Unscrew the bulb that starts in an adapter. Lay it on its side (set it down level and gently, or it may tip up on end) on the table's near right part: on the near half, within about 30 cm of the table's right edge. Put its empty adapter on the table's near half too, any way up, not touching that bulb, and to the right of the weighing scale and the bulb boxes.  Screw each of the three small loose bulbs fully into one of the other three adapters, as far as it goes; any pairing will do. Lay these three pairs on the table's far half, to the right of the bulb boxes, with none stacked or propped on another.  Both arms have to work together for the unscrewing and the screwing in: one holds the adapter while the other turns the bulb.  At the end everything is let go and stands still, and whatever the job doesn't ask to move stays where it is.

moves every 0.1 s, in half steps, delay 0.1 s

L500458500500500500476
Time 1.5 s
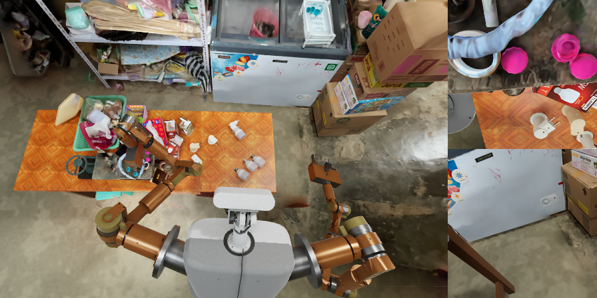C570 R633804348507536593593530481084e619793198 L405772340501600500507500600084e451764327

L502414502500502500476
L500400504502500502493e476424569
L498400502e492410565
L502442504
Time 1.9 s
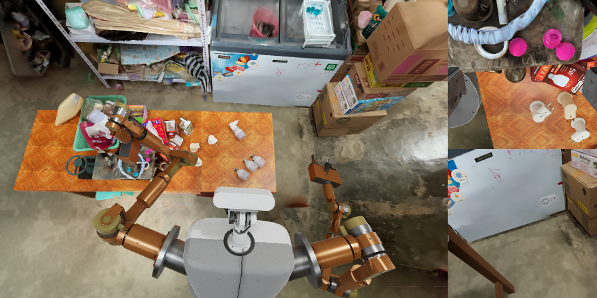C570 R633804348507536593593530481084e619793198 L405753340502600500507500600061e446755336

L500486504
hold
hold
L500496504500506502500e500500500
L497490514500516508500e500500500
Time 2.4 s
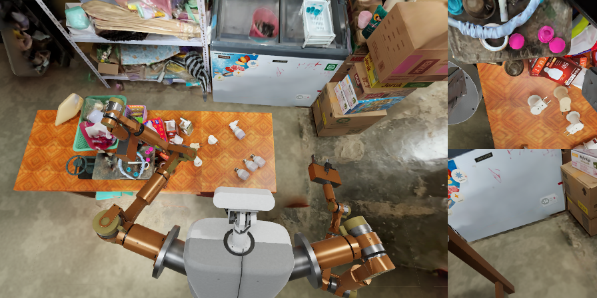C570 R633804348507536593593530481084e619793198 L404751340501600501508499600061e446750340

L492482531501532518500e502502498
L491472547502548528500e502504496
L497462560502562534500e504504494
L506454574498574540500e504504494
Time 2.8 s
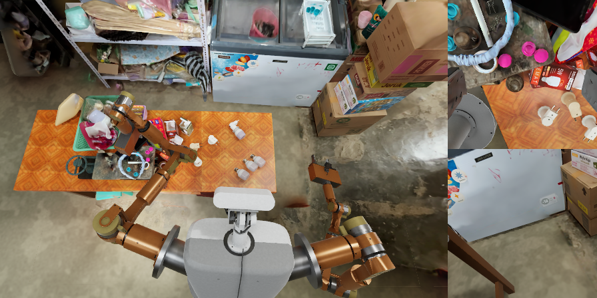C570 R633804348507536593593530481084e619793198 L403745350483598505541502591061e446750339

L521448585495582546500e506504494
L541448596489590549500e508504492
L566450601481596553500e508504492
L590456601477600557500e509504489
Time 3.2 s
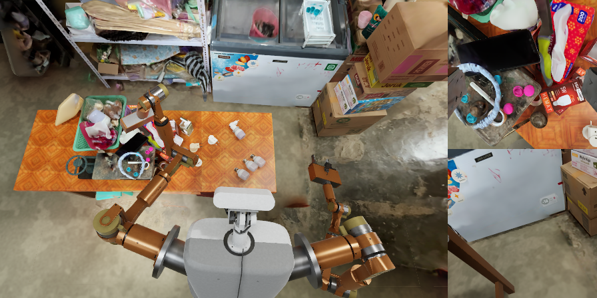C570 R633804348507536593593530481084e619793198 L411733370455587519583533544061e447751337

L612472598471600560500e511506489
L629488591463596562500e511504487
L642512576457592562500e513502487
L648536562453588561500e515504487
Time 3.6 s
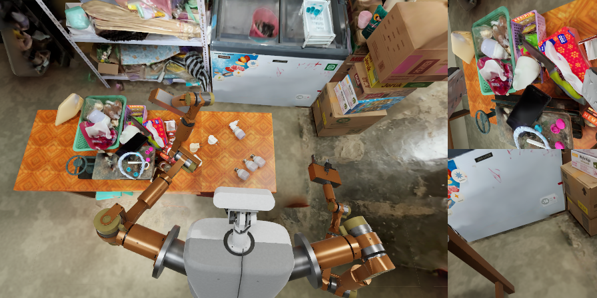C570 R633804348507536593593530481084e619793198 L438730390440570538564571470061e450752335

L639558546451580561500e515506485
L630574531451572559500e515506485
L615588518451562555500e515504485
L597596507451552551500e515504485
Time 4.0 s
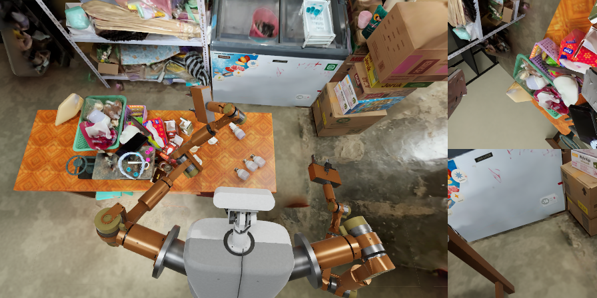C570 R633804348507536593593530481084e619793198 L466745398436559549501564423061e453753332

L576596498454544545500e515504485
L556590495460536538500e511506487
L540578492466528532500e509506489
L526566491471522526500e508504492
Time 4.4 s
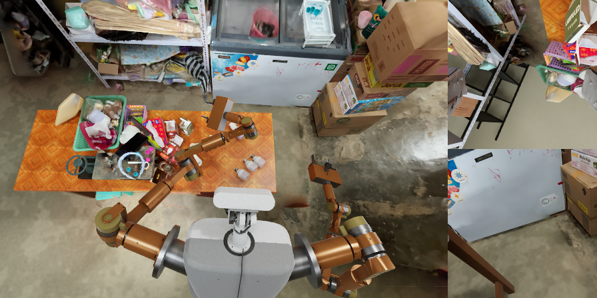C570 R633804348507536593593530481084e619793198 L479764397433555550462532413061e455754330

L516548491479514519500e506504494
L508526494489508511500e506502496
L502510498e502502498
hold
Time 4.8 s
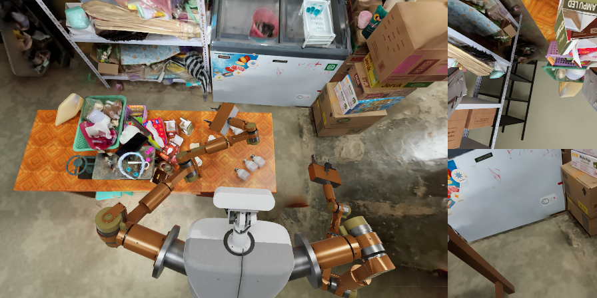C570 R633804348507536593593530481084e619793198 L481770396432554549453519414061e456754329

hold
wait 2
L504500502e502498500
L510498507502504498500e500492506
L521494517502510494500e495488512
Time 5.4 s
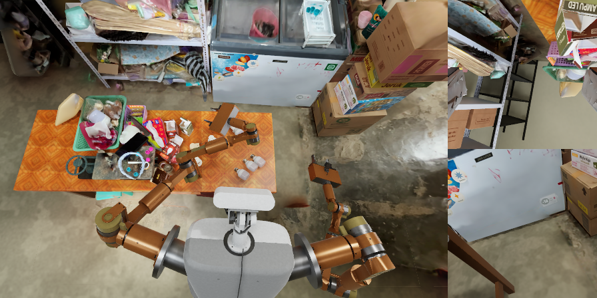C570 R633804348507536593593530481084e619793198 L482771397433554550452520415061e456753329

L531488524502514492500e493480518
L542486528503518490500e489472523
L550488529503522488500e487468527
L556490527501524488500e486462531
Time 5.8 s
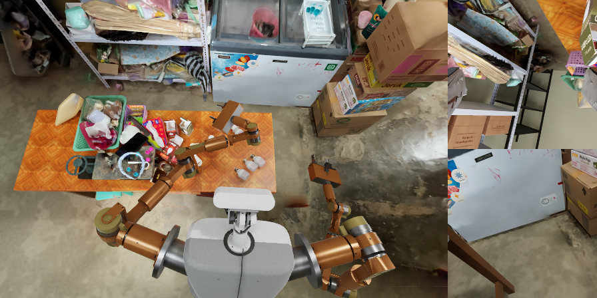C570 R633804348507536593593530481084e619793198 L491769402445558560442525422061e454748334

L561494523499526488500e484456533
L563498519497528488500e482452533
L563506511493528488500e480448533
L556516503491526488500e478446533
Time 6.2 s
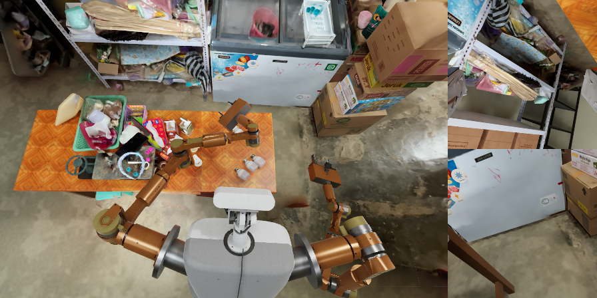C570 R633804348507536593593530481084e619793198 L506769406464564568430529435061e450738340

L548528491487524491500e476444531
L537538482484522493500e476440529
L523546477480518493500e474440530
L506554472478512493500e471440526
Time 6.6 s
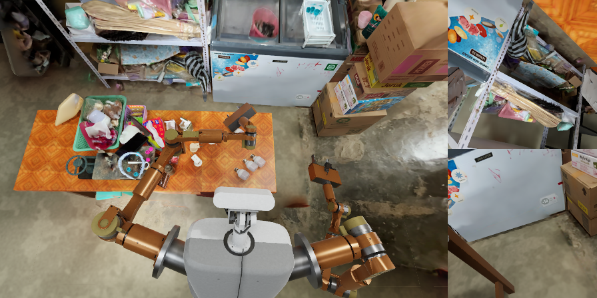C570 R633804348507536593593530481084e619793198 L514777402480574564421527445061e445726347

L492562464476508495500e471442524
L478562459474504495500e471442520
L462562458472496498500e471444518
L452560457472492498500e473448516
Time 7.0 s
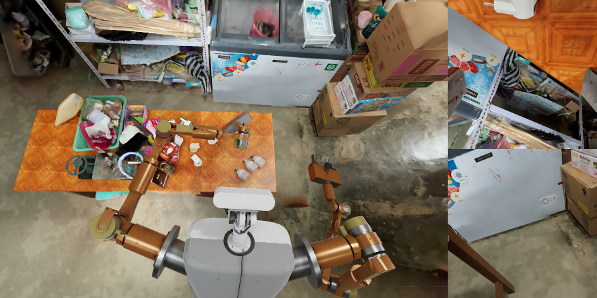C570 R633804348507536593593530481084e619793198 L510791393484586548421518442061e439714351

L446554457474490497500e471452514
L444548457476486497500e474456509
L444540461478484499500e476460507
L448532467480484499500e480466505
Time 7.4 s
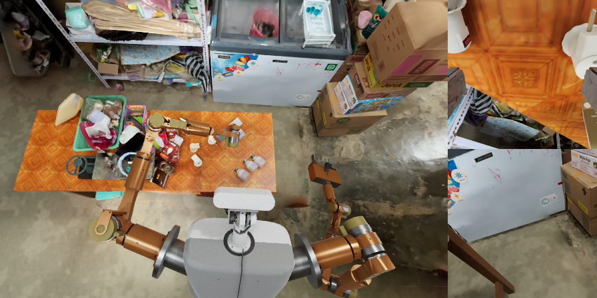C570 R633804348507536593593530481084e619793198 L498803383482594530427507432061e433705354

L454526468484484499500e482470505
L463518476488486499500e484476503
L473512483492490498500e488484503
L483506489494494500500e494490500
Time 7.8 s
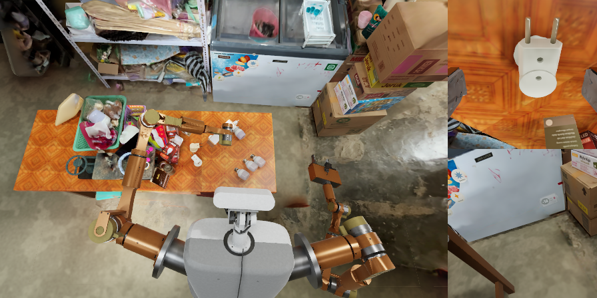C570 R633804348507536593593530481084e619793198 L490807378481596518434501425061e430700355

L494502496e498496500
hold
hold
hold
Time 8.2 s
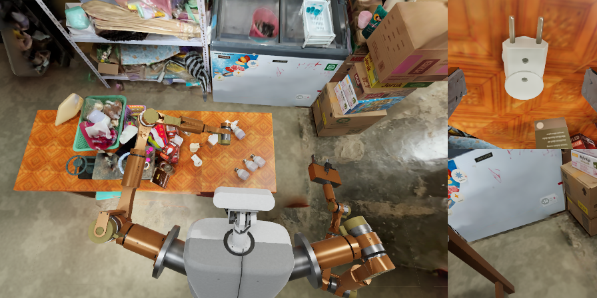C570 R633804348507536593593530481084e619793198 L489808377480597517435500424061e429699355

hold
R492498504e502502502
R473490516504494500500e513504509
R447478527508488500500e525508517
R424468536510484497500e535512526
R400460540514480495500e546514536
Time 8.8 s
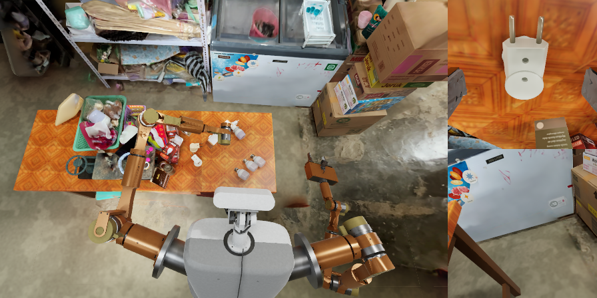C570 R622800353500532595595530490084e624794202 L489808377480597517435500424061e429699355

R378456535518474497500e554514543
R365456527518470495500e563512551
R357460514520468493500e571512558
R352466496520464491500e576506562
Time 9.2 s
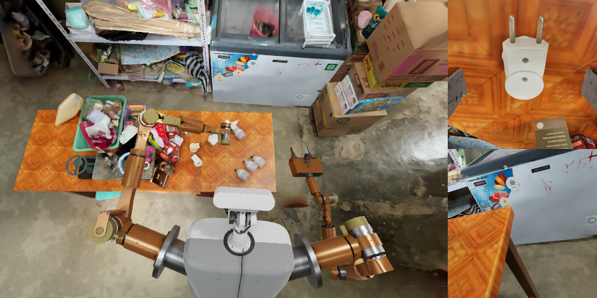C570 R594790359480519596595527514084e637797212 L489808377480597517435500424061e429699355

R353476478518462491500e580502566
R358490460518460491500e582496570
R369508441517458487500e582488568
R384522428513458487500e580482568
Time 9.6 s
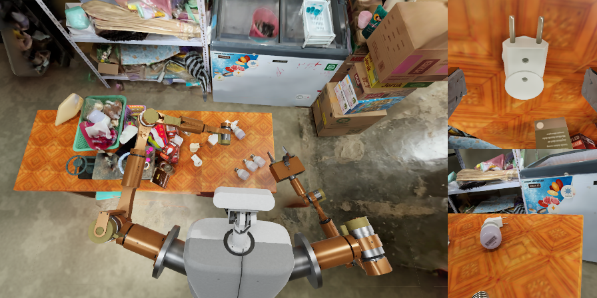C570 R562788350453509588588517545084e654796226 L489808377480597517435500424061e429699355

R405538419509460485500e578476564
R429548418509464485500e573472560
R449556415505466486500e567470552
R468560420503468486500e559468545
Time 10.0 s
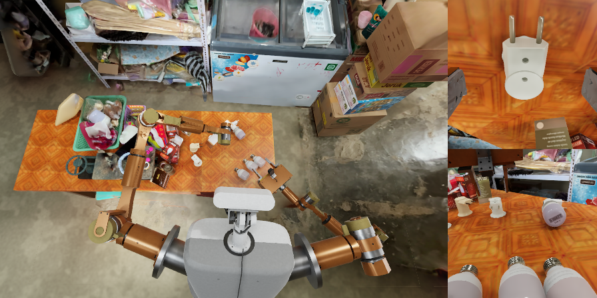C570 R546798332431511572573505568084e669791238 L489808377480597517435500424061e429699355

R482558429501474488500e550470539
R493550442501480488500e540474530
R498538458500484492500e527480521
R501522476500492496500e517488511
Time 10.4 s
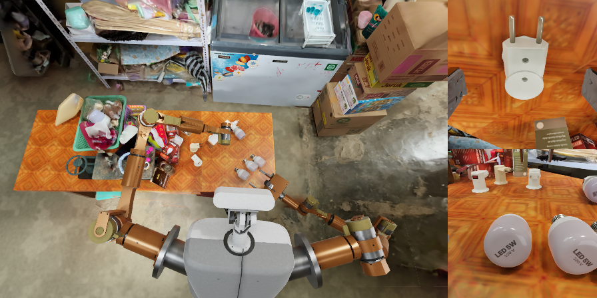C570 R543808320422516560561500579084e678786245 L489808377480597517435500424061e429699355

R502506492e506496506
hold
hold
hold
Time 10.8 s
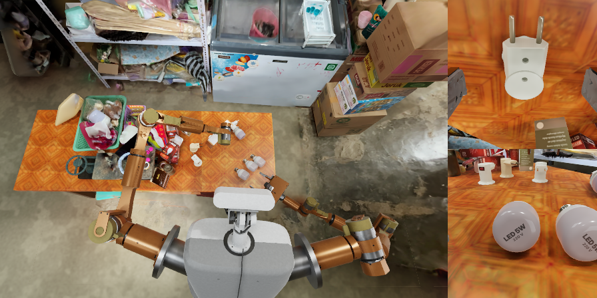C570 R543810319421517560560499580084e679785246 L489808377480597517435500424061e429699355

hold
R494504502498500498484 L498504504500500500495
R486508505498500498484 L494508504500500500495
R484506507498500498495 L492508504
R486506505498502496500 L492508504
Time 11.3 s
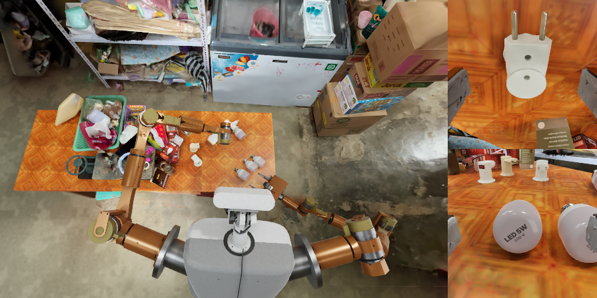C570 R542811320422519559560500580069e678786249 L488808378480597517435500424057e429699355

R484506507 L494508504502502498500
R484506505498500498500 L492510504
R484506505496502496500 L492510504
R486506505e482510505 L494508504
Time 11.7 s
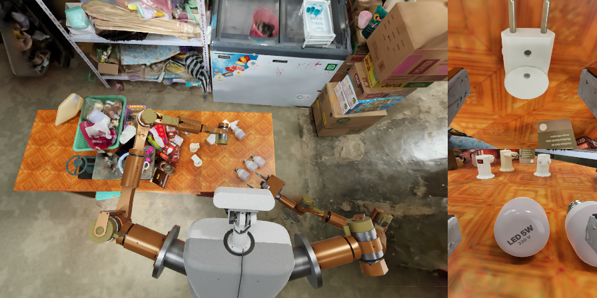C570 R539813321423522560562499579069e676787253 L487810379481597518434501425057e427700355

R486508505e482512499 L494508504
R486510507498502498500 L492510504
R484508507 L492512504500502500500
R486506505 L494510504
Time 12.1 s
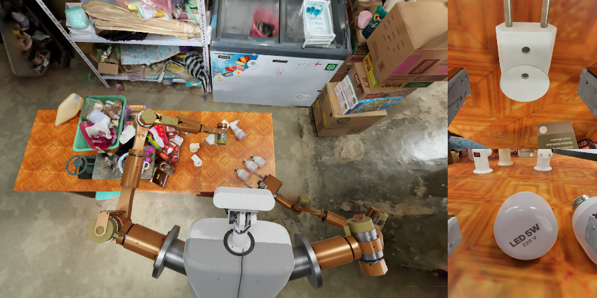C570 R535814322424523560562500578069e672789254 L486812380481597518433501425057e426701355

R490510507 L496510502
R490514509 L498512502
R490514507 L498512502
R490512507 L498510502
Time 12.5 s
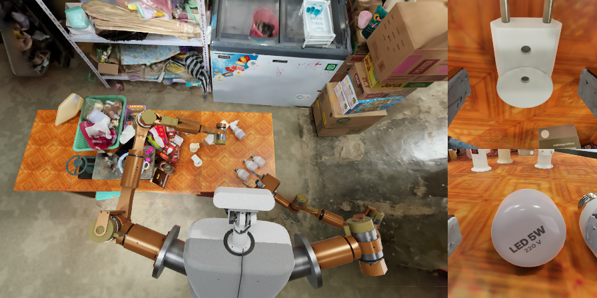C570 R533817324424523561562500578069e670791255 L485815381481597518433501425057e426703356

R490508509 L498510500
R490504509 L498510500
R492504506 L498510502
R492504506 L498508502
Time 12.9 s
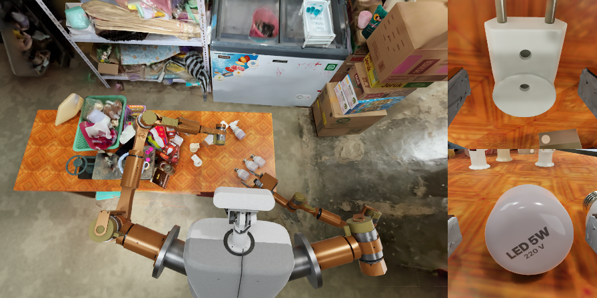C570 R532818325424523561562500578069e668792256 L484817381481597518433501425057e426704356

R492504506 L500506500
R494502506 L500506500
R496502504 L500504500
R494502504e492506492 L498504500
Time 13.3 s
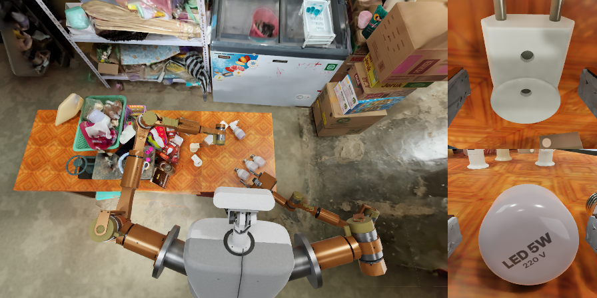C570 R530819326424523561562500578069e666792257 L484818381481597518434501425057e426705356

R494502504e492506492 L498504500
R496500504 L500506500
R496502502 L500504500
R496502502 L500504500
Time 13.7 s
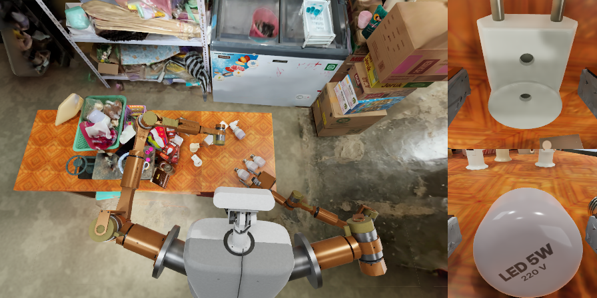C570 R529819327424523561562499578069e665793257 L484819382481597518434501425057e426706356

R498502504
R496502504 L500504500
R496502502
R496502502 L498504500
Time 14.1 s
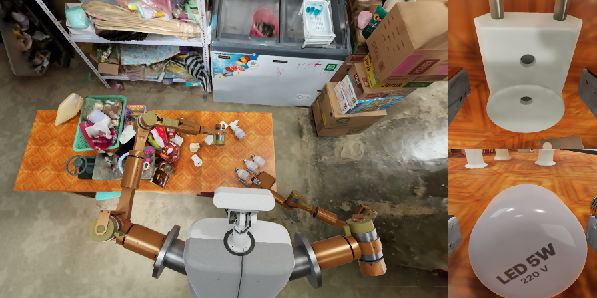C570 R529820328424523561562500578069e664794257 L484819382481597518434501425057e426706356

R496502504
R496502502 L500504500
R498500502
R498500504 L500504500
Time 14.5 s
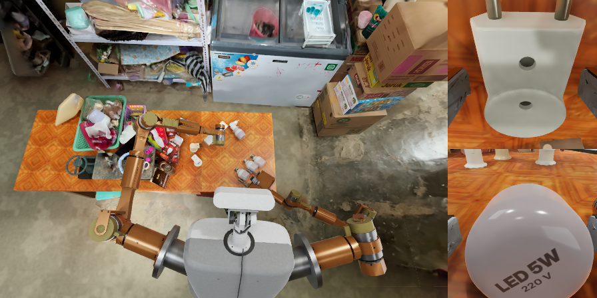C570 R528820328424523561562500578069e664794258 L483820382481597518434501425057e426706356

R496502504
hold
hold
hold
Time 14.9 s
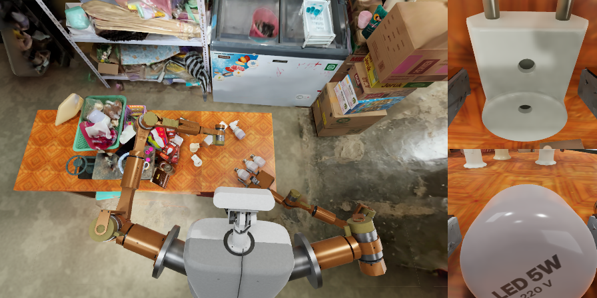C570 R528820329424523561562500578069e663794259 L483820382481597518434501425057e426707355

hold
R500500500498500498492 L500500502500500500492
R500500500500500498492 L500500500500500500492
R500500500500500500483 L500500500500500500483
R500500498500500500483 L500500500500500500483
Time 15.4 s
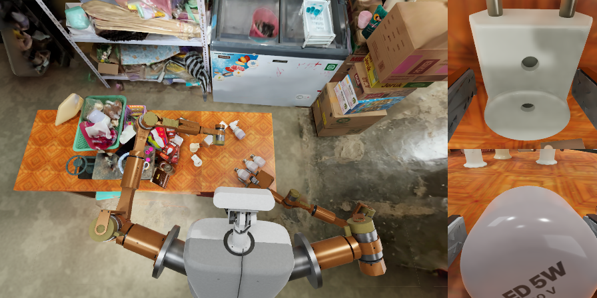C570 R527820329424524560562500578052e663794259 L483820382481597518434501425040e426707355

R500500500500500500483 L500500500500500500483
R500500500500500500483 L500500500500500500483
R500500500500500500483 L500500500500500500483
R500500500500500500492 L500500500500500500492
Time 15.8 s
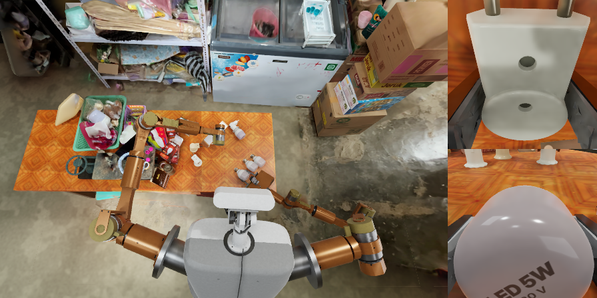C570 R527820329424524560562500578049e663794259 L483820382481597518434501425033e426707355

R500500500500500500492 L500500500500500500492
R500500500500500500492 L500500500500500500492
hold
hold
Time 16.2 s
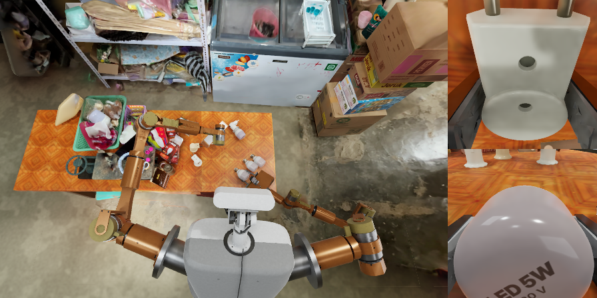C570 R527820329424524560562500578049e663794259 L483820382481597518434501425033e426706356

hold
R500488502 L500486498
R498476504 L502474498
R496470506512500499490 L504466496488490495490
R494466508522500499490 L504464494477480489490
R493466510524500501490 L503462490475478487490
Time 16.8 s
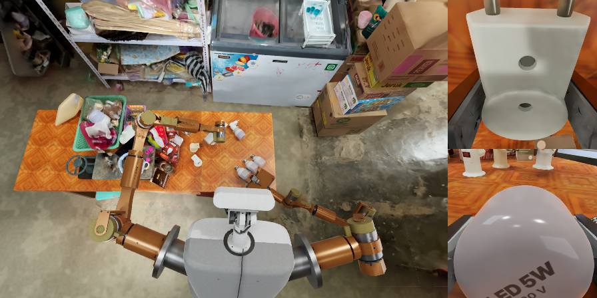C570 R527815331424520562562493578049e662794259 L484814380484598508439497421033e423704356

R489464511524500501490 L503458490475478487490
R487462513526500499490 L503456488475478487490
R487462515526500499490 L503454486475478487490
R485460517524500501490 L503452486475478487490
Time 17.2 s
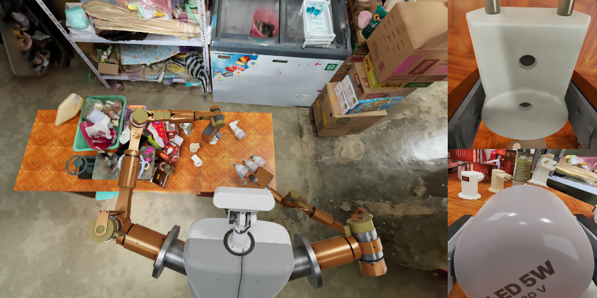C570 R524806333424507565562477575049e657797253 L485805377494599487452486414033e417703357

R483460519524500501490 L503452486473478487490
R481460521526500501490 L503450486475478487490
R479458521526500501490 L505448482475478485490
R479458521524500501490 L503446482475478485490
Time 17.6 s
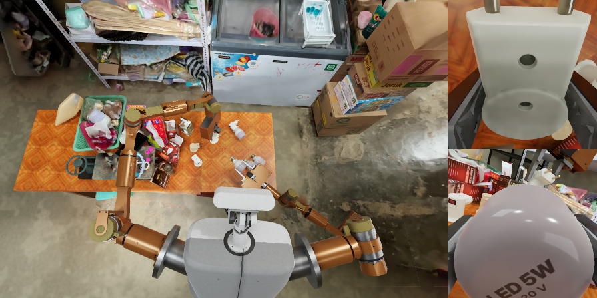C570 R520796338424494565562463569049e649800249 L486794374508595468464473411033e410703357

R479458523524500499490 L503446484473478487490
R479458525524502499490 L503448484473478487490
R479458525524500501490 L503448484475478487490
R479460523524500501490 L501448482475478487490
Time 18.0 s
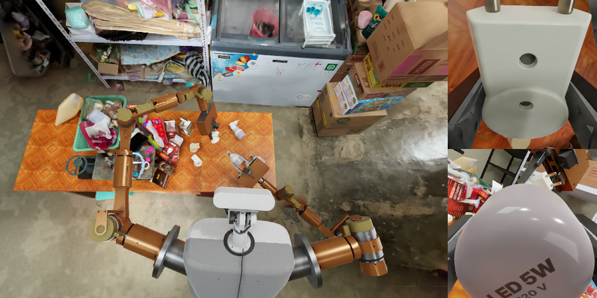C570 R516787343424482562561450561049e639803247 L487782370523585453476459412033e403704357

R477460523526500501490 L503448482475478487490
R477460523526500501490 L503452484475478487490
R479462523524500501490 L503454484475478487490
R481466521524500501490 L501456484473478487490
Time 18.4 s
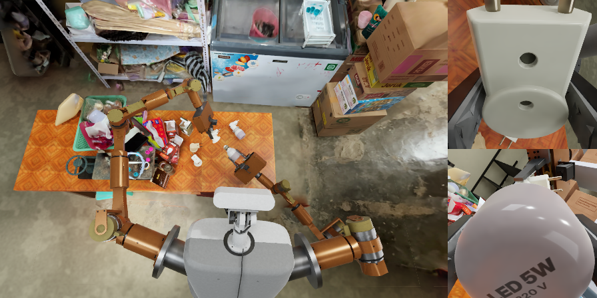C570 R511780348424471558561439550049e626805245 L488771366540572444485444418033e395705356

R481468521524500501490 L501458488475478487490
R485474517524500501490 L501466490475480487490
R489478513524500501490 L501474490475480487490
R494488508537514484490 L500488494486488493490e473536491
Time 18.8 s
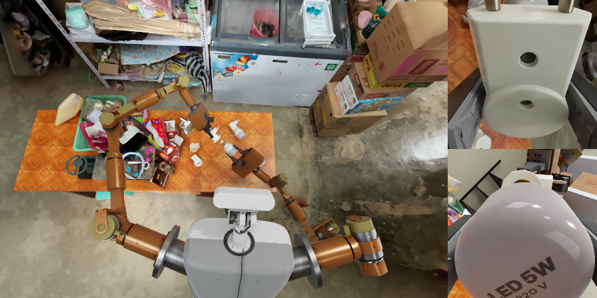C570 R508774351424461551561430538049e616805246 L488763364555556438492430429033e387709354

R498496504552526467490 Le490530495
R498498500554528465490
R500500498554528465490
R500500500529516480490
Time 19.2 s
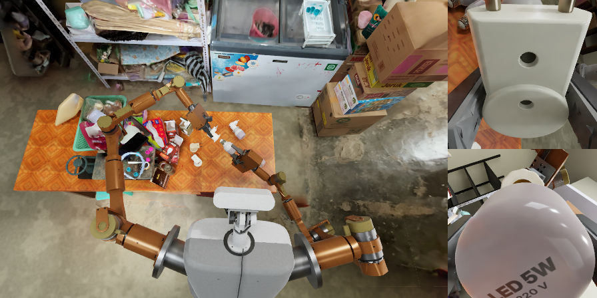C570 R508773352424460551542410492049e610805245 L488763364557555439492429430033e384713353

R500500502504504498490
hold
hold
hold
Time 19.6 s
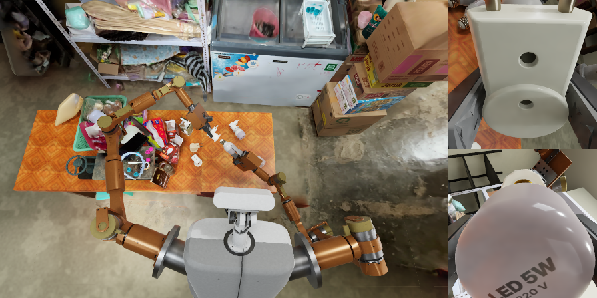C570 R508773352424460551541409490049e608805244 L488763364557555439492429430033e384713353

hold
R496498502
R492496504
R492494504
R492494504
R492496504
R494498504
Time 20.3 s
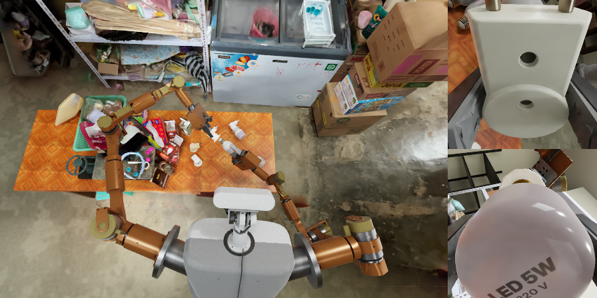C570 R506772353424460551541409489049e607805245 L488763364557554439492429430033e384713353

R494496504
R492496504
R492496504
R492496504
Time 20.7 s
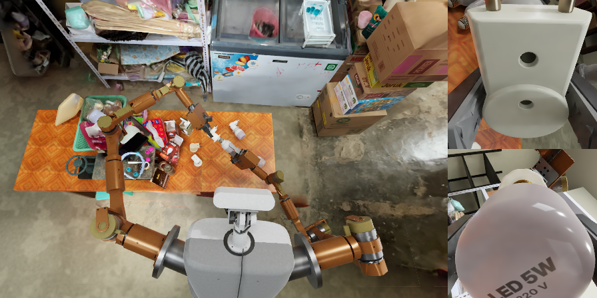C570 R505772354424460551541409489049e606805246 L488763364557554439492429430033e384713353

R492496506
R494496504
R494496502
R492496504
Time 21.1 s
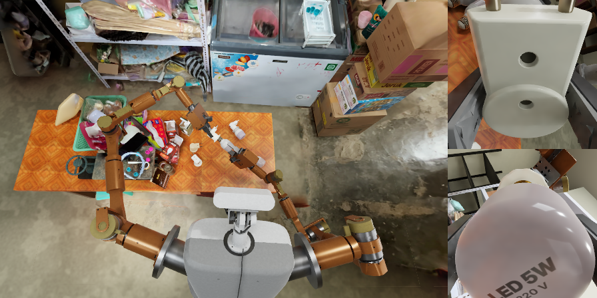C570 R504771355424460551541409489049e605805247 L488763364557554439492429430033e384713353

R492496504
R492496504
R492496506
R494496504
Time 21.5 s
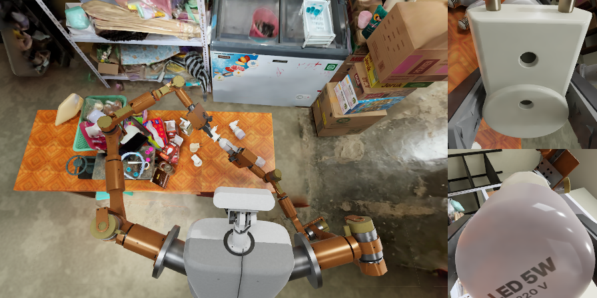C570 R501770356424460551541409489049e605804249 L488763364557555439492429430033e384713353

R494496504500498498490
R492496504e507500518
R492496504
R492496506
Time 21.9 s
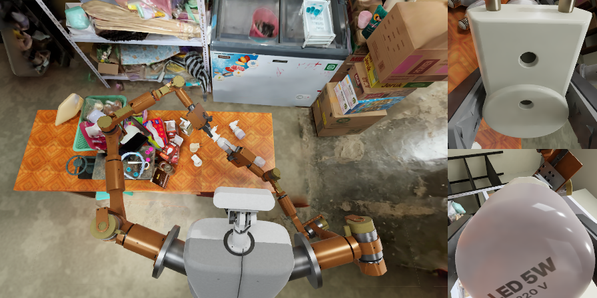C570 R500769356423460551541409490049e605804251 L488763364557554439492429430033e384713353

R492496504
R494496502
R494496504
R492496504
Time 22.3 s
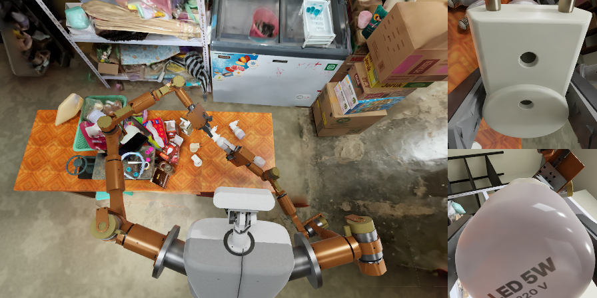C570 R499769357423461551540409490049e604804252 L487763365557555439493429429033e384713353

R490496505
R500500500
R500500500
L504498498
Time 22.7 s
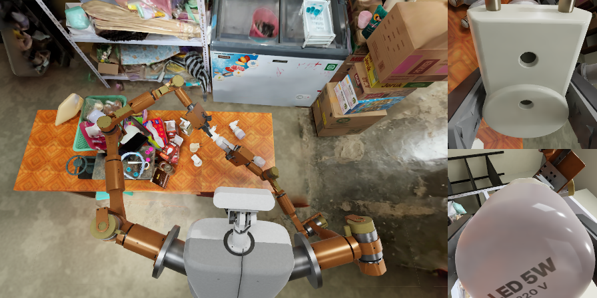C570 R498769358423461551540409491049e604804253 L487763365557555439493430429033e384713353

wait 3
R498498502
R494496504
R496498504475488515490
R500500500452474533490
R502498498436464544490 L502498496
R502498500423458550490 L502500496
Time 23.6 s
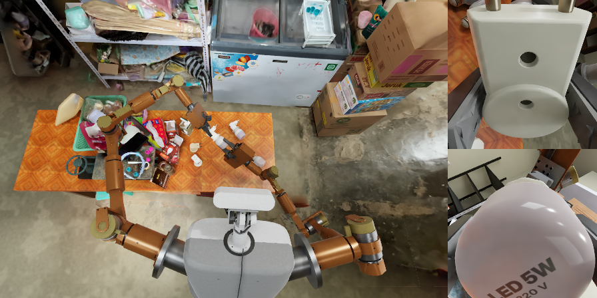C570 R497769358423460550558423528049e607804256 L487763365557555439493429430033e384713353

R500498502426462546490
R498500502434466542490
R502500500450472533490
R502500502461478524490
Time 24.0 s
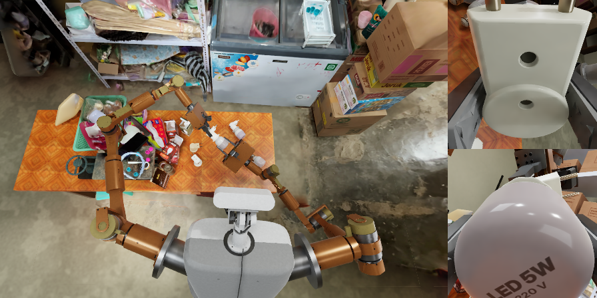C570 R497769358423460549562469572049e613804262 L487763365557555439493429430033e384713353

R498500502469482518490 L504498498
R498500502477486511490
R498498502481488511490
R500498502483488511490
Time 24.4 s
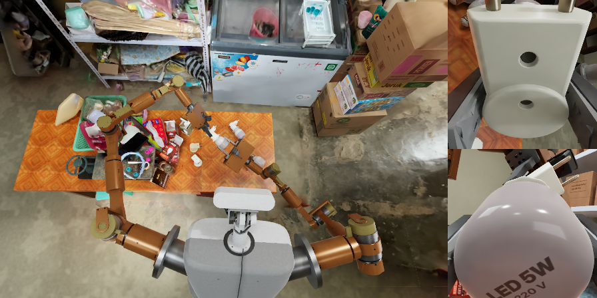C570 R497769358421461548555491583049e617803266 L486763365557555439494429430033e384713353

R502500500485490511490
R504500500485492513490e496502494
R502500500481490513490
R498500500479488511490
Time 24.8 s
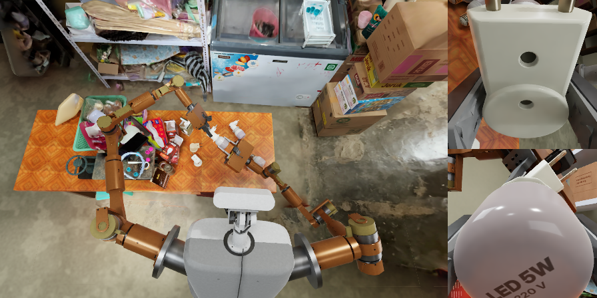C570 R498769358421460547550503586049e618803267 L487763364557555439496428431033e384713353

R500500500500500500490 L502500500504502496490
R500500500500500500490 L502500500504504494490
R500500498494496502490
R502498498494498502490
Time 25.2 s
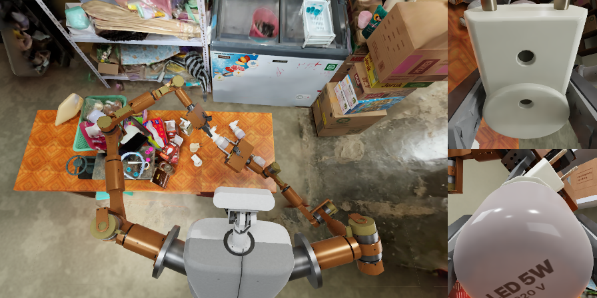C570 R498769358421460547549504587049e619803267 L487763365557555439495428431033e384713353

R504500498
hold
hold
hold
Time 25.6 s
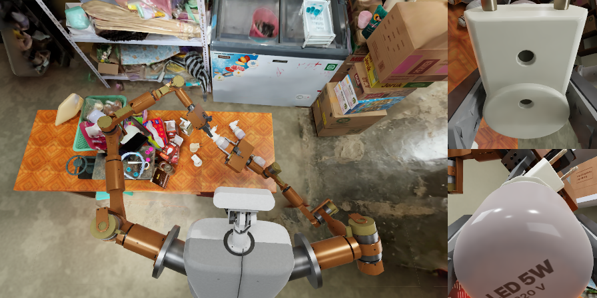C570 R498769357421461547550504587049e619803267 L487763364557554439495428431033e384713353

L500500500502502498528
L500500500502502500528
L500500500498496504512
hold
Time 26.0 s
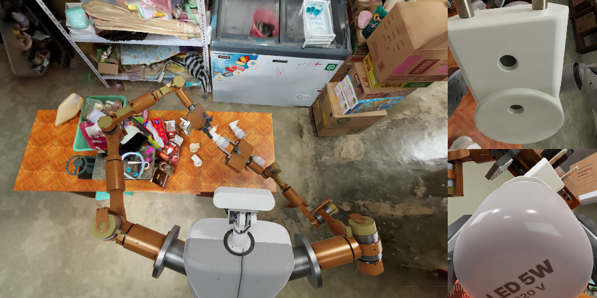C570 R498769358421461547548508587049e619803267 L488763363557554438491429430061e384713353

hold
hold
L485486515
L472472530
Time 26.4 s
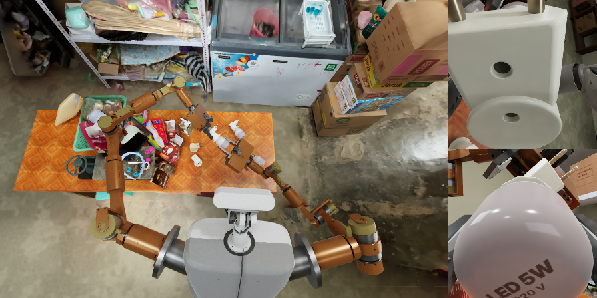C570 R498769358421461547548508587049e619803267 L487762364557554438492429430061e384713353

L468468536
L468468536e504500500
L483482521e504508500
L498496506
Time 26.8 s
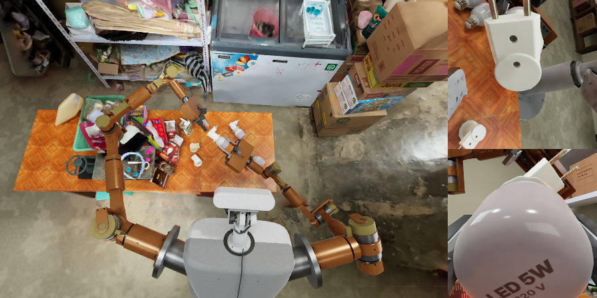C570 R498769358421461547548508587049e619803267 L481756372558554439492429430061e384711353

hold
hold
hold
R510514499496504496490e509502489
R532546494487512489490e532506464
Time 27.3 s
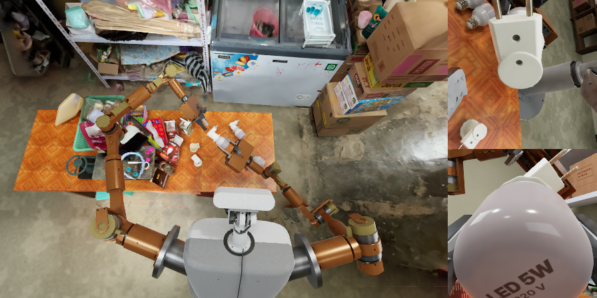C570 R498769358422461549549509587049e621803265 L481756372558554439492429430061e384712353

R549564487481518485490e547508445
R545554489483516487490e541504454
R522522495494508494490e519502479
R506504498
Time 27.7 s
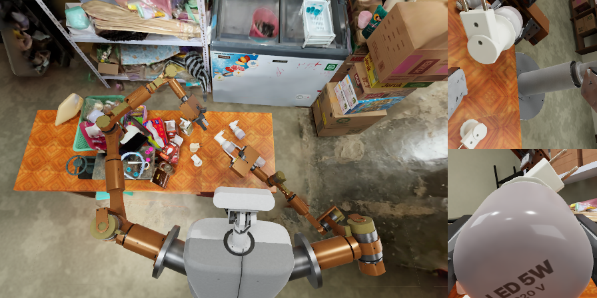C570 R506779355424474560559512580049e627804258 L481756372558554439492429430061e384712353

hold
hold
hold
R497510514498504498490e492500506
R485532551492516492490e463502510
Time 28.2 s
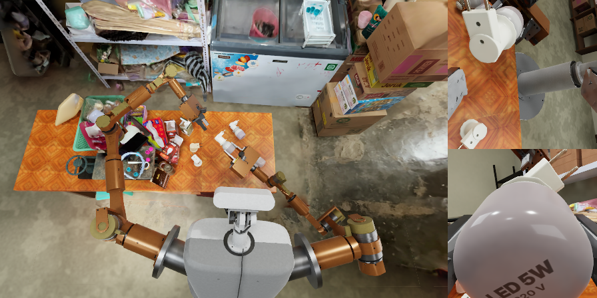C570 R506780356425474560560512579049e623804259 L481756372558554439492429430061e384712353

R475558590483530485490e423502514
R468576608479540481490e393498516
R468582606479546477490e373490515
R467580588477546475490e366480511
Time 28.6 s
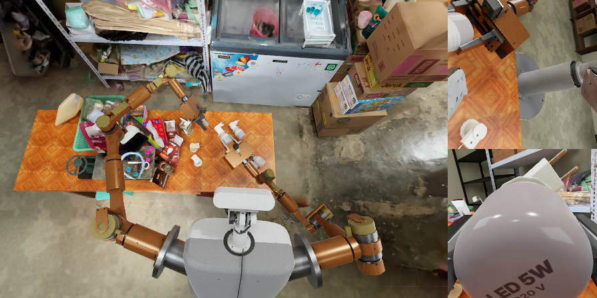C570 R501796378444494582581513557049e606803261 L481756372558554439492429430061e384712353

R469568562477544477490e372474509
R474550535481538481490e388470504
R479530515487528485490e414472501
R486514505492516492490e448482501
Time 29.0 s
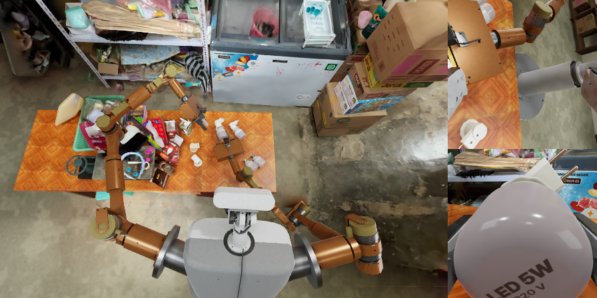C570 R496808387470514594595505530049e585799263 L481756372558554439492429430061e384712353

R492504500498506498490e480492501
hold
hold
hold
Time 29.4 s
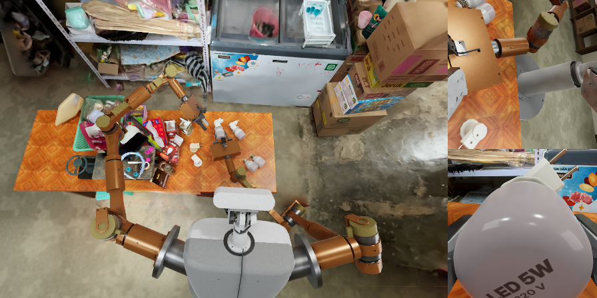C570 R495808387473515595596505527049e579796264 L481756372558554439492429430061e384712353

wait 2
R498514506498504498490e488494509
R497538520496516492490e467480528
R498542530499522490490e450468543
R497520524506518492490e460472534
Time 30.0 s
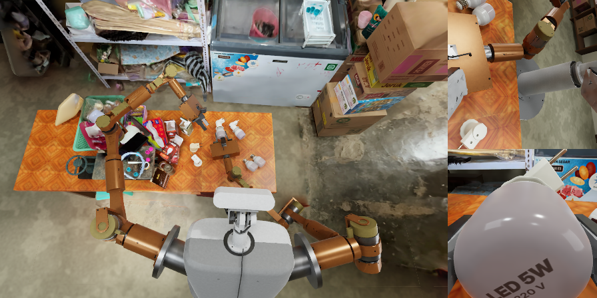C570 R496815391483517597599502517049e575794267 L481756372558554439492429430061e384712353

R497500510504508496490e483486515
hold
hold
hold
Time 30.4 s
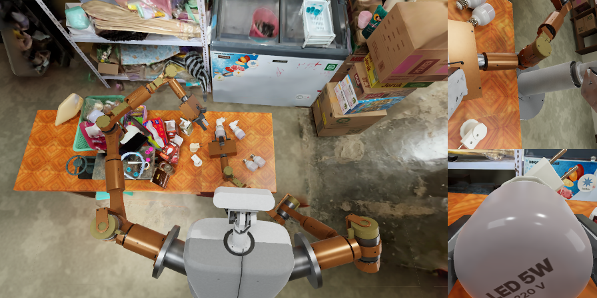C570 R495816392487516598599499513049e571791270 L481756372558554439492429430061e384712353

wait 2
R500504500
R500508500
R500510502
R500510502
R500508500
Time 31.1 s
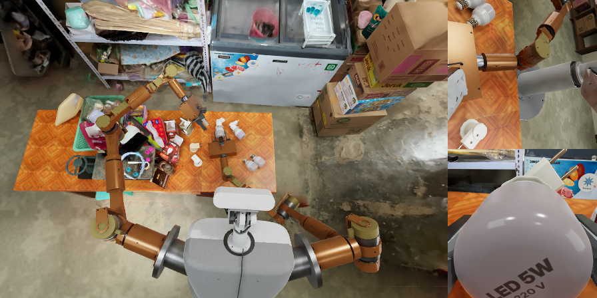C570 R495817393487516598599500514049e571791271 L481756372558554439492429430061e384712353

R500508500
R502510500
R502510500
R500510500
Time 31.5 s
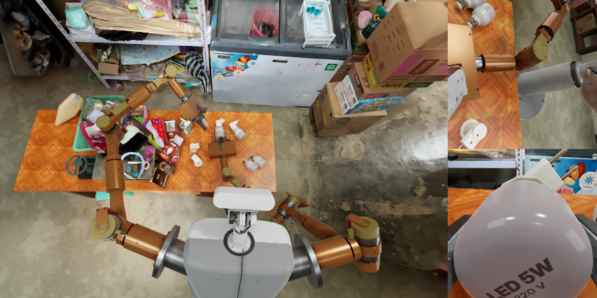C570 R495819392487516598599500514049e571791271 L481756372558554439492429430061e384712353

R500508500500498502490
R500508500
R500510500
R500510500
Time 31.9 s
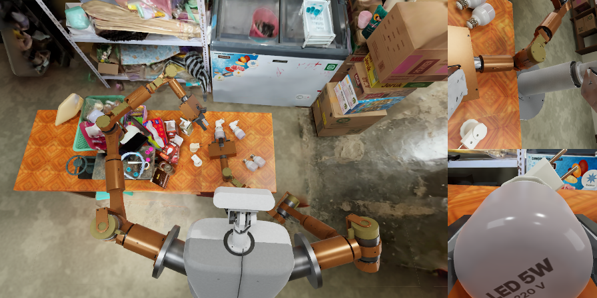C570 R494820392485516598599501515049e571791272 L481756372558554439492429430061e384712353

R500500500
R500500500
hold
hold
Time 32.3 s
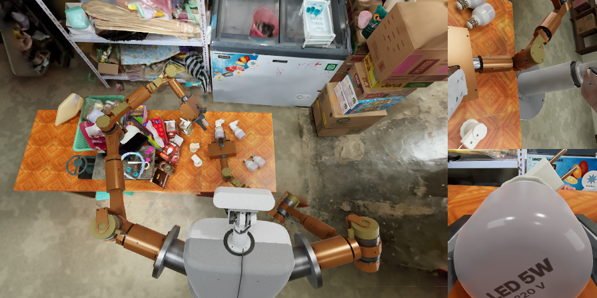C570 R494820393485515598599501515049e571791272 L481756372558554439492429430061e384712353

R500500500500500500519
R500500500500500500519
R500500500500500500507
hold
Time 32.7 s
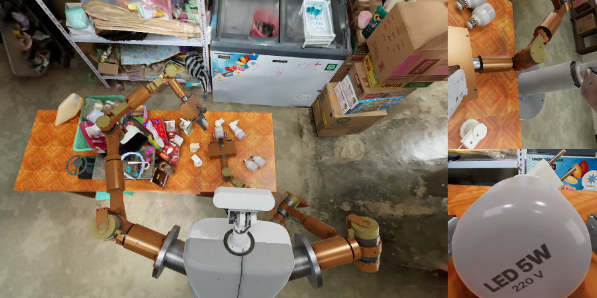C570 R494820393485515598599501515067e572791271 L481756372558554439492429430061e384712353

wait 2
R503480482
R506462464
R506458458
R508456458
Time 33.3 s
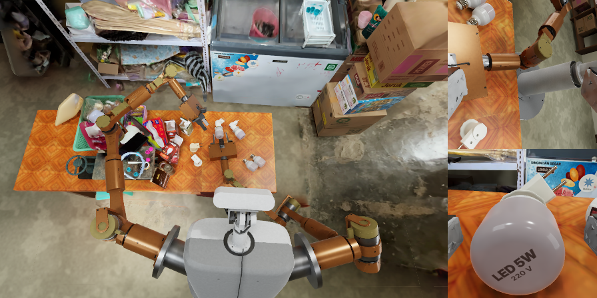C570 R496814387486515598599499514067e573794265 L481756372558554439492429430061e384712353

R508458458
R506458458
R503478476e511508487
R502496494e510504507
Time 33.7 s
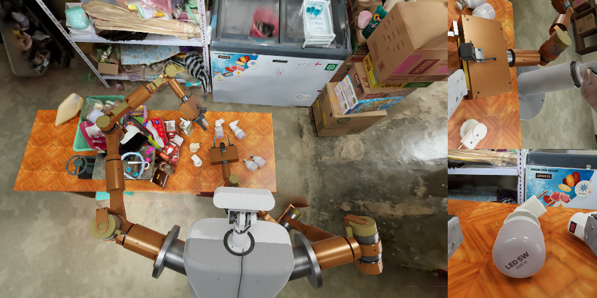C570 R496806378485516598599501515067e574796257 L481756372558554439492429430061e384712353

hold
hold
hold
R508500504e508504504
R531500512502498502500e533512510
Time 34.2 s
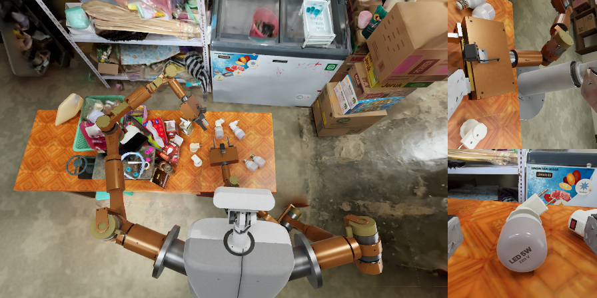C570 R497807379485516598599501515067e578797258 L481756372558554439492429430061e384712353

R559500523506496502500e567524516
R584496527508494502500e598528525
R601492522508490502500e628530527
R613486512508486500500e654524526
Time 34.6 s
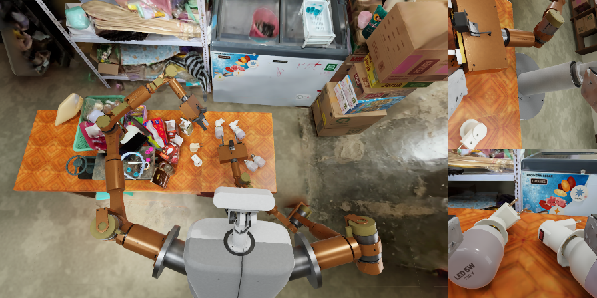C570 R513805384480510597598502520067e597801262 L481756372558554439492429430061e384712353

R608482494508480500500e670514523
R605476472508474498500e685498518
R595476449506470496500e691482509
R584480427502468496500e686464504
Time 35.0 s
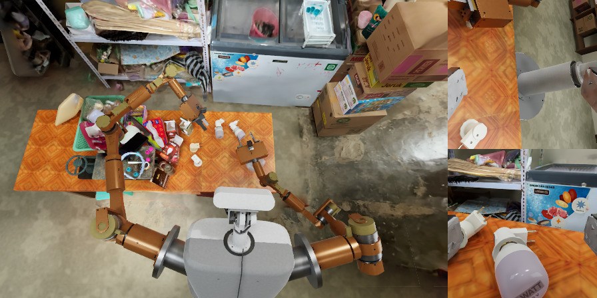C570 R534799378462506592592500538067e633801266 L481756372558554439492429430061e384712353

R575488412498468494500e676450498
R565492402498468492500e658440491
R550492399496470492500e634438489
R539494408494476492500e606442490
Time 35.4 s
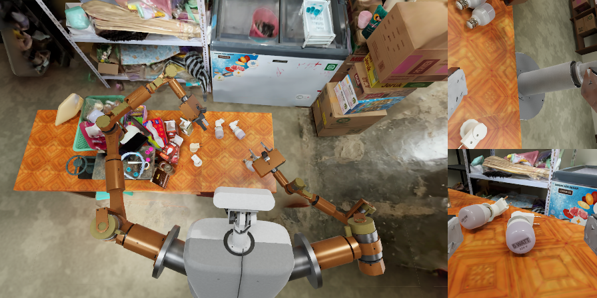C570 R546797357441510580580497559067e665791265 L481756372558554439492429430061e384712353

R530496426494482494500e576452492
R518500457496490498500e544472494
R507500486e514490497
hold
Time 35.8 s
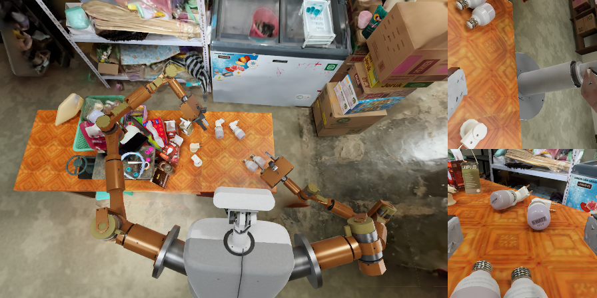C570 R551796347435513574575497566067e678784263 L481756372558554439492429430061e384712353

hold
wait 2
R504510498500498500500e504498496
R516532491498492500500e515492477
R531558484496486498500e526488459
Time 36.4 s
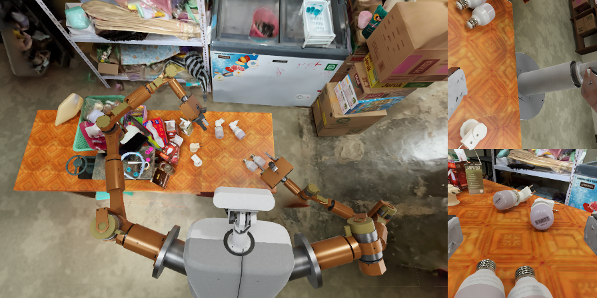C570 R551799345432513572572498569067e680783261 L481756372558554439492429430061e384712353

R541572476494484498500e531482450
R542566472494486500500e528482454
R531542478496490500500e518488469
R514518491e507494488
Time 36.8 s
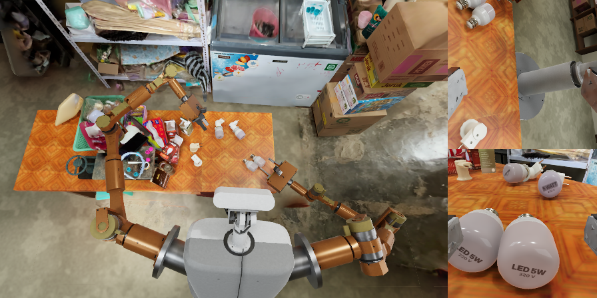C570 R559812340425517564565500576067e684780253 L481756372558554439492429430061e384712353

R504504498
hold
hold
hold
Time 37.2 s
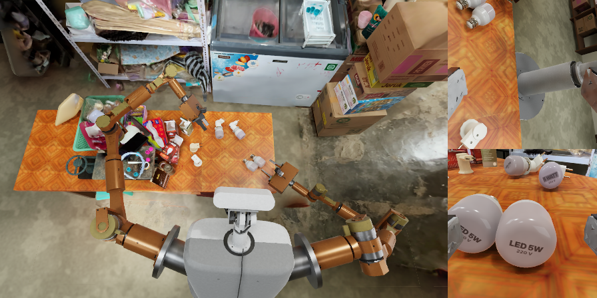C570 R560813340425517564565500576067e685780252 L481756372558554439492429430061e384712353

hold
L502506496500502502500e504498502
L503526486507506512500e510494503
L507550476515512521500e518486505
L506570468522518529500e529478508
L500586464530522536500e535472510
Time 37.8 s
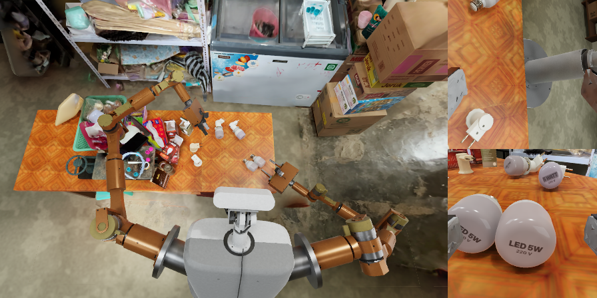C570 R560813340425517564565500576067e685780252 L481767367543568441496435424061e388709354

L492596464538528538500e539466510
L482598471544534538500e544462508
L475592477548538535500e548458507
L469582484550544531500e550454505
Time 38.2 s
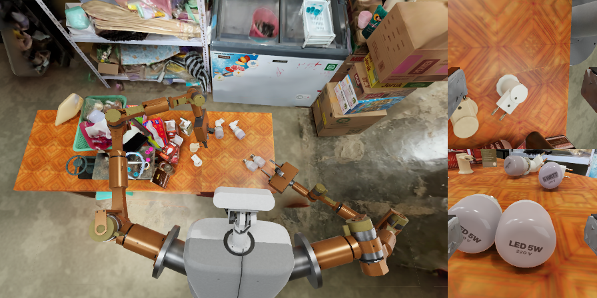C570 R560813340425517564565500576067e685780252 L478788360508592461491462408061e398702356

L469570486548548527500e552454503
L469560486545550522500e554454501
L473548483539552516500e550452497
L475538477533552512500e548456495
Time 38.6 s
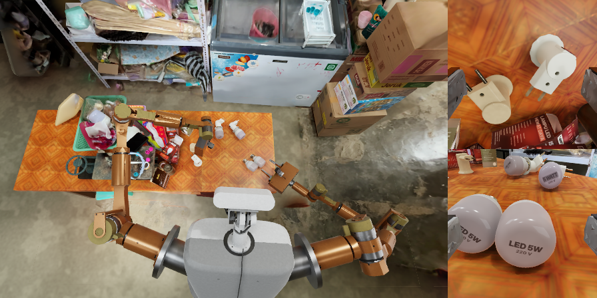C570 R560813340425517564565500576067e685780252 L471802357484599496461490408061e408692356

L480526471524550507500e544458494
L480520465516548505500e538462494
L482516463512540503500e534468492
L484512463506532502500e528474494
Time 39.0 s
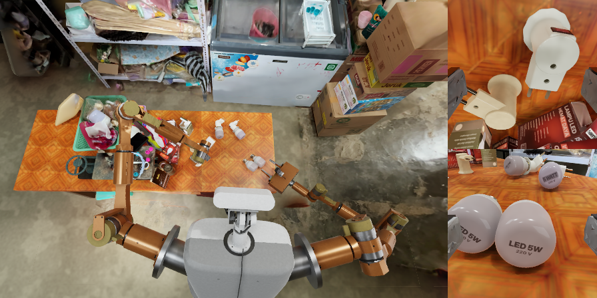C570 R560813340425517564565500576067e685780252 L467807350482597516433500426061e416684355

L486506471502524502500e520480495
L491502482502512502500e512488497
L498500494e506496500
hold
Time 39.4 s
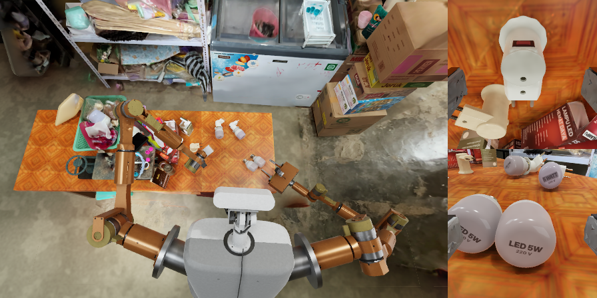C570 R560813340425517564565500576067e685780252 L465808345483597520425500434061e420681354

hold
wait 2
R498506506 L498506500500502500495
R495512510502502500500 L498514500500502500495
R495514510 L498516502
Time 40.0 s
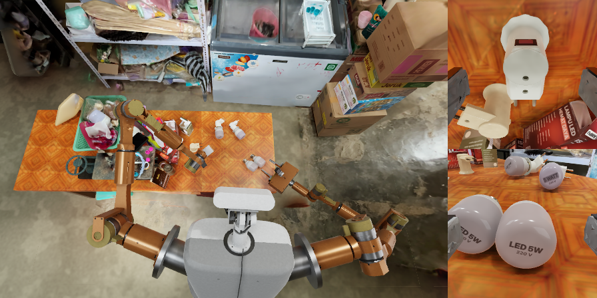C570 R560814342426517565566499575067e684780251 L465809346483597520424500435057e420682355

R494512508 L496514502e484526507
R495512510502502502500 L496514502e482528507
R495512512e477518487 L496518500
R495514510 L496516500
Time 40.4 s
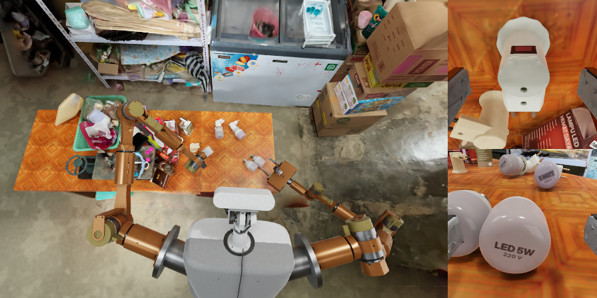C570 R559816344426515566566499575067e681783250 L465813346484597520424500435056e419686356

R494512508 L496514502
R492508508 L498514502
R490504509e486510501 L498512502e484524505
R490502507e486510501 L498510502e482526505
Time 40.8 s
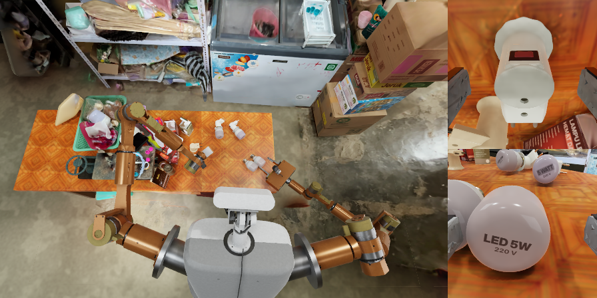C570 R558818346426515566566499575067e678785251 L464815347483597520424500435056e418689356

R490502507500502502500e488510499 L498512500
R492502506e488510499 L498510500
R492502502 L498508500
R494502502 L498506500
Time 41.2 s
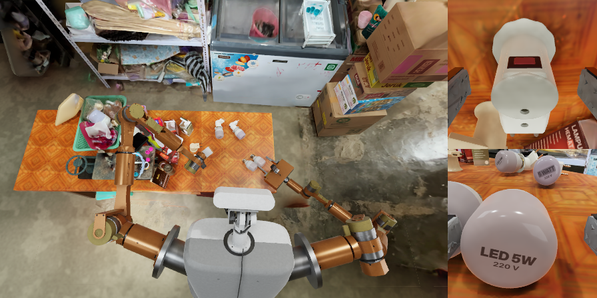C570 R556819347427515566567499574067e676787251 L464817347483597520424500435056e416693357

R494502504 L498504500e484516503
R494502504 L500506500e482520503
R496502502 L498508500
R496502504 L498506500
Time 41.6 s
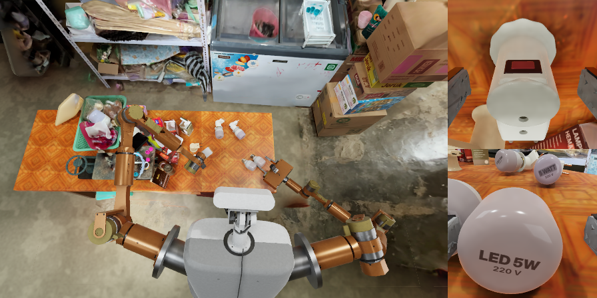C570 R555819348427515566567500574067e675787252 L464819347483597520424500435056e415696357

R496502504 L500504500
R496500502 L500504500
R496500502 L498504502e484516501
R494500502 L498504500e482520501
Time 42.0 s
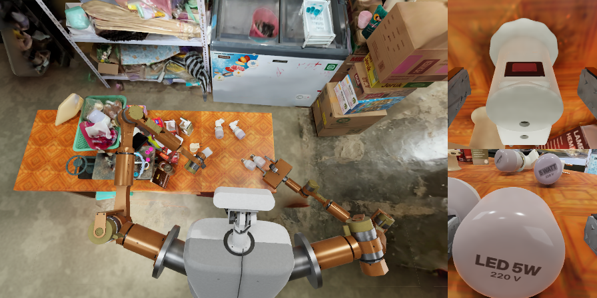C570 R554819348427515566567499574067e675788253 L464819347483597520424500435056e414697357

R494502502 L498506500
R496502502 L500504500
R496500502 L500504500
R496500502 L498504500
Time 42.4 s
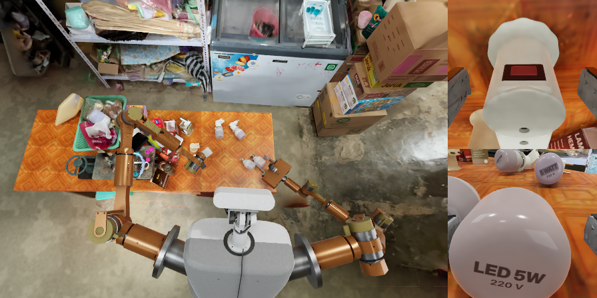C570 R553820349427515566567500574067e674788253 L464820347483597520424500435056e412700357

R496502502 L498504500e486516501
R496502502 L500504500e484520501
L500504500
hold
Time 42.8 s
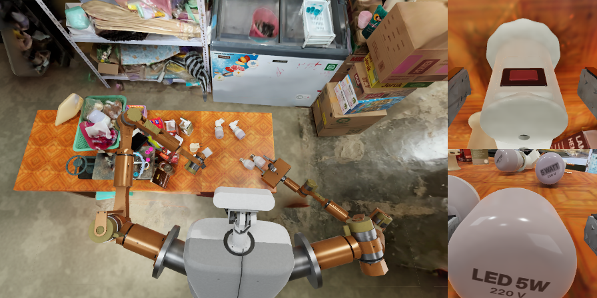C570 R552820349427515566567500574067e673788254 L463821348483597520424500435056e411702357

hold
hold
R500500500500500500492 L500500500500500500492
R500500500500500500492 L498500500500500500492
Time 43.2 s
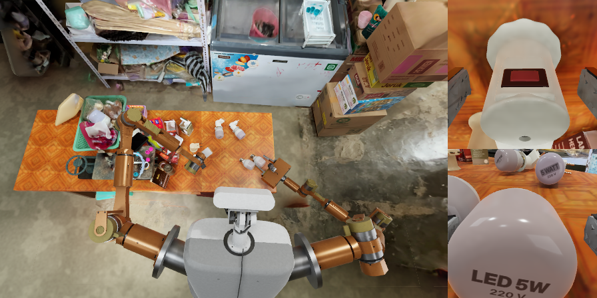C570 R552820349427515566567499574062e673788254 L463821348483597520424500435051e411702357

R500500500500500500483 L498500500500500500483
R500500500500500500483 L500500500500500500483
R500500500500500500483 L500500500500500500483
R500500500500500500483 L500500500500500500483
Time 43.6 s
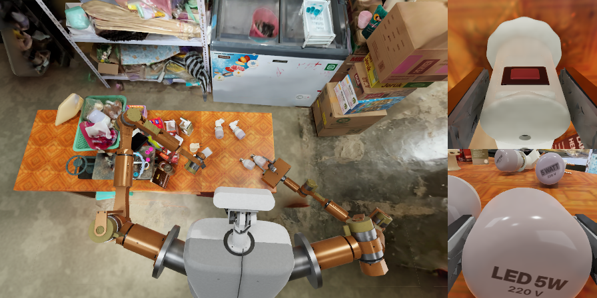C570 R552820349427515566567499574049e673788254 L463821348483597520424500435033e411702357

R500500500500500500492 L500500500500500500483
R500500500500500500492 L500500500500500500492
R500500500500500500492 L500500500500500500492
L500500500500500500492
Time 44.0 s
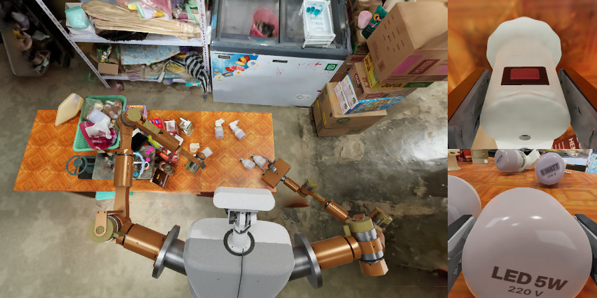C570 R552820349427515566567499574049e673788254 L463821348483597520424500435033e411702357

hold
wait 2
R500486500 L504484500
R498472500 L510466499
R494462498512500501490 L516456499490490493490
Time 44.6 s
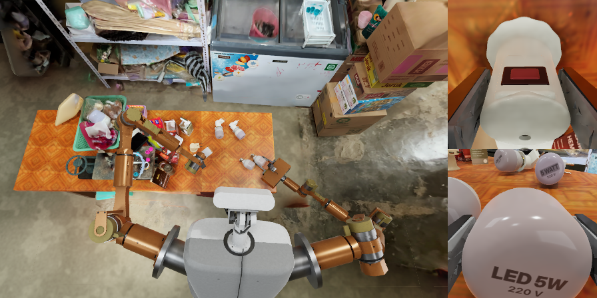C570 R552818349427515567567499574049e673789252 L464818348483597520424500435033e409700357

R492454496524500503490 L520450499479480489490e456476498
R490452493526502503490 L526442499477474487490
R485450489524500503490 L534438500477474487490
R483444489524500503490 L536432498475474487490
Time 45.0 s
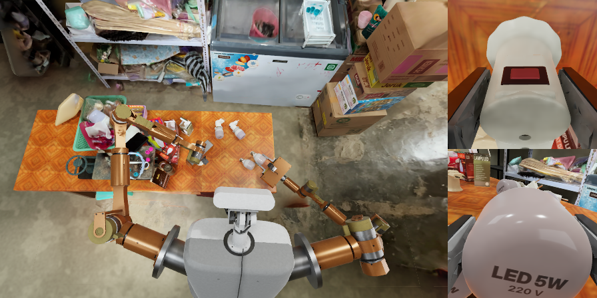C570 R550807348427501568567486573049e667792245 L469806346490599501436494424033e403695357

R481440489526502503490 L540426500477474487490
R479436485526502505490 L544422500477474489490
R479434485524500505490 L548420499475474487490
R477432485524500503490 L552416499475476487490
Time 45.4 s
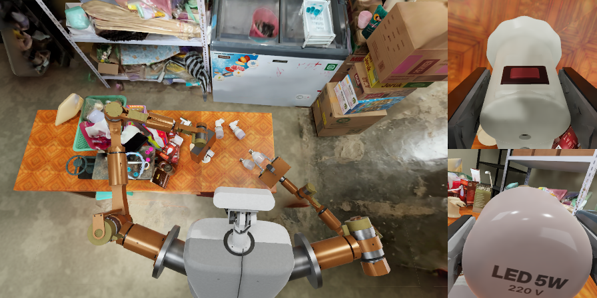C570 R546793346427486567568473568049e659796238 L479790346501598481451484415033e400689356

R475432485526500503490 L554414499477476489490
R473430485526500503490 L556412499477476487490
R475430485526502503490 L556412501477474487490
R475430483526500505490 L556412503477474489490
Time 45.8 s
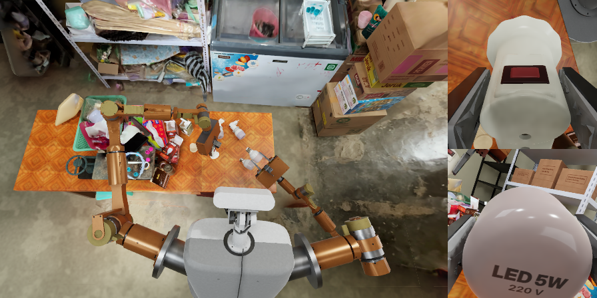C570 R540778343428471563569461561049e651799235 L490771346515593466466472410033e399686355

R473430483524500505490 L558412501477476487490
R475432485524502503490 L556414501475476487490
R475432485526500503490 L554418501475474487490
R475438485526500503490 L552424499477474487490
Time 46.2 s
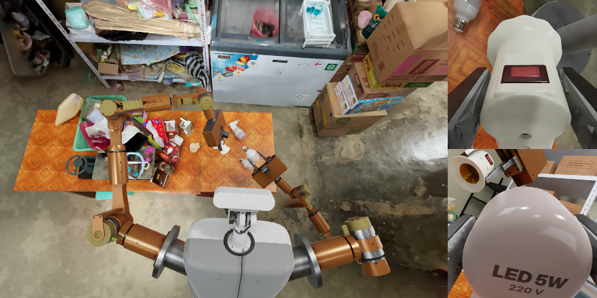C570 R535763339429458556570451552049e642802234 L502752346531583454480458411033e400684355

R477442487526500503490 L548428501477476489490
R481452489526500505490 L540440502477476489490
R485460491526502505490 L534450500475476487490
R492480494545524481490 L518474499486486493490
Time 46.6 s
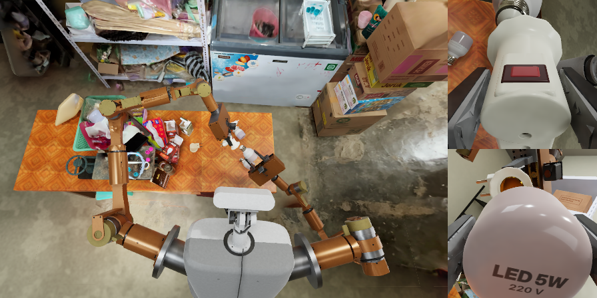C570 R530752336430446547571443541049e633803235 L512738346547571447491444418033e400685355

R500496500564548460490 L502496500
R502498502568554456490 Le498520502
R498500500568554454490 Le498524504
R498500500568554454490
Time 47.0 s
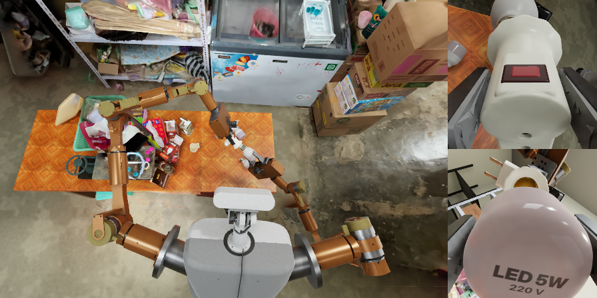C570 R530752336430445546550417477049e623804230 L512738346548569447492443418033e399687355

R500500500570554456490
R500502500570554456490
R500500500568554456490
R500500500568554454490
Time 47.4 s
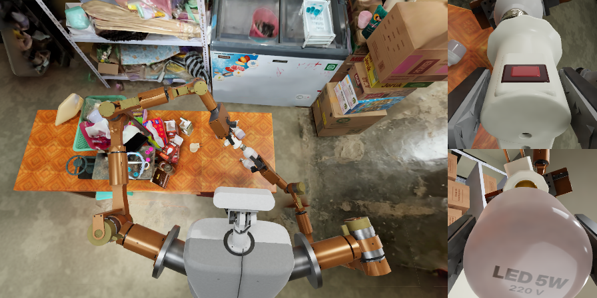C570 R530751336430445545501436423049e612803225 L512738346548569447492443418033e399688355

R500500500568556454490
R500500500570554456490
R500500498570554456490 Le500514502
R500500500568554456490 Le500516502
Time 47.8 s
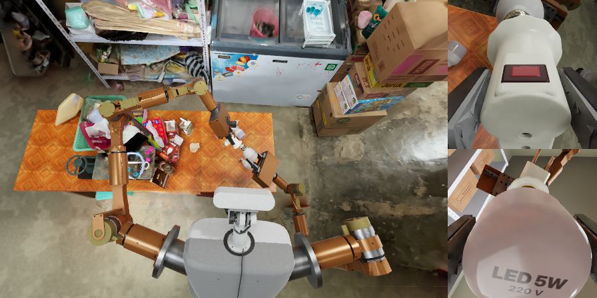C570 R530751336430445545450492414049e605802222 L512737346549569447492443418033e399688355

R498500500566554456490e494498498
R500500500537530476490e510502501
R500500500508504496490
hold
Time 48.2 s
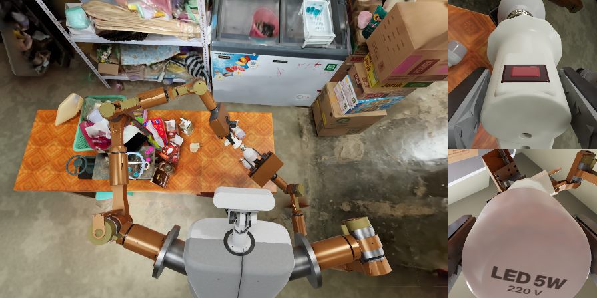C570 R530751336430445546433527431049e602801221 L512738346549569447492443418033e398690355

hold
hold
hold
hold
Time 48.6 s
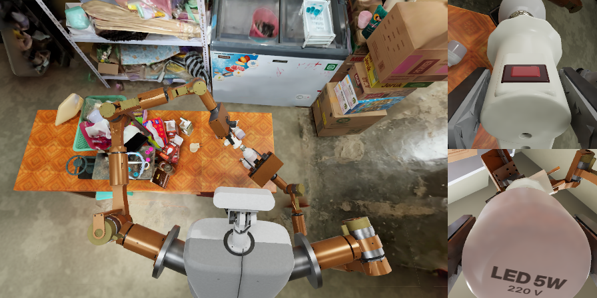C570 R530751336430445546433527431049e603801222 L512737346549569447492443418033e398690355

R498498502
R494496504
R492494504
R492494504e521506513
R492494504e527506515
R494496502
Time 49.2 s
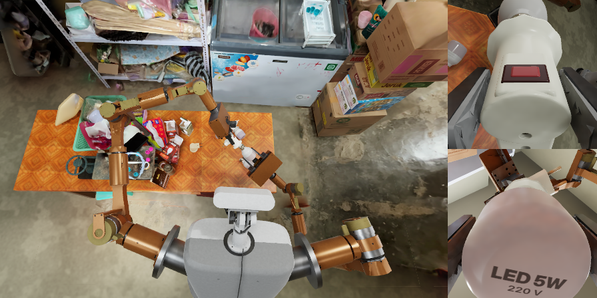C570 R529750337430445546433527431049e604802224 L512737346549569447492443418033e398690355

R496496504
R494496504
R494494504
R492494504e515504513
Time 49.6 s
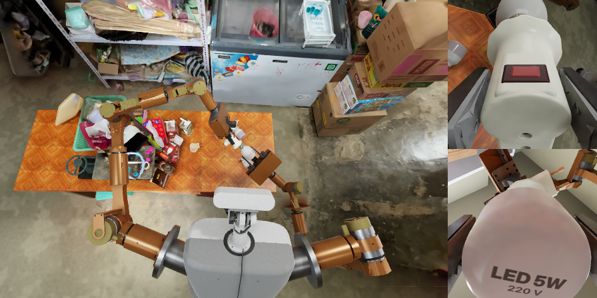C570 R528749338430445546433527431049e605803226 L512737346549569447492443418033e398690355

R492494504e519504515
R494496502
R494496502
R494494504
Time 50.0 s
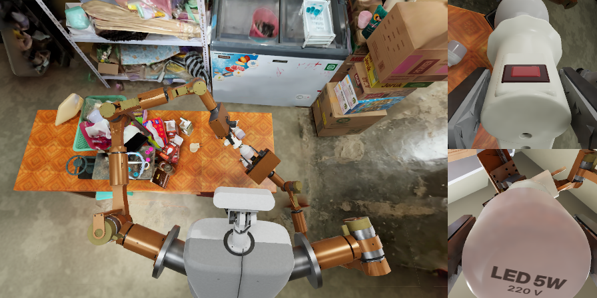C570 R526748339430445546433527431049e607803228 L512737346549569447492443418033e398690355

R494494504
R492494504
R492494504e513504515
R494496502e517504515
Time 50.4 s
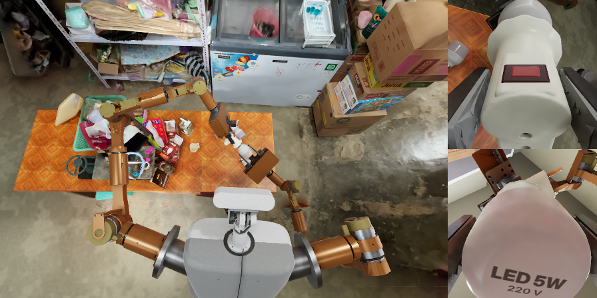C570 R524747339430445546433526430049e607803230 L512737347549569447493443418033e398690355

R494496502500498498490
R492494504
R492494504
R492494504
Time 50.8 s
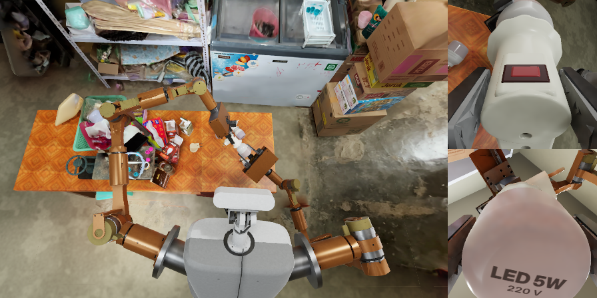C570 R523746340429445545434527430049e609804232 L512738347549570447493443418033e398690355

R492494504
R494496502
R496496504
R494494504
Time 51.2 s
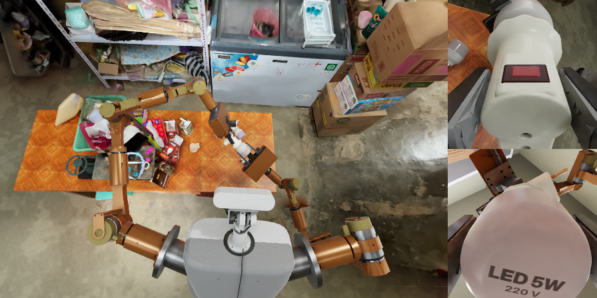C570 R522746341429446545434527430048e608804233 L512738347548570447493443418033e398690355

R500500500
R500500500
hold
hold
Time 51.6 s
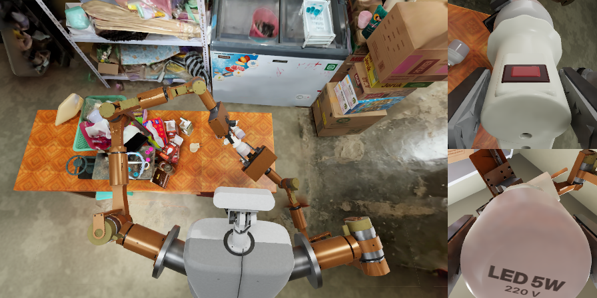C570 R522746342429446545434527430048e609804234 L511737347548570448493444418033e398690355

R498498502
R494496502
R496496502477482513490
R500498500456464529490
R502500498442454539490
R500500500428446544490
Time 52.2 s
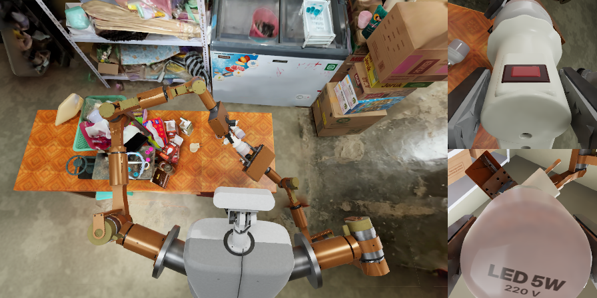C570 R521745342429446545451491413048e613805237 L511737347549570448493443418033e398690355

R500500500430450540490
R502500500438456535490
R498500500452464529490
R498500500465472522490
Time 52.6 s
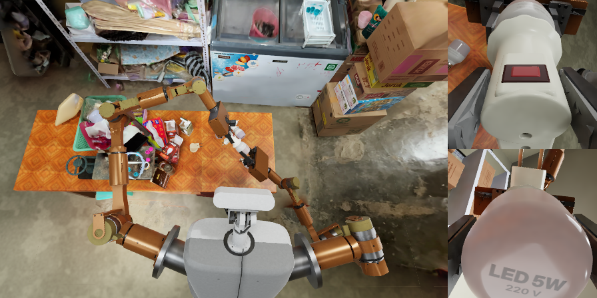C570 R521745341429447546482451415048e623805243 L512737347549570447493443418033e398690355

R488494503448460531490e541498546 L509508485e508504502
R492500502473480512490 L509508487e508504502
R498500502482486509490 L504502498
R502498500491488511490
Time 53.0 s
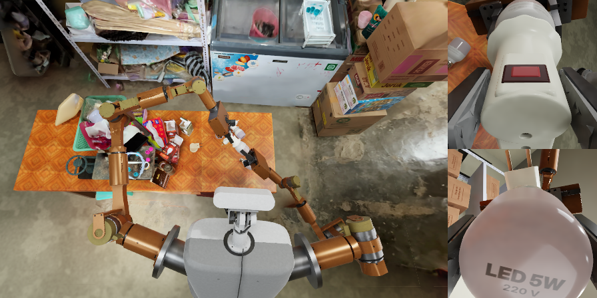C570 R520745342427449545507429430048e628805247 L511737348548570448494443418033e398690355

R502500498490488509490
R502500500486488507490e523496519
R502500502482488507490
R500500500500500500490
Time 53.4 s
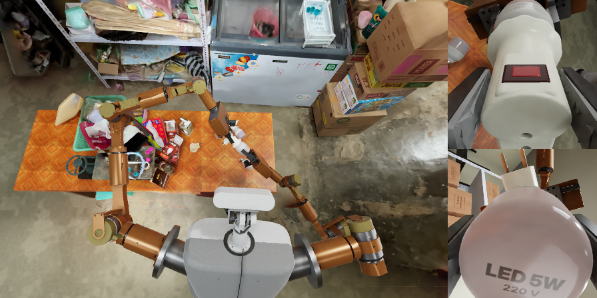C570 R521745341426449544514425436048e630804249 L511737347548570447496442419033e398690355

R500500500500500500490 L502500498504504496490
R502500500494496502490
R504500498
R504498498
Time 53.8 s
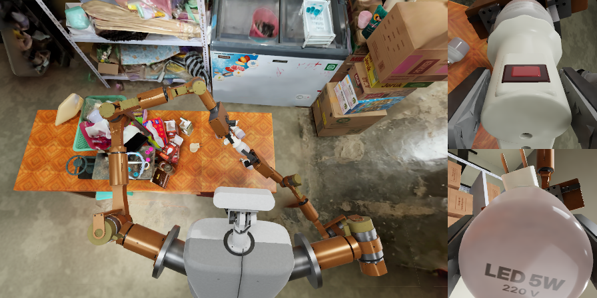C570 R521746341426449544513425435048e631804250 L512738347549570448495442418033e398690355

hold
hold
hold
L500500500502504498528
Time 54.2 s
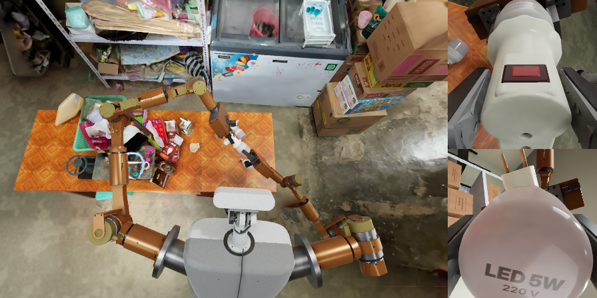C570 R521745341426449544513425435048e632804250 L512738347549570448495442418033e398690355

L500500500502504498528
L502500500500500500512
hold
hold
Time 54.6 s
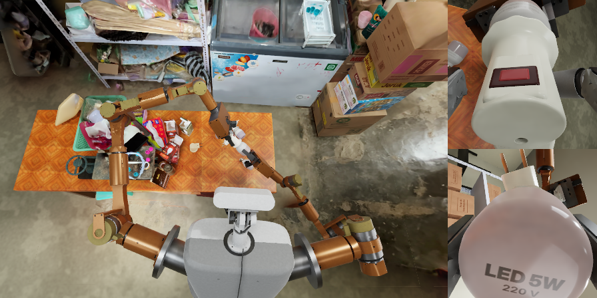C570 R521745341426449544516424437048e632804250 L512738346549570447492443418061e398690355

hold
L487482513
L475464527
L474458530
L474460532
L485478519
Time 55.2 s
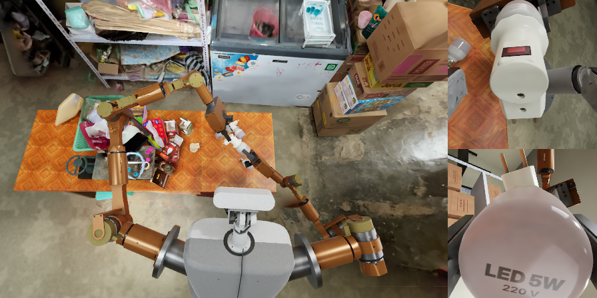C570 R521745341426449544516424437048e632804250 L507730352548570447492443418061e397688355

L496494504
hold
hold
hold
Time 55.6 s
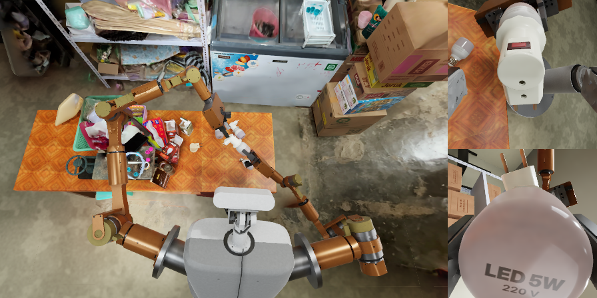C570 R521745341426449544516424437048e634804250 L506729353548570447492443418061e396687355

hold
R506510506492496502490e510498501
R525536521470486510490e541492510
R550562537445476519490e575484520
R571580552431472524490e596476525
R581582558429476524490e598470525
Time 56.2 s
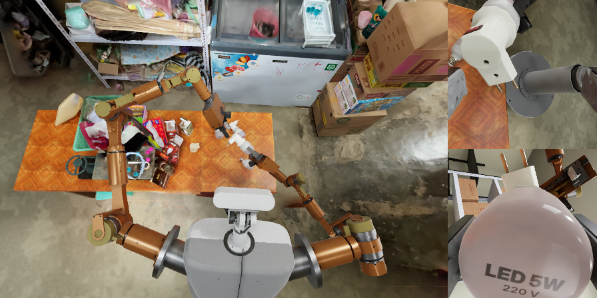C570 R531756348425455549536411472048e644801253 L506729353548570447492443418061e396687355

R577572554439484519490e585468519
R550544535463492514490e553478513
R521518513486498505490e520490505
R504504502
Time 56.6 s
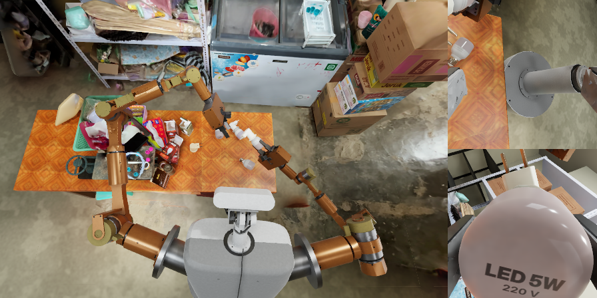C570 R542767356426464556546411503048e657796256 L506729353548570447492443418061e396687355

hold
hold
hold
R500506508494498502490e502498508
R498524528478496509490e503496522
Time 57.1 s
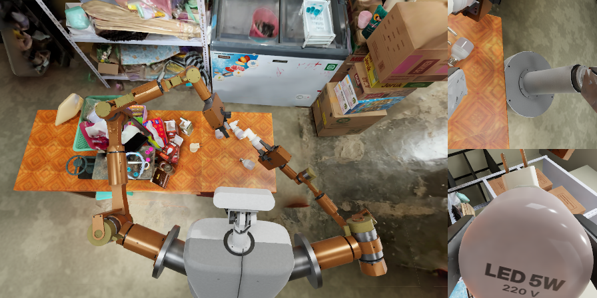C570 R542767356426464556547412505048e657796258 L506729353548570447492443418061e396687355

R497550554459494516490e500494540
R500576580441494521490e501490554
R505592596429496526490e502486566
R512606606421500528490e502482572
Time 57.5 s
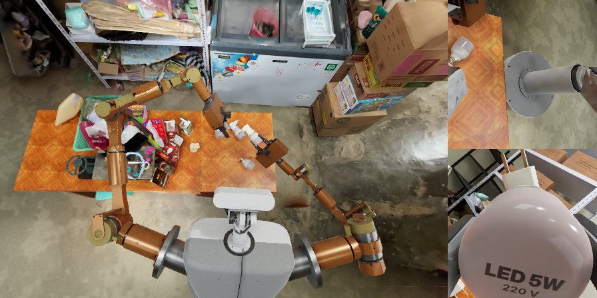C570 R542782372428478566560431542048e658794268 L506729353548570447492443418061e396687355

R524612611421504528490e500478574
R534610604425508528490e502474572
R539600594431514528490e502474564
R543582582441516525490e499476554
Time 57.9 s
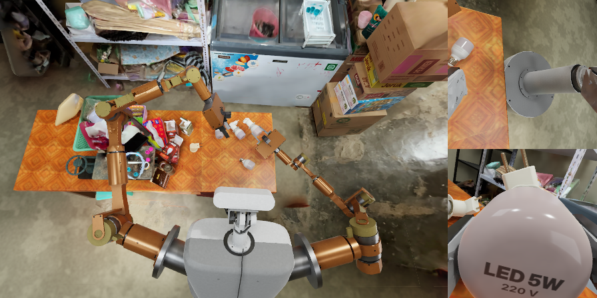C570 R548806394435504576573479565048e658789282 L506729353548570447492443418061e396687355

R537560562457512518490e500480542
R524534535476508509490e501488524
R511510513492504502490e498498506
hold
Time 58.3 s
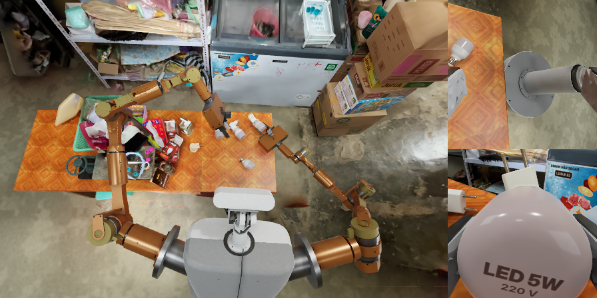C570 R554815402439515578579500562048e658786288 L506729353548570447492443418061e396687355

hold
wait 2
R500504502
R498508502
R500510500
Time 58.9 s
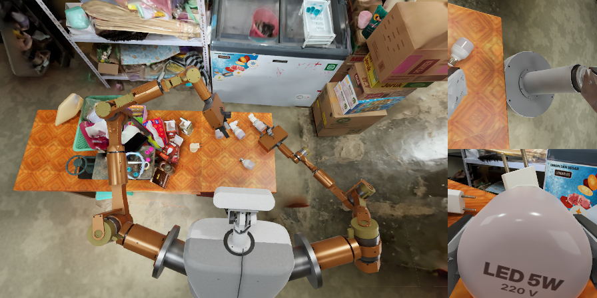C570 R554815403439514578579500562048e658786288 L506729353548570447492443418061e396687355

R500512500
R500508500
R500508500
R500510500
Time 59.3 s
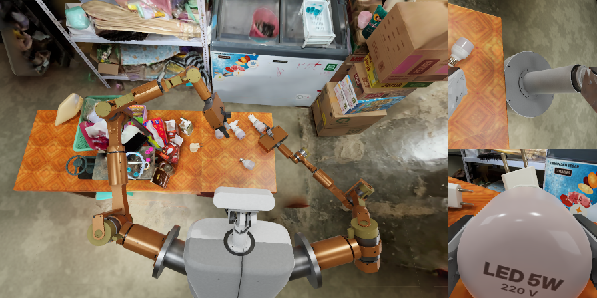C570 R554817403439514578579500562048e658786289 L506729353548570447492443418061e396687355

R498510500
R500510500
R500508500
R500510500
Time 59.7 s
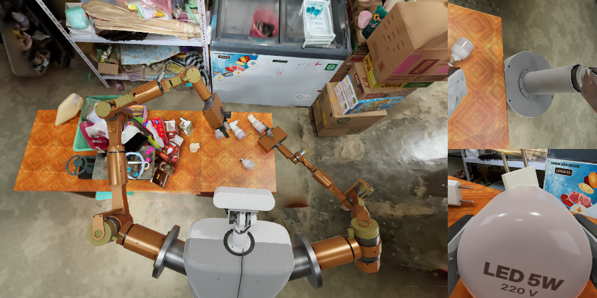C570 R554818403439514578579500562048e657787289 L506729353548570447492443418061e396687355

R500512500
R500500500
R500500500
R500504500
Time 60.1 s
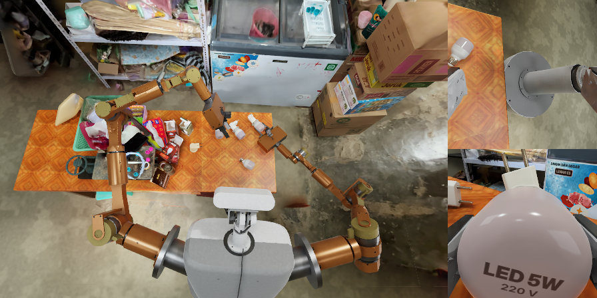C570 R553818403439513578579500562048e657787289 L506729353548570447492443418061e396687355

hold
hold
hold
R502502500500500500521
R502502500500500500521
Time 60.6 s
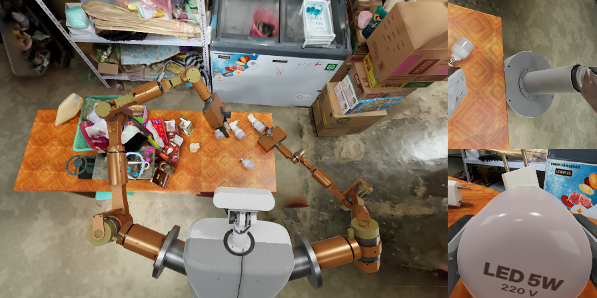C570 R554819403439514578579500562060e657787289 L506729353548570447492443418061e396687355

R498500500500500500507
hold
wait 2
R513480485
R522462471
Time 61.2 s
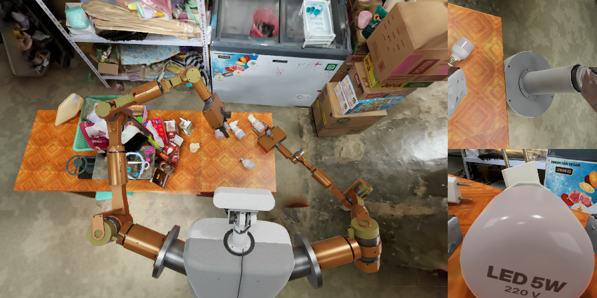C570 R554818402439514578578500562068e658786288 L506729353548570447492443418061e396687355

R526458465
R528458468
R528458466
R528458466
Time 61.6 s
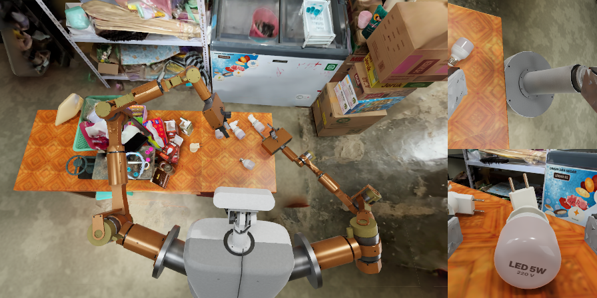C570 R560808395439514578578500562068e665786281 L506729353548570447492443418061e396687355

R517478483
R504496496
hold
hold
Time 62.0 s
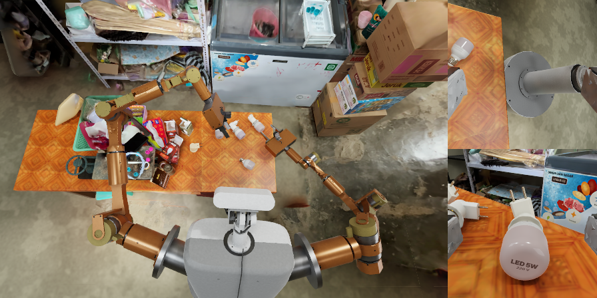C570 R562805392439514578579500562068e667786278 L506729353548570447492443418061e396687355

hold
R488502499e490506499
R458506492496500496500e462522496
R425510484491500490500e429540490
R405512477489500489500e401552483
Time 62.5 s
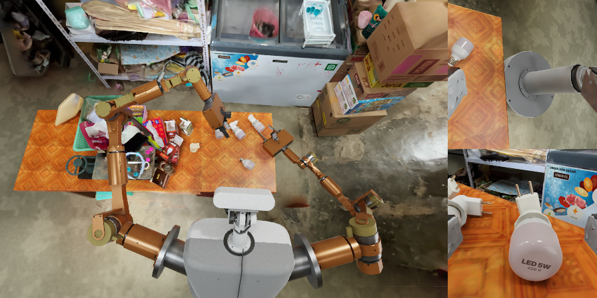C570 R554807391440519578579498562068e659790276 L506729353548570447492443418061e396687355

R400512473485500489500e384552474
R410512469481502489500e380546471
R424510468481502491500e388536468
R444510471485502491500e408524471
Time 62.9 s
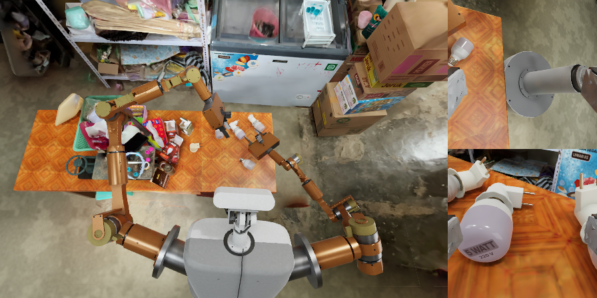C570 R536810385443534575579498561068e638799272 L506729353548570447492443418061e396687355

R469506482490502495500e445512481
R488502493e477504491
R496498498
hold
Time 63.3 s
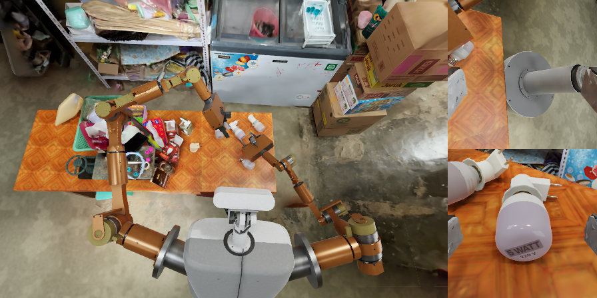C570 R531811383444539574580500560068e628802269 L506729353548570447492443418061e396687355

hold
hold
R498508504
R494514506
R494516508500498502500
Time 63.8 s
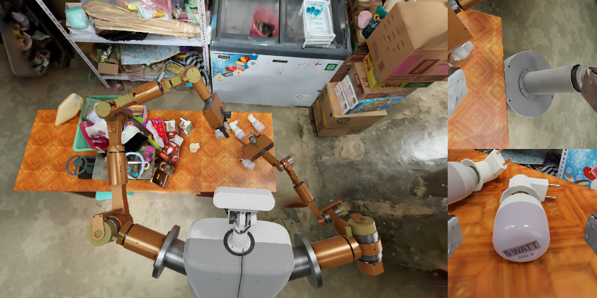C570 R531812383445539574580500560068e628802269 L506729353548570447492443418061e396687355

R496510504
R494508504
R494514508502498500500e488502497
R494514508e488502499
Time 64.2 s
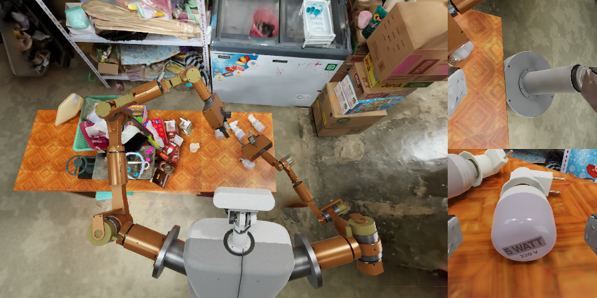C570 R530815385443538573579499562068e628802270 L506729353548570447492443418061e396687355

R496510504
R494508506
R492512508
R492512508500498500500
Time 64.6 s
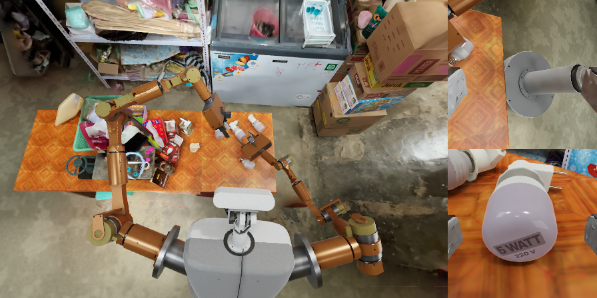C570 R529817386443538573579500561068e627802270 L506729353548570447492443418061e396687355

R494508506
R494504508e482502497
R491506513e476502497
R489508513
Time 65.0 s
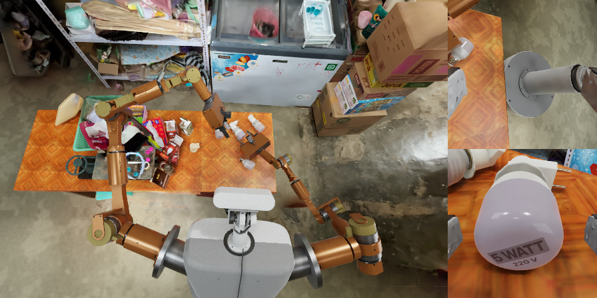C570 R528819388443537573578499562068e625801272 L506729353548570447492443418061e396687355

R492506506
R494504506
R494504506
R494504508e482502497
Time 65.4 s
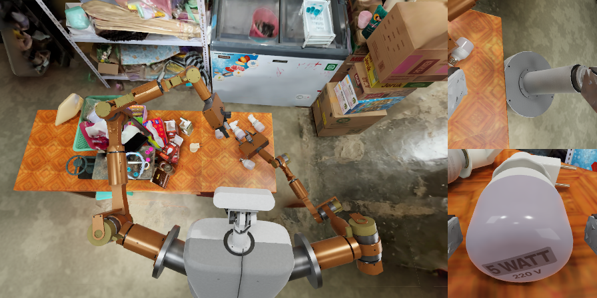C570 R526820390443538573578500562068e622801272 L506729353548570447492443418061e396687355

R492504508e478502497
R492504506
R494502504
hold
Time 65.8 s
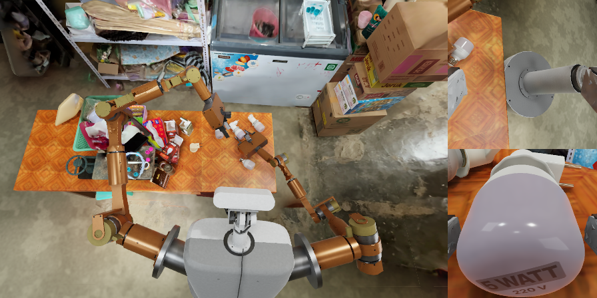C570 R525821391443538573578500562068e620801272 L506729353548570447492443418061e396687355

hold
hold
hold
R500500500500500500492
R500500500500500500492
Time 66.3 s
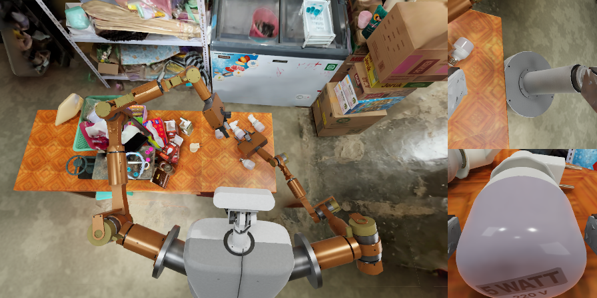C570 R525821391443538573578500562063e620801273 L506729353548570447492443418061e396687355

R500500500500500500483
R500502500500500500483
R500500500500500500483
R500500500500500500483
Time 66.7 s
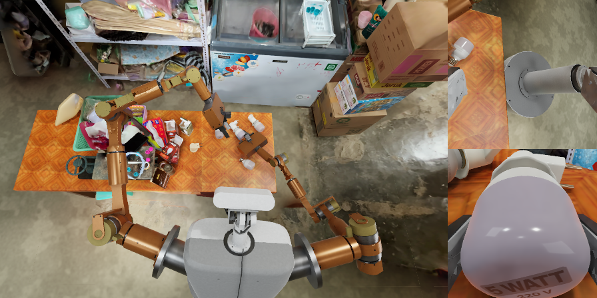C570 R525821391443538573578500562050e620801273 L506729353548570447492443418061e396687355

R500500500500500500492
R500500500500500500492
R500500502500500500492
hold
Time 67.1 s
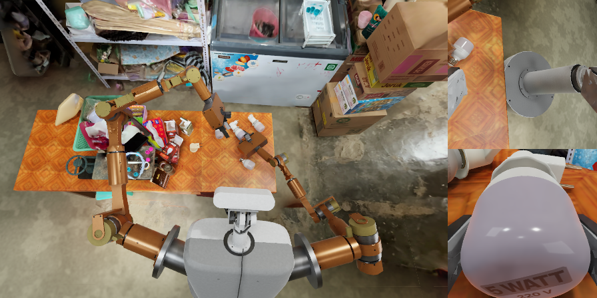C570 R525821391443538573578500562050e620801273 L506729353548570447492443418061e396688355

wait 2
L504510506492492500500e496518502
L513540523474472501500e486562505
L518578541452450503500e474610503
L511606555436436506500e462638496
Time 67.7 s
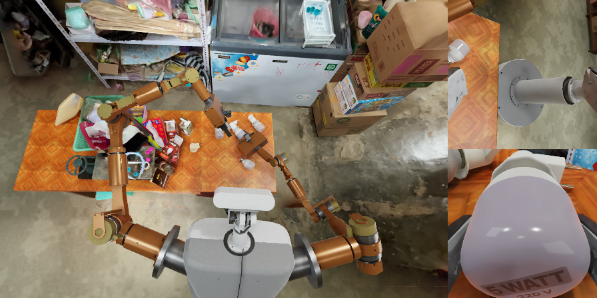C570 R525821391443538573578500562050e620801273 L509736357559559445508428431061e394699355

L499620562432434508500e457640484
L489612553442446509500e461620478
L488580533462466506500e475578481
L493534510484486503500e487530491
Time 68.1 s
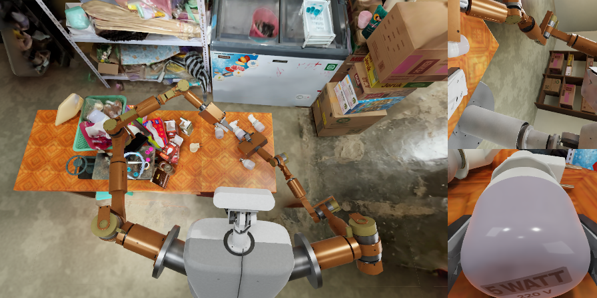C570 R525821391443538573578500562050e620801273 L508758369577542452533409474061e387721353

L498508502
L500500500
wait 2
R500478494
R497454488
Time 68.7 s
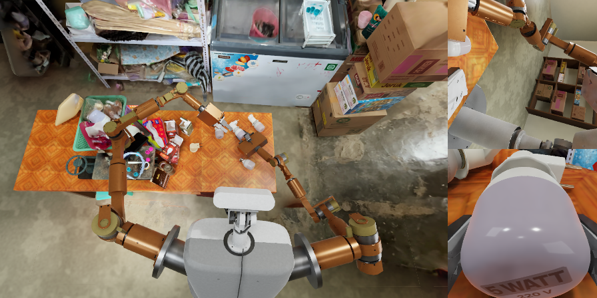C570 R525820391443539572578499562050e620802272 L508759369577541452534409476061e386724352

R497442476506498506490
R498436466515498513490
R500430456517498515490e513510451
R501428450517498513490
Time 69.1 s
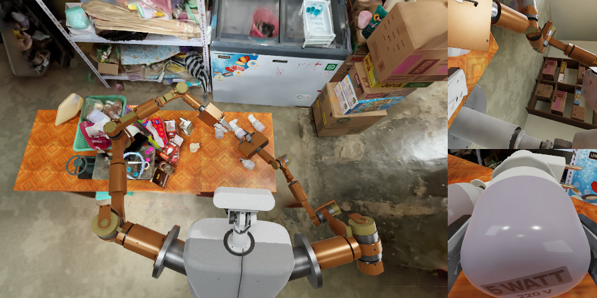C570 R524806384439527574577499564050e621803266 L508759369577541452534409476061e386724352

R499428440515498515490
R498424436515498515490
R500426432517498513490
R500426430517498513490
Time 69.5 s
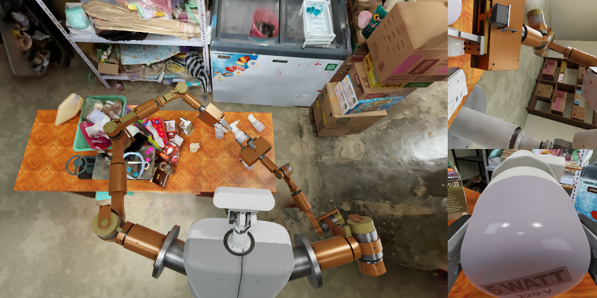C570 R524788371436510576576500565050e624804255 L508759369577541452534409476061e386724352

R498428432517498513490
R498432434517498515490
R499444444515498515490
R499454454515498513490
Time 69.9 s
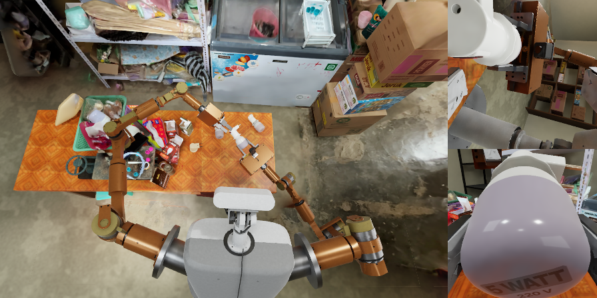C570 R523774357434494575575500566050e628805246 L508759369577541452534409476061e386724352

R501476476510498507490
R502496494
hold
hold
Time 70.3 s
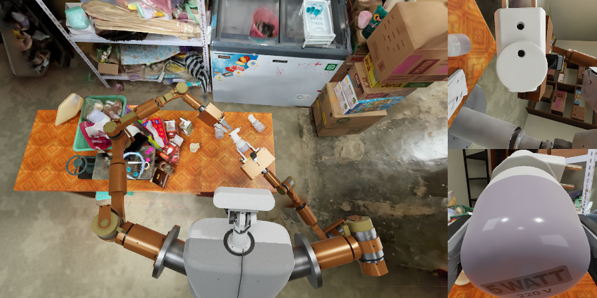C570 R523771354434489574575500567050e631804245 L508759369577541452534409476061e386724352

hold
hold
L506504496500500500507
L512508493500500500507
L514508493
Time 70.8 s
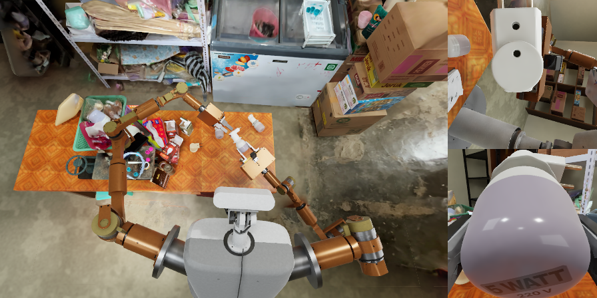C570 R523771354434489574575500567050e631804245 L508759369578541453534409476067e386724352

L514508493
L512508493
L510506493498500502500
L510506493
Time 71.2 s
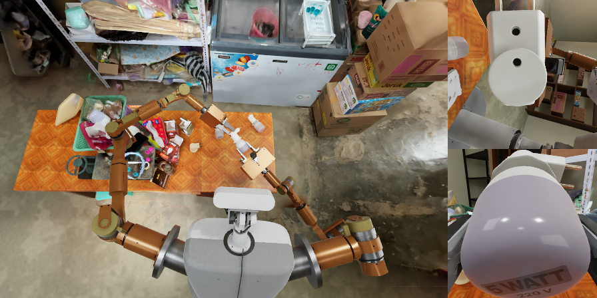C570 R523771354434488574575500567050e631804245 L511761367578541452534409477067e388725352

L510506495e506514498
L508506496e504516498
L506504494
L506502496
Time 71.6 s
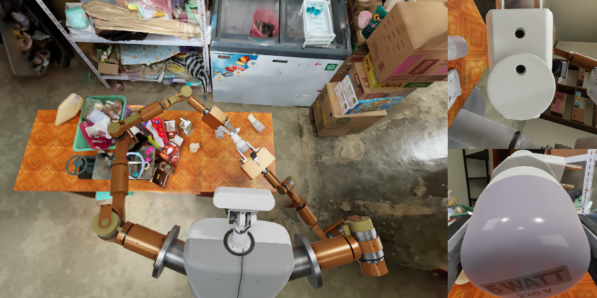C570 R523771354434488574575500567050e631804245 L513762366577542452535409477067e389727352

L506504498
L506504498
L504504498
L504502498
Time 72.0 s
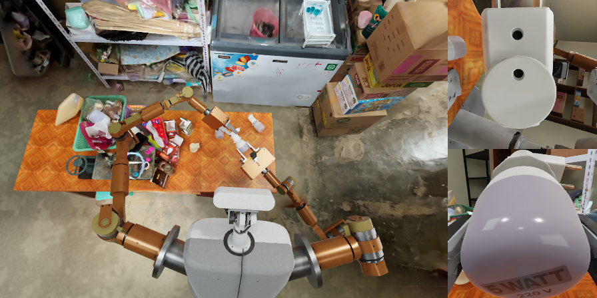C570 R523771354434488574575500567050e631804245 L514762366577542452534409477067e389727352

L504502496
L504502496
L504502498500500502500
L504504498
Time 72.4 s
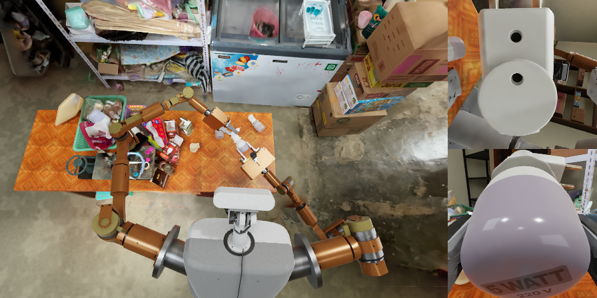C570 R523771354434488574575500567050e631804245 L515763365577542452535409477067e390727352

L504504498
hold
L502502498
L504504498
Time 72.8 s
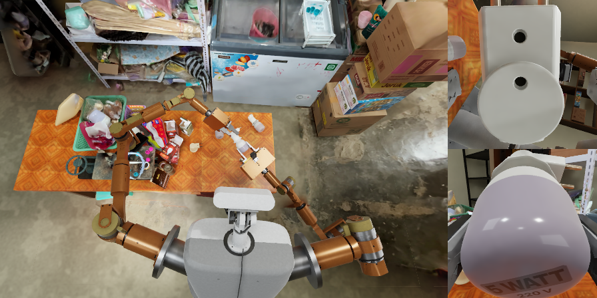C570 R523771354434488574575500567050e631804245 L515763365577542452535409477067e390727352

L504502498
L504502498
hold
hold
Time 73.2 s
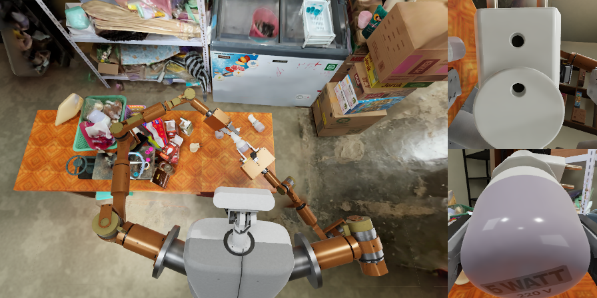C570 R523771354434488574575500567050e631804245 L516764364577542452535409477067e391727352

hold
hold
L500500500500498500492
L500500500500498500492
L500500500498500500483
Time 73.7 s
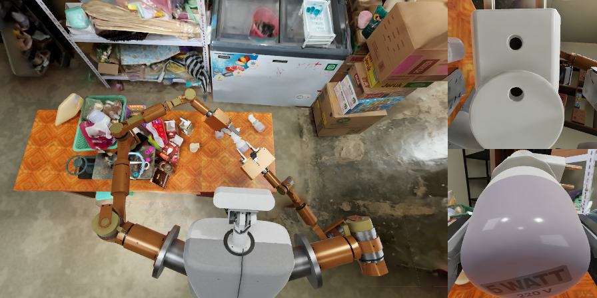C570 R523771354434488574575500567049e631804245 L517763364577542452535409477060e391727352

L500500500500500500483
L500500498500500500483
L500500500500500500483
L500500500500500500483
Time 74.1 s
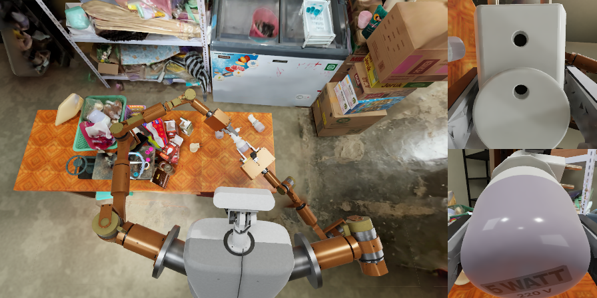C570 R523771354434488574575500566049e631804245 L516764364577542452535409477034e391727352

L500500500500500500483
L500500500500500500483
L500500500500500500492
L500500500500500500492
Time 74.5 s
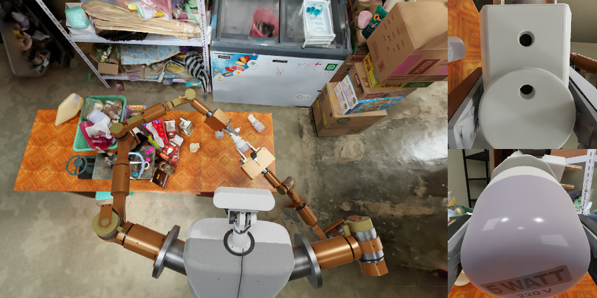C570 R523771354434488574575500566049e631804245 L516764364577542452535409477033e391727352

L500500500500500500492
hold
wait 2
R500500500509506489490
R500500500519512477490
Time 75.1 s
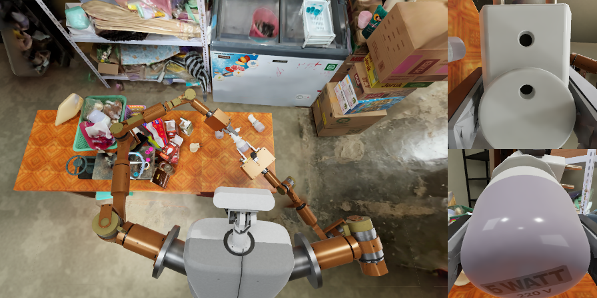C570 R524771354435488575576495565049e629805243 L516764365577542453535409477033e391727352

R500500502521514475490
R500500500521514477490
R504500498521514479490
R504502498521514479490
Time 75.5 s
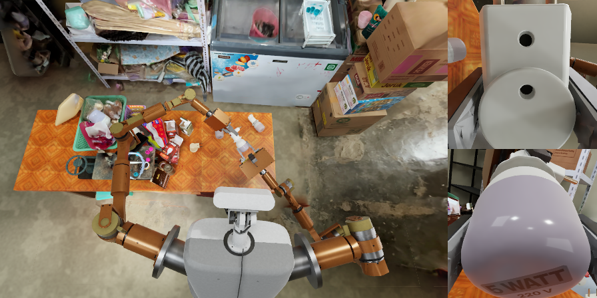C570 R524771354441487580579470554049e623805238 L516764364577542453535409477033e391727352

R500502500521514477490
R500500502521514477490
R500498502521514477490
R502500500521514477490
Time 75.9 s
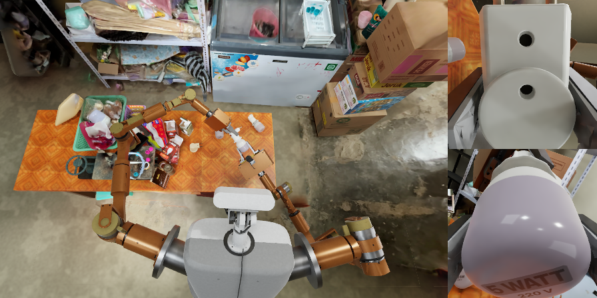C570 R524770354447484583576448539049e617805232 L516764364577542453535409477033e391727352

R502500498521514477490
R502500500521512477490
R500500500521512475490
R500498500521514475490
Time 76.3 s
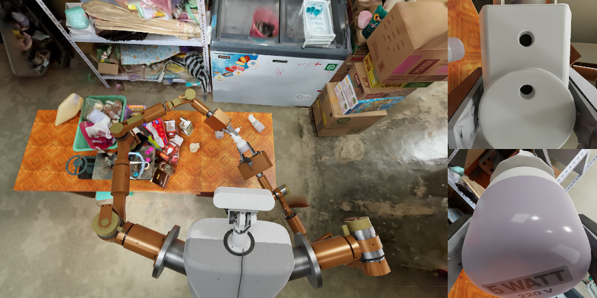C570 R525770354452479585568430521049e611804227 L517764364577542453535409477033e391727352

R500498500521514477490
R502500500521514477490
R502498500521512477490
R500498500521512477490
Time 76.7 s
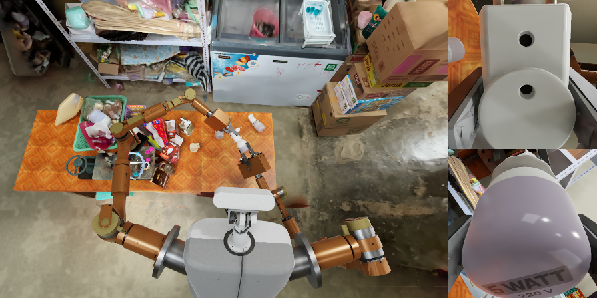C570 R525770354457474586555416502049e606803224 L517764364577542453535409477033e391727352

R500500500511508487490
hold
hold
hold
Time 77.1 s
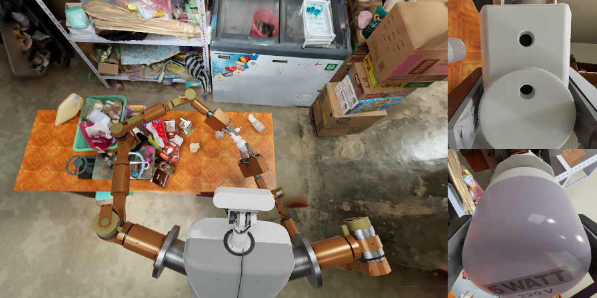C570 R525770354458472586550413496049e602802222 L516764364577542453535409477033e391727352

hold
R502500498511506487490 L498498500
R502500498523512477490 L498498502
R504502498523514475490 L498498504
R504504496523516475490 L496498502
R504504494523514477490 L496498502
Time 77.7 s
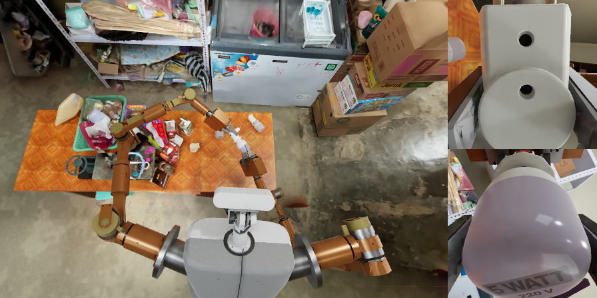C570 R526770354461464585531408475049e598800220 L516764365577542453535409477033e391727352

R504504496519512481490 L496500502
R504502496513510485490 L498500502
R504502496506504494490e508502502 L498498502
R504504498e518506507 L496498504
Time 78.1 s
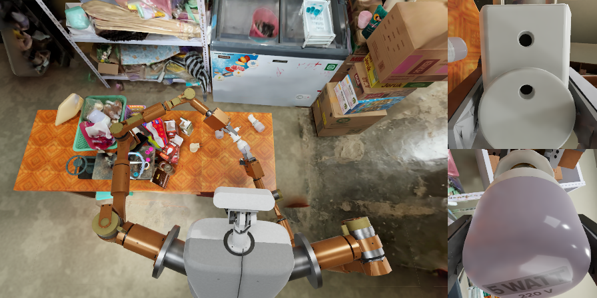C570 R527771353463460584519408465050e595799218 L516764365577542453536409477033e391727352

R502502498 L496498504
R502502498 L496496504
R502502496 L496496504
R502502496 L498498502
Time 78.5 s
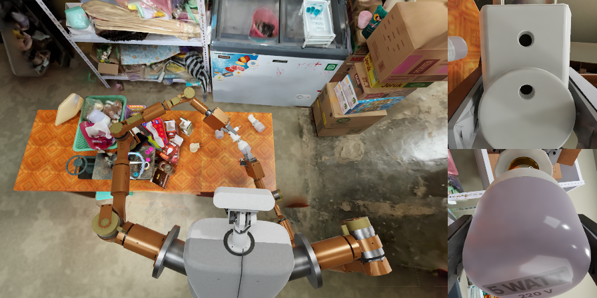C570 R527771352463460584519409464050e597800218 L515763366577542452536409477033e391727352

R502502498 L498498502
R502500498e514504505 L496498504
R504502498e516506505 L496498504
R504502498 L496498502
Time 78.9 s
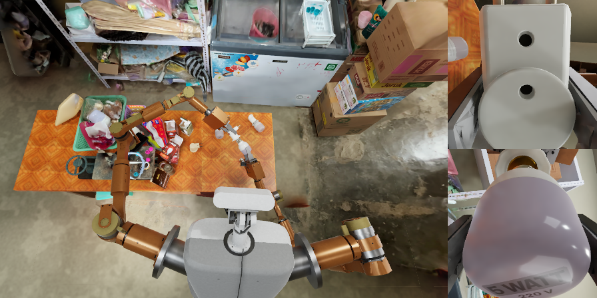C570 R528771352463460584519408464050e598800218 L514763366577542452536409477033e390727352

R502502496 L496496502
R502502496 L498496504
hold
hold
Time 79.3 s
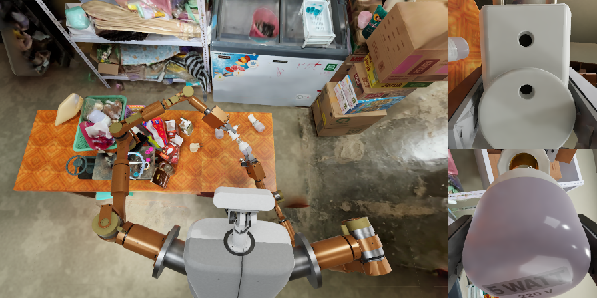C570 R528772351463460584519408464050e599800218 L514763367577542452536409477033e390727352

Re508502506
Re508502506
hold
hold
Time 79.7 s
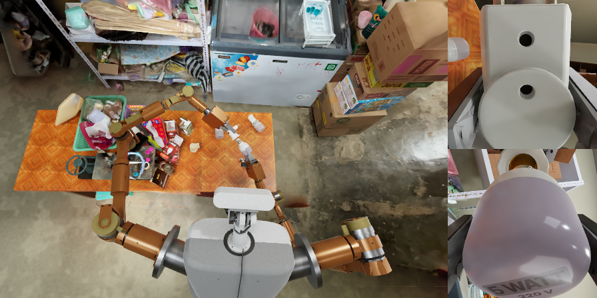C570 R528772351463460584519408464050e600800218 L514763367577542452536409477033e390727352

hold
hold
hold
hold
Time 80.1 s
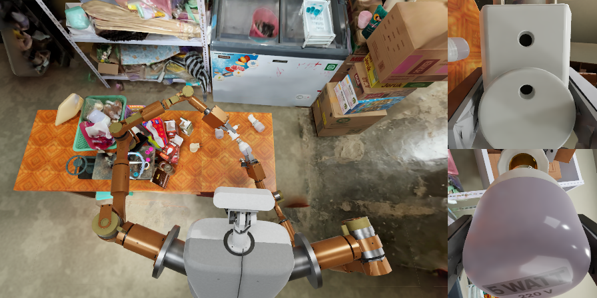C570 R528772351463460584519408465050e600800218 L514763367577542452536409477033e390727352

R500502500498500502490e502500500
R500512502488496507490e500498494
R498526502479494513490e499496486
R498538498469492522490e499494482
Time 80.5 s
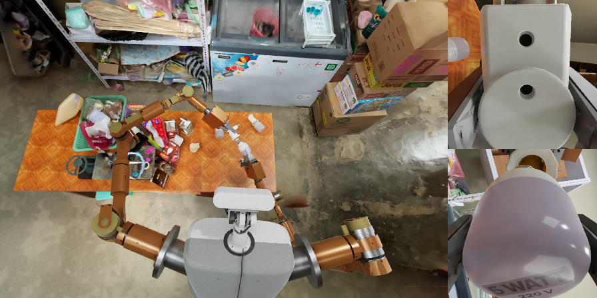C570 R528774352463465586524407472050e600800216 L514763367577542452536409477033e390727352

R496550494460490528490e501492476
R493558490454490533490e498492472
R491566482448490537490e498490468
R489570475442492541490e498488466
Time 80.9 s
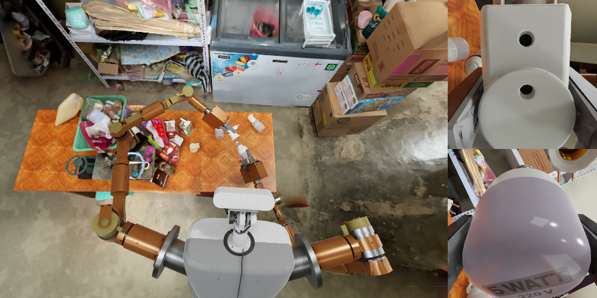C570 R527787350462487592548413507050e600798211 L514763367577542452536409477033e390727352

R486574465440494543490e496486466
R483574455440494543490e498486466
R481570449440496541490e502486468
R481566443440500541490e498486468
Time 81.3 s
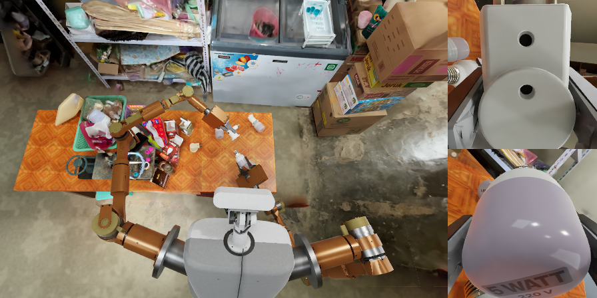C570 R524803341458515590572446543050e600795204 L514763367577542452536409477033e390727352

R481558439444502537490e498486470
R480550437450502531490e498486472
R481540441455502527490e499488476
R483532449463502522490e497490480
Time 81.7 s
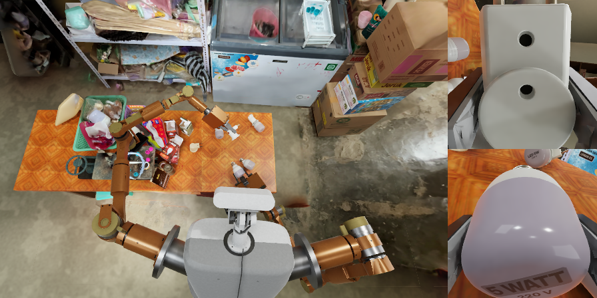C570 R520814328454538580582485555050e599793198 L514763367577542452536409477033e390727352

R488522463475502517490e499492484
R493512478485502511490e500496492
R495504490494500502490e500498498
R498498496
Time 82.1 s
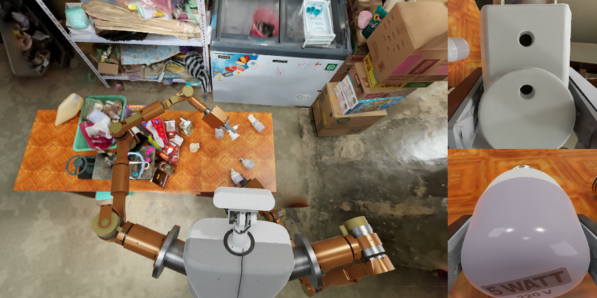C570 R519818323451544576584499555050e599792196 L514763367577542452536409477033e390727352

hold
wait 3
R498504500
R498510500
R498512500
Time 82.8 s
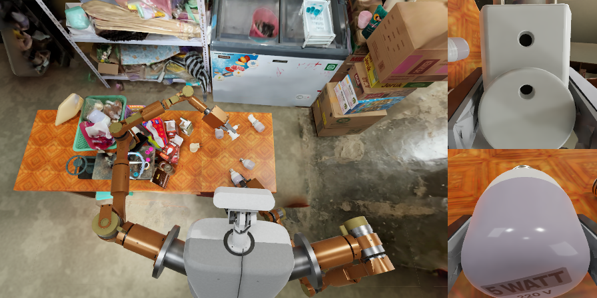C570 R519818323451544576584499555050e600792196 L514763367577542452536409477033e390727352

R500508500e521510513
R500508500e523512515
R500508500
R500510500
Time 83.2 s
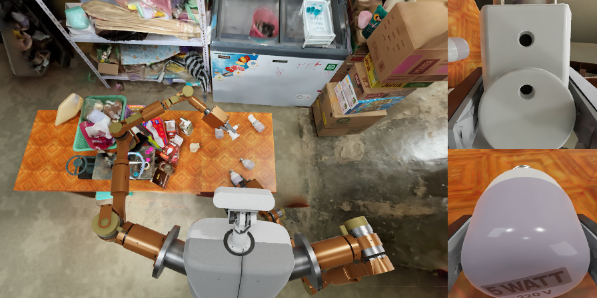C570 R518820322451544575584499555050e602793197 L514763367577542452536409477033e390727352

R500510500
R498508500
R498508500e517508513
R500510500e521510515
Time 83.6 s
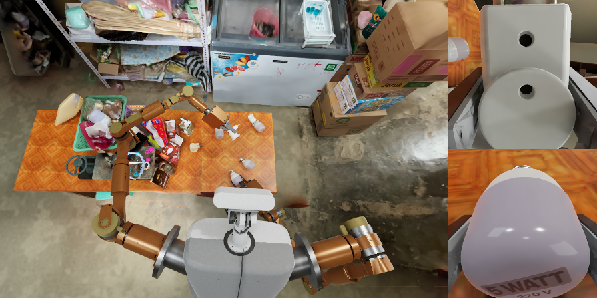C570 R518821322451544576584500554050e603794198 L514763367577542452536409477033e390727352

R500510500
R500510498500500502490
R500500500500500500490
R500500500
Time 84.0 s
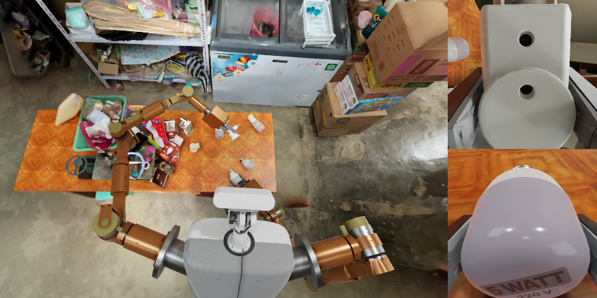C570 R518822323451542576584499555050e605795200 L514763367577542452536409477033e390727352

R500502498
R500498500
hold
hold
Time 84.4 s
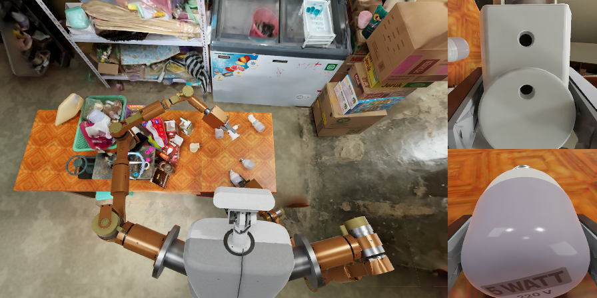C570 R518822323451543576584499555049e605795200 L514763367577542452536409477033e390726352

hold
L500512492506504502490e502496502
L502542472524516507490e508486506
L501578450549532511490e517474509
L490606434567548514490e523462511
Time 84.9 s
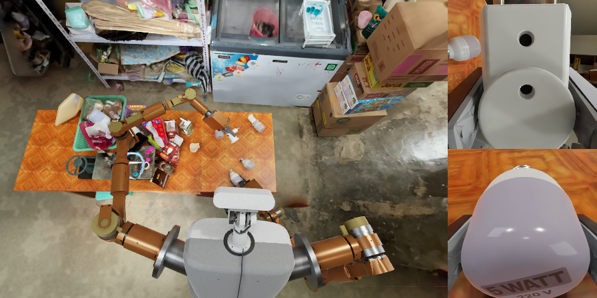C570 R518822323451543576584499555049e605795200 L513772361569555453535418455033e392723353

L476620425577566514490e529454512
L458624426581582510490e531448512
L442620427578592506490e531444512
L430606430572600502490e529442510
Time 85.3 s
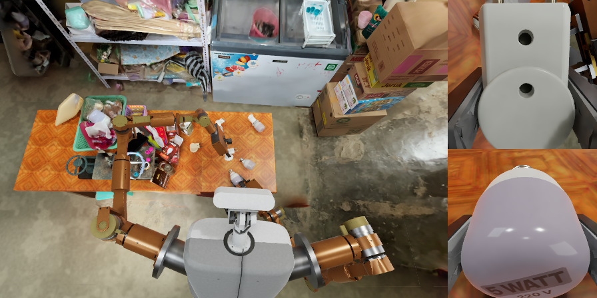C570 R518822323451543576584499555049e605795200 L505799345539585464496463407033e398713355

L426584432560600501490e528446506
L424566436546594499490e526452505
L435544442532582498490e520458503
L447530453520562499490e516470501
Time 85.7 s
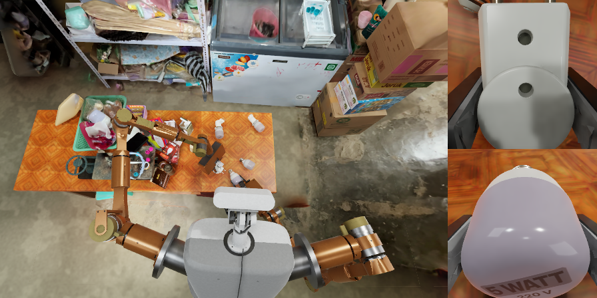C570 R518822323451543576584499555049e605795200 L490814331519596478433497426033e403704357

L468516472510536499490e508482502
L489504491504512500490e502492500
hold
hold
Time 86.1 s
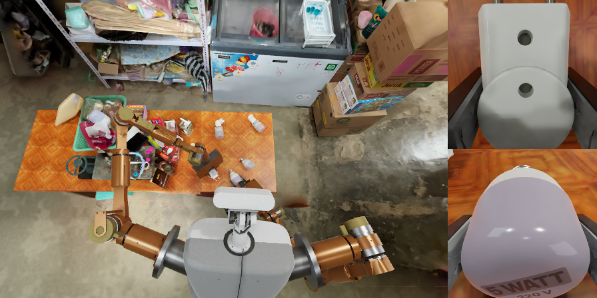C570 R518822323451543576584499555049e605795200 L486816328516597480422500438033e405700357

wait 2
L500502500
L498504500
L500504500
L500506500
L500506500e490516501
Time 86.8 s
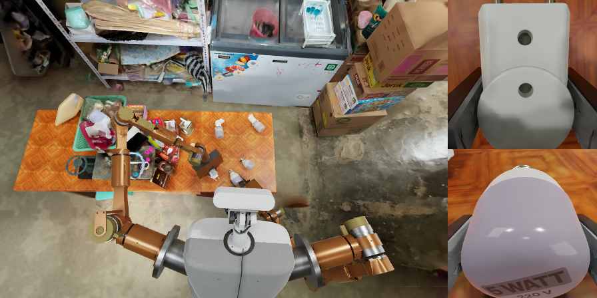C570 R518822323451543576584499555049e605795200 L486816328516597480422501438033e405701357

L500506498e490518499
L500506498
L500504500
hold
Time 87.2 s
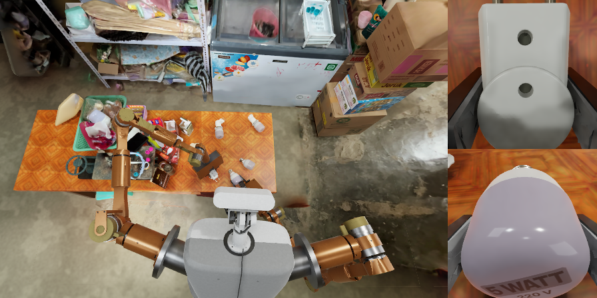C570 R518822323451543576584499555049e605795200 L486817327516597480421501438033e404703357

L500504500
L500506500
L498506500e490516499
L498504500e488518499
L500506498
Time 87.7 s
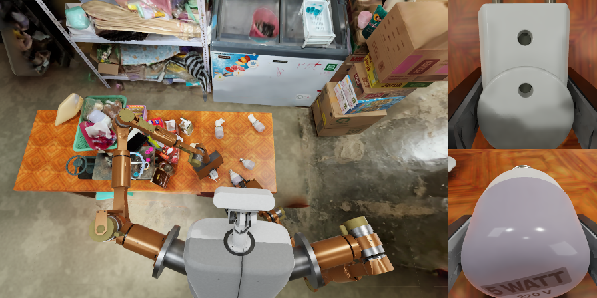C570 R518822323451543576584499555049e605795200 L486818327516597480421501438033e404705357

L500506500
L500506500
L500504500
L500504498
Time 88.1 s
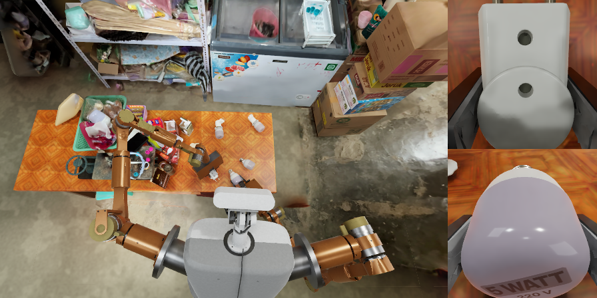C570 R518822323451543576584499555049e605795200 L486819328516597480422501438033e403707357

L500506500e492516498
L500506500e490518499
L500506498
L500506500
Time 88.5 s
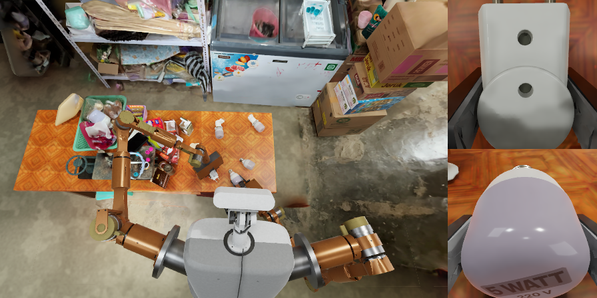C570 R518822323451543576584499555049e605795200 L486820327516597480421501438033e402709357

L500506500
L498506498
L500504500
L500500500
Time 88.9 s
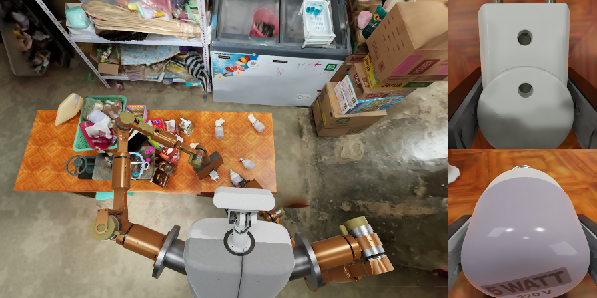C570 R518822323451543576584499555049e605795200 L487821327516597480422501438033e402710357

L500500500
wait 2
R500500500500500502519 L500500500500500500528
R500500500500500502519 L500500500500500500528
R498498500500500500507 L500500500500500500512
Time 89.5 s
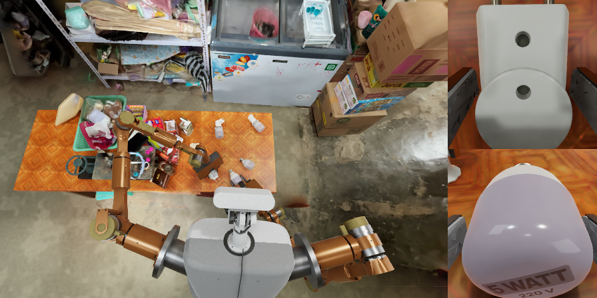C570 R518822323451543576584499555068e605795200 L486821327516597480422501438060e402709357

hold
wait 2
R509476485 L496480504
R518452471 L492458508
R522444467 L493450512
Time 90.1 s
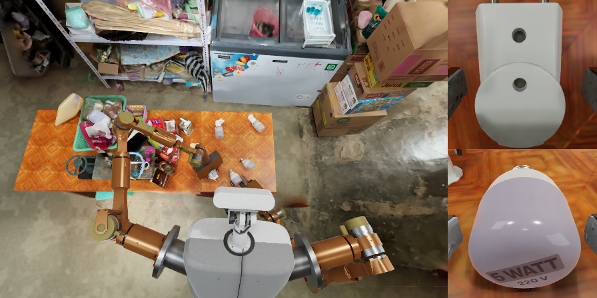C570 R520817320451543576584499555068e606793197 L486817328516597480421500438060e401707356

R522444469 L493450512
R522446467 L493450512
R520442467e519486473 L495452512e476482497
R511470481e515494489 L496474506e484496497
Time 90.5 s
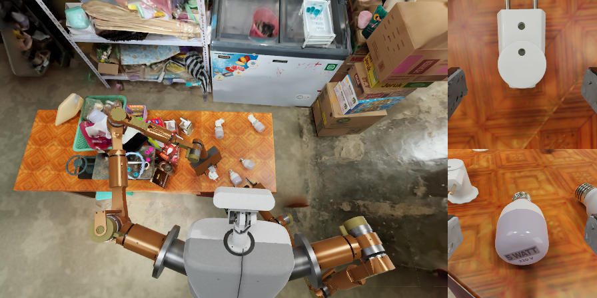C570 R524805313451543576584500555068e608790191 L484807331516597480421501438060e397702356

R504494496 L498494500
hold
hold
hold
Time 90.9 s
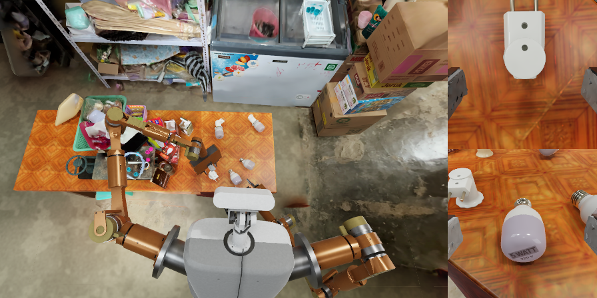C570 R525803312451543576584499555068e609789190 L484805331517597481421501438060e398699356

L491502513500490508500e512484501
L468504546499468526500e538448502
L445496585502442544500e564410498
L432478610511428549500e576388490
L440460607516432541500e567394482
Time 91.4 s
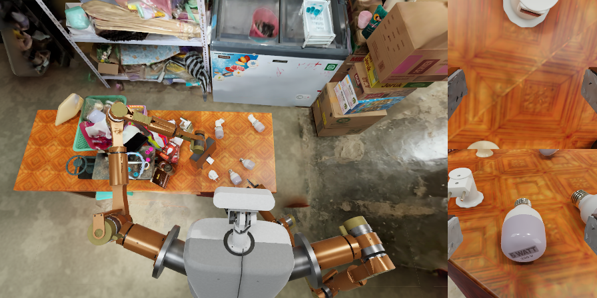C570 R525803312451543576584499555068e609789189 L473805346495599485454484413060e405687356

L462462576511454523500e543428484
L488480533506482508500e516470493
L500494506
hold
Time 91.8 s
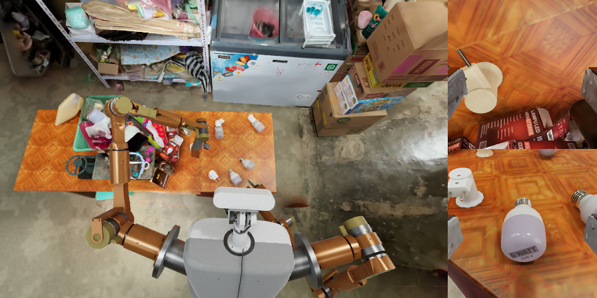C570 R525803312451543576584499555068e609789189 L468800356487599488475486404060e413675354

hold
hold
L491514515504488506500e520498499
L469542548515458519500e564492494
L450552577526440527500e593488487
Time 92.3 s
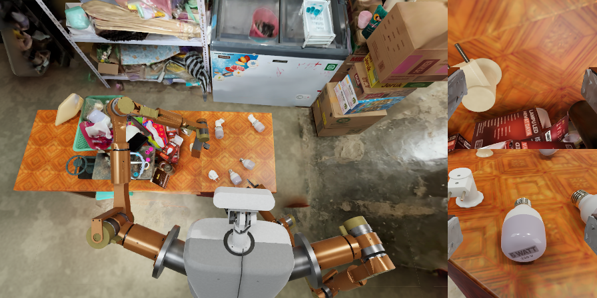C570 R525803312451543576584499555068e609789189 L464805360482598491491489401060e418675353

L456536569525454521500e577490488
L484510531513482509500e534496492
L498500506
hold
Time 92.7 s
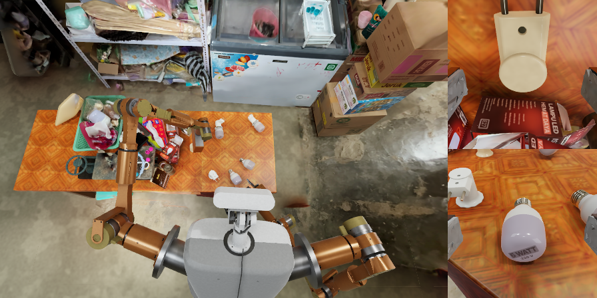C570 R525803312451543576584499555068e610790190 L459809369474597497512500401060e428674351

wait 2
R500500504502500502500e512506507
R503494512508496506500e544522532
R505488520515492509500e582536562
R512486527519490511500e611542590
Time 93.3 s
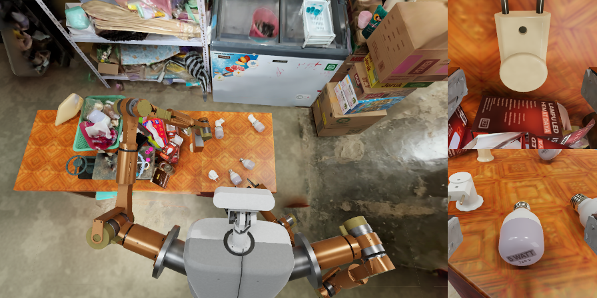C570 R525802314447537576582501557068e620793197 L459809369474597497512500401060e429674351

R520488533521486511500e630536613
R528492535519484511500e639522622
R536498534517484509500e635504623
R538500532512484507500e616490608
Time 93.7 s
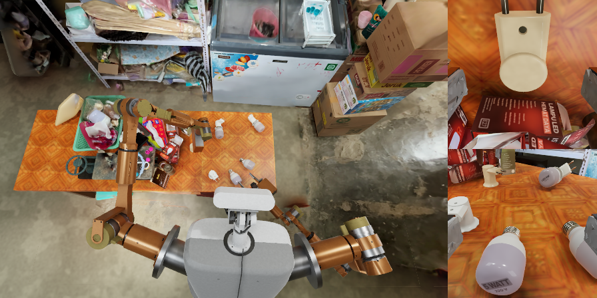C570 R530800321436521574576501565068e645798219 L459809369474597497512500401060e429674351

R536502528508486502500e591482587
R525502519504494500500e553486551
R510500507e521494519
hold
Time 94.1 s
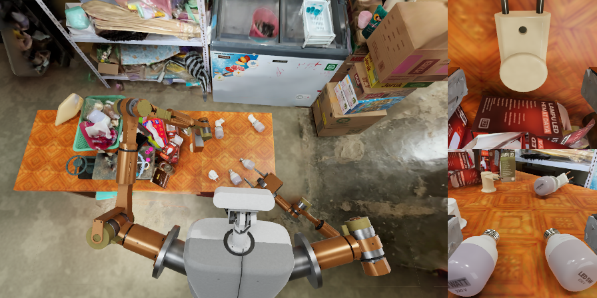C570 R536801325432518571572499570068e659796233 L459809369474597497512500401060e429674351

hold
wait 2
R500502502500498502500e509498512
R501508510502494504500e524492537
R505518518504488502500e542484566
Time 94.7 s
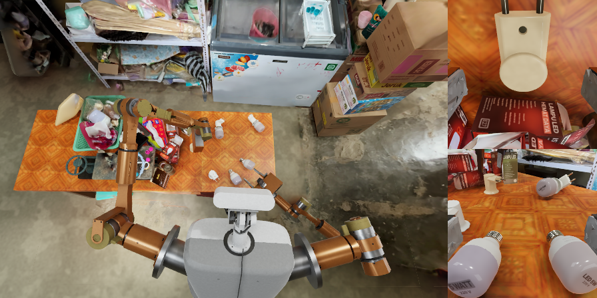C570 R535801325430516569570500571068e663794238 L459809369474597497512500401060e429674351

R514528527504484502500e557472587
R526534537502482502500e563462597
R538538542500484500500e565452595
R544536544498486496500e559450581
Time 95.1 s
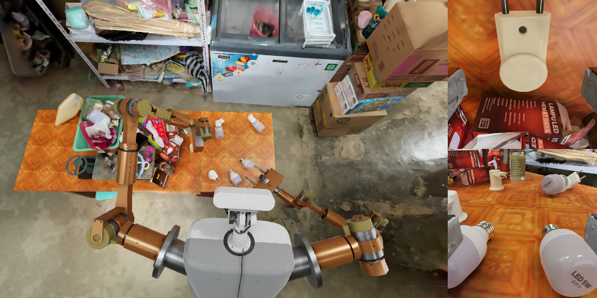C570 R539808331422514560561501579068e673788253 L459809369474597497512500401060e429674351

R542530538498490494500e545456562
R532518526498494498500e528472537
R513506511e511488513
R504502504
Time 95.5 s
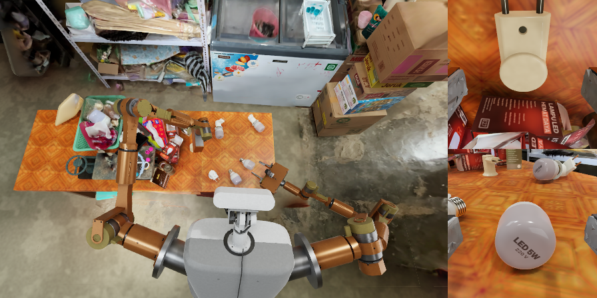C570 R546813337419517556557500582068e681782263 L459809369474597497512500401060e429674351

hold
hold
hold
R498508504 L502504500
R494514506502500502500 L504510500498498498500
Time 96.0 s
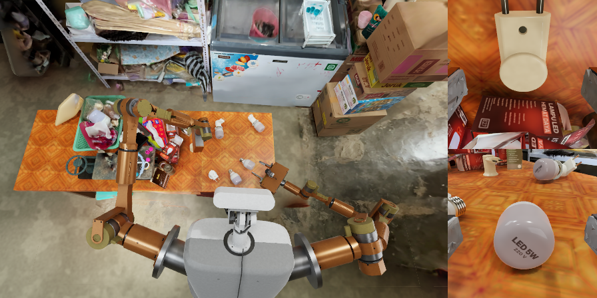C570 R546813337418517556556500583068e680782263 L459809369474597497512500401060e429674352

R492516508 L504512498
R492512506 L502512498
R492512504502500502500 L500512498
R490514507 L498512498
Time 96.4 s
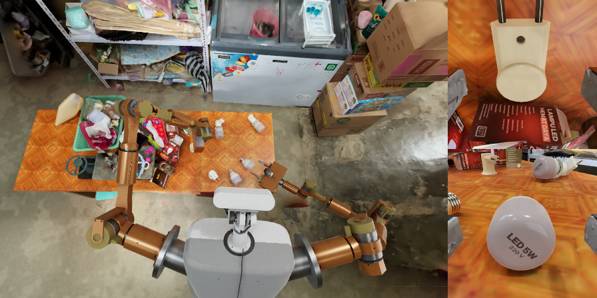C570 R544816339418515556556499583068e677784262 L460812369475597496513499401060e429676352

R490514507500498502500 L498512500
R492512506500498504500 L498512500
R492508506 L498510500
R488504507 L498510500
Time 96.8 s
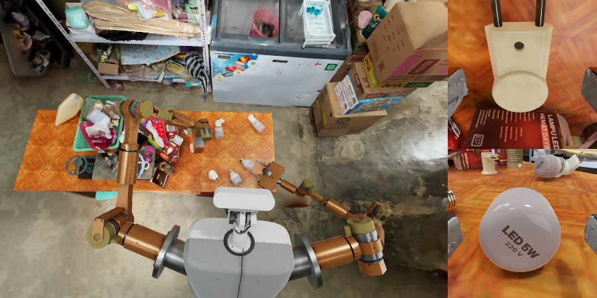C570 R542818341418513556556500583068e674787261 L459814369475597496513499401060e429678352

R490504507 L498510498
R490502505 L498508498
R492502504 L498506500
R492502504 L498506500
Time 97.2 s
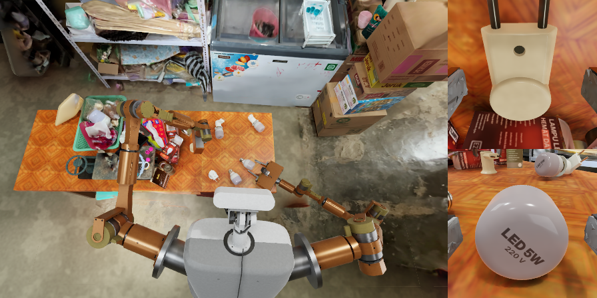C570 R540819341418513555556500583068e672788262 L459816369475597496513499401060e429679353

R494502504 L498506500
R496502504 L498506500
R496502504 L500504498
R494500502 L500504500
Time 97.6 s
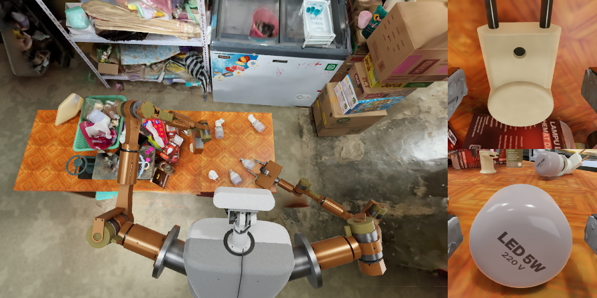C570 R539820342418513555556500583068e671788263 L459817369475597496513499401060e429679353

R494500502 L498504500
R496502504 L500504500
R496502504 L500504500
R496500502 L498504498
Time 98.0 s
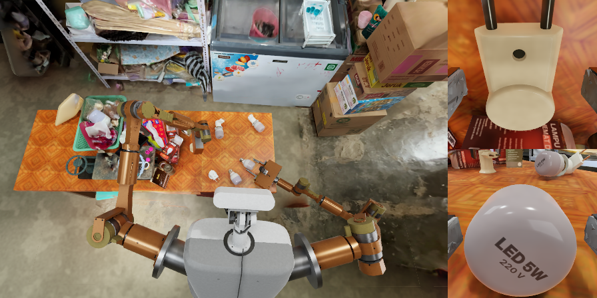C570 R538820343418513555556500583068e671789263 L458817369475597496513499401060e429680353

R496500502 L498504500
R498502502
R496502502 L500504500
R496500502 L500504500
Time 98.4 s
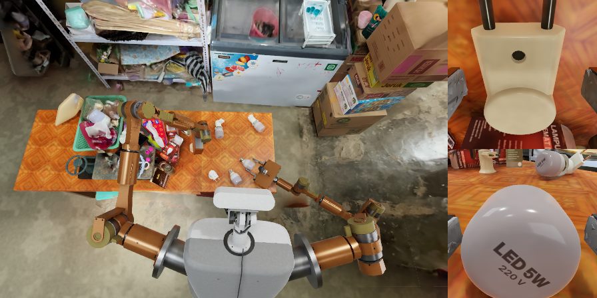C570 R538820343418513555556500583068e670789264 L458818369475597496513499401060e429680353

R496500502 L500504500
R496502504 L500504500
R496500502 L498502500
L500502498
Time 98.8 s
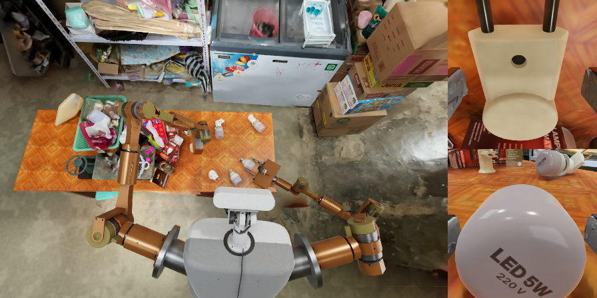C570 R537820344418513555556500583068e669789265 L458819369475597496513499401060e430681353

hold
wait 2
R500502500500500500492 L500500500500500500492
R500500500500500500492 L500500500500500500492
R500500500500500500483 L500500500500500500483
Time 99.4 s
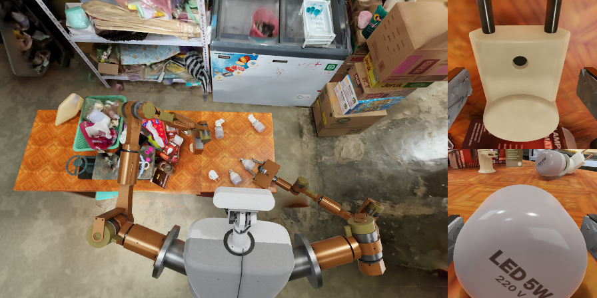C570 R537820344418513555556500583061e669789265 L458819369475597496513499401054e430681353

R500500500500500500483 L500500500500500500483
R500500500500500500483 L500500500500500500483
R500500500500500500483 L500500500500500500483
R500500500500500500492 L500500500500500500483
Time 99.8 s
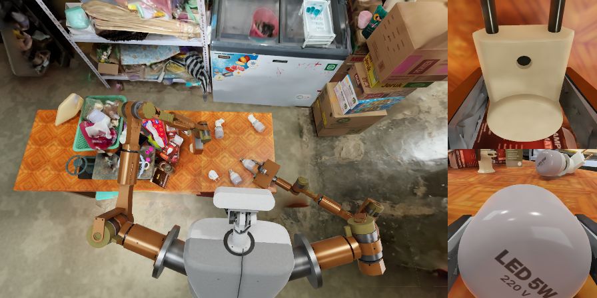C570 R537820344418513555556500583050e669789265 L458819369475597496513499401032e430681353

R500500500500500500492 L500500500500500500483
R500500500500500500492 L500500500500500500492
L500500500500500500492
L500500500500500500492
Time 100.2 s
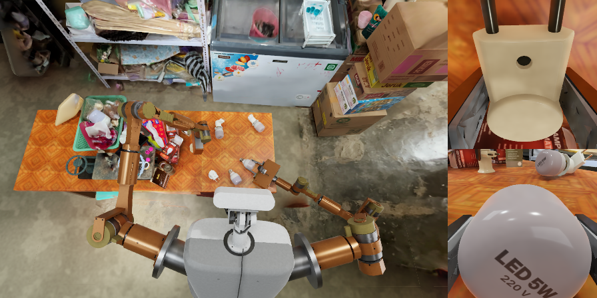C570 R537820344418513555556500583050e669789265 L458819369475597496513499401032e430681353

hold
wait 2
R496484500 L504482500
R494468500 L508464500
R490458499512502501490 L514452495491500486490
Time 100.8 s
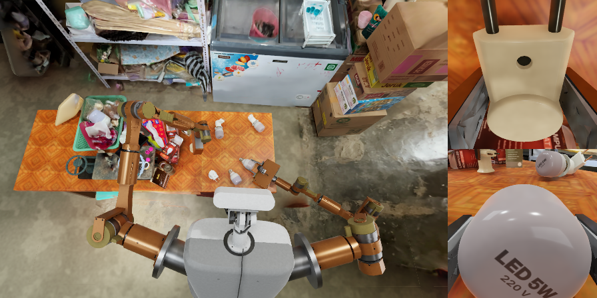C570 R536817344418513555556500583050e668790264 L459816369475597496513499401032e426679353

R486454497524502503490 L519448489482500473490
R478452493526502503490 L525444487480498469490
R471452490524502505490 L525440487480498469490
R469448490524504505490 L529436482480498467490
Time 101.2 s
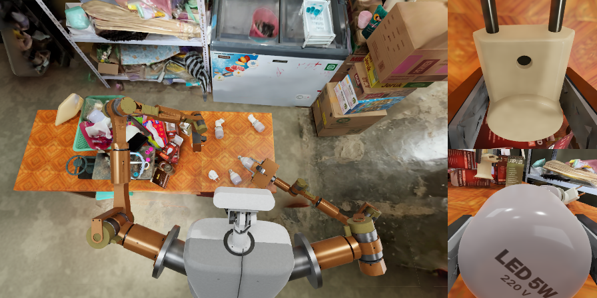C570 R532806343419500558557485580050e663794258 L464804365496598482510482402032e410676354

R465446490524504503490 L533436478480498467490
R463446490526502503490 L533434476480498469490
R459444488526502505490 L535430476480498469490
R457444488524502505490 L539430474478498469490
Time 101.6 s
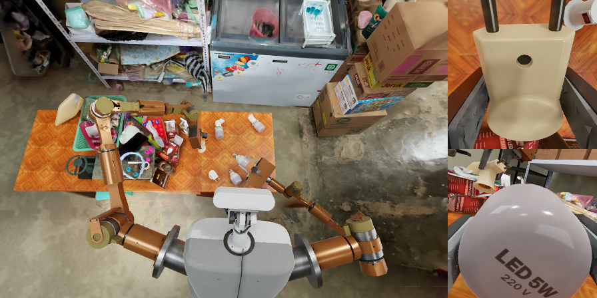C570 R524794341420487558560470575050e651799250 L472789360520593468504466406032e393678353

R457444488524502505490 L539430474480500469490
R457446488526502505490 L539432474480500469490
R457448488526504505490 L537434474480498469490
R459450488524504505490 L535440474480498469490
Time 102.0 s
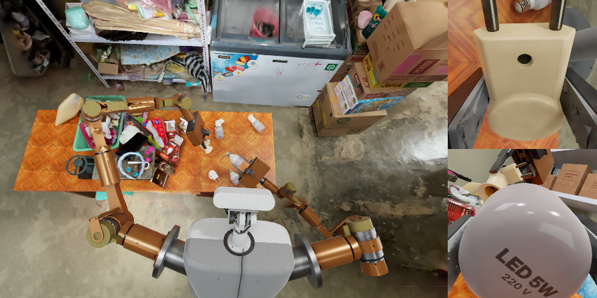C570 R515782339422473556562457566050e637803244 L481774354540579454495452412032e383684352

R459452490524502505490 L535442476478500469490e462558496
R467460492526502503490 L529452478478500469490e464576498
R474468493524502503490 L525460481480500467490
R486484497543516484490 L509484489487500483490
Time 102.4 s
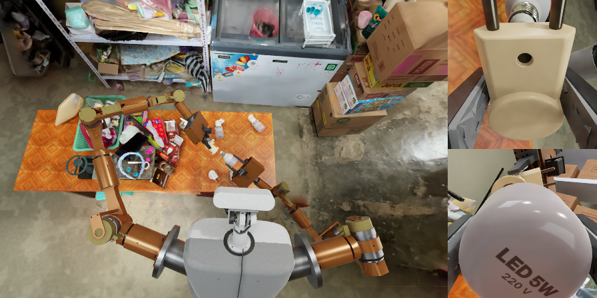C570 R507773337423461551564447556050e624805239 L487762349557559443482442421032e376694351

R496496498562532463490
R500500500535520476490 Le492528498
R500500500506504496490 Le492526496
hold
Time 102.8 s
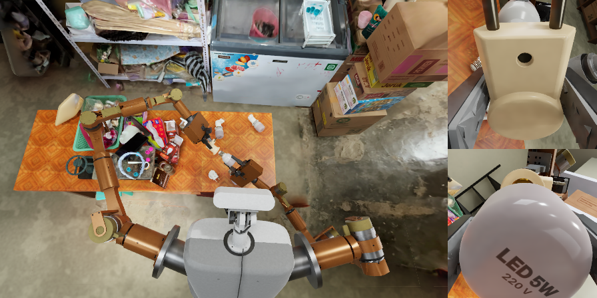C570 R507774337424460551559425529050e618805236 L487762349558557442481440422032e375699351

hold
hold
hold
hold
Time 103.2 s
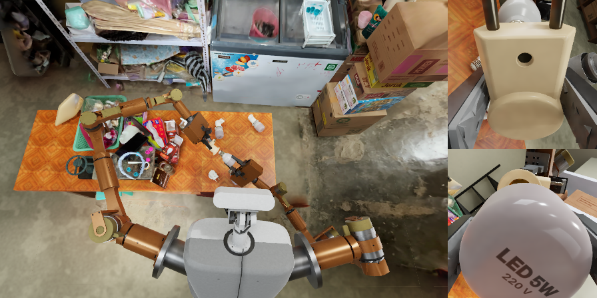C570 R507774337424460551559425529050e618805236 L487762349558557442481441422032e375700351

R496498502
R492496504
R492496504
R492496506
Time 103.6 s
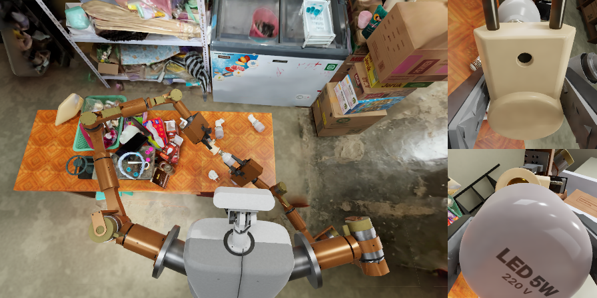C570 R506773337424460551559425529050e618805236 L487762349558557442481440422032e374700351

R490496505
R494496502
R496496502
R492496504
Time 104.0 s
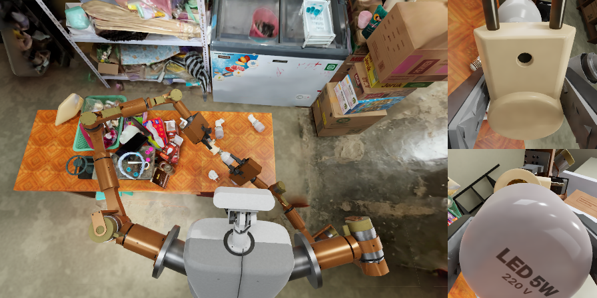C570 R505772338424460551559425529050e617805238 L487762349558557442481441422032e374700351

R492496506
R492496504
R492496504
R494496502
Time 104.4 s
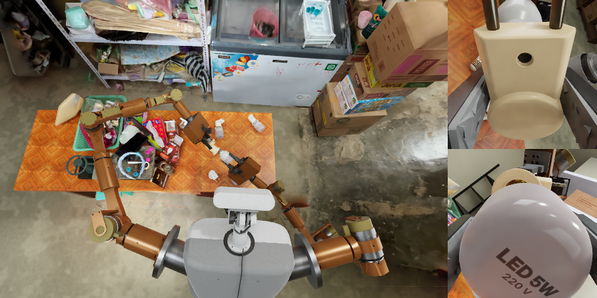C570 R503771339424460551559425529050e616805239 L487762349558557442481441422032e374700351

R494496504
R492496504
R492496504
R492496504500498500490
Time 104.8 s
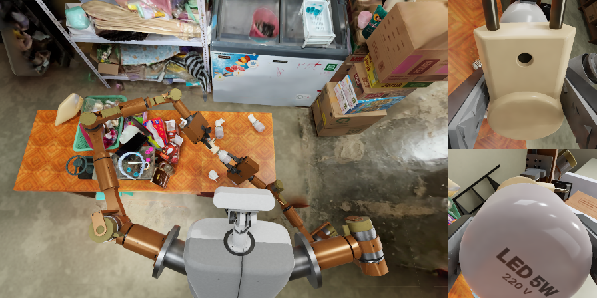C570 R501771339424460551559425529050e615805241 L487762350559557443481441421032e374700351

R490496505
R494498504502498498490
R492498502
R492498502
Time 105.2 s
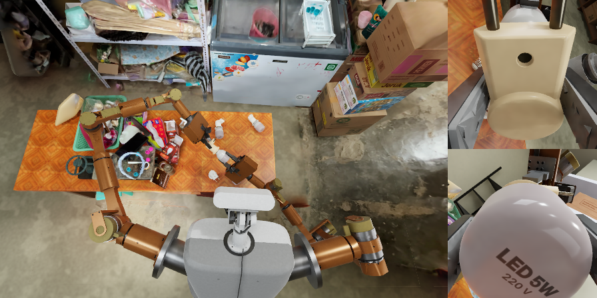C570 R500770340423460549558424530050e614805243 L487762350559557443481441422032e374700351

R492496504
R490496505
R490496505
R494498502
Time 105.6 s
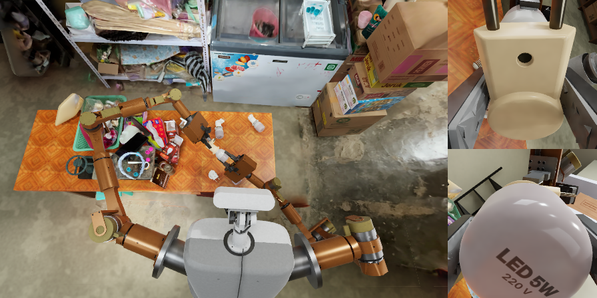C570 R498770341423460549558424530050e614805245 L486762350558558443481441421032e374700351

R500500500
R500500500
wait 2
R498498502
R494496504
R494496502475488515490
R498498500452474531490
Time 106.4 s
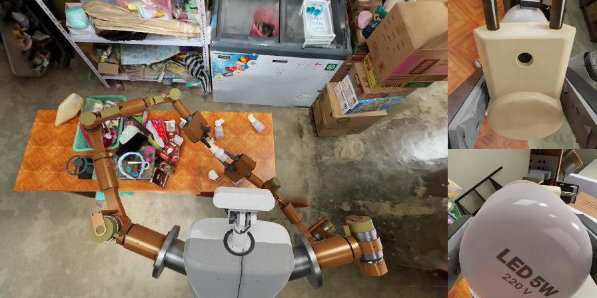C570 R497770342423461550561431539050e615805247 L486763351558558443481441421032e374700350

R500500500436462544490
R500500500423456550490
R500500500426460544490
R500498502432464542490
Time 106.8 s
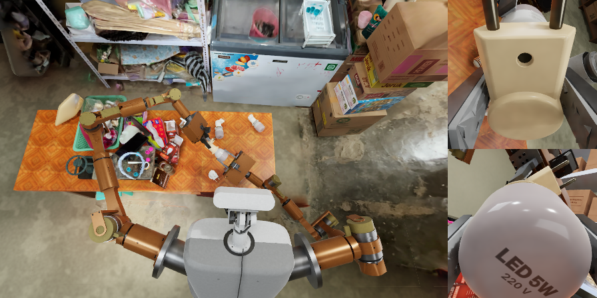C570 R497770342422460548557485581050e619805253 L486762350558558443482441422032e374700350

R502498502448474535490
R502500500463486528490
R500500500473490522490
R496500500477488515490
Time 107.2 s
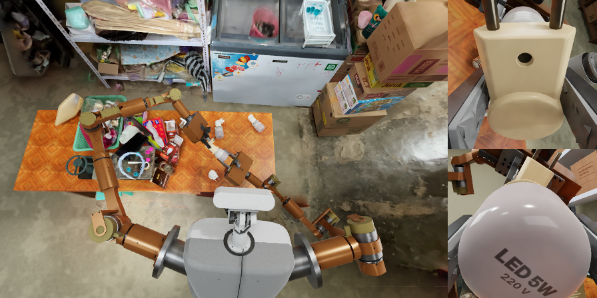C570 R497770342424458550544523587050e621805255 L486762350558558443482440422032e374701351

R496500502477488511490
R498498502480488509490
R500498500485488511490
R500500500487488513490
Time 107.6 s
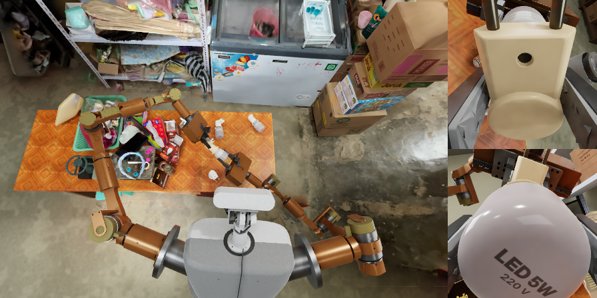C570 R497770342423459549534539586050e623805257 L486762350558558443483440422032e374700350

R498500500485490513490
R500500500500500500490
R500500500500500500490 L502498500504504496490
R502500500494498504490
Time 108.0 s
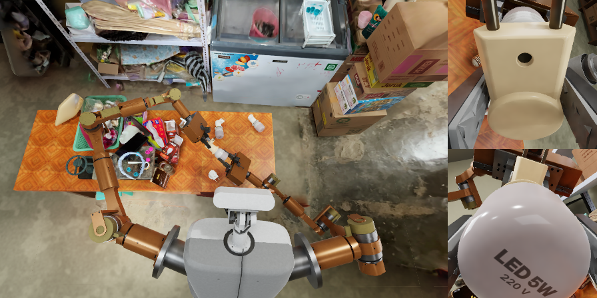C570 R497770342423458548532540586050e623805258 L486762350558558443484439422032e374700351

hold
R502500498
hold
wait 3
L502500498504502498528
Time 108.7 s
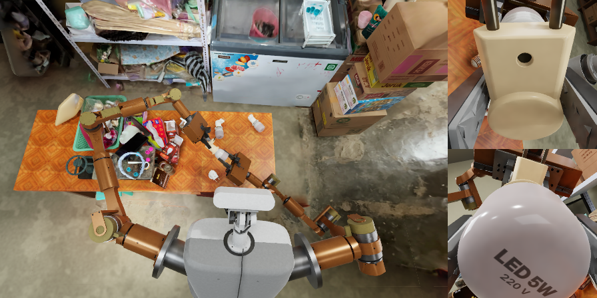C570 R498770342424457549532541586050e623805258 L486762350558558442484439422032e374700351

L502500498504502498528
L500500500498498500512
hold
hold
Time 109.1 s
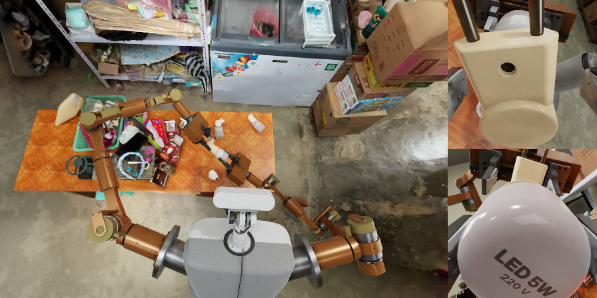C570 R498770342424458549530544585050e623805258 L487762349558557442481441422059e374700350

hold
L485486515
L470472530
L466466534
L468466532e484516493
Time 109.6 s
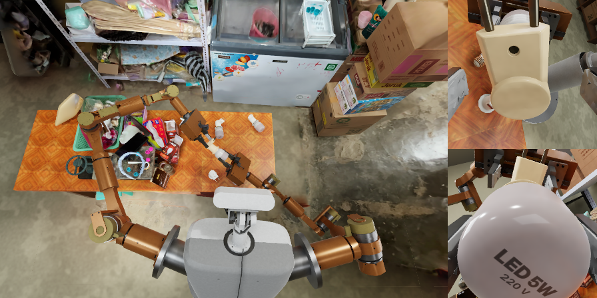C570 R498770342424458549530544585050e623805258 L482758354558557442481440422059e372700350

L483482519e490522497
L496496504
hold
hold
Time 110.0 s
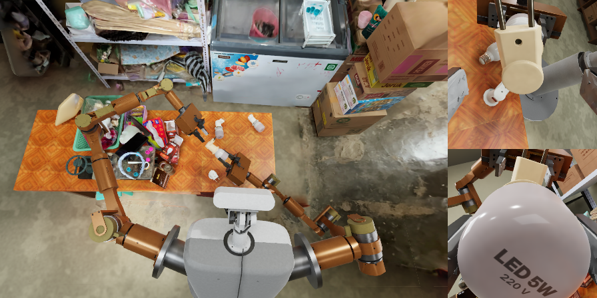C570 R498770342424458549530544585050e624805257 L480755357559557443481441421059e370701349

hold
R519524515499508490490e516500493
R565576548498526468490e544500471
R606612568495538454490e564496456
R595592553496532462490e554496463
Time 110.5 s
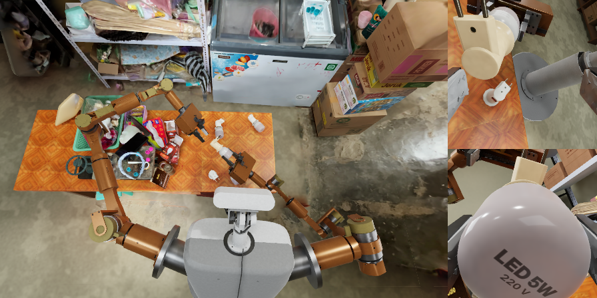C570 R510783351426474562552537577050e628804254 L480755357559557443481441421059e370701349

R545542520497512484490e525498483
R508506504
hold
hold
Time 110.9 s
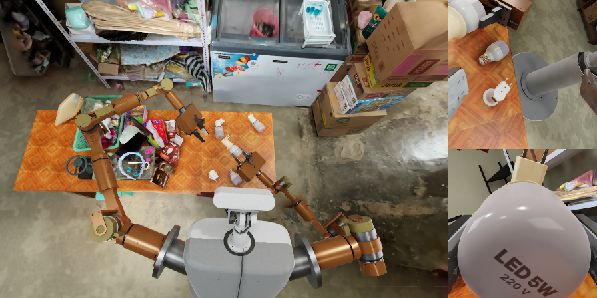C570 R516789353428480566559534574050e633804251 L480755357559557443481441421059e370701349

hold
R501516524500506492490e490502507
R505550582499522476490e463502528
R512584642496536460490e435502556
R524602673491544450490e420496575
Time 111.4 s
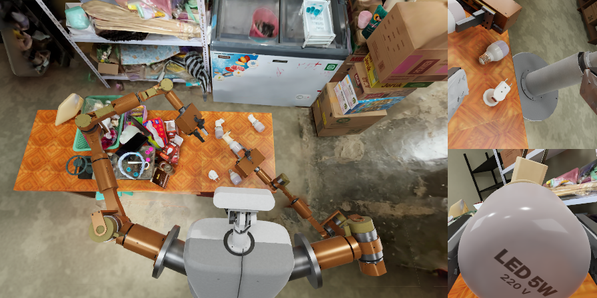C570 R517799370436493577574523563050e626804257 L480755357559557443481441421059e370701349

R535594664489544449490e416490577
R537570626489536455490e427486562
R524540573493524474490e454490539
R510514528498510492490e483496515
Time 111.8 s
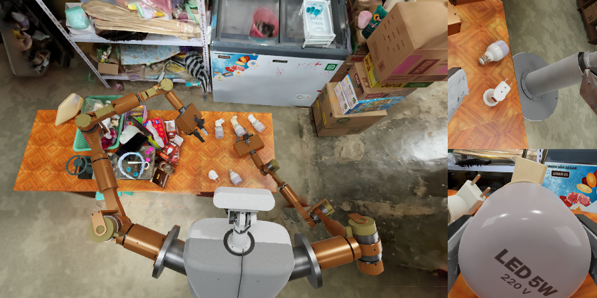C570 R525815397461515591592501539050e613803268 L480755357559557443481441421059e370701349

R502502506
hold
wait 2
R500504500
R500508500
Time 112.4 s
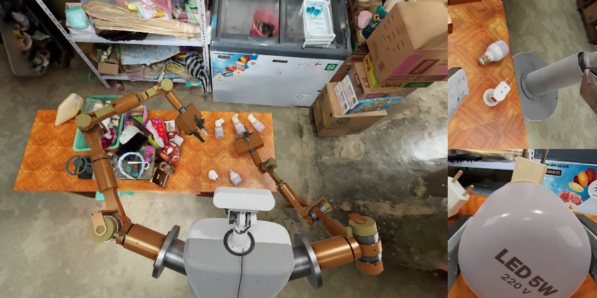C570 R525815398462515591592500539050e611802270 L480755357559557443481441421059e370701349

R498510498
R500508500
R500510500
R500512500
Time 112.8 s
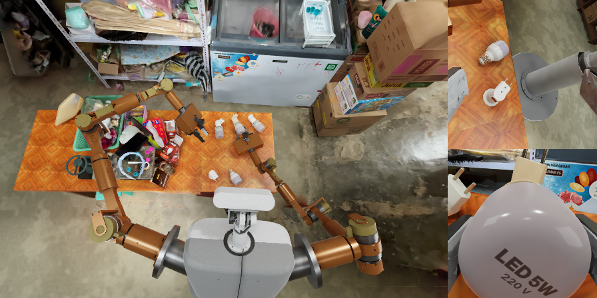C570 R525816398462515591592499539050e610802269 L480755357559557443481441421059e370701349

R500510498
R500508500
R500510500
R500510500
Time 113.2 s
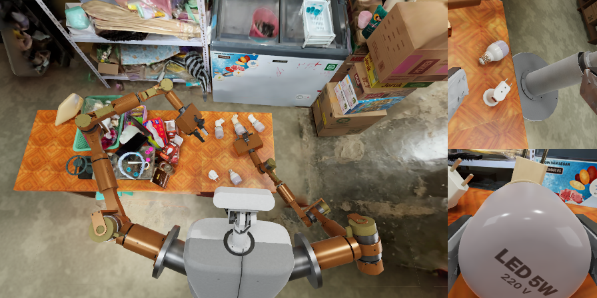C570 R524818398461515591592500539050e608802268 L480755357559557443481441421059e370701349

R500510500
R502510500
R500508500
R500510500
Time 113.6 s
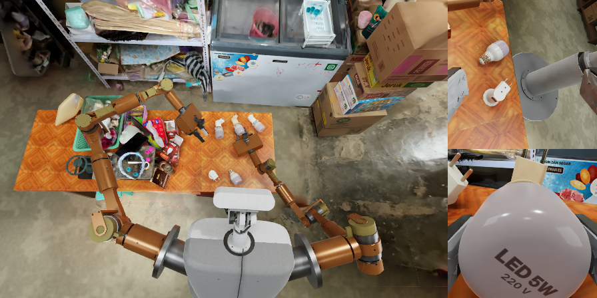C570 R524820398461514591592499539050e607802267 L480755357559557443481441421059e370701349

R500500500
R500500500
hold
hold
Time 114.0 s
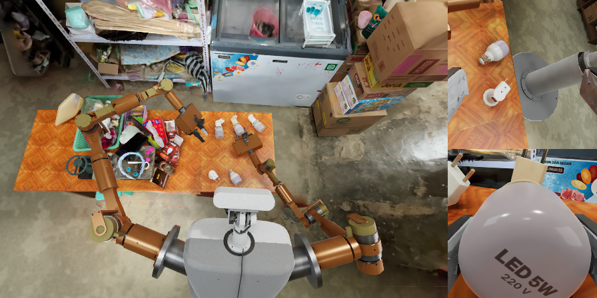C570 R524820398461514591592500539050e606802267 L480755357559557443481441421059e370701349

hold
hold
R502502500500500500519
R500502500500500500519
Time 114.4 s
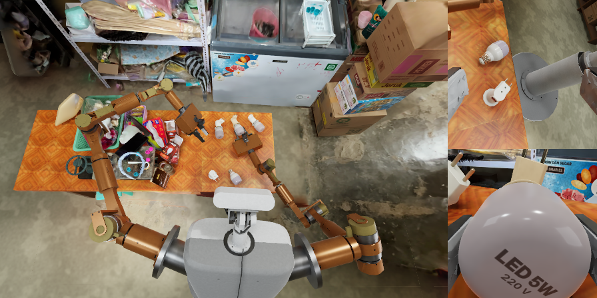C570 R524820398461515591592500539061e606802267 L480755357559557443481441421059e370701349

R500500500500500500507
hold
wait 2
R507480484
R514460467
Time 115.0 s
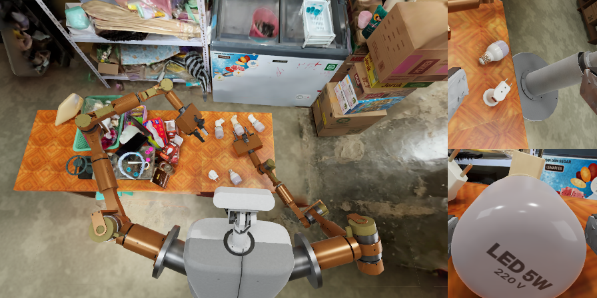C570 R525819397462515591592500539068e609803266 L480755357559557443481441421059e370701349

R518456461
R518458461
R516456461
R518458463
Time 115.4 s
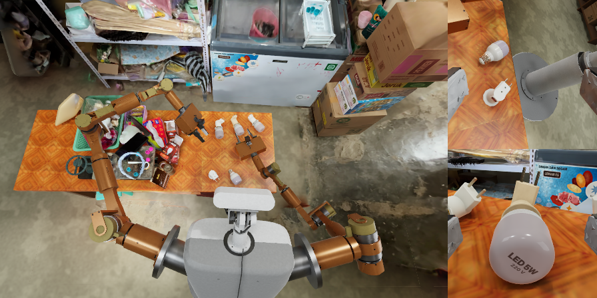C570 R528809388462515591592500539068e617804264 L480755357559557443481441421059e370701349

R511476479
R502492494e499502490
Re493502490
hold
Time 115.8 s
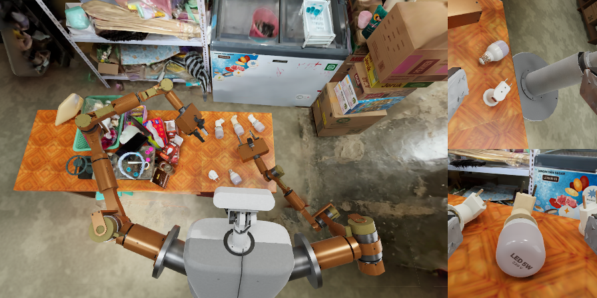C570 R530806385462515591592500539068e620804262 L480755357559557443481441421059e370701349

hold
hold
hold
hold
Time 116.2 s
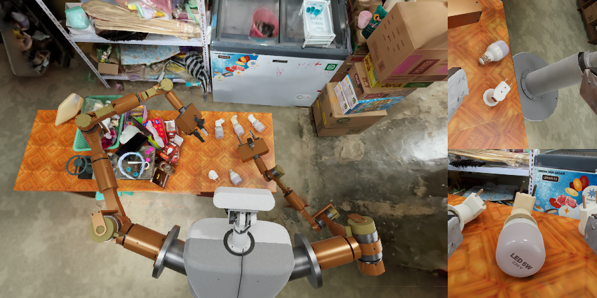C570 R530806385461515591592500539068e620804262 L480755357559557443481441421059e370701349

hold
hold
hold
hold
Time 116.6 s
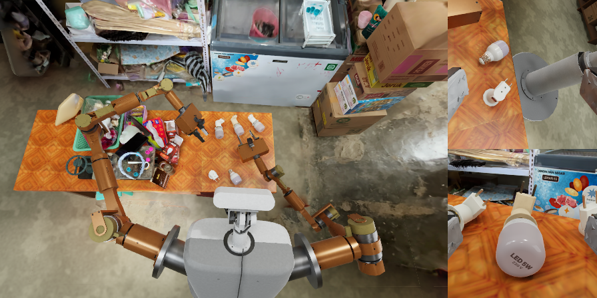C570 R530806385461515591592500539068e620804262 L480755357559557443481441421059e370701349

hold
hold
hold
hold
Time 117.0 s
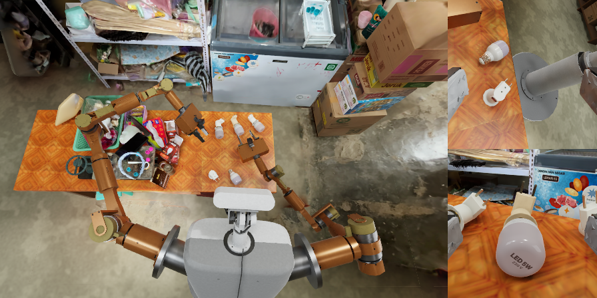C570 R530806385461515591592500539068e620804262 L480755357559557443481441421059e370701349

done
